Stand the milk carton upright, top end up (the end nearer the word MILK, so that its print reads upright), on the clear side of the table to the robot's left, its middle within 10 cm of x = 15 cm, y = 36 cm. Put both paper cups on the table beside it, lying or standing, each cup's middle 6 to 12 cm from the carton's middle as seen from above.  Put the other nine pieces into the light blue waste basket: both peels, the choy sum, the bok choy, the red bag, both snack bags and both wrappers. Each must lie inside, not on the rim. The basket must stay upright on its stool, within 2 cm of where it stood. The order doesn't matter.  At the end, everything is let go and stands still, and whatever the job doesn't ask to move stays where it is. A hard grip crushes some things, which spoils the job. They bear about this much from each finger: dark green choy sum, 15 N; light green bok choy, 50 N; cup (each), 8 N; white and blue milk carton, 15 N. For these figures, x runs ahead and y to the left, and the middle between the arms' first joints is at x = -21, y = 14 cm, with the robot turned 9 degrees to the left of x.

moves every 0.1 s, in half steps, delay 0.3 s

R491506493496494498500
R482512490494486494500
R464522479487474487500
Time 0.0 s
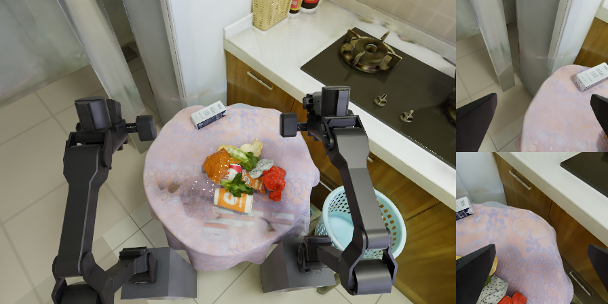C561 R553656368495567574600500506086 L426649361493560579600499509086

R453530472483466482500
R434542460477452477500
R423550453475444473500
R414554446471436471500
R415556444469436467500
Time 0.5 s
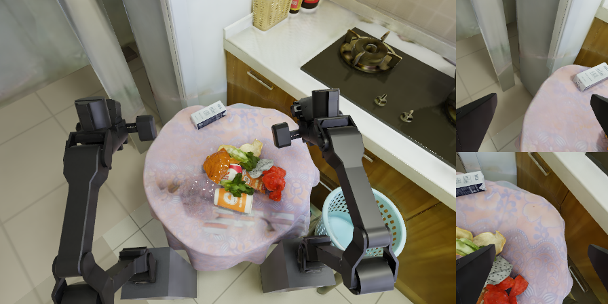C561 R545661363488575565596492527086 L426649361493560579600499509086

R413556445469434467500
R412556443467434468500
R417554447470438469500
R420550448471438471500
R432542457476448475500
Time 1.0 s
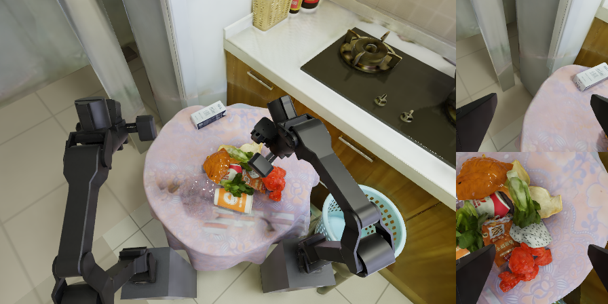C561 R524675349481592534563485576086 L426649361493560579600499509086

R446536465480456479500
R462524476486470485500
R474516483491480489500
R487506494495492496500
R496502498
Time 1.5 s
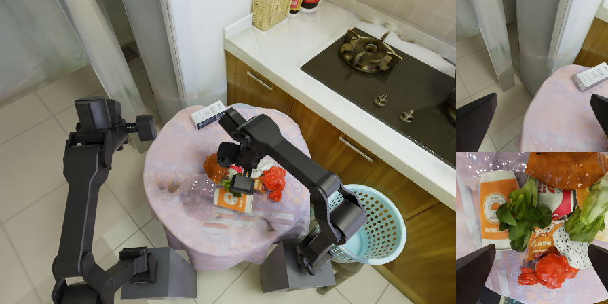C561 R507686338493600506520496598086 L426649361493560579600499509086

hold
hold
hold
hold
R493510500499502498500
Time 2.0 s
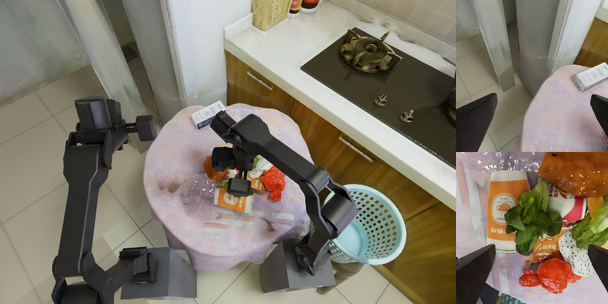C561 R505688336496600502514498599086 L426649361493560579600499509086

R489522497498504497500
R484546496497506495500
R483564494494510494500
R489566497498506497500
R497558499
R500544500
R500534500
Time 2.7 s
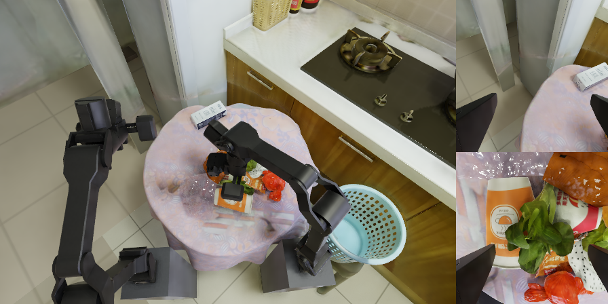C561 R502697335499600500518500598086 L426649361493560579600499509086

R500518500
R501506502
hold
hold
hold
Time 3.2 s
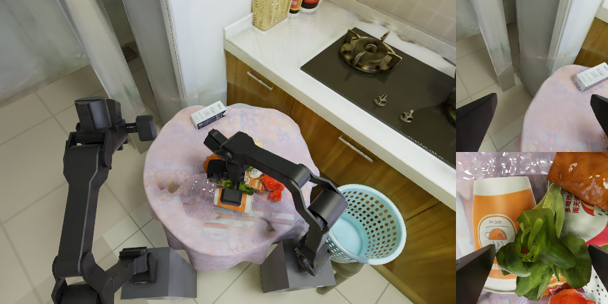C561 R502706335499600500519500598086 L426649361493560579600499509086

hold
R500500500499500498495
R500500500499500498495
R500500500500500500495
R500500500500500500495
R500502500500500500495
R500500500
hold
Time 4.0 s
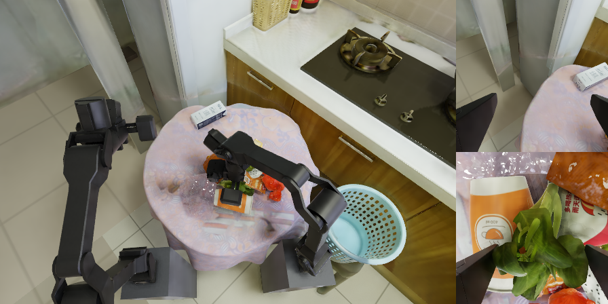C561 R502706335500600500519500598079 L426649361493560579600499509086

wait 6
R509490499
R518480499
R530458496
R535440496
R556424492500508500500
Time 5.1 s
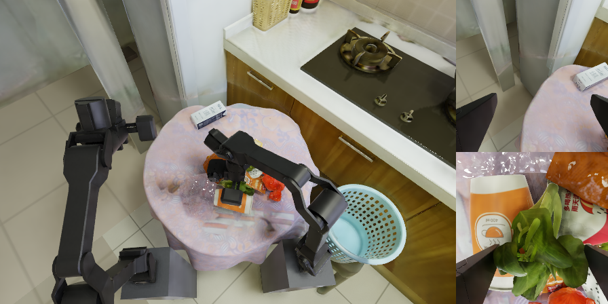C561 R503705335500600500519500598077 L426649361493560579600499509086

R572418487500514500500
R597448479500538500500
R617480474500560500500
R628500472500570500500
R628502472501570502500
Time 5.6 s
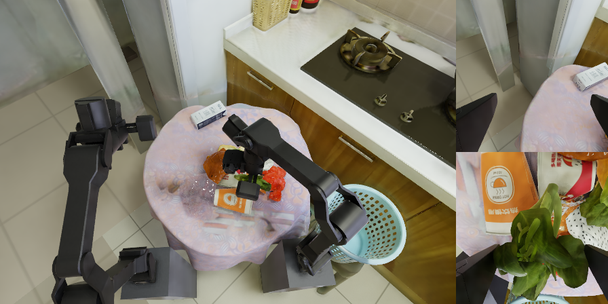C561 R516689333500600500526500596077 L426649361493560579600499509086

R628506472499568503500
R625506472501568502500
R625506472500568500500
R626504473500568500500
R628504472500568500500
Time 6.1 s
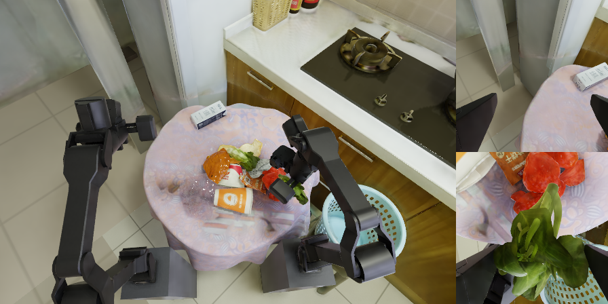C561 R548688327500600501576500565077 L426649361493560579600499509086

R628504472500566500500
R626506473498568501500
R626508473501568502500
R625520474501576502500
R622530474500584500500
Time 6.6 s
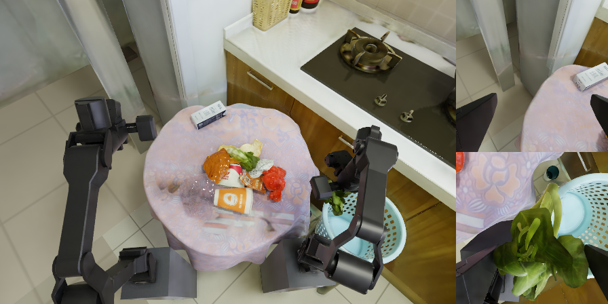C561 R580689320500600501599500511077 L426649361493560579600499509086

R604554480500564500500
R592572482500542500500
R559582490500516500500
R534580494
R512560500
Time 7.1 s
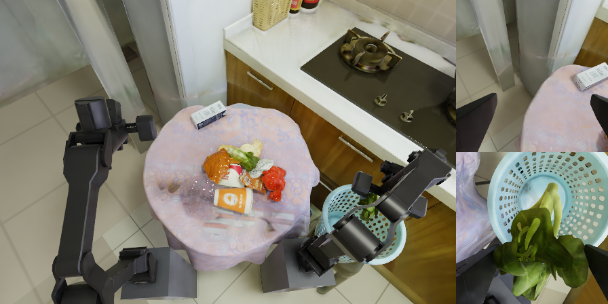C561 R609697315499600501588501453077 L426649361493561579600499509086

R504542500
R500520500
R500508500
hold
hold
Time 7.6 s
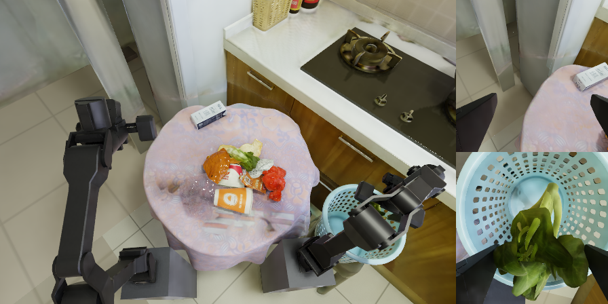C561 R615712314499600501586501449077 L426649361493561579600499509086

R501512502502500499500
R501526502503500498500
R504556502507502496500
R507576503511500496500
R509602504515500494500
R507620503514500492500
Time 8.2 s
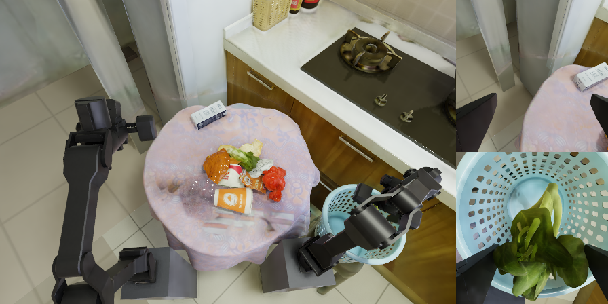C561 R615717314501600502586500449077 L426649361493561579600499509086

R504630502509500495500
R500632500
R500632500
R499632498
R499626498
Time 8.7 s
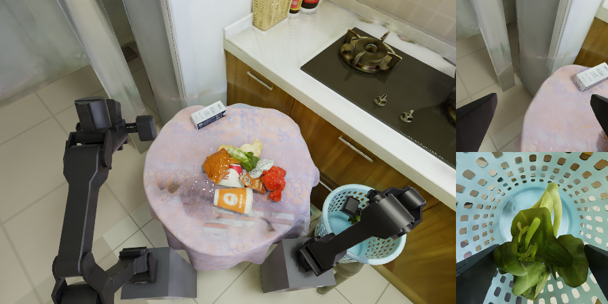C561 R617744314506599511586501449077 L426649361493561579600499509086

R500620500
R501598502
R500578500
R500554500
R501540502
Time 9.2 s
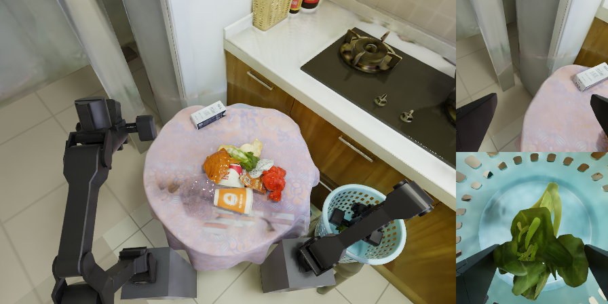C561 R616776314505599511586501449077 L426649361493561579600499509086

R501520502
R501506502
hold
hold
R500500500500500500509
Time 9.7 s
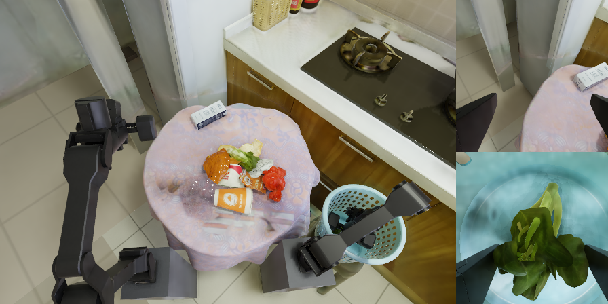C561 R616787314505599512586501449077 L426649361493561579600499509086

R500500500500500500509
R500500500500500500507
hold
hold
hold
hold
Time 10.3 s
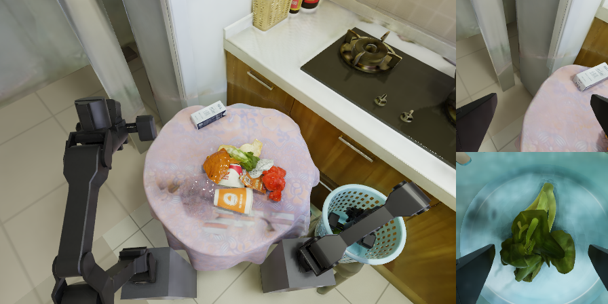C561 R616787314505599512586501449086 L426649361493561579600499509086

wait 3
R500486500
R500470500
R499442498
R499420498
R496394498
R497376499
R497366499
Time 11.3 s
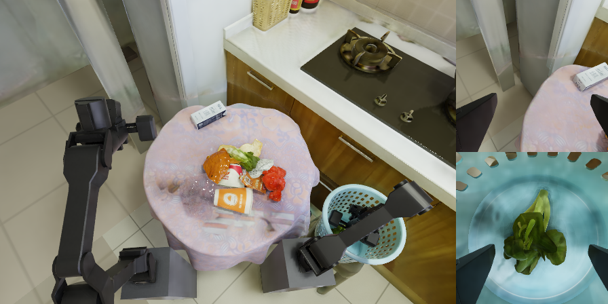C561 R617778314506599512586501449086 L426649361493561579600499509086

R496364498
R497364499
R497364499
R498362501
R496362500
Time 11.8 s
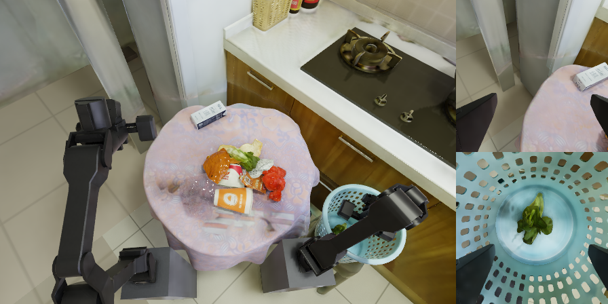C561 R617747314505599512586501449086 L426649361493561579600499509086

R481366507
R467370515
R438388528501478497500
R416404539500456496500
R393436548500438496500
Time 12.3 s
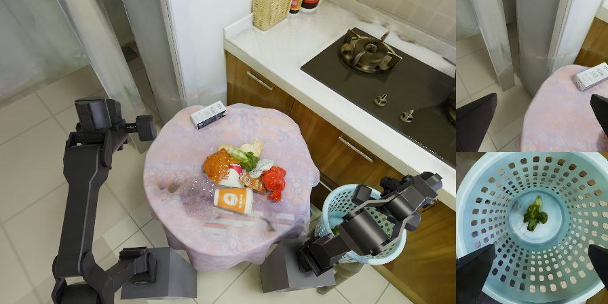C561 R615712315505599512586501449086 L426649361493561579600499509086

R385456553500434496500
R377478555498436497500
R376488558498438497500
R375492556500440496500
R375492556500440496500
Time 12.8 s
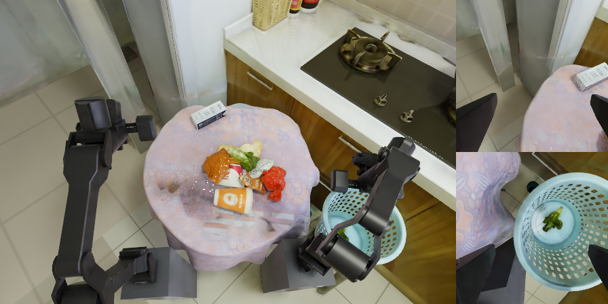C561 R591694326503599514599499490086 L426649361493561579600499509086

R376492558500440496500
R376494558497440495500
R376492558500440496500
R375492556500440496500
R375492556498440497500
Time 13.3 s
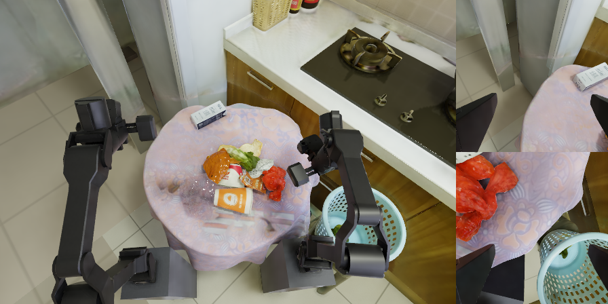C561 R559691340499599513591495542086 L426649361493561579600499509086

R376494558498440497500
R378494557500440496500
R380494556500440496500
R394492549500448496500
R411494542498458497500
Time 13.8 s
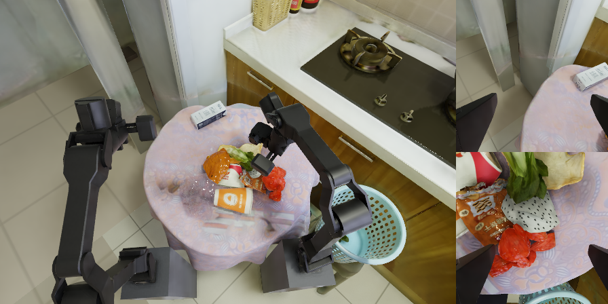C561 R528690354496599511557493582086 L426649361493561579600499509086

R439498527499472498500
R457498518500480500500
R480500510500490500500
R492500502
hold
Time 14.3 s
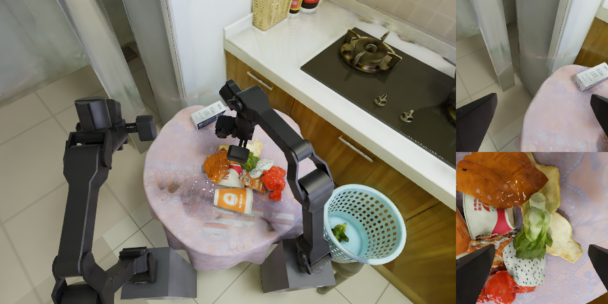C561 R506689364495600508524493597086 L426649361493561579600499509086

hold
hold
R496512500495498496464
R490522503491498493464
R486544504489498493478
R484558505487496494500
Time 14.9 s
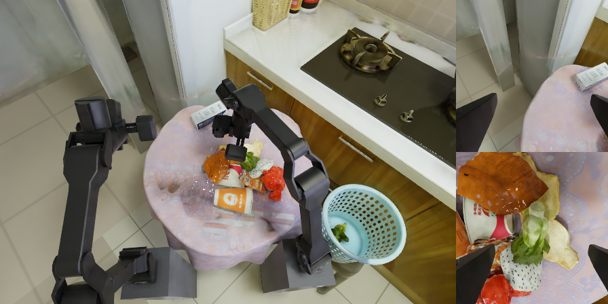C561 R504689365495600508520493598079 L426649361493561579600499509086

R489560504492498495506
R495554503
R498542501
R500534500
R501518502
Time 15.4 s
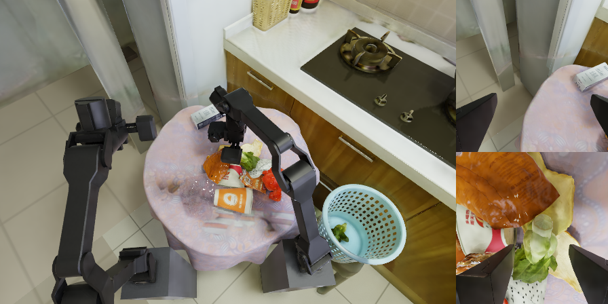C561 R502701366500600499518501598050 L426649361493561579600499509086

R500506500
hold
hold
R500500500500500500495
R500500500500500500495
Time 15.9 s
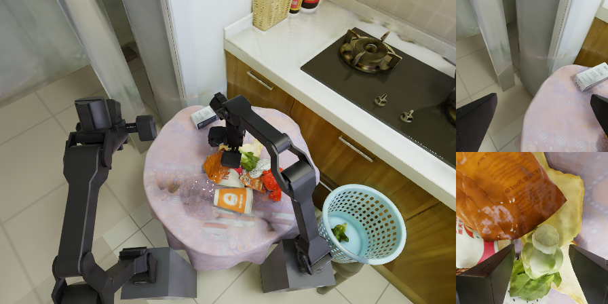C561 R502707366500600500518500598050 L426649361493561579600499509086

R500500500500500500490
R500500500500500500490
R500500500500500500495
R500500500500500500490
R500500500500500500495
R500500500500500500490
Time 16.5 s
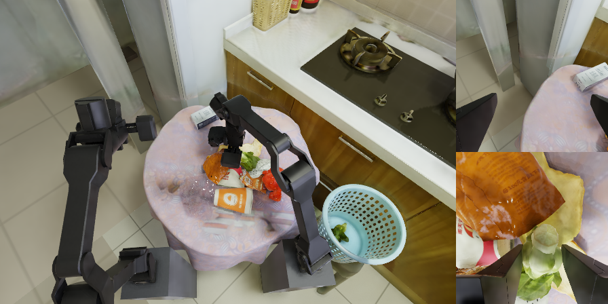C561 R502707366500600500518500598034 L426649361493561579600499509086

R500500500500500500490
R500500500500500500495
R500500500500500500490
R500500500500500500495
R500500500500500500495
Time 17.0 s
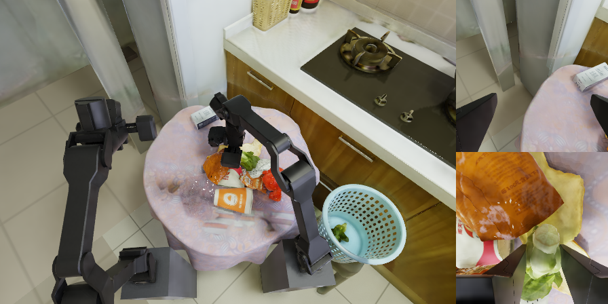C561 R502707366500600500518500598027 L426649361493561579600499509086

R500500500500500500495
R500500500500500500505
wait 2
R500486500
R502472499
R510450494
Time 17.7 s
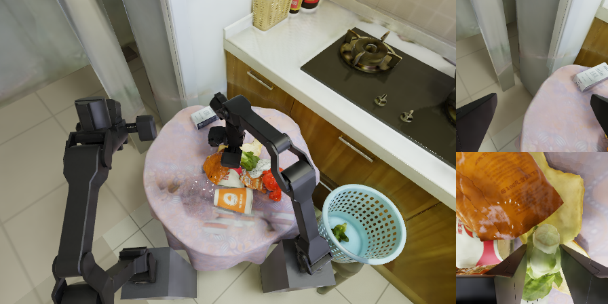C561 R502707366500600500518500598026 L426649361493561579600499509086

R517434490504500502500
R545426473508502505500
R568428462511506507500
R598462450508524505500
R613490447505538504500
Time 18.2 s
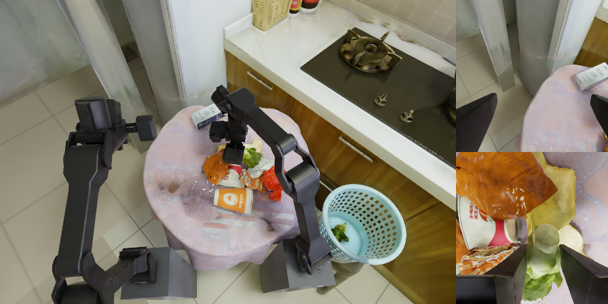C561 R504696364499600501519499598026 L426649361493561579600499509086

R622510443502544503500
R623512445502542503500
R621512446500542504500
R621512446500542504500
R621512446503542505500
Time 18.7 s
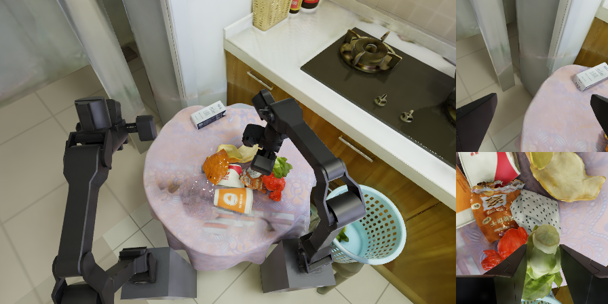C561 R530689352497600508543494590026 L426649361493561579600499509086

R620514444502544503500
R620514444502542503500
R620512444502542503500
R623512445502542503500
R621512446502542503500
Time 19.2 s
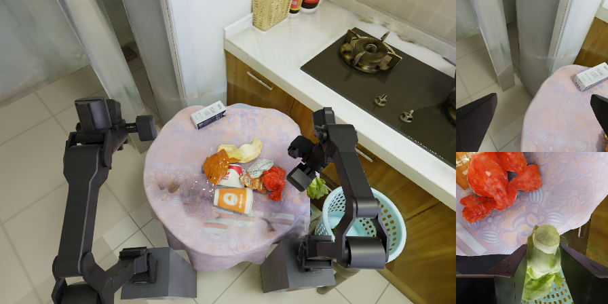C561 R561692339496599511574495567026 L426649361493561579600499509086

R620518444501544506500
R619522445501544506500
R612542449501548506500
R607558452502552503500
R587588462502534503500
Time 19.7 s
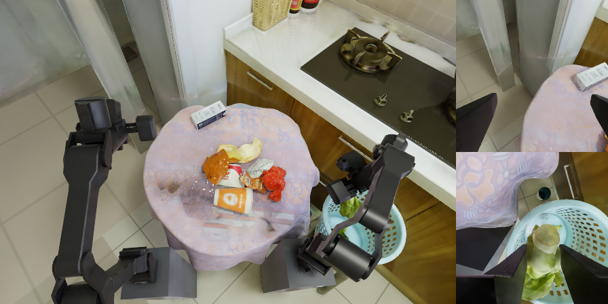C561 R592695326497599514594498535026 L426649361493561579600499509086

R569606468501514502500
R541622483
R523630491
R506636499
R502634499
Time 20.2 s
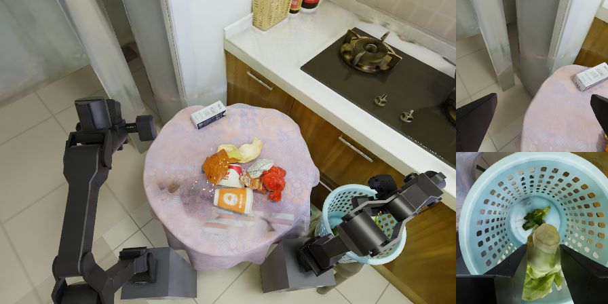C561 R614715316498599516600500508026 L426649361493561579600499509086

R499634498
R499634498498500501500
R501626502
R498620501
R501598502
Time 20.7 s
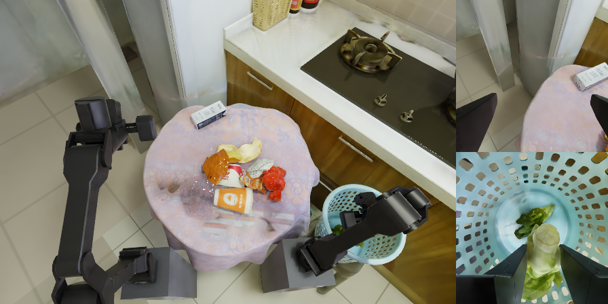C561 R615749315498599516600501508026 L426649361493561579600499509086

R503580501
R503554501
R500540500
R500520500
R500508500
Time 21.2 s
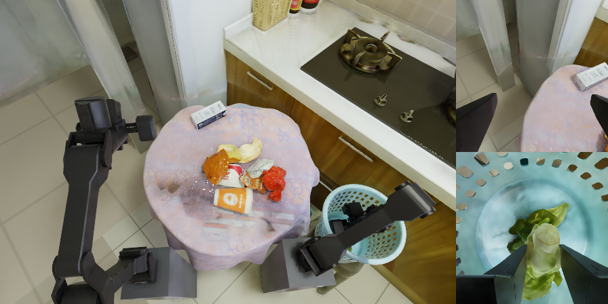C561 R615774315498599515600501508026 L426649361493561579600499509086

hold
hold
hold
hold
R499500498501500502520
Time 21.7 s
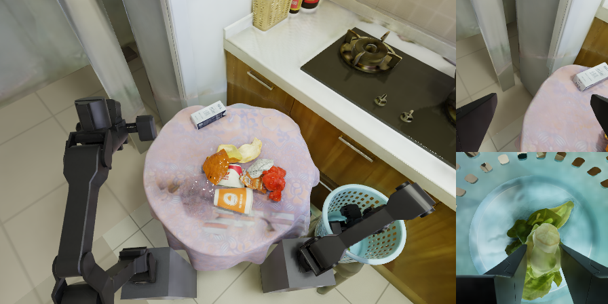C561 R615778315498599515600501508026 L426649361493561579600499509086

R500500500501500502520
R500500500500500500512
hold
hold
hold
hold
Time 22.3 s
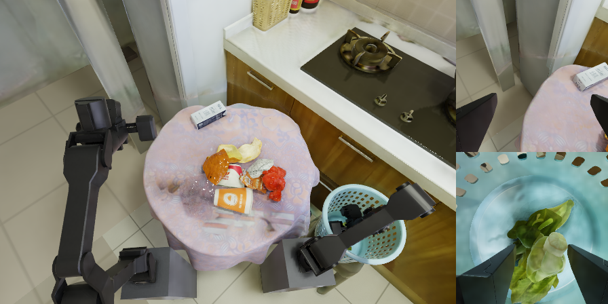C561 R615778315498599515600501508047 L426649361493561579600499509086

hold
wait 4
R500486500500500500540
R499472498500500500540
R500446500500500500527
R498428501500500500505
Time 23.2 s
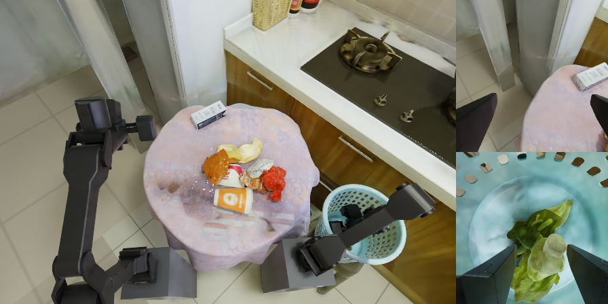C561 R615777315498599515600501508053 L426649361493561579600499509086

R498400501
R497382499
R500372500
R500370500
R500368500
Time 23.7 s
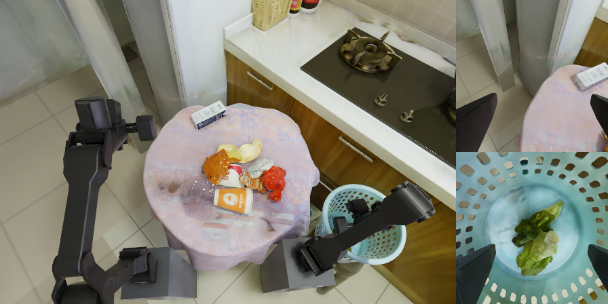C561 R615760315498599516600501508086 L426649361493561579600499509086

R500368500
R497368502
R490368503
R468376510
R448382515
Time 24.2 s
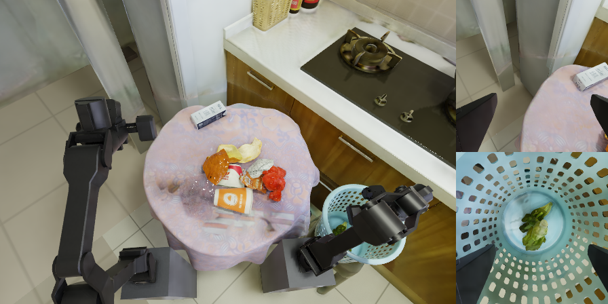C561 R615727315498599515600501508086 L426649361493561579600499509086

R421406524497496499500
R401426529495490499500
R385458534493488500500
R380476537495490499500
R375492537493492500500
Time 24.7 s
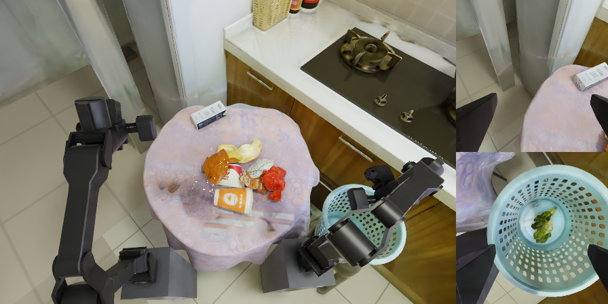C561 R602699319497599514599501510086 L426649361493561579600499509086

R374496536493492500500
R374498536495492499500
R375498537495492499500
R378498538495492499500
R380498537495492499500
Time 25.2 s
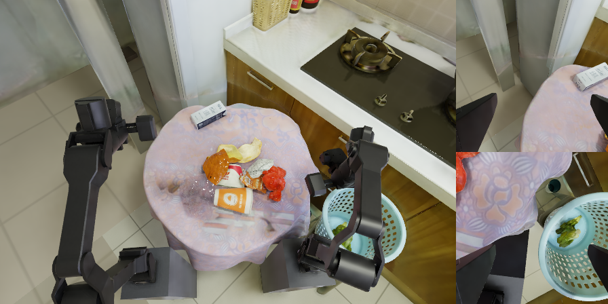C561 R572694328498600507598501520086 L426649361493561579600499509086

R397498531496492500500
R413498526496494500500
R440498520
R459500513
R483500506
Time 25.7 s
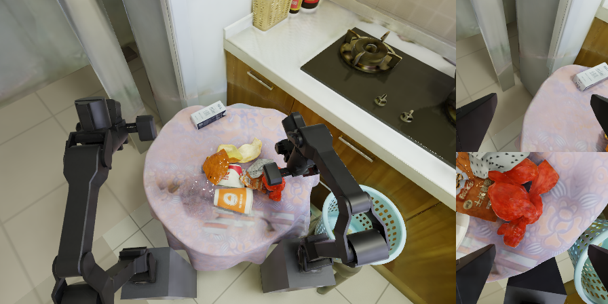C561 R544694336499600502596501526086 L426649361493561579600499509086

R492500502
hold
hold
hold
R500512507500498500500
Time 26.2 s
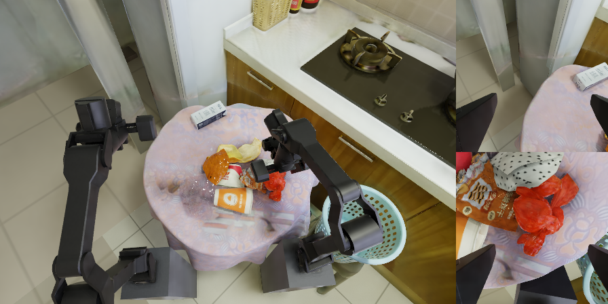C561 R536694338499600501596501528086 L426649361493561579600499509086

R497524511
R495550515
R494568517
R496570512
R499564505
R500548500
R502538499
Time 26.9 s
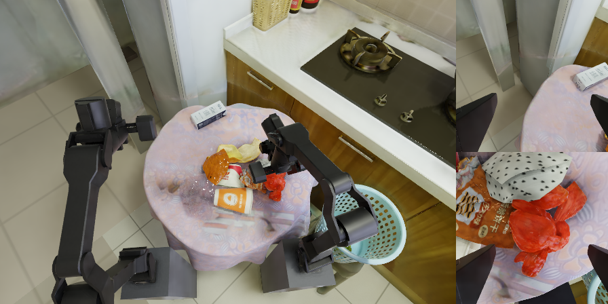C561 R535704341499600500596501528086 L426649361493561579600499509086

R500520500
R500508500
hold
hold
R500500500499498498495
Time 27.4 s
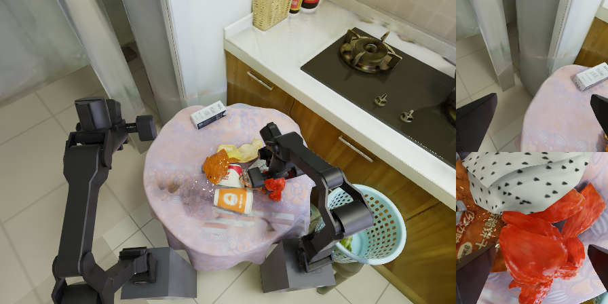C561 R535714341499600500596501528086 L426649361493561579600499509086

R500500500499498498495
R500500500500500500490
R500500500500500500490
R502500499500500500495
R500500500500500500490
R500500500500500500490
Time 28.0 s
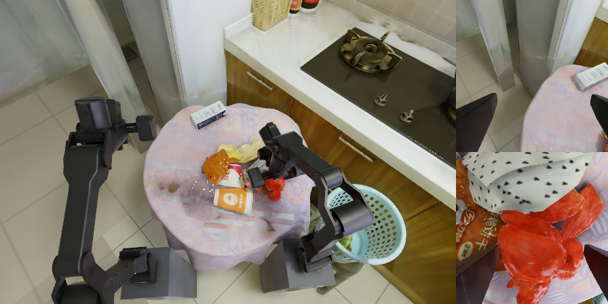C561 R535714341500600500596500528073 L426649361493561579600499509086

R500500500500500500490
R500500500500500500490
R500500500500500500495
R500500500500500500490
R500500500500500500495
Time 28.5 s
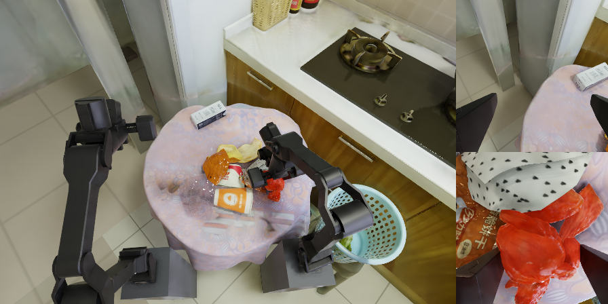C561 R535714341500600500596500528063 L426649361493561579600499509086

R500500500500500500495
R500500500500500500495
R500500500500500500505
hold
hold
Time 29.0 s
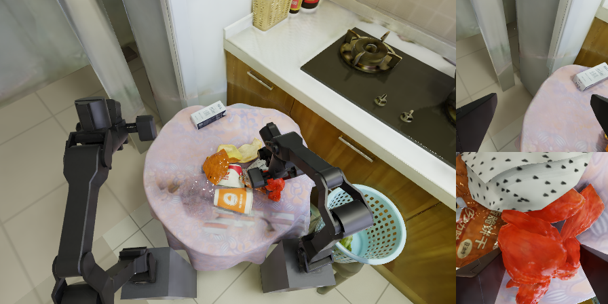C561 R535714341500600500596500528061 L426649361493561579600499509086

R512494497
R524486493
R542474489
R552466485
R568452478
R578442470
R600452464503530505500
R615470459505558513500
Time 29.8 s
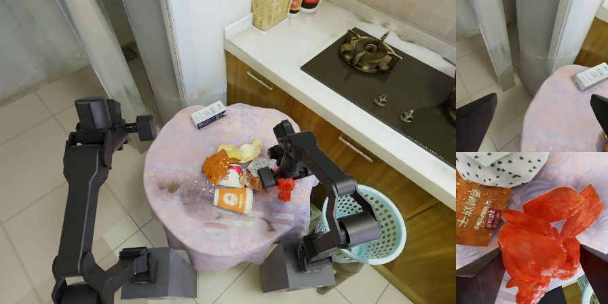C561 R544708339500600500596500528061 L426649361493561579600499509086

R624486458506576517500
R624492458507576519500
R624496458509576518500
R624498458509578518500
R618514460508584521500
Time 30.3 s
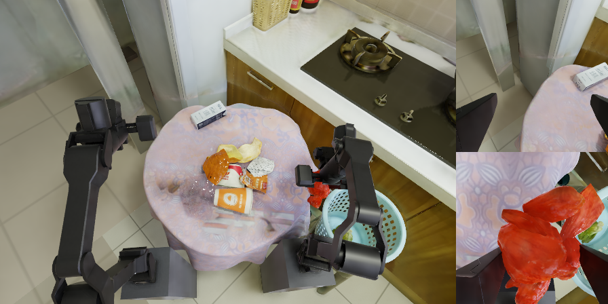C561 R571699330492599506599509489061 L426649361493561579600499509086

R614530464510590520500
R596562470506568515500
R582586474504544511500
R552612483501518506500
R535624488501506502500
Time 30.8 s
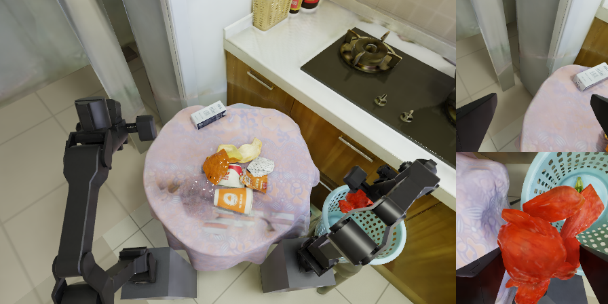C561 R600703320485597521565526429061 L426649361493561579600499509086

R514632496
R505632497
R500634500
R500634500
R503626501
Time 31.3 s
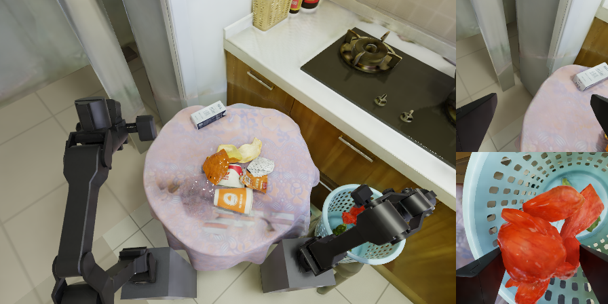C561 R610732317484596525554529421061 L426649361493561579600499509086

R503620501
R503596501
R503576501
R503554501
R500542500
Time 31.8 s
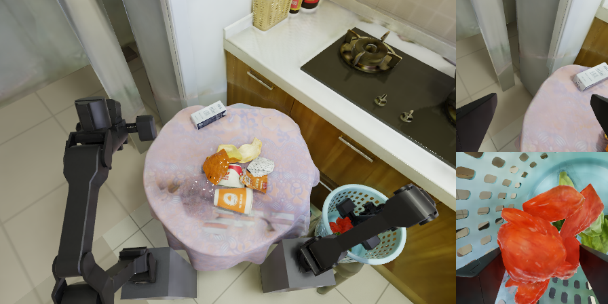C561 R610764317484596525554529421061 L426649361493561579600499509086

R496522498
R496508498
R493504497
R493504497
R493504497
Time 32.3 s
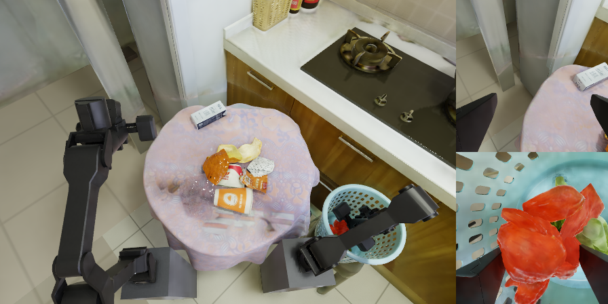C561 R612774318486596526555529422061 L426649361493561579600499509086

R496502498
R493502497
R493504497
R496502498499500503514
R496502498499500503513
R493504497498500504507
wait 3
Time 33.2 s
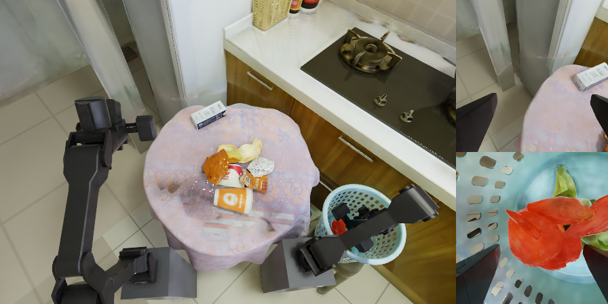C561 R610775317484596525554530421075 L426649361493561579600499509086

hold
hold
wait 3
R501484502
R500470500
R499444498
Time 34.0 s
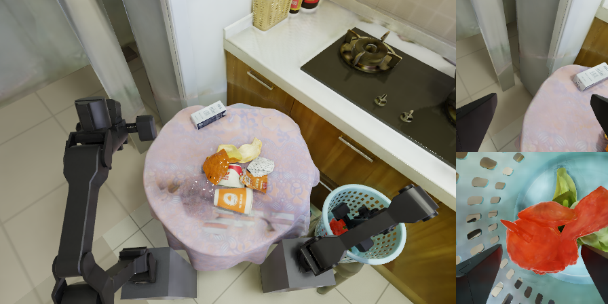C561 R610775317483596525554530421073 L426649361493561579600499509086

R497424499
R500396500
R500378500
R499368498
R498366501502500499500
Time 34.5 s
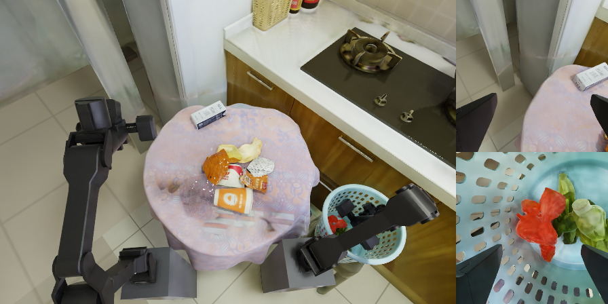C561 R611762317484596525554529421073 L426649361493561579600499509086

R501364502
R500366500
R494366501
R489366504
R469372514
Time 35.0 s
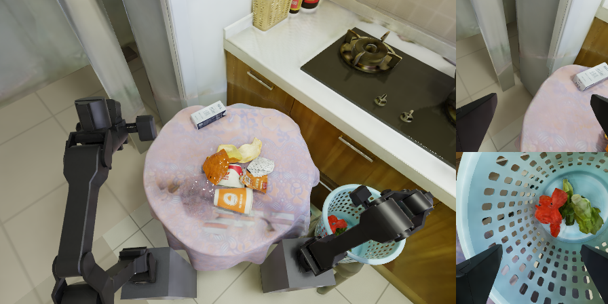C561 R611729317484596525554530421073 L426649361493561579600499509086

R446380523500498500500
R416408534501474502500
R396432541502452503500
R381464546501446506500
R375482549501452506500
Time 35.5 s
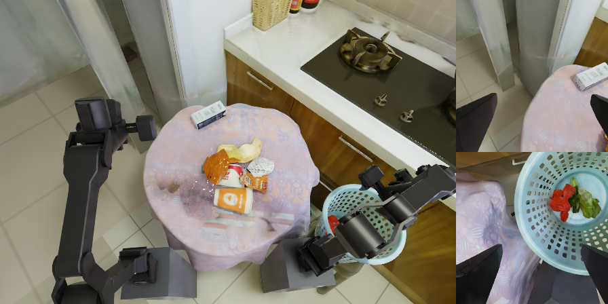C561 R603698321483596524556529423073 L426649361493561579600499509086

R373498548501456506500
R374502550502456503500
R374504550500458504500
R374502550501458506500
R374504550501458506500
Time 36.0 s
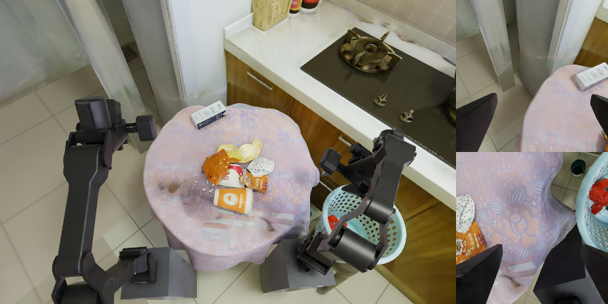C561 R573691333471594516582533453073 L426649361493561579600499509086

R374502550503458505500
R374502550502456503500
R375502549500458504500
R375504549501458506500
R374504550501458506500
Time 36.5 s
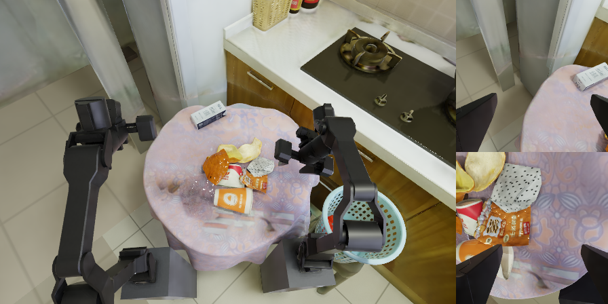C561 R542692345464593504592537487073 L426649361493561579600499509086

R375502549503458505500
R378502550503458505500
R396502541500464504500
R414500535500470504500
R439502523501478502500
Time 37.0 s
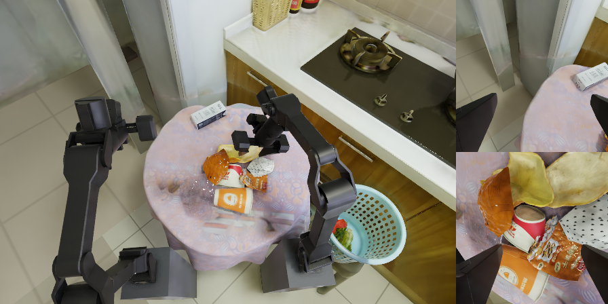C561 R511693357460591491589541521073 L426649361493561579600499509086

R458502516501484502500
R481500507500494500500
R495500503
hold
hold
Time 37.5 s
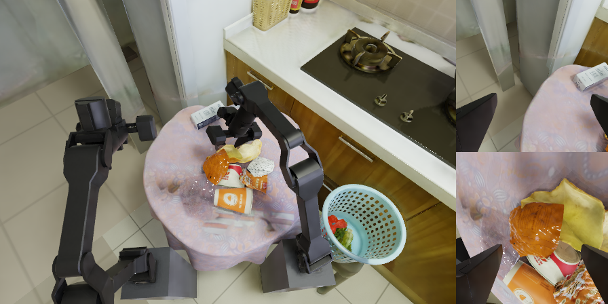C561 R494694364461591483582542539073 L426649361493561579600499509086

hold
R500514500498498501472
R499528503498498501472
R497540502500500500485
R493542500500500500506
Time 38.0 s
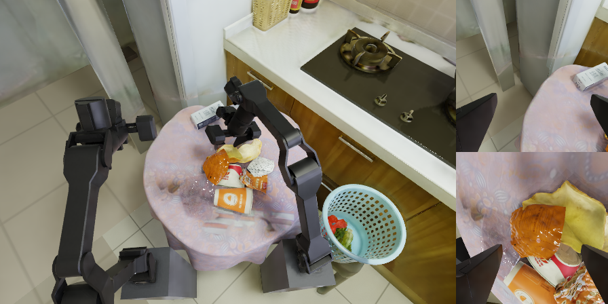C561 R493694364461591483582542539067 L426649361493561579600499509086

R488540496
R485536495
R481530492
R483522491
R491510496
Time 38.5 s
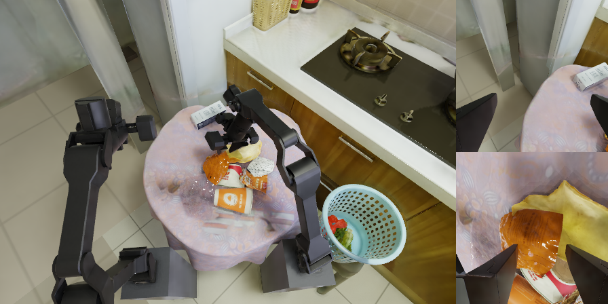C561 R492703364461590482581543539044 L426649361493561579600499509086

R497504499
hold
hold
hold
hold
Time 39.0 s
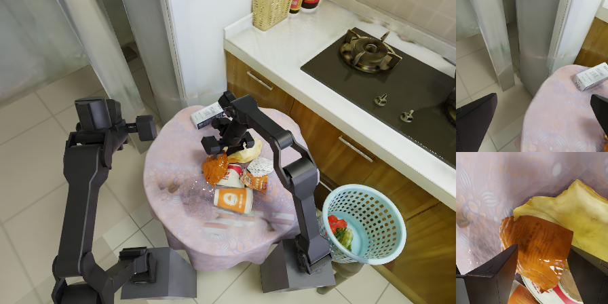C561 R489707362461590482581543539044 L426649361493561579600499509086

R500500500500500500495
R500502500500500500495
R500502500500500500490
R500502500500500500490
R500500500500500500495
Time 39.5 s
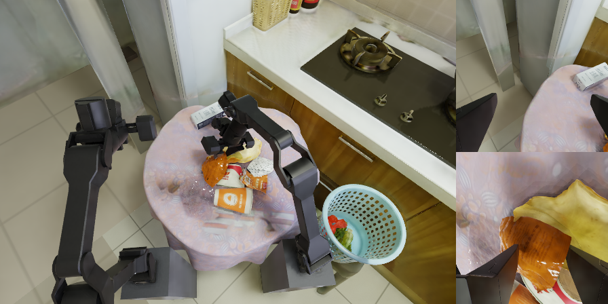C561 R489707362461590482581543539039 L426649361493561579600499509086

R500500500500500500490
R500500500500500500495
R500500500500500500490
R500500500500500500490
R500500500500500500490
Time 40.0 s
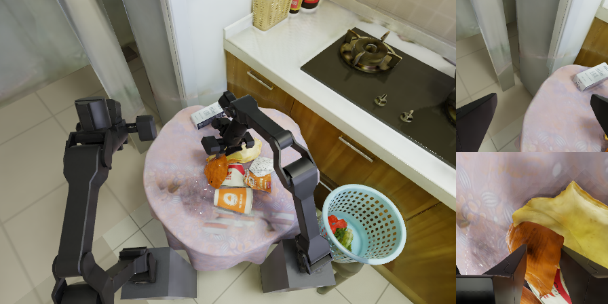C561 R489707362461590482581543539025 L426649361493561579600499509086

R500502500500500500490
R502500499500500500491
R502502499499500498492
R500502500500500500494
R500500500500500500494
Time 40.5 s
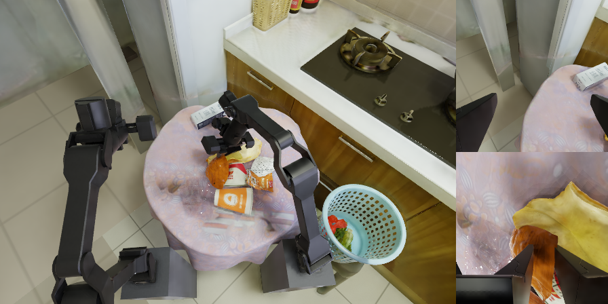C561 R489707363460590482581544539015 L426649361493561579600499509086

R502502499500500500495
R500500500500500500495
R500502500500500500505
hold
R493492497
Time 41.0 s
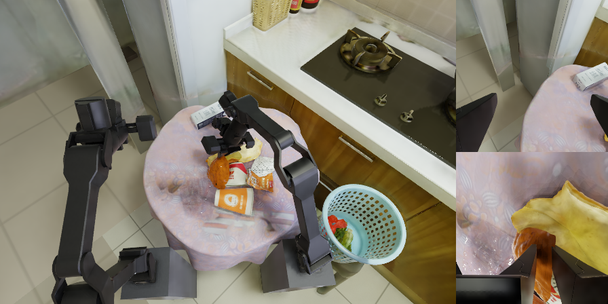C561 R489707362460590482581544539011 L426649361493561579600499509086

R490488495
R486482492
R485480495
R485478495
R487480494500500500505
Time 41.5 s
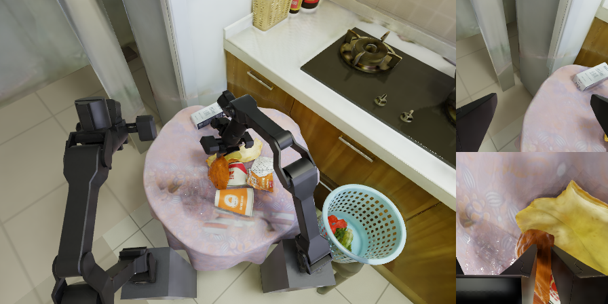C561 R488706362461590482581543539010 L426649361493561579600499509086

R484478493
R480472493501500502505
R475468489
R471466487501500502505
R476460487501506502500
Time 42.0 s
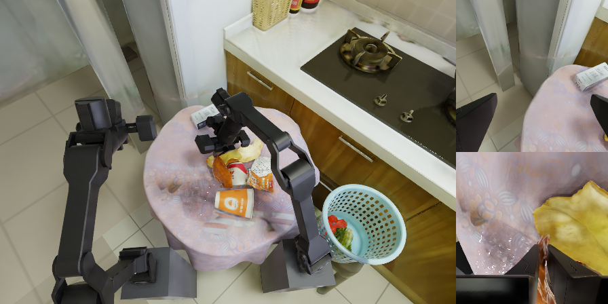C561 R484701360462590482582543539005 L426649361493561579600499509086

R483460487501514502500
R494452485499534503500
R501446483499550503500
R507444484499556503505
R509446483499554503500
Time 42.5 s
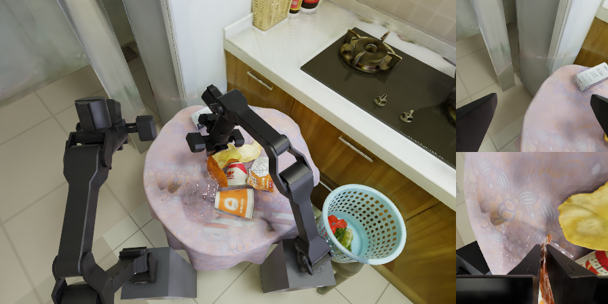C561 R479693357460591485584542533002 L426649361493561579600499509086

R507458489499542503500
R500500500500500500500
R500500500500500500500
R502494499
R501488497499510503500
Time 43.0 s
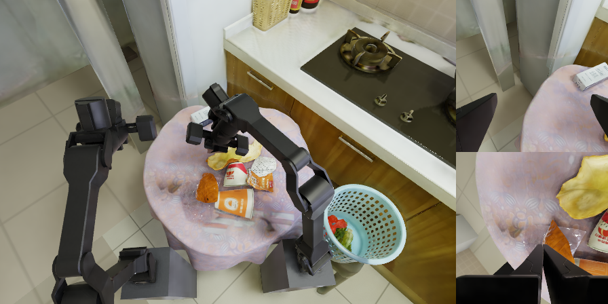C561 R481682354458591501591542499000 L426649361493561579600499509086

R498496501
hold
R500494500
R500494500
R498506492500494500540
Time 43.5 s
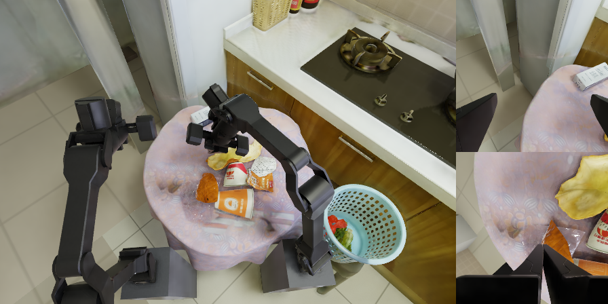C561 R481682353458591501591542498000 L426649361493561579600499509086

R496514486501486502540
R496530474499476503540
R497540467499468503538
R496546463501464502522
R495546461502464503509
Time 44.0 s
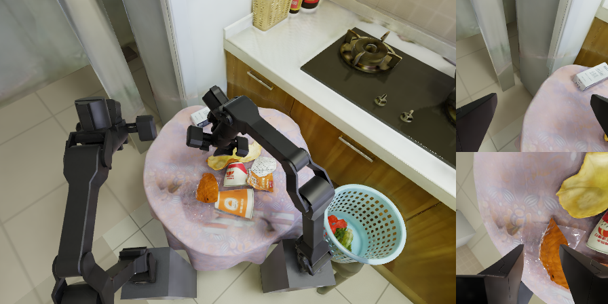C561 R481684352457590499590543503040 L426649361493561579600499509086

R496534470500472504500
R497524479499480503500
R499510491500490500500
R500506496
hold
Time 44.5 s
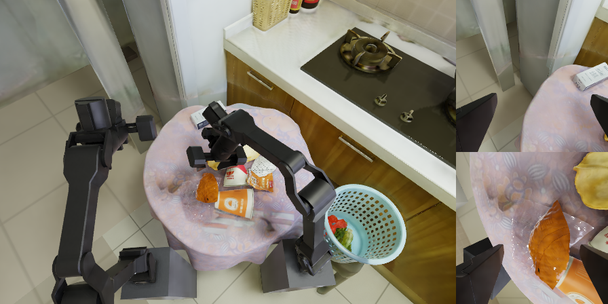C561 R480694343456589487584546528070 L426649361493561579600499509086

hold
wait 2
R506512494502500499486
R510524489502498499486
R510542485501496497495
R507554480500494496505
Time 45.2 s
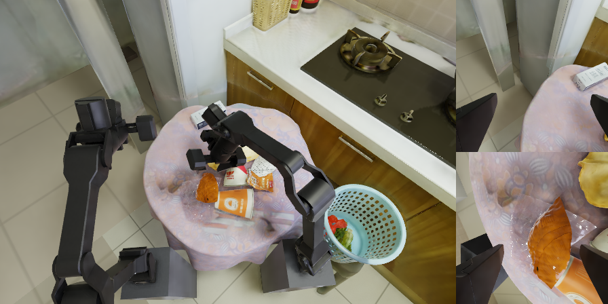C561 R480695342457589486584546530065 L426649361493561579600499509086

R492552484
R482544490
R480532493
R481524492
R490512495
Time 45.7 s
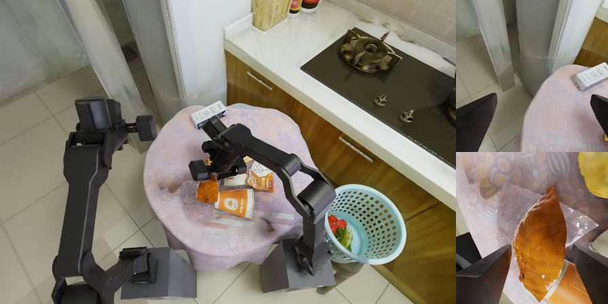C561 R480705338459590485584544533056 L426649361493561579600499509086

R496506498
hold
hold
hold
hold
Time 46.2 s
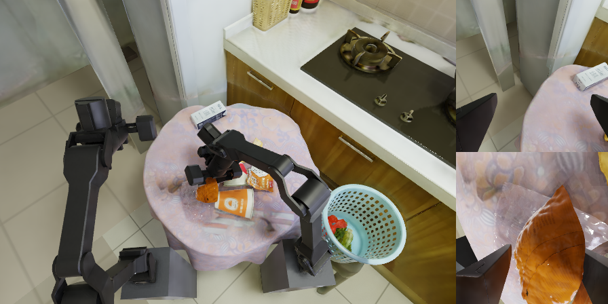C561 R477709337459590485584544533056 L426649361493561579600499509086

R500500500500502500495
R502500499500502500495
R500500500500500500490
R500500500500500500490
R501498502501500502495
R500498500500500500490
R500500500500500500490
R498500501500500500490
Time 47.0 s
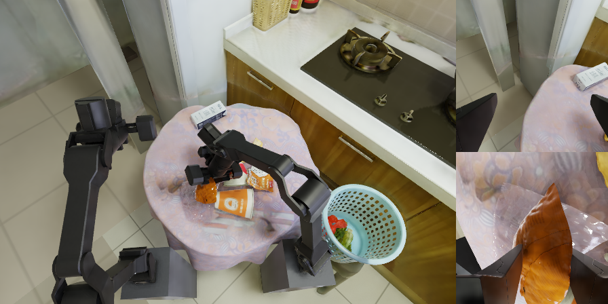C561 R477710337459590485584543532037 L426649361493561579600499509086

R503504498499500498490
R502502499500500500495
R501502502500500500490
R502502499500500500490
R500500500500500500495
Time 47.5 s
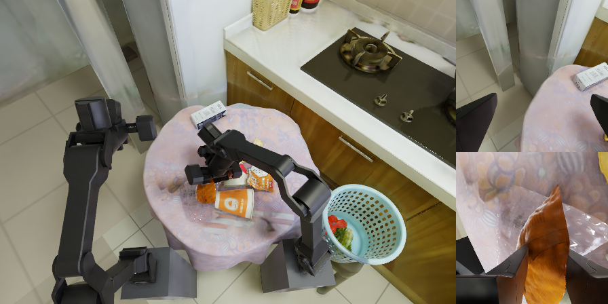C561 R477709337458590485583545532024 L426649361493561579600499509086

R502504499499500498490
R502502499499500498495
R500502500500500500495
R500502500500500500491
R502502499499500498495
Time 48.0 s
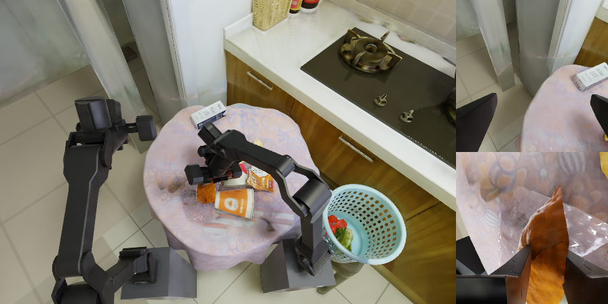C561 R477709337457589485583545533019 L426649361493561579600499509086

R502502499499500498495
R502502499500500500492
R502502499500500500495
R502502499500500500495
R501502502501500497495
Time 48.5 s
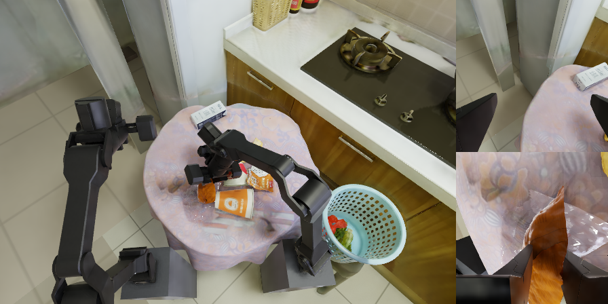C561 R477709337457589485583545532017 L426649361493561579600499509086

R503504501501500497505
hold
R502504499
R502504499
hold
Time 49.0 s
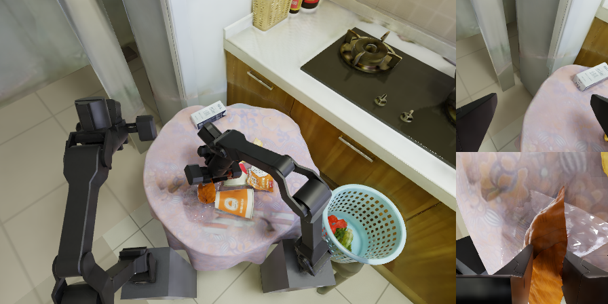C561 R477709337457589485583545533017 L426649361493561579600499509086

R498498497
R492494495
R491492496
R491492496
R490492495500500500505
R488490496
R488488496500500500505
R489488497500500500505
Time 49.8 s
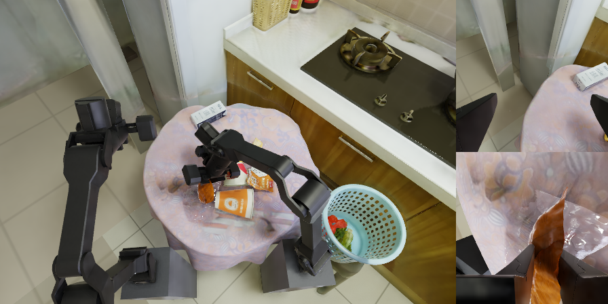C561 R475707336458590485583544533014 L426649361493561579600499509086

R488488496
R486486497
R485488495501500502505
R485486495
R490490499
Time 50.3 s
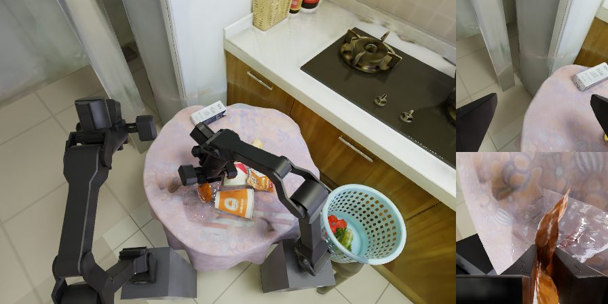C561 R473705335459590485584543533010 L426649361493561579600499509086

R496494500
hold
hold
hold
hold
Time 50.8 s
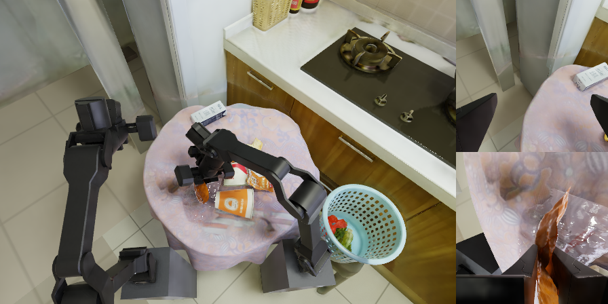C561 R471704335459590485584543533009 L426649361493561579600499509086

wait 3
R500484500
R500470500
R505448501
R509434499
R528414500
R544402499
R583430495503502493500
R612462489504506488500
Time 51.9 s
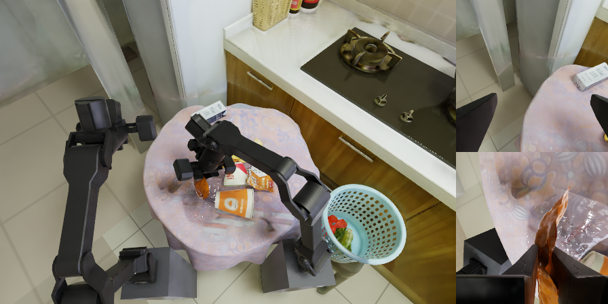C561 R472693335459590486584544533008 L426649361493561579600499509086

R631494485504506484500
R634502483507506484500
R633506481508506486500
R633506481508506486500
R631506482507506484500
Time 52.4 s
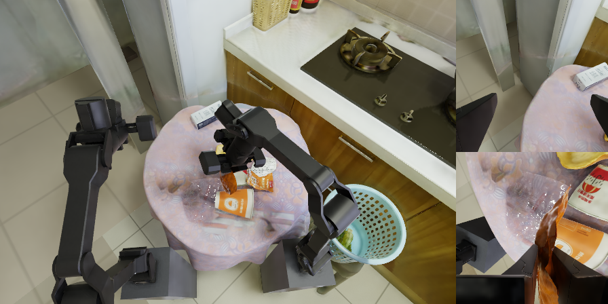C561 R496680333465593490588536531008 L426649361493561579600499509086

R631506482507506484500
R633506481507506484500
R633506481507506484500
R633506481507506484500
R631506482508506486500
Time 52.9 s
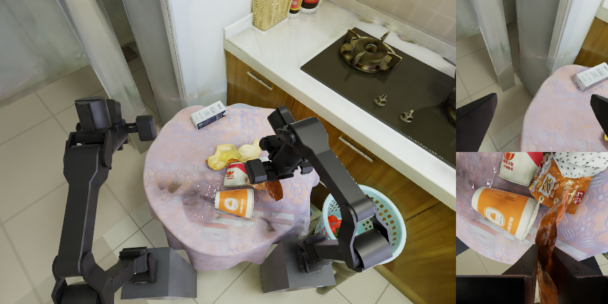C561 R529681328476597498593523528008 L426649361493561579600499509086

R633506481507506484500
R633506481507506484500
R630506480507506484500
R633506481507506484500
R631506482507504484500
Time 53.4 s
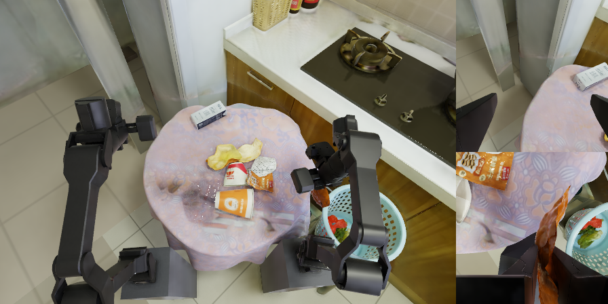C561 R563682324488599505597510524008 L426649361493561579600499509086

R633508481507506484500
R630522483507506484500
R627536482509508483500
R610566485506506487500
R593590488504504491500
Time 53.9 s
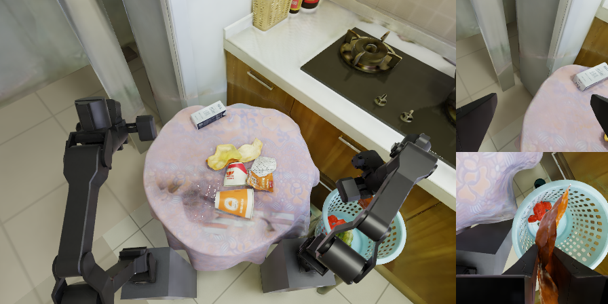C561 R596684320501599513598496519008 L426649361493561579600499509086

R561614494
R541624494501500497505
R517632497
R506632499
R500634500
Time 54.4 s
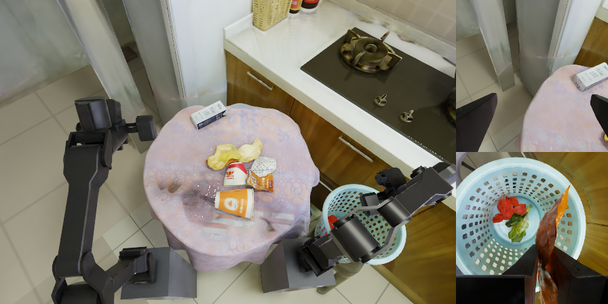C561 R618705317510598517598487514008 L426649361493561579600499509086

R503632501
R501626502
R501620502
R500598500
R500578500
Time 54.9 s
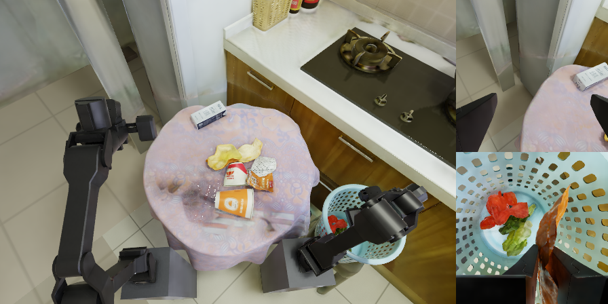C561 R620738317511598517598487514008 L426649361493561579600499509086

R500554500
R499540498499500503500
R499520498
R500506500
hold
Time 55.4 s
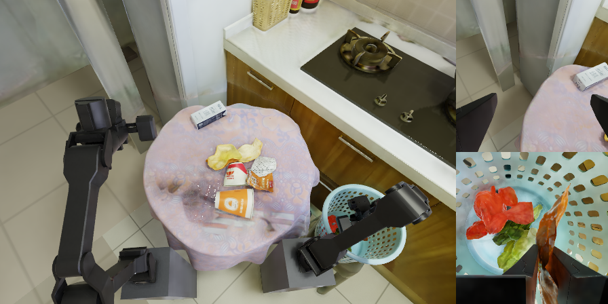C561 R620758317511598517598487514008 L426649361493561579600499509086

hold
R498510501
R497522499
R496536498501498502500
R496544498
R497538499
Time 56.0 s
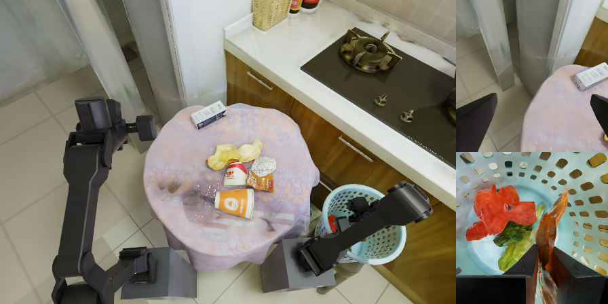C561 R619761317510598517598488514008 L426649361493561579600499509086

R497530499503498501500
R497514499
R499506498
hold
hold
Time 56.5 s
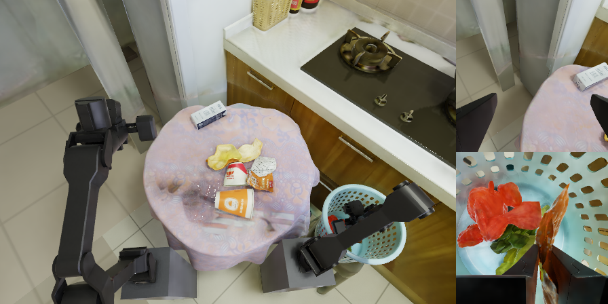C561 R619769316509598519598488516007 L426649361493561579600499509086

R497500499498500501520
R497500499498500501520
R497502499500500500512
hold
hold
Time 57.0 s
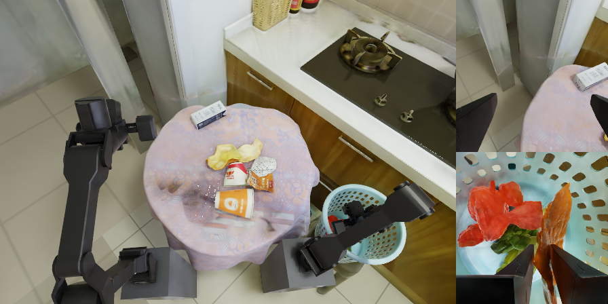C561 R618770316508598518598489516022 L426649361493561579600499509086

hold
hold
hold
hold
R502486499500500500540
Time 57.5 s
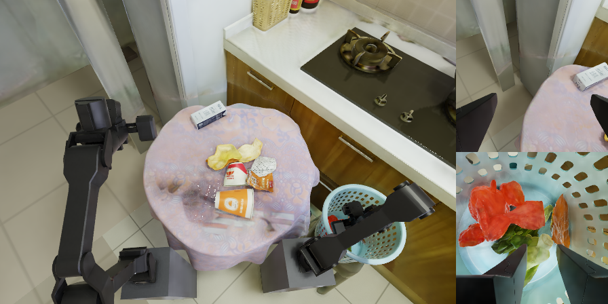C561 R618770316509598518598488516027 L426649361493561579600499509086

R500472500500500500540
R500446500500500500538
R497428499500500500516
R500400500
R497384499
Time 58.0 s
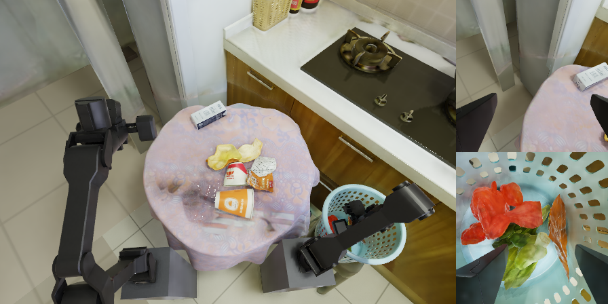C561 R619766316509598519598488516068 L426649361493561579600499509086

R499372498
R500368500
R501368502
R497368502
R484370508
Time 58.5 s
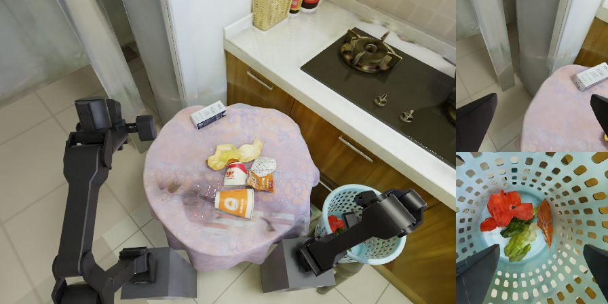C561 R619739316509598518598488516078 L426649361493561579600499509086

R470372513
R443392525499486498500
R423406535498472497500
R399436546498458497500
R388458551498452497500
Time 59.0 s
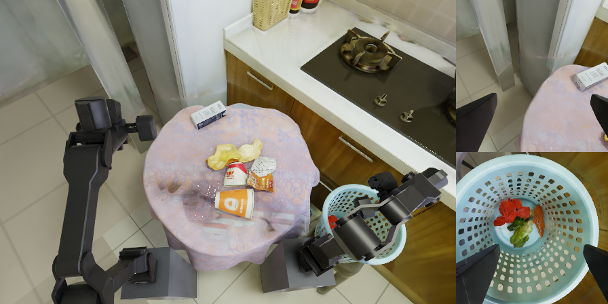C561 R615707319509598519598488517078 L426649361493561579600499509086

R381482555496454498500
R380494553496458498500
R380500553496458498500
R380498553496458498500
R380498553496458498500
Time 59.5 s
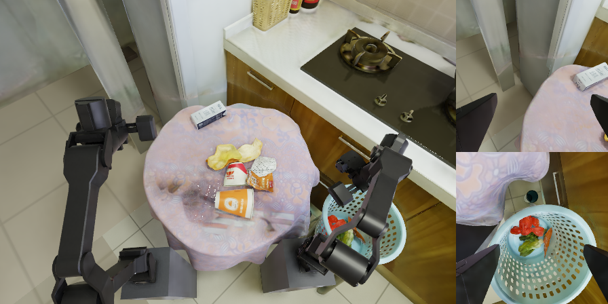C561 R589694330505598519585486551078 L426649361493561579600499509086

R381498555498458497500
R381498555499458498500
R381498555499458498500
R381500555496458498500
R380498556496458498500
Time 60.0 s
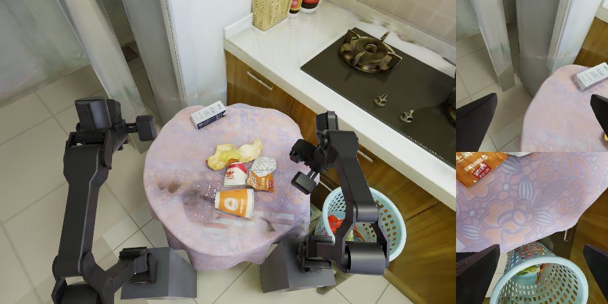C561 R559694343500599517560486579078 L426649361493561579600499509086

R380498556498458497500
R381498555498458497500
R385500553496458498500
R385498553497460499500
R401500545499466498500
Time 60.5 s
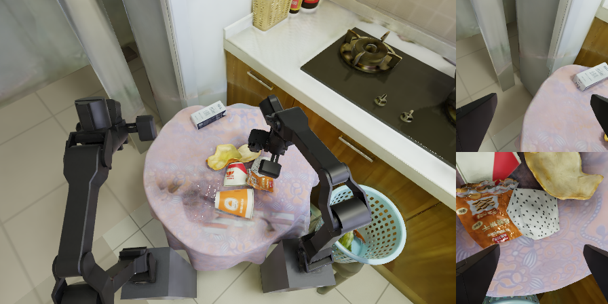C561 R529694357497599514527488595078 L426649361493561579600499509086

R418498538499472498500
R444500527499480498500
R460500519499486498500
R481500507500492500500
R494498501
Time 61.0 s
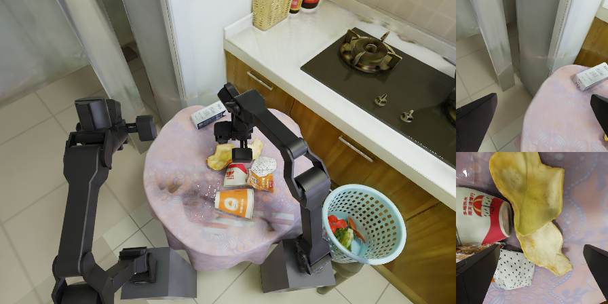C561 R504695368495599510498490599078 L426649361493561579600499509086

hold
hold
hold
R496506500492498502500
R494514501485498506500
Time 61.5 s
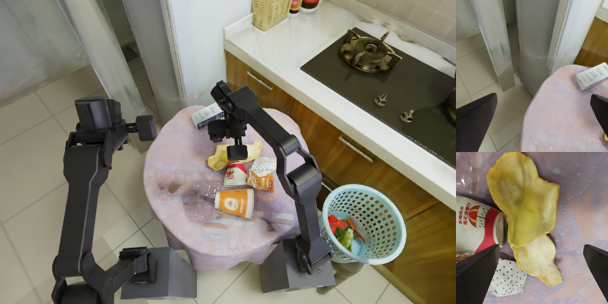C561 R501695370495599510493490599078 L426649361493561579600499509086

R487530501473496514500
R484542500464494517500
R486542499463492515500
R487538498467494515500
R491536496476498510500
R496534498484500508500
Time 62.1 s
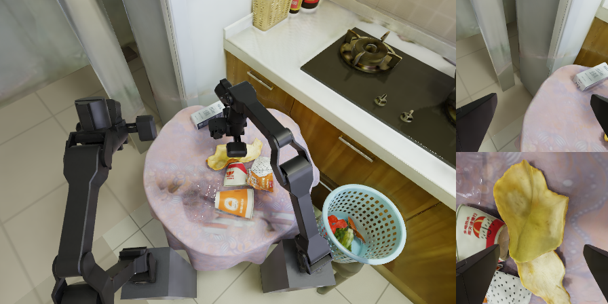C561 R498701370485598489490509599078 L426649361493561579600499509086

R499520498492500502500
R499508498
hold
hold
hold
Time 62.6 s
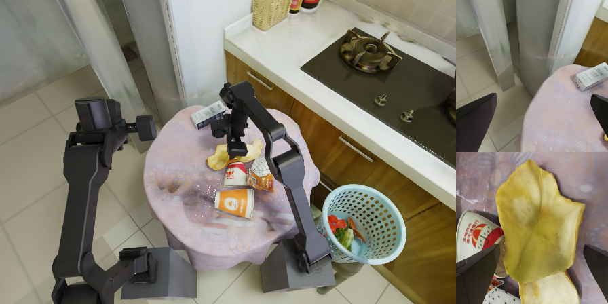C561 R497708369479594474488524596078 L426649361493561579600499509086

hold
R499506503
R499512503
R499516503
R501520502
R501512502
R500506500
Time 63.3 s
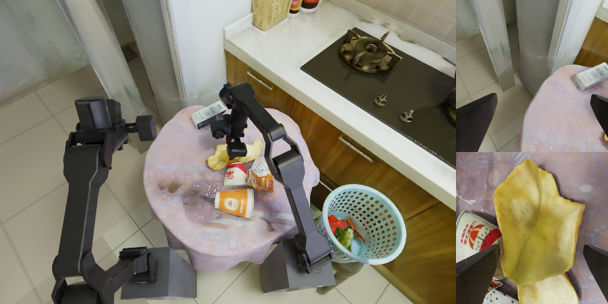C561 R497710369479594474488524596078 L426649361493561579600499509086

hold
hold
hold
R500500500500500500495
R500500500500500500495
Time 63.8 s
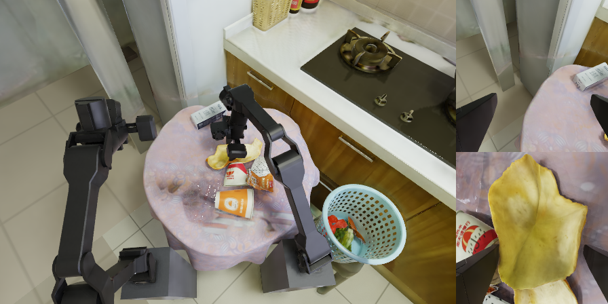C561 R497712369479594474488524596078 L426649361493561579600499509086

R500500500500500500492
R500500500500500500492
R500500500500500500495
R500500500500500500492
R500500500500500500495
R500500500500500500495
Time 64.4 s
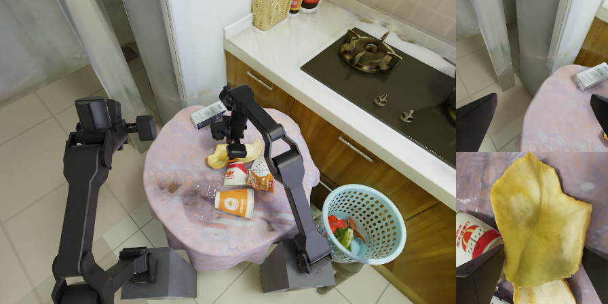C561 R497712369479594474488524596067 L426649361493561579600499509086

R500500500500500500506
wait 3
R499486503504500500500
R499472505509500499500
R500446507520502498500
R500428504526504496500
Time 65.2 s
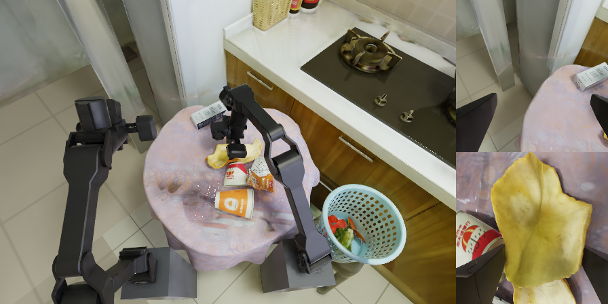C561 R497711369479594474488524596065 L426649361493561579600499509086

R525414492533516492500
R548410478536528490500
R585444459519550489500
R609478444500566493500
R621504434491572496500
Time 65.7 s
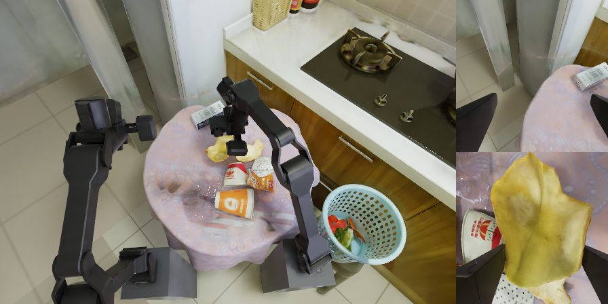C561 R499696369483598494494505600065 L426649361493561579600499509086

R621506434492572498500
R619506434492570498500
R619506434491570496500
R619506434492570495500
R619506434492568495500
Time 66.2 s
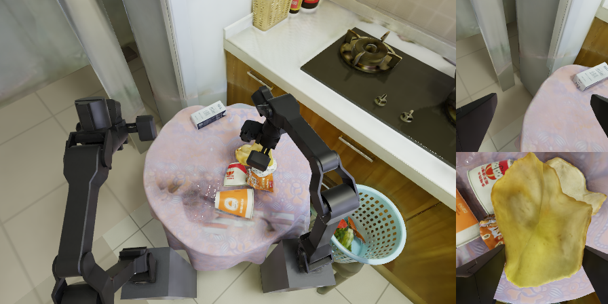C561 R527691355490599503549503587065 L426649361493561579600499509086

R619506434492568495500
R619506434491570496500
R619506434491570496500
R620506433492570498500
R619506431492570495500
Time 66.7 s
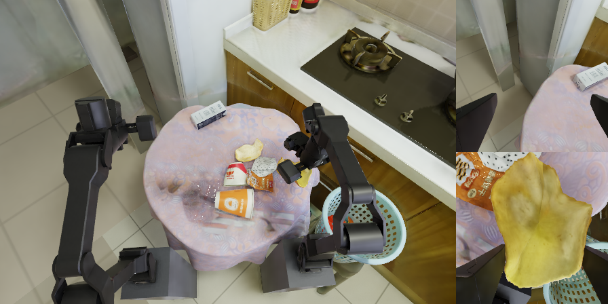C561 R557692338495600500590504544065 L426649361493561579600499509086

R618506432492568495500
R616512433491570496500
R619520434491576496500
R610544439491578496500
R602564444490580495500
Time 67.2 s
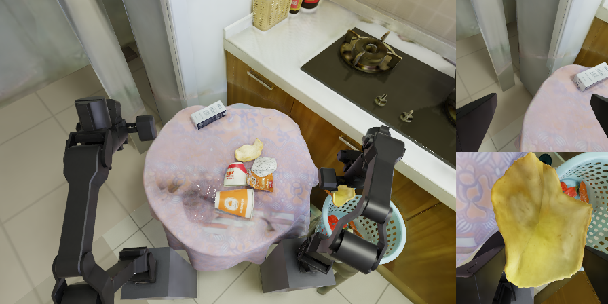C561 R587694322497600495599502484065 L426649361493561579600499509086

R576596459493546497500
R558614468497514499500
R532630483
R516632492
R504636500
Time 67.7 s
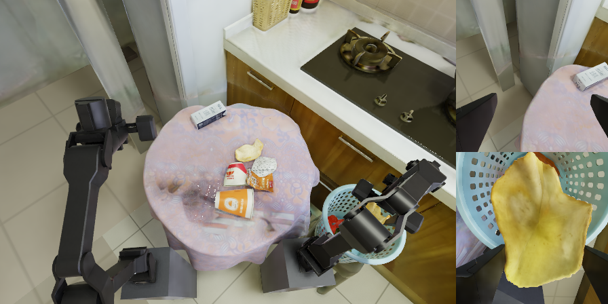C561 R610710308496599489575496434065 L426649361493561579600499509086

R503636501
R503630501
R503624501
R500602500
R501582502
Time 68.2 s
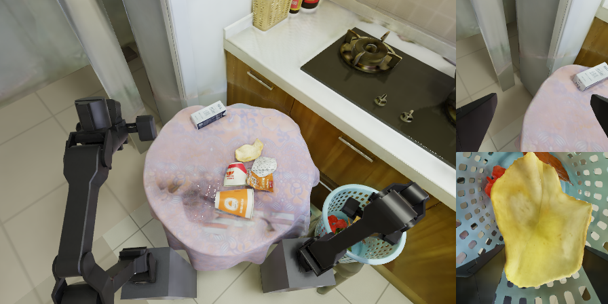C561 R613743307495599489576496435065 L426649361493561579600499509086

R503556501
R504542502
R504520502
R501506502
hold
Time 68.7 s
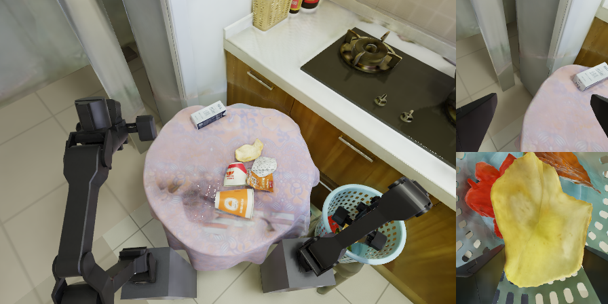C561 R613765306495599489576496435065 L426649361493561579600499509086

hold
R503500501500500500521
R503500501500502500521
R503502501500502500513
hold
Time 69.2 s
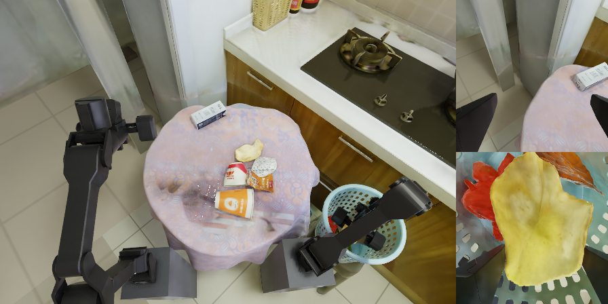C561 R613766306495599489576496435069 L426649361493561579600499509086

hold
hold
hold
hold
hold
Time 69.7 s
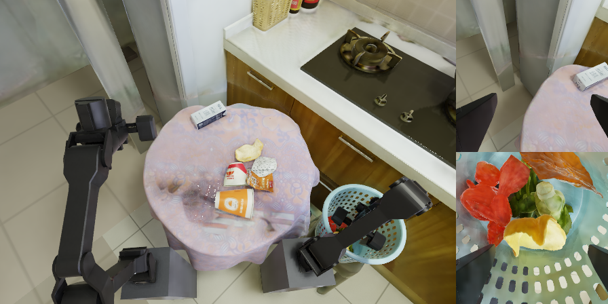C561 R613767307495599489576496435086 L426649361493561579600499509086

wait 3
R499484498
R499470498
R498440501
R498418501
R497390499
R496374498
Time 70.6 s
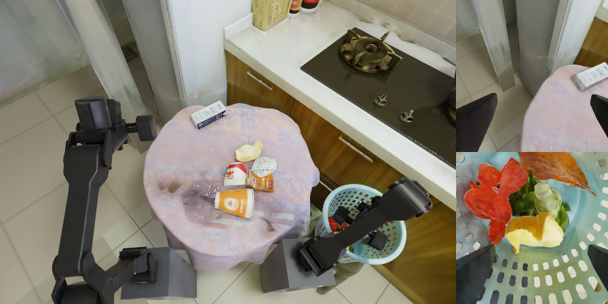C561 R614762307496599489576496435086 L426649361493561579600499509086

R499364498
R497362499
R493360504
R486362508
R464374522502490499500
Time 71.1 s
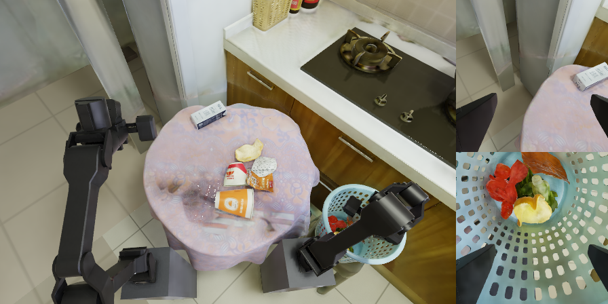C561 R613733307495599489576496435086 L426649361493561579600499509086

R444384536502484499500
R421414552503446501500
R409438562504414502500
R394470573505402504500
R389486576502410503500
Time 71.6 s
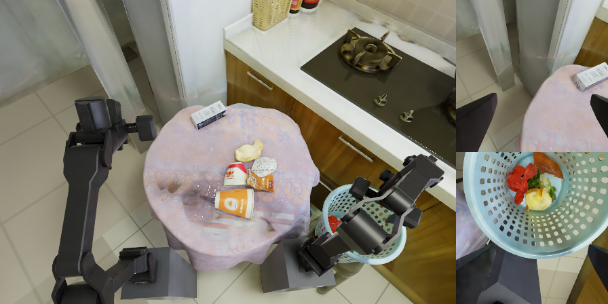C561 R605702312497599489582496443086 L426649361493561579600499509086

R385498576502416503500
R383500577504416502500
R385504576504416502500
R385502580504416502500
R386502578502418503500
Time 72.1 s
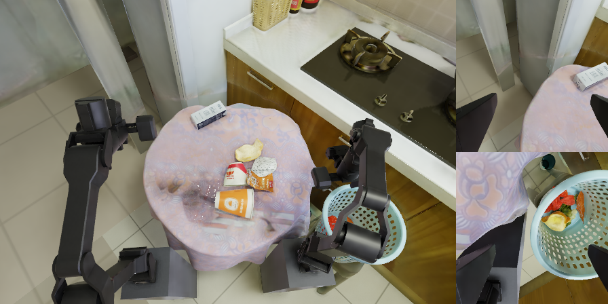C561 R578696330502600491599500516086 L426649361493561579600499509086

R384502579502418503500
R383504577504416502500
R384502579504416502500
R386502578504418502500
R387502577502420503500
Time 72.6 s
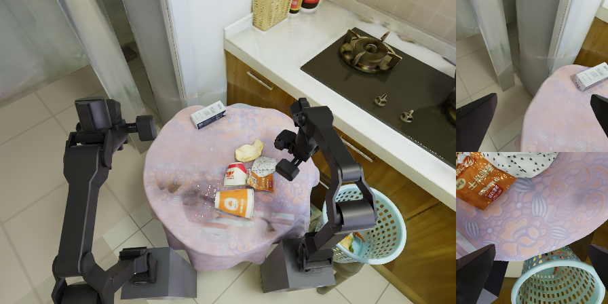C561 R549697349503600496563501578086 L426649361493561579600499509086

R401502564502430503500
R416502555502440503500
R442502539501458502500
R461502528500472500500
R481502511500486500500
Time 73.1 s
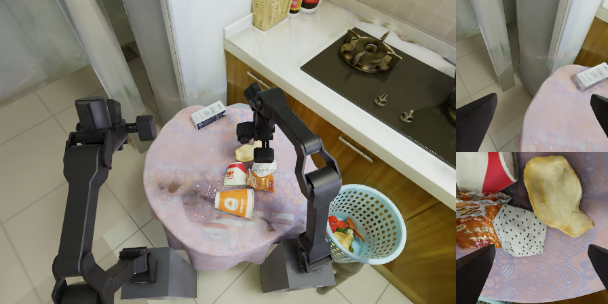C561 R523698367501600500500500600086 L426649361493561579600499509086

R495500503
hold
hold
hold
hold
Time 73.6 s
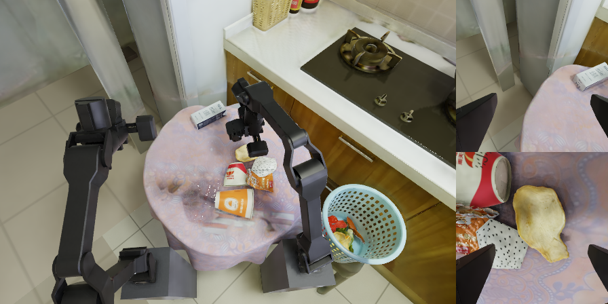C561 R516699371500600500483500599086 L426649361493561579600499509086

hold
R493512500
R488524500
R483550503502498499500
R480570505
R487572501
R496566500
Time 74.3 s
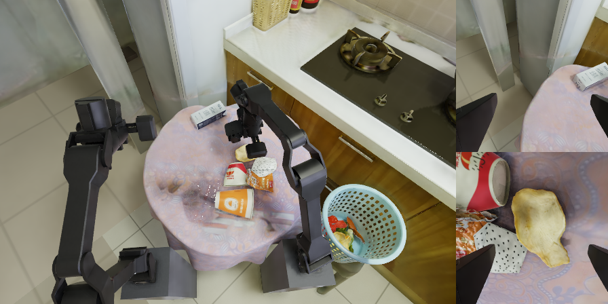C561 R514702371500600500483500598086 L426649361493561579600499509086

R501548502
R501538502
R501518502
R501508502
hold
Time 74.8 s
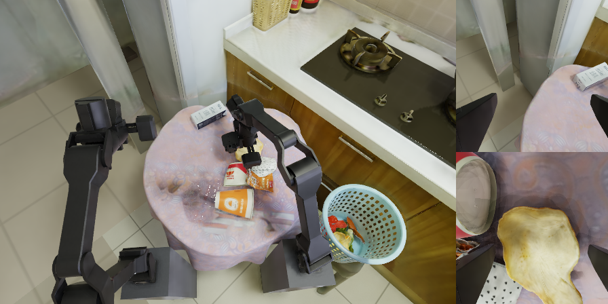C561 R512717372500600500482500598086 L426649361493561579600499509086

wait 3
R500500500500500500495
R500500500500500500495
R500500500500500500492
R500500500500500500492
R500500500500500500495
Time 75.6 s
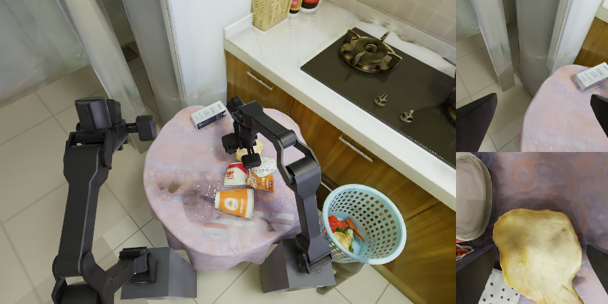C561 R512719372500600500482500598081 L426649361493561579600499509086

R501500497500500500492
R500500500500500500495
R500500500500500500495
R501500502500500500492
R500500500500500500495
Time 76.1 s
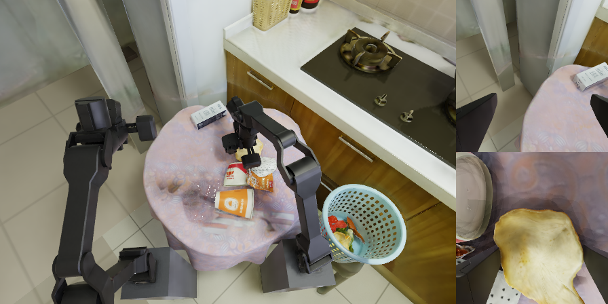C561 R512719372500600500482500598072 L426649361493561579600499509086

R500500500500500500495
R500500500500500500495
R500486500500500500506
R502472499
R506450499
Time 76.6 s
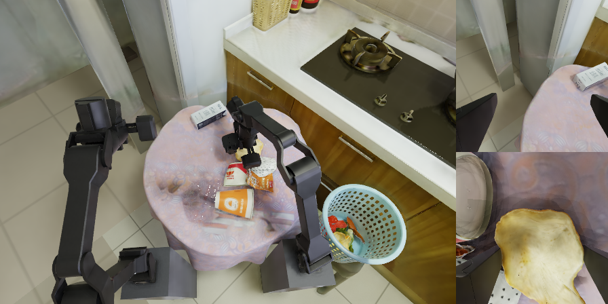C561 R512719372500600500482500598070 L426649361493561579600499509086

R511434498
R532420490
R550414482500504500500
R582442462503526501500
R604470447508546502500
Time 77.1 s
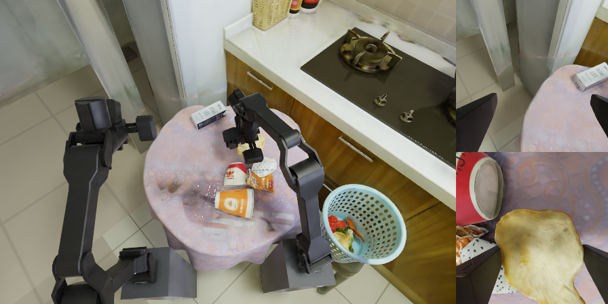C561 R514708371500600500482500598070 L426649361493561579600499509086

R615494438508554502500
R615498438508552502500
R614502437508550502500
R615500436508550502500
R614500437508552502500
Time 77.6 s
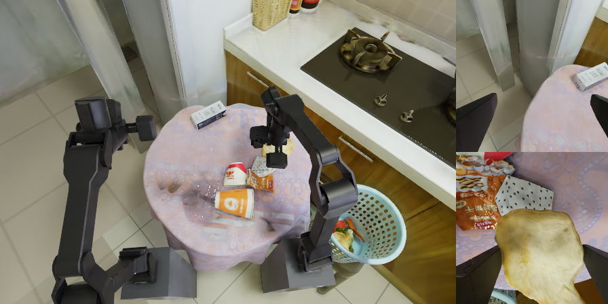C561 R537697361500600505512495599070 L426649361493561579600499509086

R614502434508552502500
R614502434508550502500
R615500436508550502500
R614500437509550504500
R614502437508550502500
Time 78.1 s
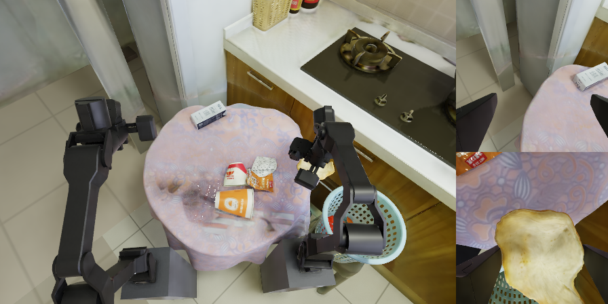C561 R566697345503599512554489583070 L426649361493561579600499509086

R614506437508552502500
R614506437508552502500
R610524439509558504500
R607540441509562504500
R588572452507544503500
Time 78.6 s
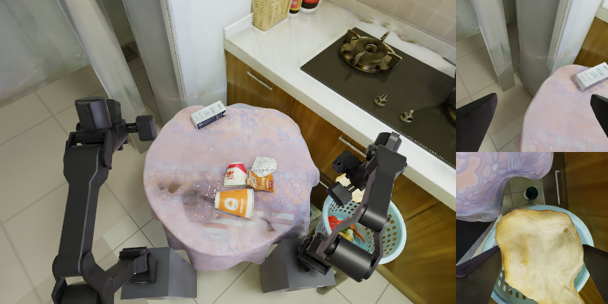C561 R595698329507598517585485550070 L426649361493561579600499509086

R574594460505526501500
R544616476503508501500
R526626485
R510632494
R503630498
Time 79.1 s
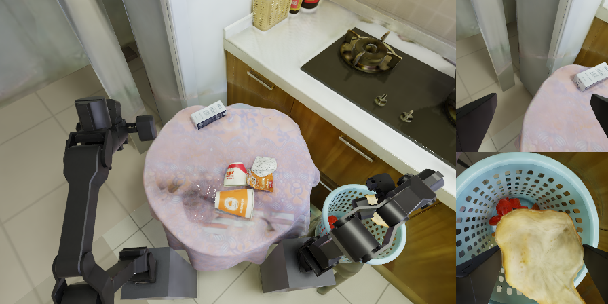C561 R617714317512597519598485515070 L426649361493561579600499509086

R500630500
R498630501
R501624502
R498618501
R500596500498500501500
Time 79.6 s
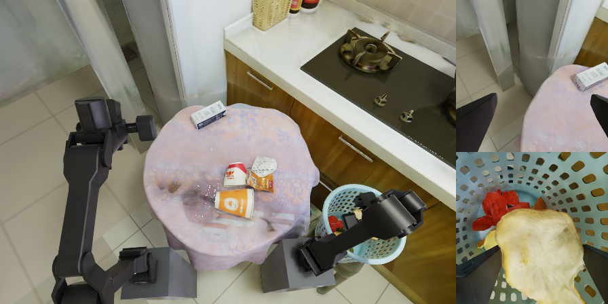C561 R619746315512597519598485515070 L426649361493561579600499509086

R501576502
R504552502
R501538502
R500520500
R497508499
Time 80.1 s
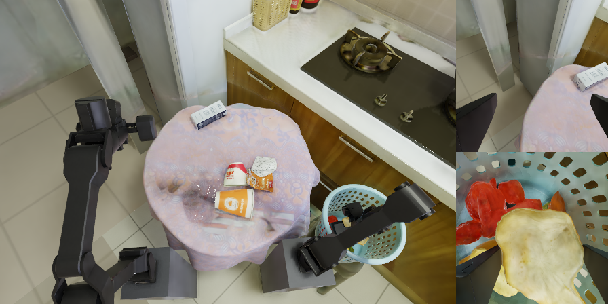C561 R619771315511598519598486515070 L426649361493561579600499509086

hold
R496502498
R496502498
hold
hold
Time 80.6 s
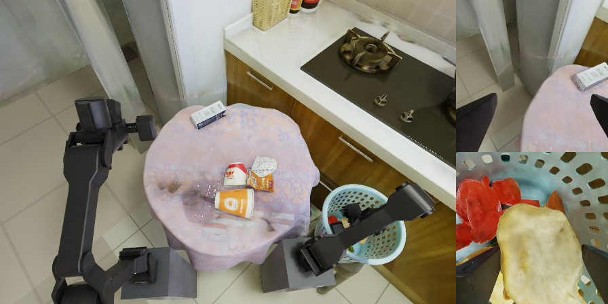C561 R619774316512597519598485515070 L426649361493561579600499509086

R498502501501500502516
R497502499501500502516
R500500500500500500510
R503498501
hold
hold
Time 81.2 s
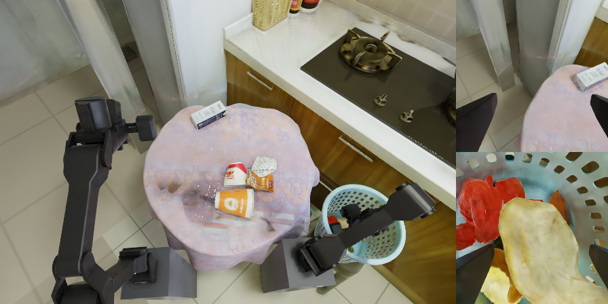C561 R618775315510598519598487515087 L426649361493561579600499509086

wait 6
R501486502
R500472500
R499446498
R499428498
R500400500
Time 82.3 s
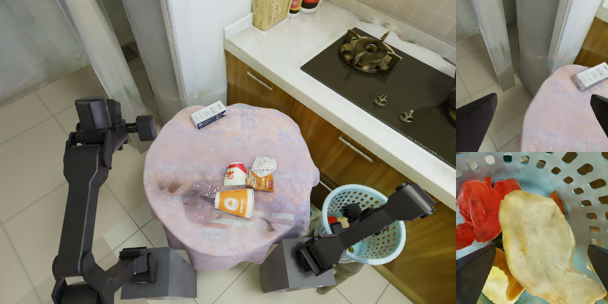C561 R619773316511598519598486515086 L426649361493561579600499509086

R500382500
R499372498
R500370500
R502368499
R500368500
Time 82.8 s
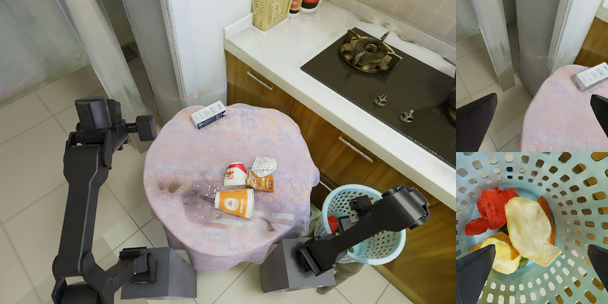C561 R619750316511598519598486515086 L426649361493561579600499509086

R493368504
R484370508
R457382521
R437394531500504500500
R409426543496508505500
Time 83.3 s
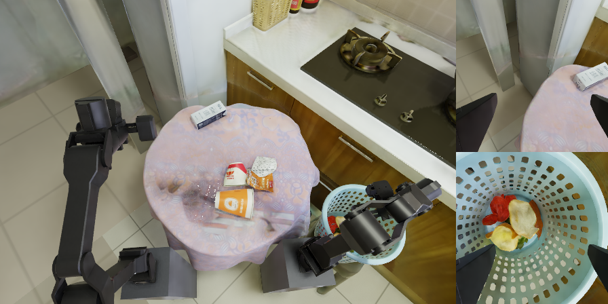C561 R619717316511598519598486515086 L426649361493561579600499509086

R394450549493512509500
R386480554493512509500
R384494555494512506500
R382506556494510506500
R382508556494510506500
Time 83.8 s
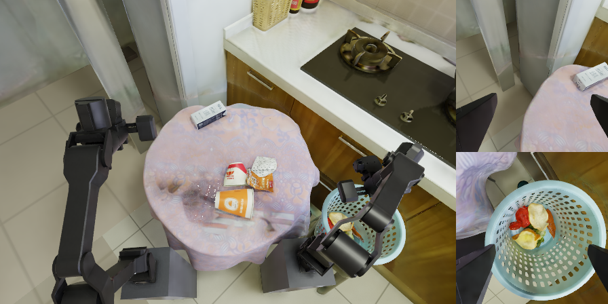C561 R599697326509599515599490510086 L426649361493561579600499509086

R384508555494510506500
R382506556495510508500
R382508556495510508500
R381508557495512508500
R382508556494510506500
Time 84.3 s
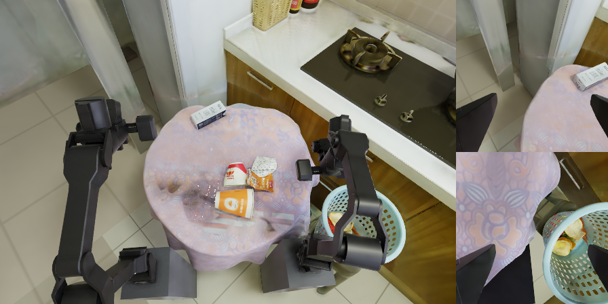C561 R569698340505600508600495502086 L426649361493561579600499509086

R387508556494510506500
R402506547496508505500
R419506539496508505500
R445504528498506504500
R461504521
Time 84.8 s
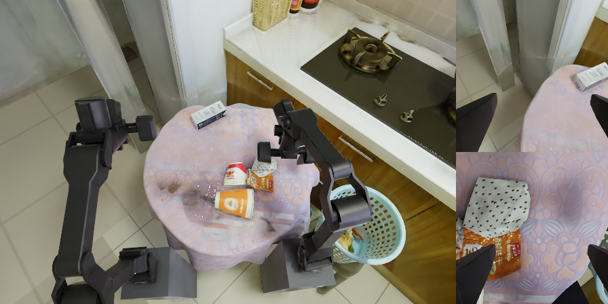C561 R541700353502600503600498494086 L426649361493561579600499509086

R483502510
R495502503
hold
hold
hold
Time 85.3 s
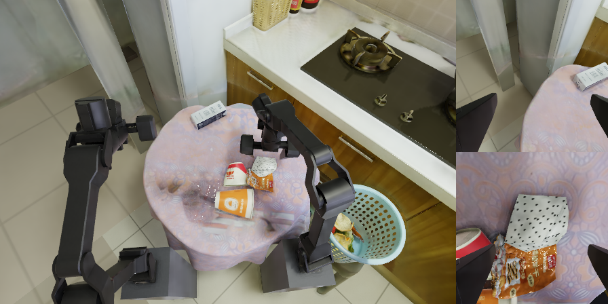C561 R529701358500600501600500491086 L426649361493561579600499509086

R502510508498510501500
R506522515498520501500
R509542523498530501500
R509558530498534501500
R505566520498522501500
R502562508500508500500
R500548500
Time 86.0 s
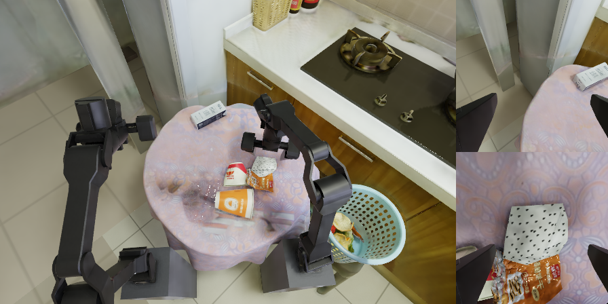C561 R531707362500600500597500476086 L426649361493561579600499509086

R500536500
R500518500
R502508499
hold
hold
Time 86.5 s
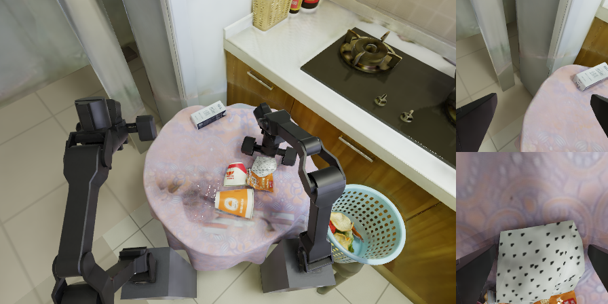C561 R531719363500600500595500469086 L426649361493561579600499509086

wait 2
R500500500500500500495
R500500500500500500495
R500500500500500500492
R500500500500500500492
R500500500500500500495
R500500500500500500492
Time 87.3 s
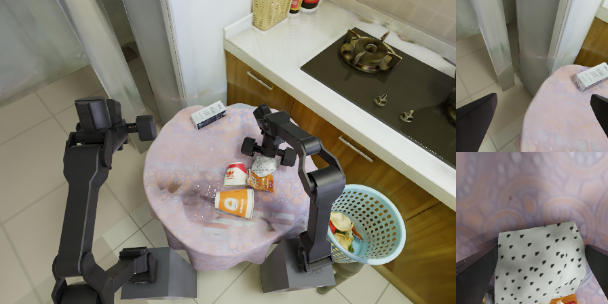C561 R531720363500600500595500469079 L426649361493561579600499509086

R500500500500500500495
R500500500500500500495
R500500500500500500506
hold
hold
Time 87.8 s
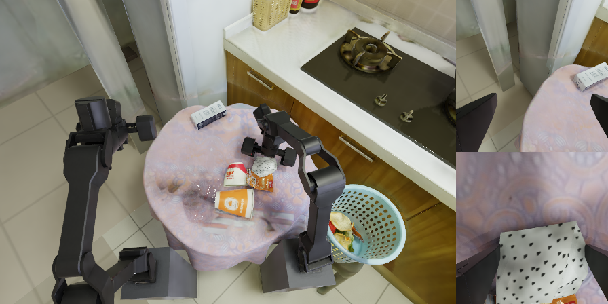C561 R531720363500600500595500469075 L426649361493561579600499509086

hold
R500486500
R500472500
R508448498
R515432498
R540420490
R561416482
R590442460505490501500
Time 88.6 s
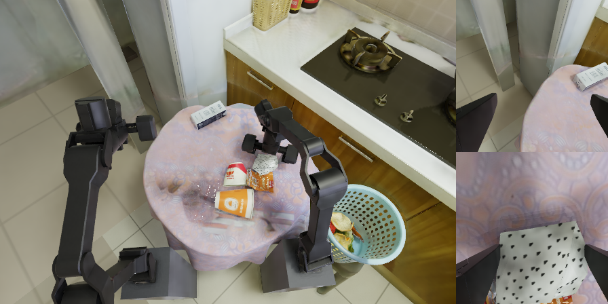C561 R532713363500600500595500469075 L426649361493561579600499509086

R606472444511482503500
R614494434513482502500
R613496432513482502500
R611498429511482503500
R612500431511482503500
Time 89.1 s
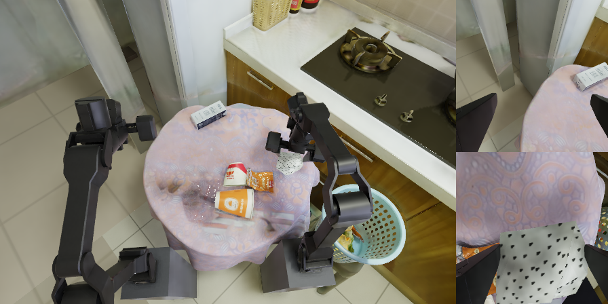C561 R552698355498600505597503476075 L426649361493561579600499509086

R611500432513482502500
R611500432513482502500
R611508432514480503500
R609514433514480503500
R602542437514480503500
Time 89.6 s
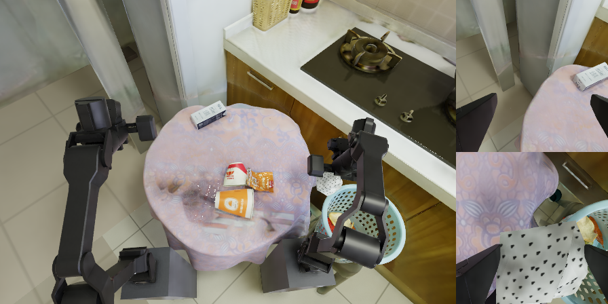C561 R580698338493599516599509491075 L426649361493561579600499509086

R594566444513480502500
R570596458508488502500
R550614470
R524628486
R512632493
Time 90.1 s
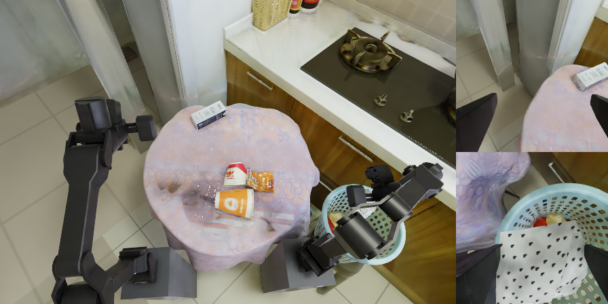C561 R606708323486596526599512509075 L426649361493561579600499509086

R502634499
R500634500
R500626500
R501620502
R501598502
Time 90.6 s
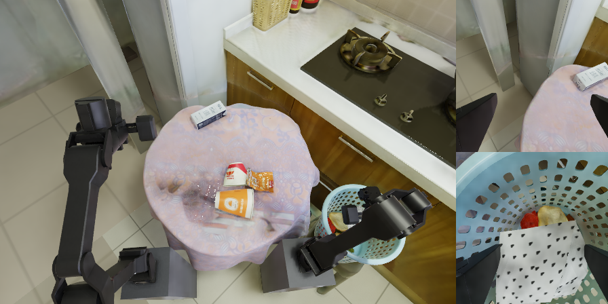C561 R610740320485595527599513509075 L426649361493561579600499509086

R500578500
R500554500
R503540501498500501500
R501520502
R501506502
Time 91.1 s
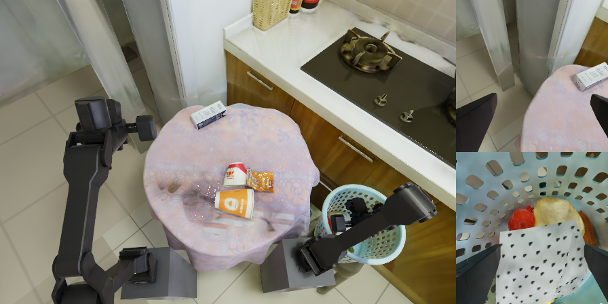C561 R610765319485595527599513509075 L426649361493561579600499509086

hold
hold
R500502500500500500514
R500502500500500500511
R500500500500500500508
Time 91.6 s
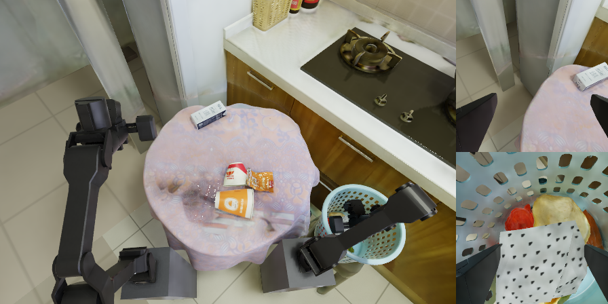C561 R610768320484595526599513509075 L426649361493561579600499509086

hold
hold
hold
hold
hold
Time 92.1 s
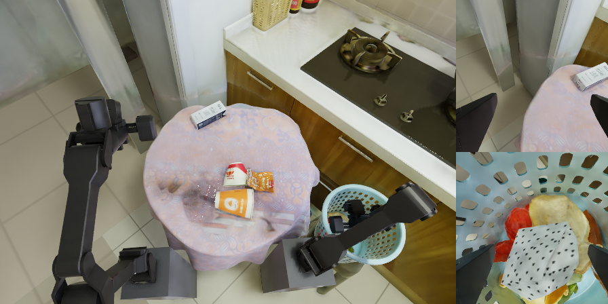C561 R610769320484595526599514509086 L426649361493561579600499509086

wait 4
R500486500
R500470500
R499442498
R496422498
R497394499
R496376498
R500364500
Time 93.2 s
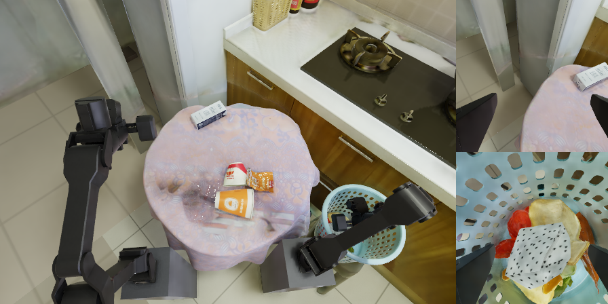C561 R611760320485595527599513509086 L426649361493561579600499509086

R500362500
R494364501
R489364502501500497500
R467372508
R448378515
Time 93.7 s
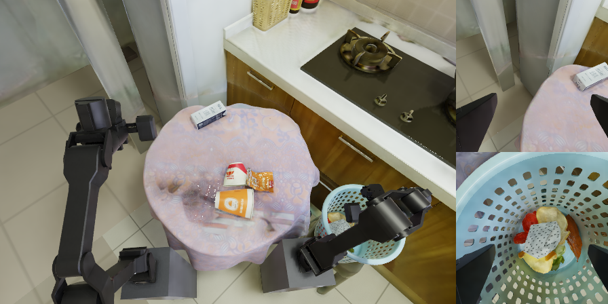C561 R610728320485595526599513509086 L426649361493561579600499509086

R417406524494538506500
R399430530486578508500
R381466534485592509500
R373488537486586508500
R368504537487580510500
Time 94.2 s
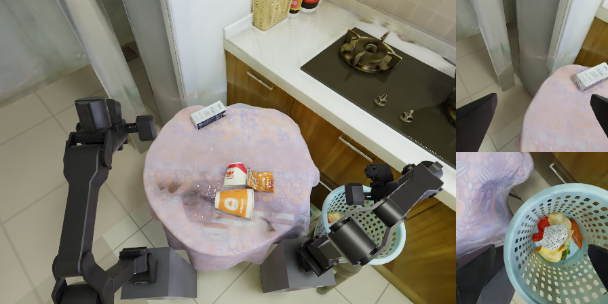C561 R598700324488596526599514494086 L426649361493561579600499509086

R369506539486576508500
R370508536486576508500
R370508536486576508500
R371508538488574507500
R373508537487574505500
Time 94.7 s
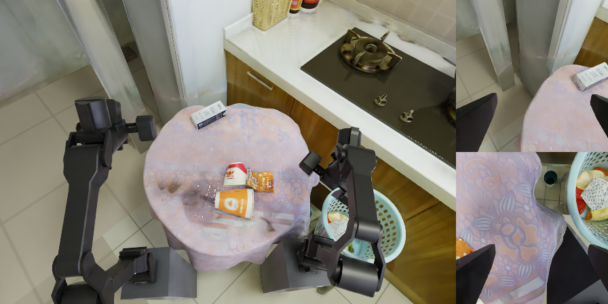C561 R567697332498599515569512428086 L426649361493561579600499509086

R388508532489564504500
R407506528491554505500
R437504519493536504500
R453502512495526503500
R480502505497512502500
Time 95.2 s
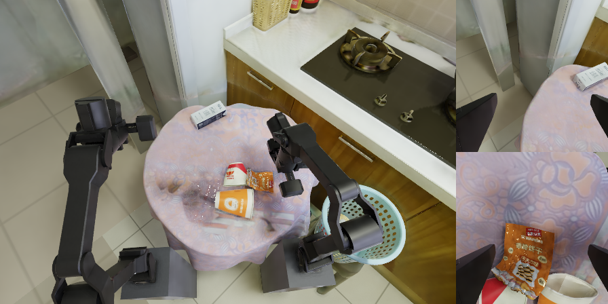C561 R537699341501600504514503401086 L426649361493561579600499509086

R494502501
hold
hold
hold
hold
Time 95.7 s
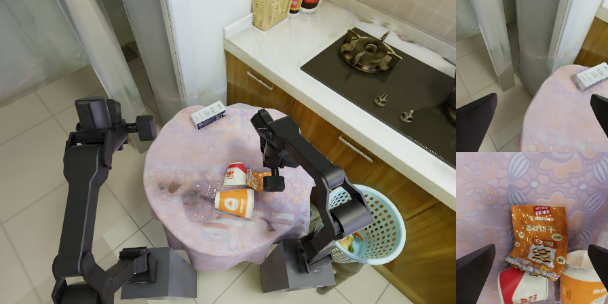C561 R529700343501600501499501400086 L426649361493561579600499509086

hold
R503514498500496500500
R507526500500494500500
R513550499500490500500
R516566500500486500500
R512570500500490500500
R504562500
R500546500
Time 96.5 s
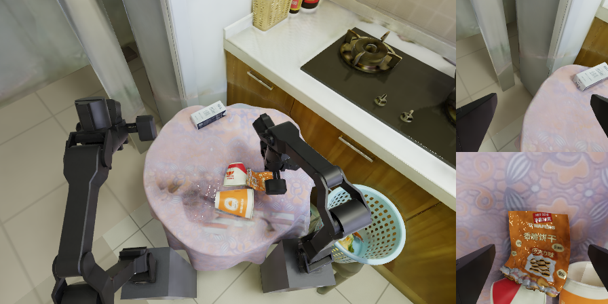C561 R531707343501600500504500400086 L426649361493561579600499509086

R498536501
R500518500
R500506500
hold
hold
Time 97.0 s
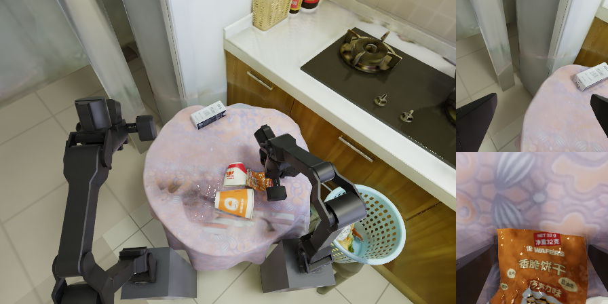C561 R532719343500600501508501400086 L426649361493561579600499509086

hold
R500500500500500500495
R500500500500500500495
R500500500500500500492
R500500500500500500492
R500500500500500500495
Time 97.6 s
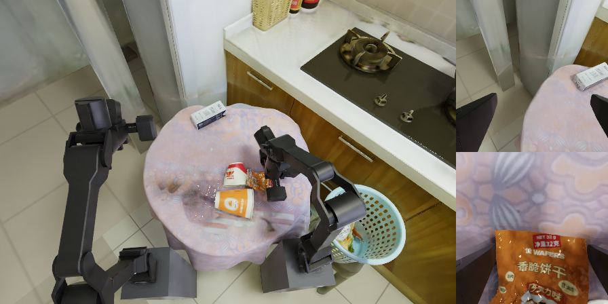C561 R532720342500600500508500400081 L426649361493561579600499509086

R500500500500500500492
R500500500500500500495
R500500500500500500495
R500500500500500500506
hold
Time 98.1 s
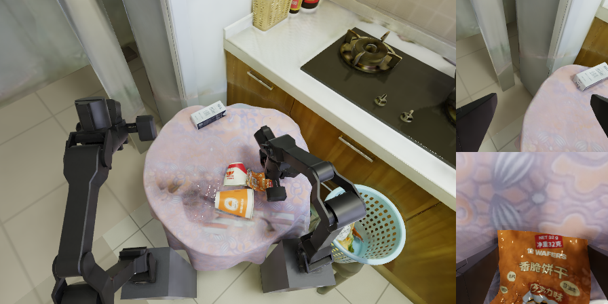C561 R532720342500600500508500400076 L426649361493561579600499509086

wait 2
R507488500
R513476499
R526456496
R535442496
R557432489501492497500
R576428483502484496500
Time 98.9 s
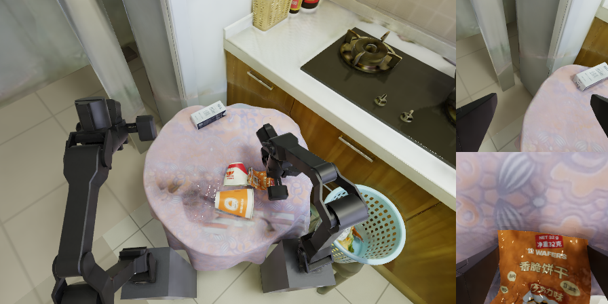C561 R534716343500600501507501400076 L426649361493561579600499509086

R600450473506454494500
R619474466508430490500
R628490461509418488500
R627490459510420489500
R625492460508422490500
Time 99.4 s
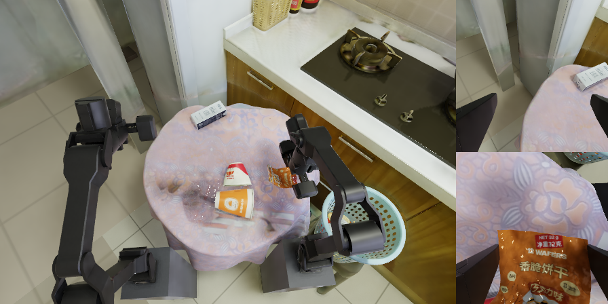C561 R552702339501600504528503404076 L426649361493561579600499509086

R625492460508420490500
R625498460510416489500
R625502460510414489500
R616524463509408488500
R606542467511404487500
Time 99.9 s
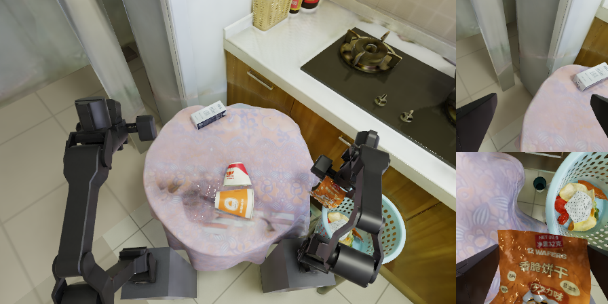C561 R584700329501599515583507445076 L426649361493561579600499509086

R582578474508440493500
R568602478503478498500
R538622489
R519628493
R506634499
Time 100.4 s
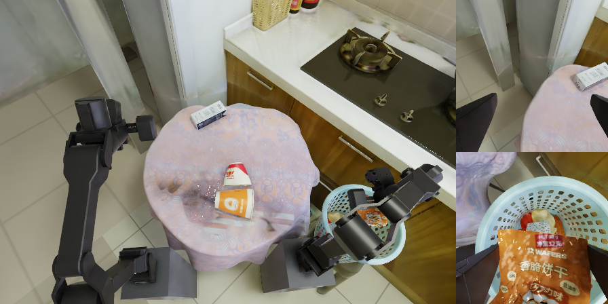C561 R609711322495597524600503507076 L426649361493561579600499509086

R502634499
R500626500
R500620500
R497598499498498501500
R497578499
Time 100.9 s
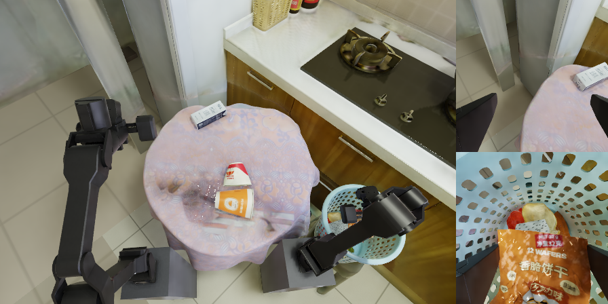C561 R613743321495597524600504507076 L426649361493561579600499509086

R500554500
R499540498
R501520502
R500508500
hold
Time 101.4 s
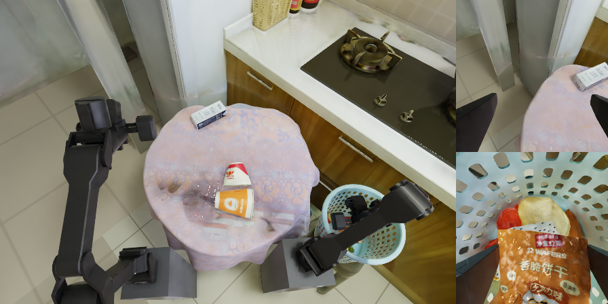C561 R613764321494597523600504508076 L426649361493561579600499509086

hold
R500500500500500500514
R500500500500500500511
R502500499500500500507
hold
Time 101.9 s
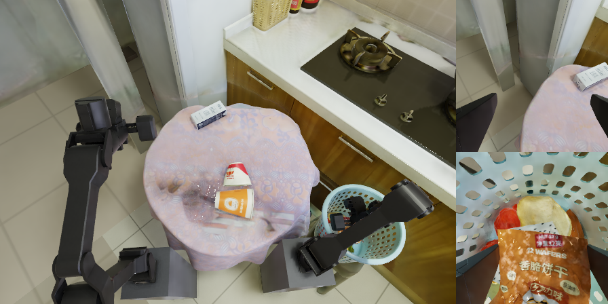C561 R613765321494597523600504508077 L426649361493561579600499509086

hold
hold
hold
hold
hold
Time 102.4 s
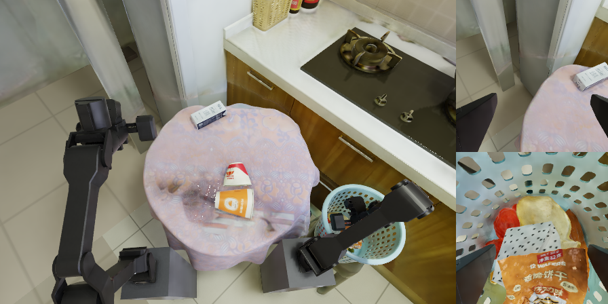C561 R613765320494597523600504508085 L426649361493561579600499509086

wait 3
R498486501
R497472499
R500444500
R499424498
R500396500
R497380499
R500370500
R500368500
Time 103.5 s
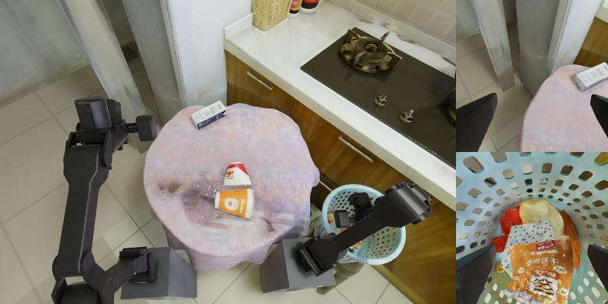C561 R613753320494597523600504508085 L426649361493561579600499509086

R494366501
R490366503
R470374509
R451378515
R421400524499470491500
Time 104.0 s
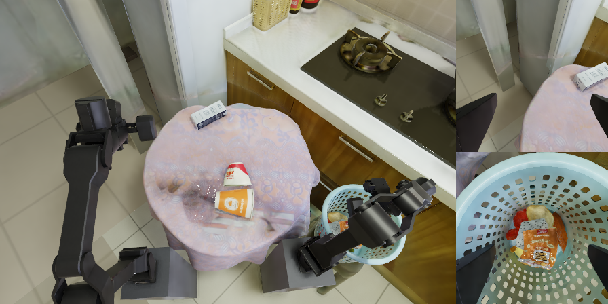C561 R612720321494597523600504508085 L426649361493561579600499509086

R405418531500440484500
R386450536499428482500
R378468538500432484500
R373484534500438484500
R373490529498442485500
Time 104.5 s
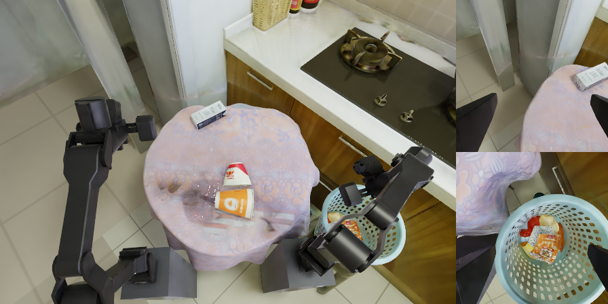C561 R595695326495598521594498534085 L426649361493561579600499509086

R369496518498444485500
R368500509499446487500
R370504496504444488500
R368506490508440490500
R369508480520434495500
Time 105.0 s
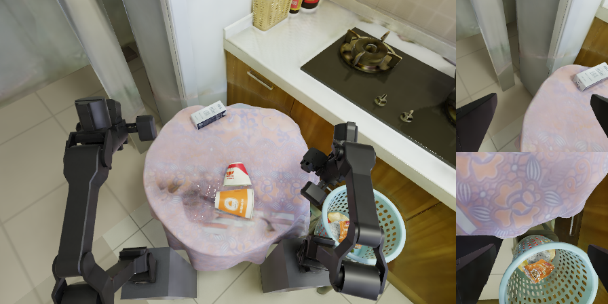C561 R563692333497598518562488577085 L426649361493561579600499509086

R369510476528428500500
R371512468531428500500
R372514465531430500500
R374516457529432501500
R375516454527434502500
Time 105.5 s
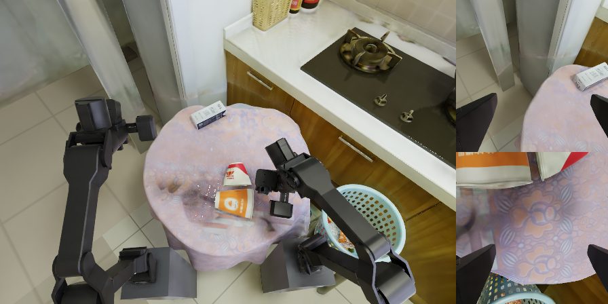C561 R530694328490595529510472595085 L426649361493561579600499509086

R377516450526436501500
R381518450526440501500
R400516457522450501500
R416512464519456500500
R441510475513470499500
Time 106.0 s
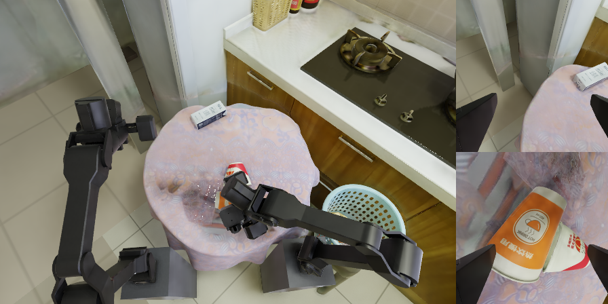C561 R499698317468586539458450576085 L426649361493561579600499509086

R458506481509478499500
R480502493503490501500
R493500497
hold
hold
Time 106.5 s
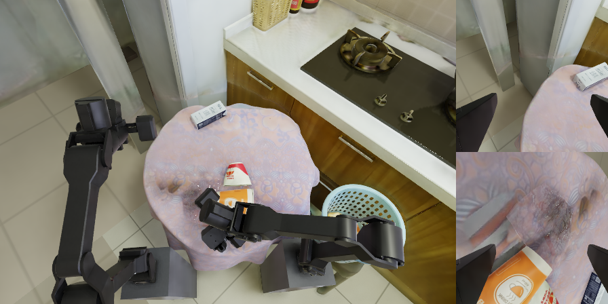C561 R483701310457582538439442554085 L426649361493561579600499509086

hold
hold
R500512496502504503460
R497524490505506504460
R496544481506508506460
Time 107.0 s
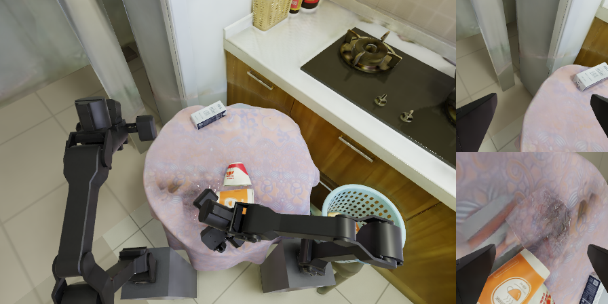C561 R483701309456582538438442553085 L426649361493561579600499509086

R496556477507510508477
R497554483506508506500
R498544489504504502500
R495534503
R491526508
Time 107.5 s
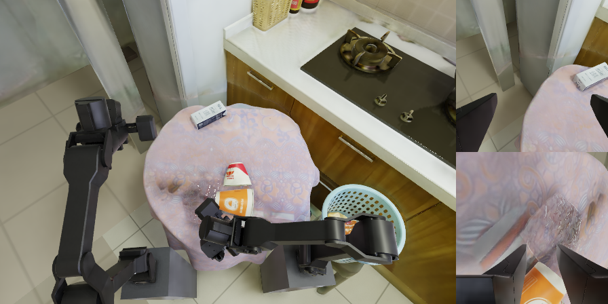C561 R482710306455578544444437554028 L426649361493561579600499509086

R484514516
R482504520
R482500520
R482498517
R490500511
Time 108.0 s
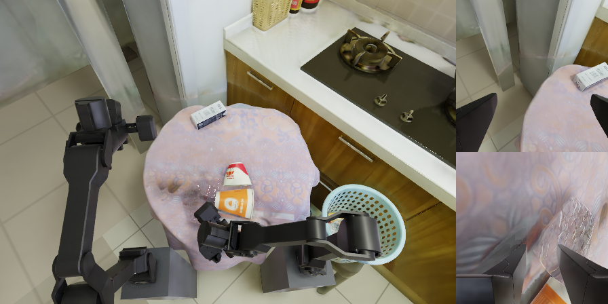C561 R480717307455577545445436554028 L426649361493561579600499509086

R495500503
hold
hold
hold
hold
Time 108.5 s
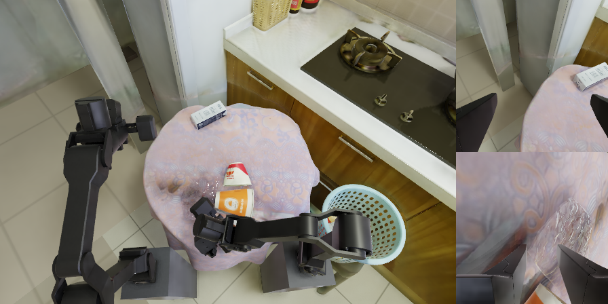C561 R477717310455577545445436554028 L426649361493561579600499509086

R500504500500500500495
R498508501501500502495
R501508502500500500490
R502504499500500500490
R502500499500500500491
R502500499500500500495
R501500502500500500495
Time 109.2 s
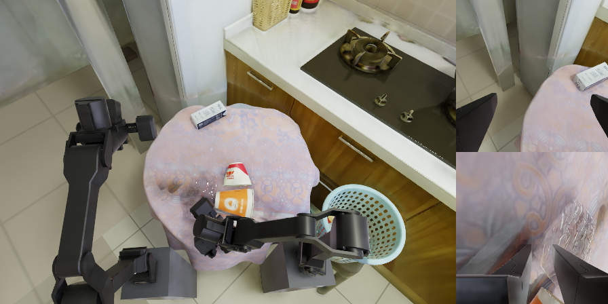C561 R477718310454577545446436554013 L426649361493561579600499509086

hold
hold
hold
hold
R500488500
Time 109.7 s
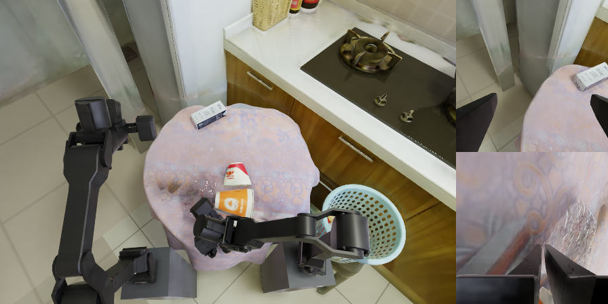C561 R477718310454577545446436554002 L426649361493561579600499509086

R498478501
R497466502
R496462505
R498452508
R497444511
R498434513
R499434514
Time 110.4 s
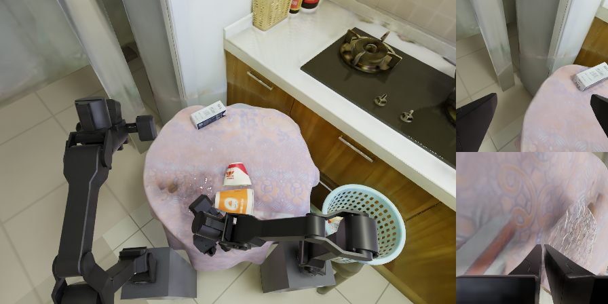C561 R477711311455577545446436554002 L426649361493561579600499509086

R500446512
R498460508
R498478504
R498492501
hold
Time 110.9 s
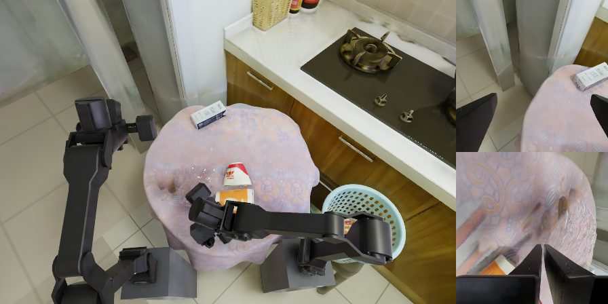C561 R476697314455577545446436554002 L426649361493561579600499509086

hold
R514498503499504498500
R527496507497506499500
R554494512493514497500
R576492518492520495500
R599490522490524495500
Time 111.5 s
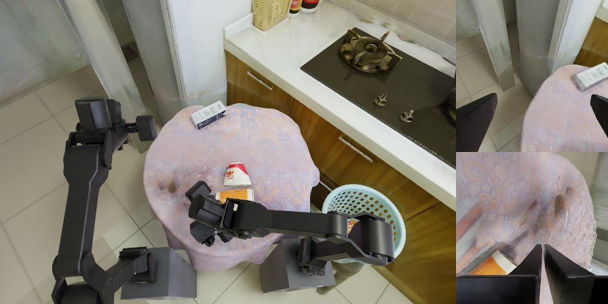C561 R478695314455577545446436555002 L426649361493561579600499509086

R610488525490528495500
R618490525487530494500
R618490525486530492500
R619490524487530494500
R619490520489530493500
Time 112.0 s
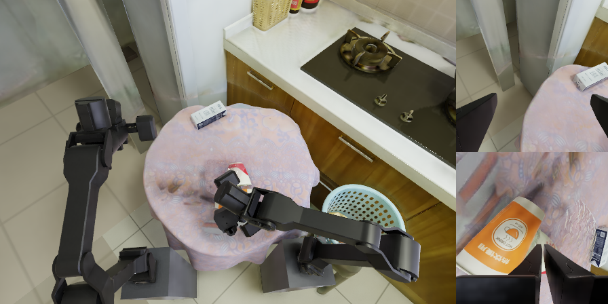C561 R500692320468582547456443569002 L426649361493561579600499509086

R621492511486532492500
R621494504486532492500
R619496496487532494500
R619498492487530494500
R617500481486528497500
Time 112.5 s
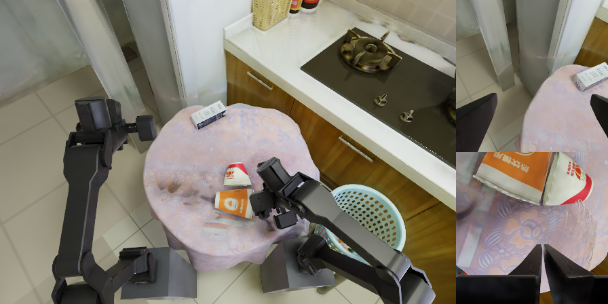C561 R530690325486589543474454585002 L426649361493561579600499509086

R617502474487524501500
R613508463487522501500
R610508455487522501500
R606512448488524500500
R603514443488524500500
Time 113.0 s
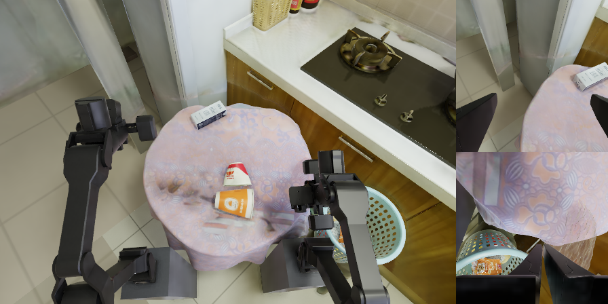C561 R559690321498594534496466594001 L426649361493561579600499509086

R602518441486522499500
R604520440486524499500
R592540447488522500500
R582560453488522500500
R553584468491512501500
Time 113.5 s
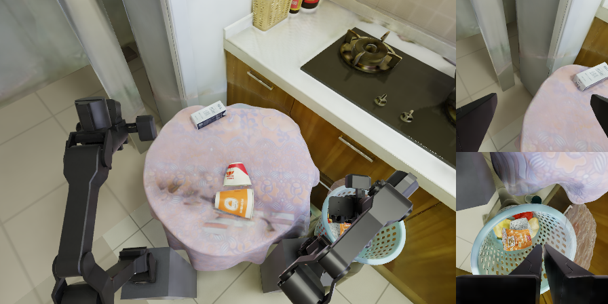C561 R585693308503597524516476596001 L426649361493561579600499509086

R533596480
R512604493
R506604499
R501604502
R500604500
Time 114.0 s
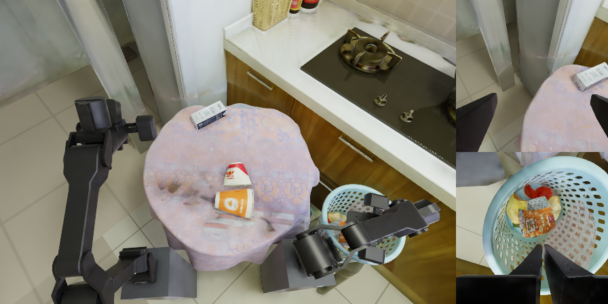C561 R600712300505598517527482595001 L426649361493561579600499509086

R500592500
R500576500
R500556500
R500540500
R502520499
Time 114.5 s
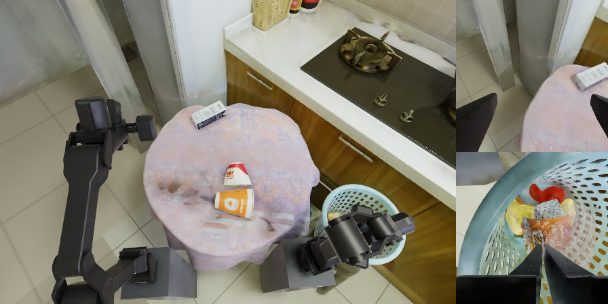C561 R600736299505598517527482595001 L426649361493561579600499509086

R500506500
hold
hold
hold
R500500500500500500515
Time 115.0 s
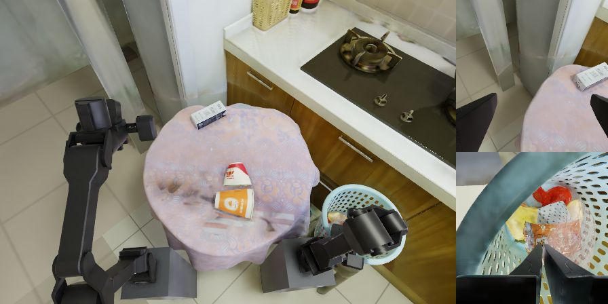C561 R600743299505598517527482595001 L426649361493561579600499509086

R500500500500500500515
R500500500500500500509
hold
hold
hold
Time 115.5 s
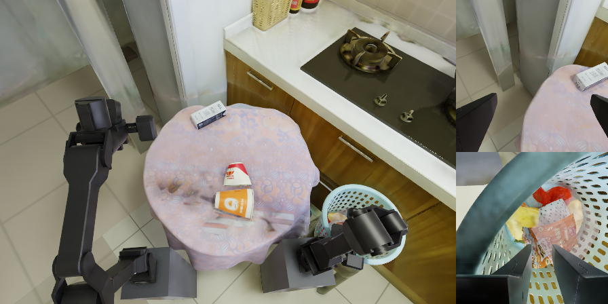C561 R600743299505598517527482595017 L426649361493561579600499509086

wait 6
R501488502 L508508509498506501500
R502476503 L516518516497514502500
R510450508 L533536532492526507500
R512430509 L546548545489538509500
R517404513 L560564562486550511500
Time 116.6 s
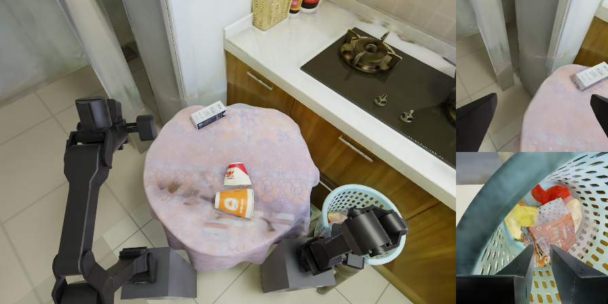C561 R600742300505598517526482595015 L427650362495561579600499507086

R518390515 L570574570484558512500
R516378519 L577580575484562512500
R511374519 L577582575485564514500
R484382531501510502500 L577582575483564515500
R459390541501522502500 L577582575483564515500
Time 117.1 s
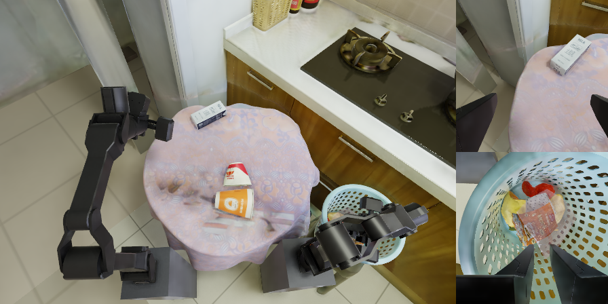C561 R603721303505598517527482595015 L441666376519570568595506468086

R425424550499546505500 L570580577482562513500
R405448555496566509500 L563580579484560512500
R391474556497570511500 L548570572491536508500
R388484555496566509500 L534562564497512502500
R388492555498562508500 L520542549
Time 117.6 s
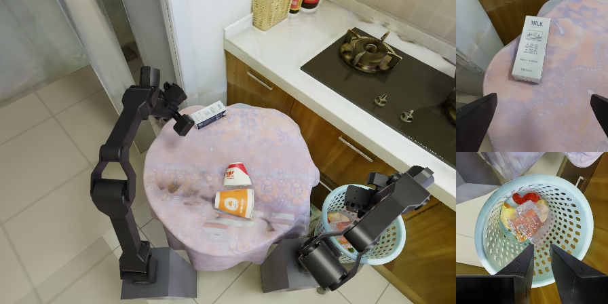C561 R594696312505599514546485587015 L460687395540583539563506422086

R387490556498562508500 L512528535
R387490556498562508500 L505510516
R386490554496562509500 L503502505
R389492552498562508500
R392492553498560508500
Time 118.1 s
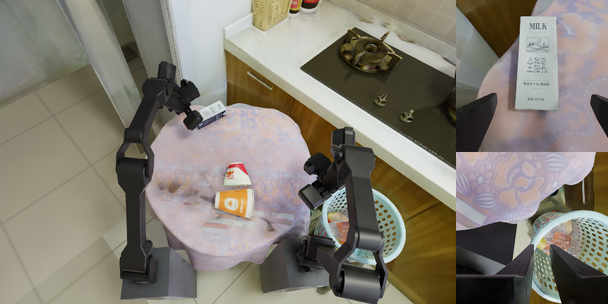C561 R566692326504600506587493549015 L466700407543584532554505416086

R407492547498550508500
R421492540500542507500
R448496526499528505500
R464498517499520503500
R482498509501510502500
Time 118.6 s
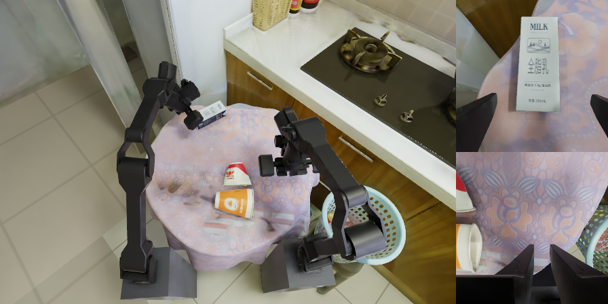C561 R541691338502600501600498503015 L466700407543584532554505416086

R492498502
hold
hold
hold
hold
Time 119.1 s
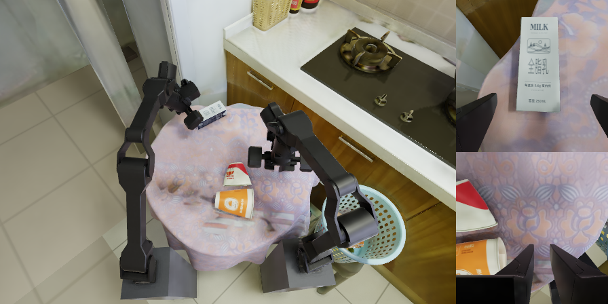C561 R534690341500600501599500490015 L466700408543584532554505416086

hold
L502514503500500500494
L504528507500500500494
L509548511
L512562516498502501500
L515558517
L514548515
L512534512
L511528510
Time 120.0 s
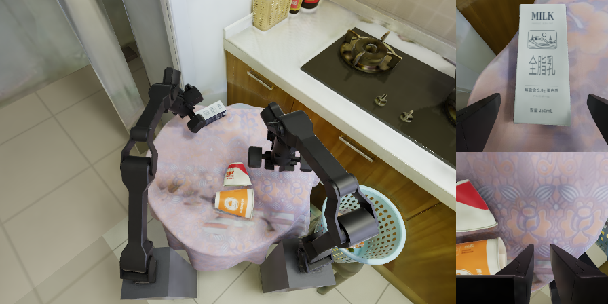C561 R534690341500600501599500490015 L468710410543585531554504416079

L507518503
L501506502
hold
hold
hold
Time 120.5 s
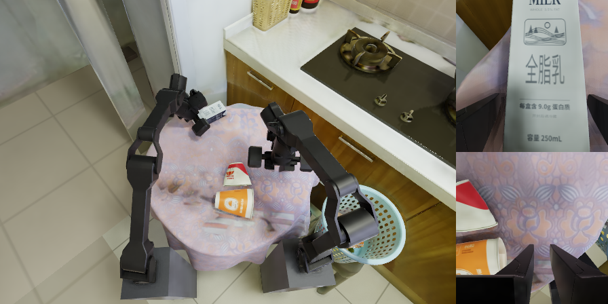C561 R534690341500600501599500490015 L471717412543585531553504415079

hold
L499498503500502500495
L499496503500502500495
L498496501502500499495
L500498500502500499495
L502500499500500500495
L503498501500500500495
L501498502500500500495
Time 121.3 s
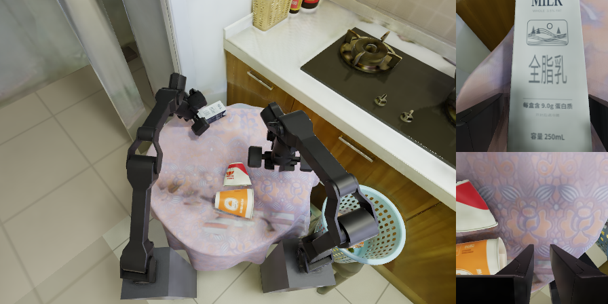C561 R534690341500600501599500490015 L470717412543585531553505415069

L500500500500500500495
L500500500500500500496
L500500500500500500495
hold
hold
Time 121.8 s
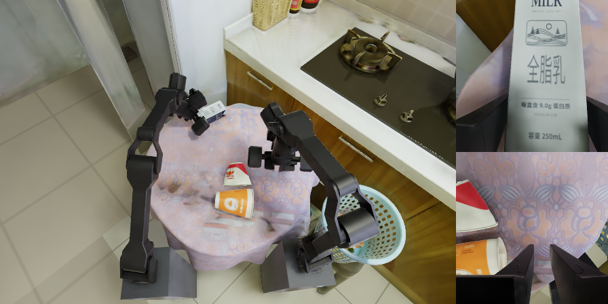C561 R534690341500600501599500490015 L470717412543585531553505415058

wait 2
L500500500500500500495
L500500500500500500495
L500500500500500500495
L500500500500500500509
hold
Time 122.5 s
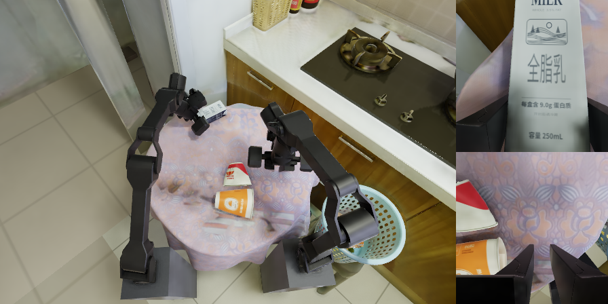C561 R534690341500600501599500490015 L470717412543585531553505415055

hold
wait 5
L499486498
L501472497
L495458475500490500500
L489452451500482500500
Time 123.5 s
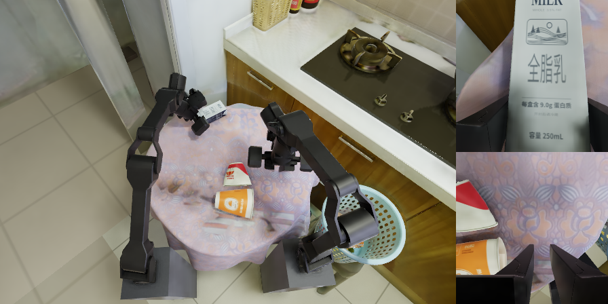C561 R534690341500600501599500490015 L470717412543585531553505415054

L480474412499468498500
L474494387499458498500
L471508373497452499500
L471506370500450500500
L470504369500450500500
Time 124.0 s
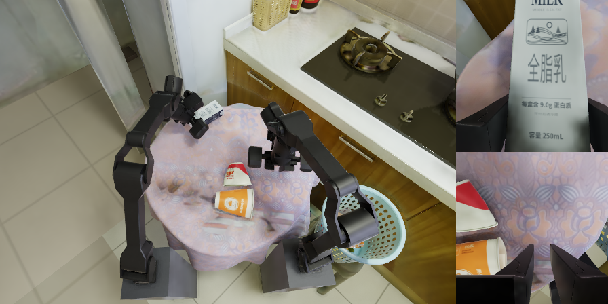C561 R534690341500600501599500490015 L467708400538585538566504425054

L470506369500450500500
L471506378499452498500
L471512385499454498500
L483528424500472500500
L491546461500488500500
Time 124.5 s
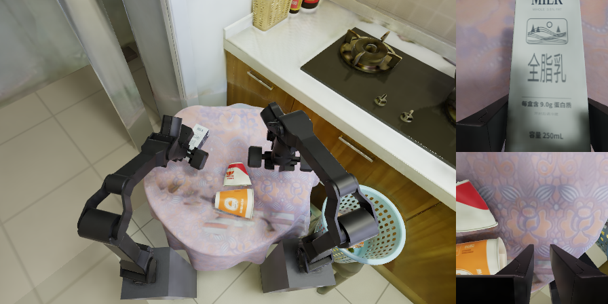C561 R534690341500600501599500490015 L460708367518585550591504459054

L497542488
L499536494
L500518500
L500508500
L500500500
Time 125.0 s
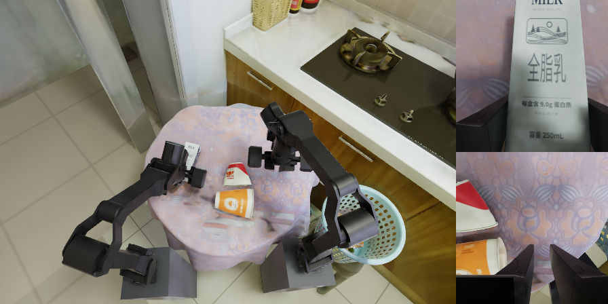C561 R534690341500600501599500490015 L457715354510584553597504475054

hold
L500500500500500500532
L499502498500500500532
L499502498498500501520
hold
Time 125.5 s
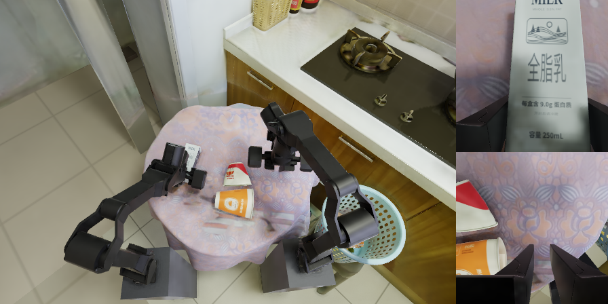C561 R534690341500600501599500490015 L457717354510584553597504475060

hold
hold
hold
hold
L501500502492500502500
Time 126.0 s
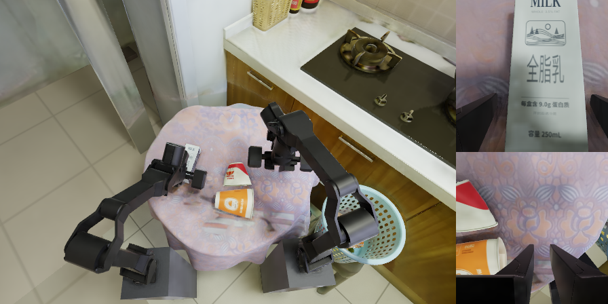C561 R534690341500600501599500490015 L457717354510585552597504475085

L503500505485500502500
L505498513471502506500
L504500519460502510500
L507498524445502514500
L508498525437502515500
L507498524443502513500
L505498520451502511500
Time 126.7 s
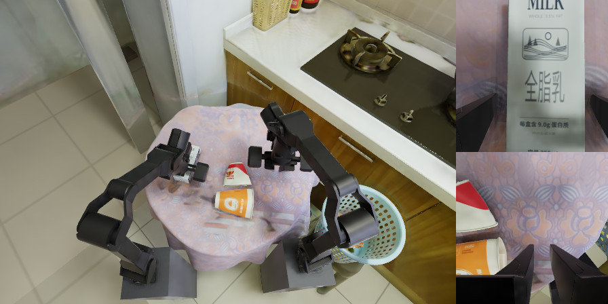C561 R534690341500600501599500490015 L458717357505595531596504474085

L505498516465500507500
L503498510475500505500
L502500503489500504500
hold
hold
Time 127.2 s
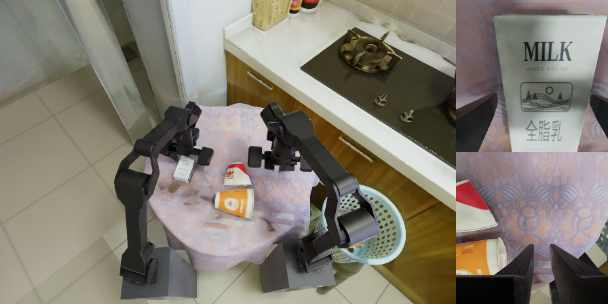C561 R534690341500600501599500490015 L459718362496599489596501472085

hold
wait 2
L498498501500500500495
L498498501500500500495
L500500500500500500495
L500500500500500500495
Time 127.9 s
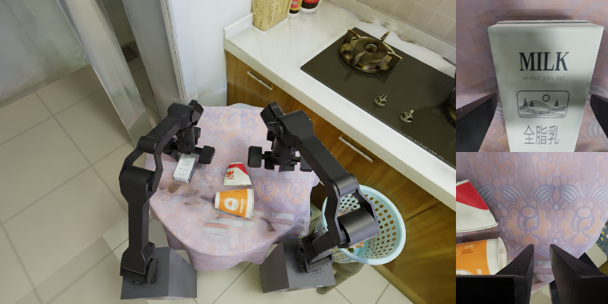C561 R534690341500600501599500490015 L460718362495599486596501471084

L500500500500500500495
L500500500500500500495
L500500500500500500495
L500500500500500500495
L498500501500500500495
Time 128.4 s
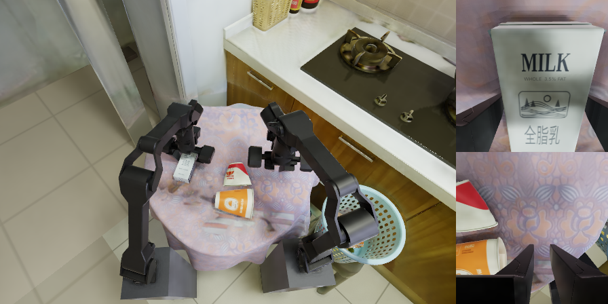C561 R534690341500600501599500490015 L460718362495599486596501471071

L500500500500500500495
L499500498500500500496
L500500500500500500495
hold
hold
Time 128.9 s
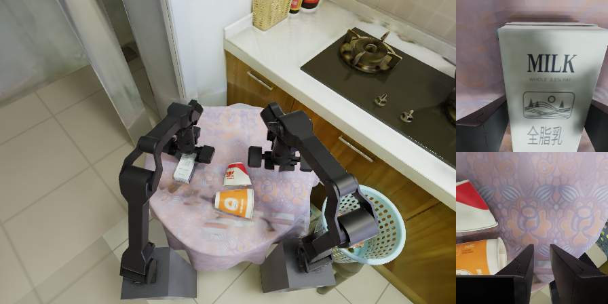C561 R534690341500600501599500490015 L459718362495599486596501471058

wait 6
L500490500508500498500
L501482502513500495500
L500464504525500492500
L503452505535500488500
L504456507549500485500
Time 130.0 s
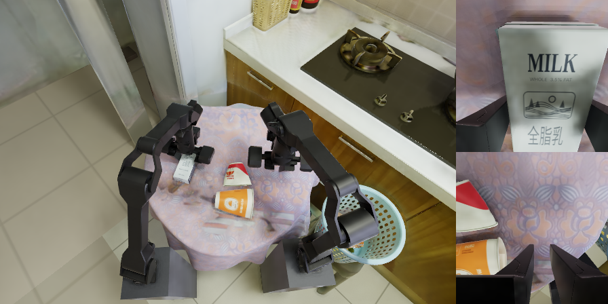C561 R534690341500600501600500490015 L459717362496599488596501471056

L503466510559500481500
L504474511563500481500
L505472513565500480500
L504474511565500480500
L503478510565500480500
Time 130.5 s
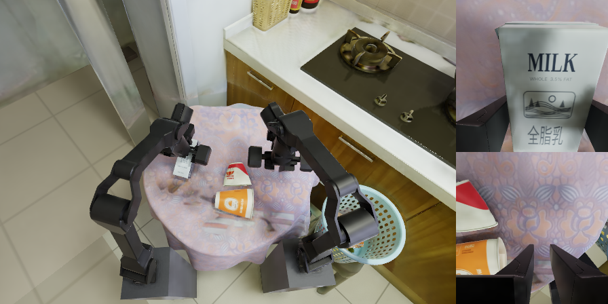C561 R534690341500600501600500490015 L460707364507596527596501472056

L502482508566500482500
L501484506566500482500
L502486503563502481500
L502490499561502482500
L502494499554500484500
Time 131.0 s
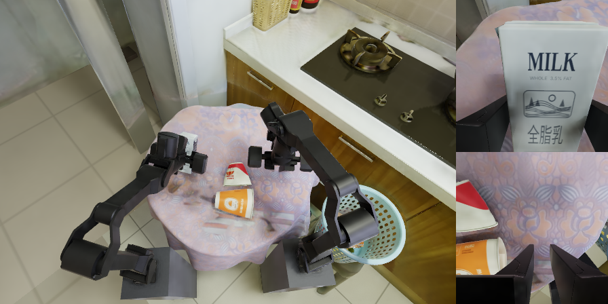C561 R534690341500600501600500490015 L461701366521564574596500472056

L499496498543500486500
L500502500527500491500
L501510497516500495500
L502518499506500499500
L500524500
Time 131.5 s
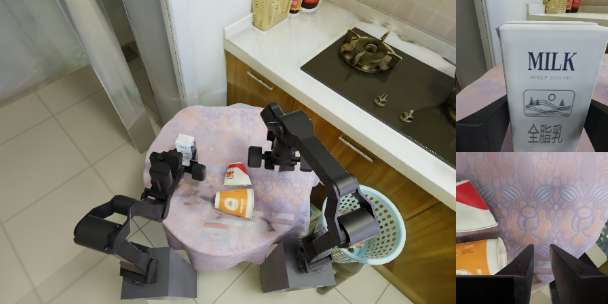C561 R534690341500600501600500490015 L461698367527521594596500472056

L500516500
hold
hold
hold
hold
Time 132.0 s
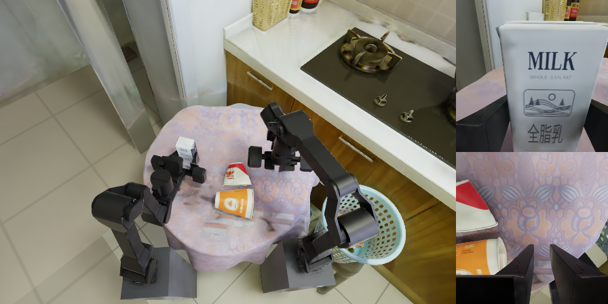C561 R534690341500600501600500490015 L461701367528516595596500472056

L500502500500500500531
L500502500500500500531
L499502498500500500520
hold
hold
hold
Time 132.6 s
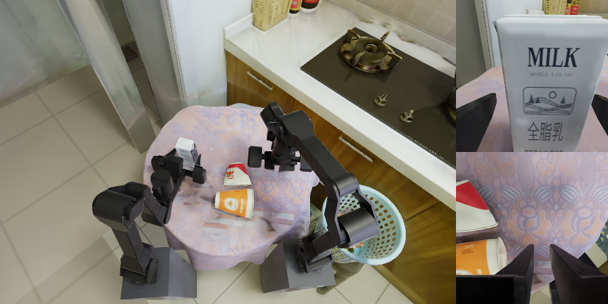C561 R534690341500600501600500490015 L461702366528517595596500472088

hold
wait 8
R501500502498500501540 L498492489494500501500
R500500500500500500540 L495484480488500503500
R500500500500500500540 L489472462480500505500
R500502500500500500536 L486462450474500506500
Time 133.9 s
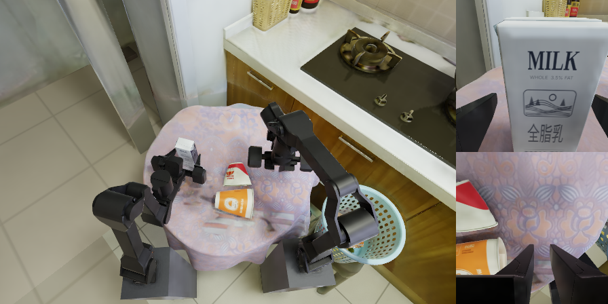C561 R534690341500600501599500490022 L461702366528516595596500472086

R489502504500498500523 L477458446470496509500
R476506507500496500506 L472456449470494509500
R451512515498492501500 L447450455479484503500
R436516522498488501500 L424446462487472501500
R413522529500484500500 L403440463488464500500
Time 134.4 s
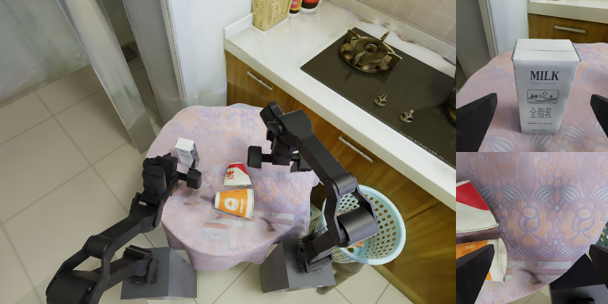C561 R533691341500600501600500491087 L457694356525537590596500473086

R400526532500482500500 L396434462488462500500
R408524529500484500500 L389436459488462500500
R420522527501488502500 L388436457488462500500
R444516519501492502500 L387442458488464500500
R462510514500494500500 L385448457488466500500
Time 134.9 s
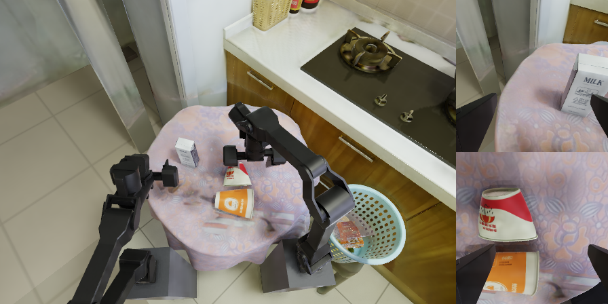C561 R514696347500600500600500504086 L435679346501549587600499500086

R483504506 L382456454490456499500
R494502501 L382458454492448498500
L382464454493444497500
L382466454495444496500
L400474462495454496500
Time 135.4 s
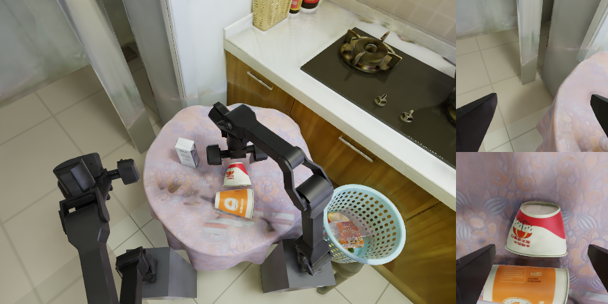C561 R503699351500600500600500510086 L406666335472556578594500534086

L415480467496462498500
L443486478497474499500
L460492484499482498500
L481496492499492498500
L492498498
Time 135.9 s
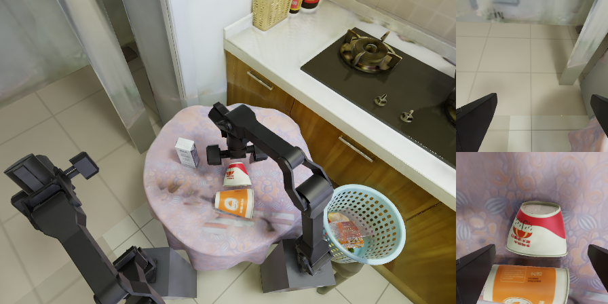C561 R503699351500600500600500509086 L381659325446561558573500568086

hold
hold
hold
hold
R500510507500502500489
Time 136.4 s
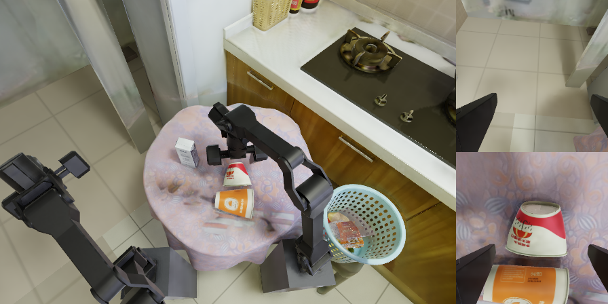C561 R503699351500600500600500509086 L377659323443562554569500573086

R501520513500506500489
R499546522498510501500
R499562526499512503500
R500566519501506502500
R499560505
R500546500
R499536498
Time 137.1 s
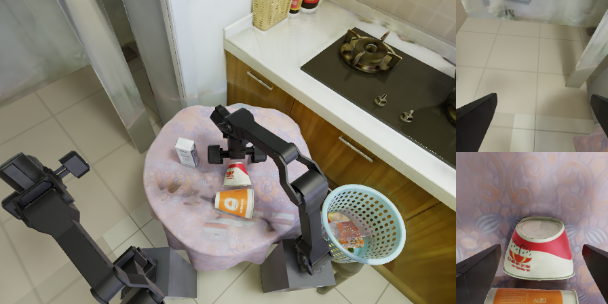C561 R504709355499600500600501503076 L377659323443562554569500573086

R497518499
R498504501
hold
hold
hold
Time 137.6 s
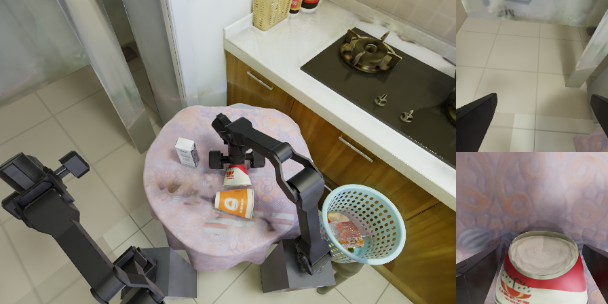C561 R503718355499600500600501503076 L377659323443562554569500573086

R500500500500500500495
R500500500500500500495
R500500500500500500495
R500500500500500500495
R500500500500500500495
hold
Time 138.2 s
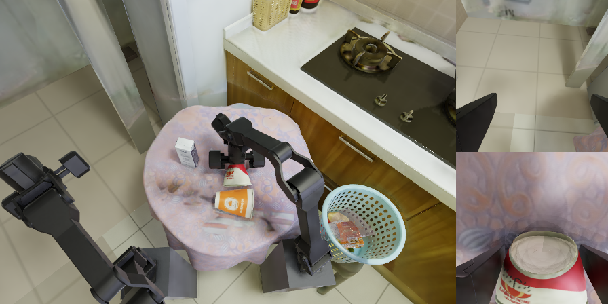C561 R503718355499600500600501503069 L377659323443562554569500573086

hold
hold
R500500500500500500509
hold
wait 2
R500486500
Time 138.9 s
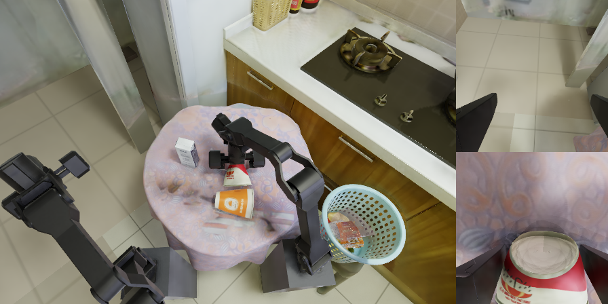C561 R503718355499600500600501503067 L377659323443562554569500573086

R500472500
R496458509500508500500
R491450517500514500500
R487460529500546504500
R487478533500572504500
R482492544500592504500
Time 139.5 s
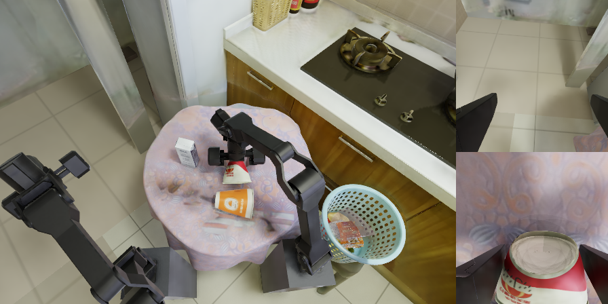C561 R503712356499600500600501500067 L377659323443562554569500573086

R477494551500596507500
R478496553500598507500
R477498551500600507500
R472508542500584504500
R467518534499570503500
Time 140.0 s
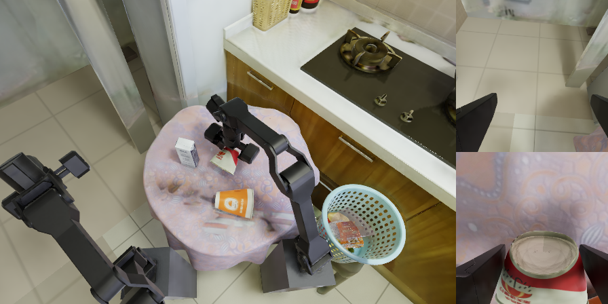C561 R498707367498600502578503437067 L377659323443562554569500573086

R464532514497538499500
R462540499495512499500
R475540494
R490532499
R501518502
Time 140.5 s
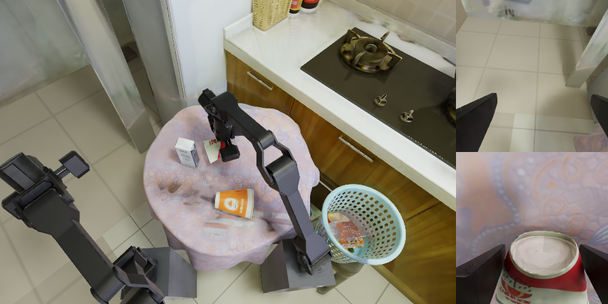C561 R491712374499600502530502405067 L377659323443562554569500573086

R501506502
hold
hold
hold
hold
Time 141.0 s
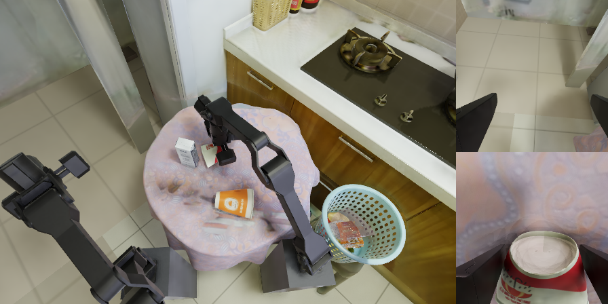C561 R489717373499600501532501405067 L377659323443562554569500573086

R500500500500500500519
R502500499500500500519
R500500500500500500510
hold
hold
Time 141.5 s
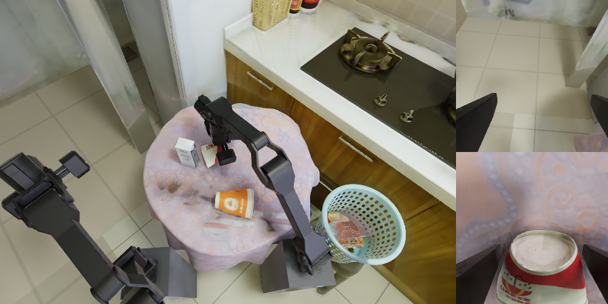C561 R489717373499600501532501405082 L377659323443562554569500573086

hold
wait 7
R503486501
R505472501
R513442502
R515420502
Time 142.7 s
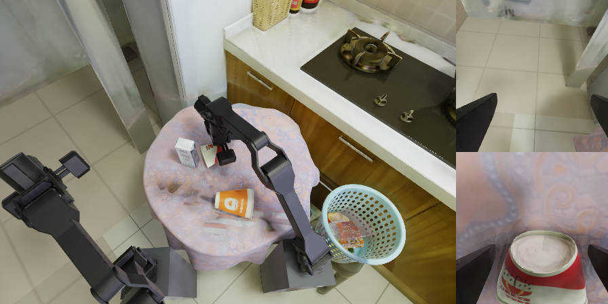C561 R489717373499600501532501405086 L377659323443562554569500573086

R517422485502474499500
R515434467501448497500
R510468450502420496500
R507488442502404496500
R506500436501398495500
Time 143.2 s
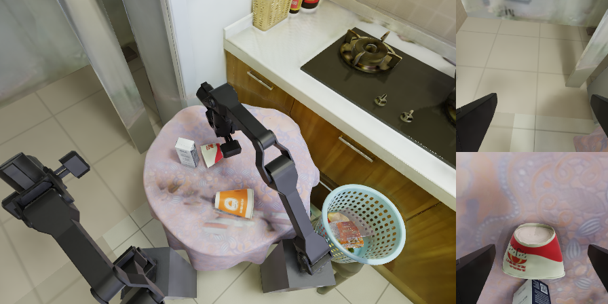C561 R492702372499600501541501409086 L377659323443562554569500572086

R503500435502398496500
R505500434501398497500
R505500434501396497500
R505500434502396496500
R505500434502396496500
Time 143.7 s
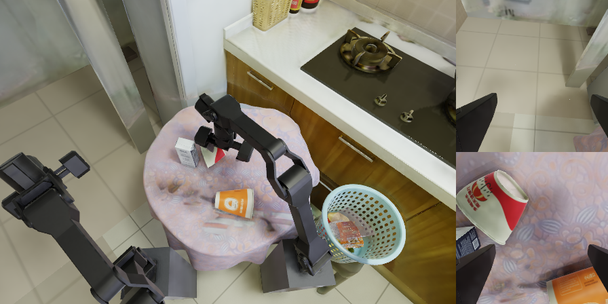C561 R494698357499600501595501469086 L377659323443562554569500573086

R505500434502398496500
R505500434501398497500
R505500434501398497500
R505500434502398496500
R504500444501414497500
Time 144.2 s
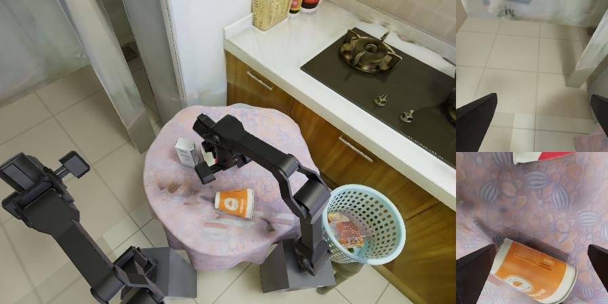C561 R495698341499600500583500556086 L377659323443562554569500572086

R505500453501426497500
R502500468502450499500
R501500478502466499500
R501500490500484500500
hold
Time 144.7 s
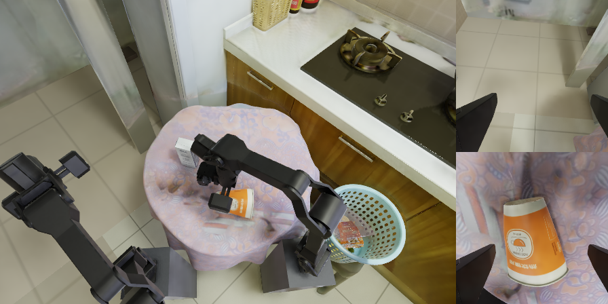C561 R496698327500600500523500597086 L377659323443562554569500572086

hold
hold
hold
R491510501500500500486
R481520500500498500486
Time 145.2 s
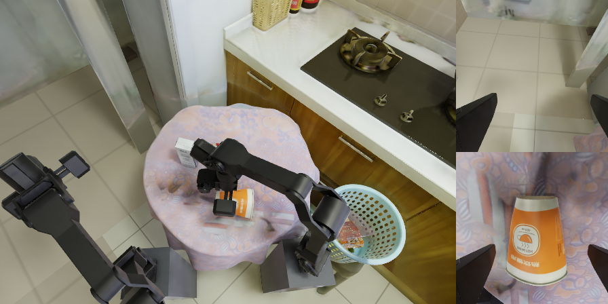C561 R496698325500600500512500599086 L377659323443562554569500572086

R469544500
R462562502501496497506
R473570502
R488564500
R500550500
R500538500
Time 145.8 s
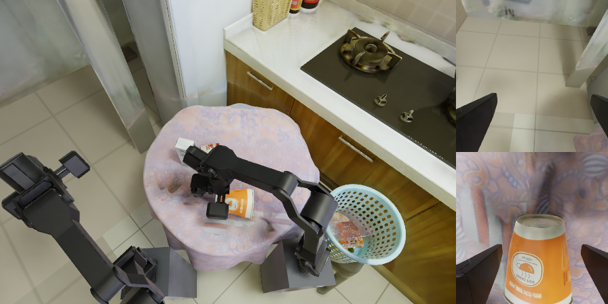C561 R490707325500600500510500600073 L377659323443562554569500572086

R498520501
R500508500
hold
hold
R500500500500500500495
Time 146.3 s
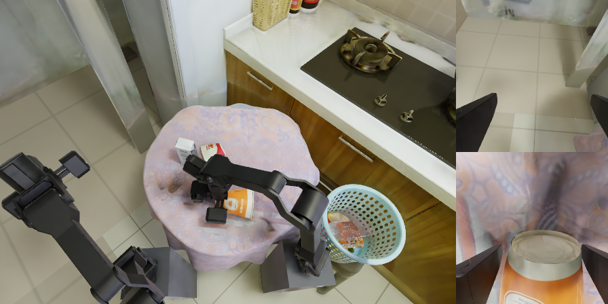C561 R489717325500600500510500600073 L377659323443562554569500572086

R500500500500500500495
R500500500500500500495
R500500500500500500495
R500500500500500500495
hold
hold
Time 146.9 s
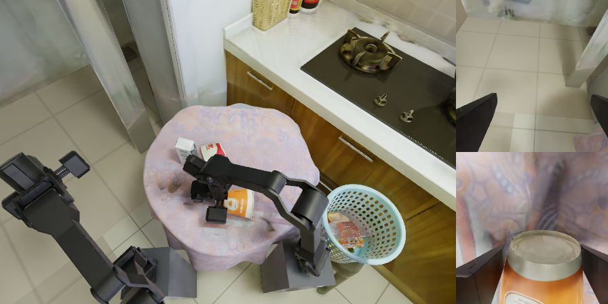C561 R489717325500600500510500600065 L377659323443562554569500572086

hold
R500500500500500500509
hold
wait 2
R500486500
R500470500
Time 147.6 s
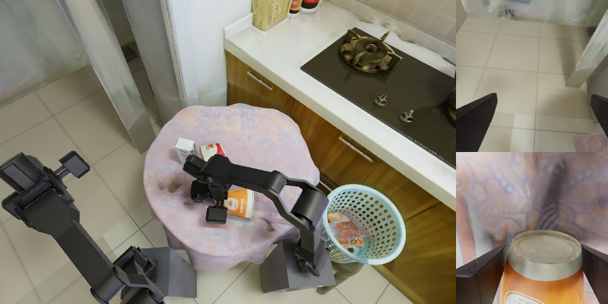C561 R489717325500600500510500600064 L377659323443562554569500572086

R491448501
R485436498
R472448496501466502500
R463468497502434499500
R446486495502410499500
R433494493503400498500
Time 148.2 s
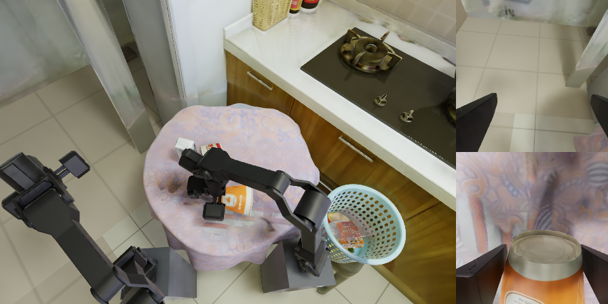C561 R487707325500600500507500600064 L377659323443562554569500572086

R425496491502398499500
R425496491503396498500
R426496493503398498500
R428498492503396498500
R439512504501414497500
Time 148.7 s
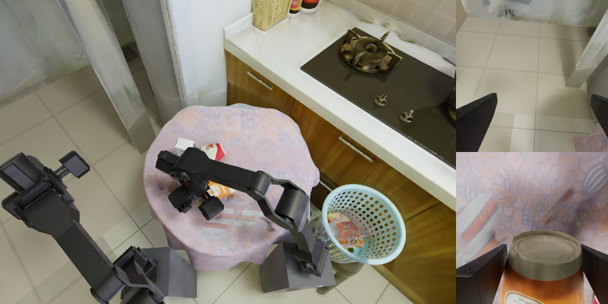C561 R472704323500600500433500575064 L377659323443562554569500572086

R448526515502428499500
R474544527502464499500
R492552533500488500500
R502546522
R502534511
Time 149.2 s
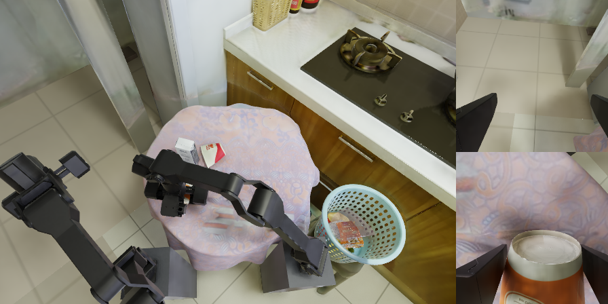C561 R457708323500600501401500510064 L377659323443562554569500572086

R498516501
R499506498
hold
hold
hold
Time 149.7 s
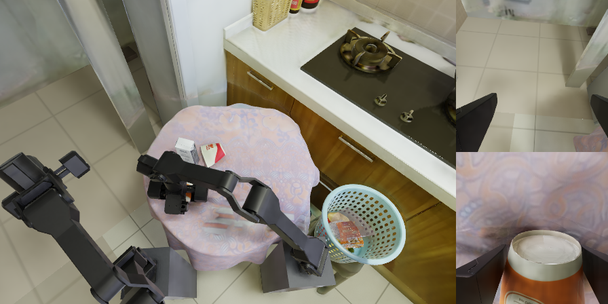C561 R457717327500600500400500508064 L377659323443562554569500572086

hold
R500498500500500500514
R500498500500500500514
R498498501500500500508
hold
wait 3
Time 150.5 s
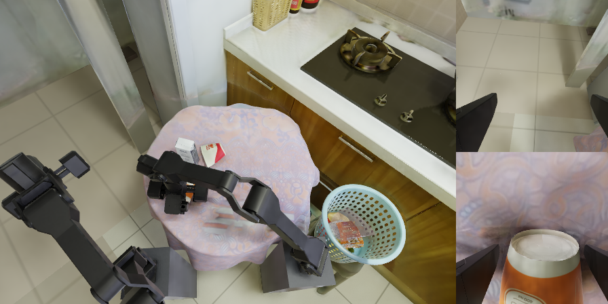C561 R457716327500600500400500508078 L377659323443562554569500572086

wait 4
R501488497500500500508
R501474495500500500508
R500448488500500500505
R500426484
R511414487500516504500
R520410490500530507500
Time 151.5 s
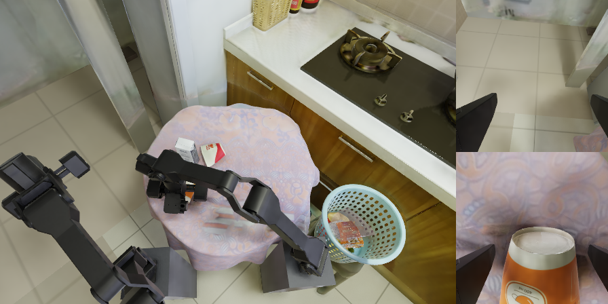C561 R457713327500600500400500508086 L377659323443562554569500572086

R531422500499560514500
R537436508498584520500
R542448512499592522500
R543450514498590520500
R538456512499576517500
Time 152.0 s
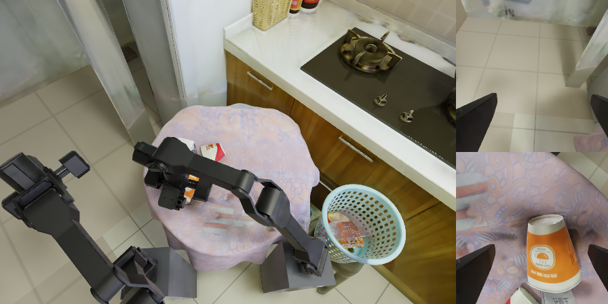C561 R461693325495600501407495536086 L377659323443562554569500572086

R532464511498564515500
R523476507499544510500
R515484505499532505500
R505492501499514503500
hold
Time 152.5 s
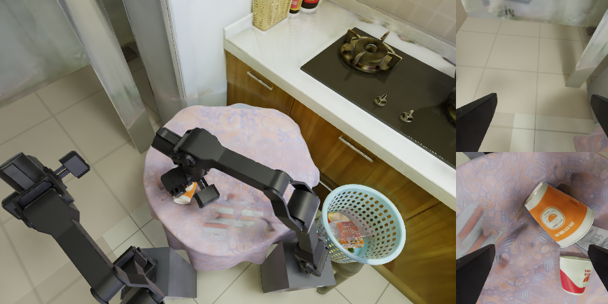C561 R470682328483598509451484586086 L377659323443562554569500572086

hold
hold
hold
hold
hold
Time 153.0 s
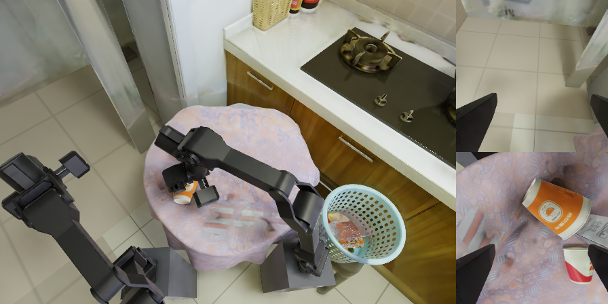C561 R471680328483598510460483590086 L377659323443562554569500572086

hold
hold
hold
hold
hold
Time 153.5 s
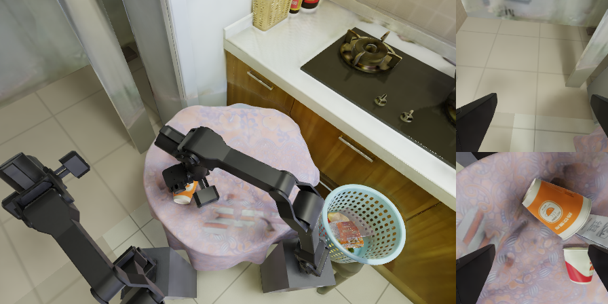C561 R471680328483598510460483590086 L377659323443562554569500572086

hold
hold
hold
hold
hold
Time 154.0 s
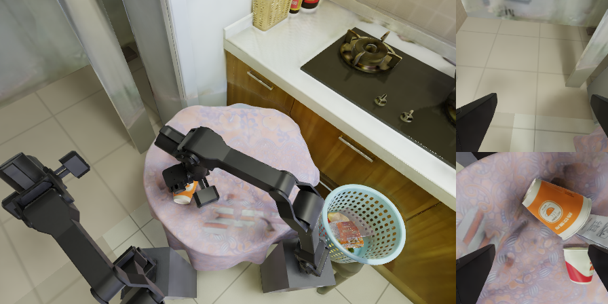C561 R471680328483598510460483590086 L377659323443562554569500572086

done
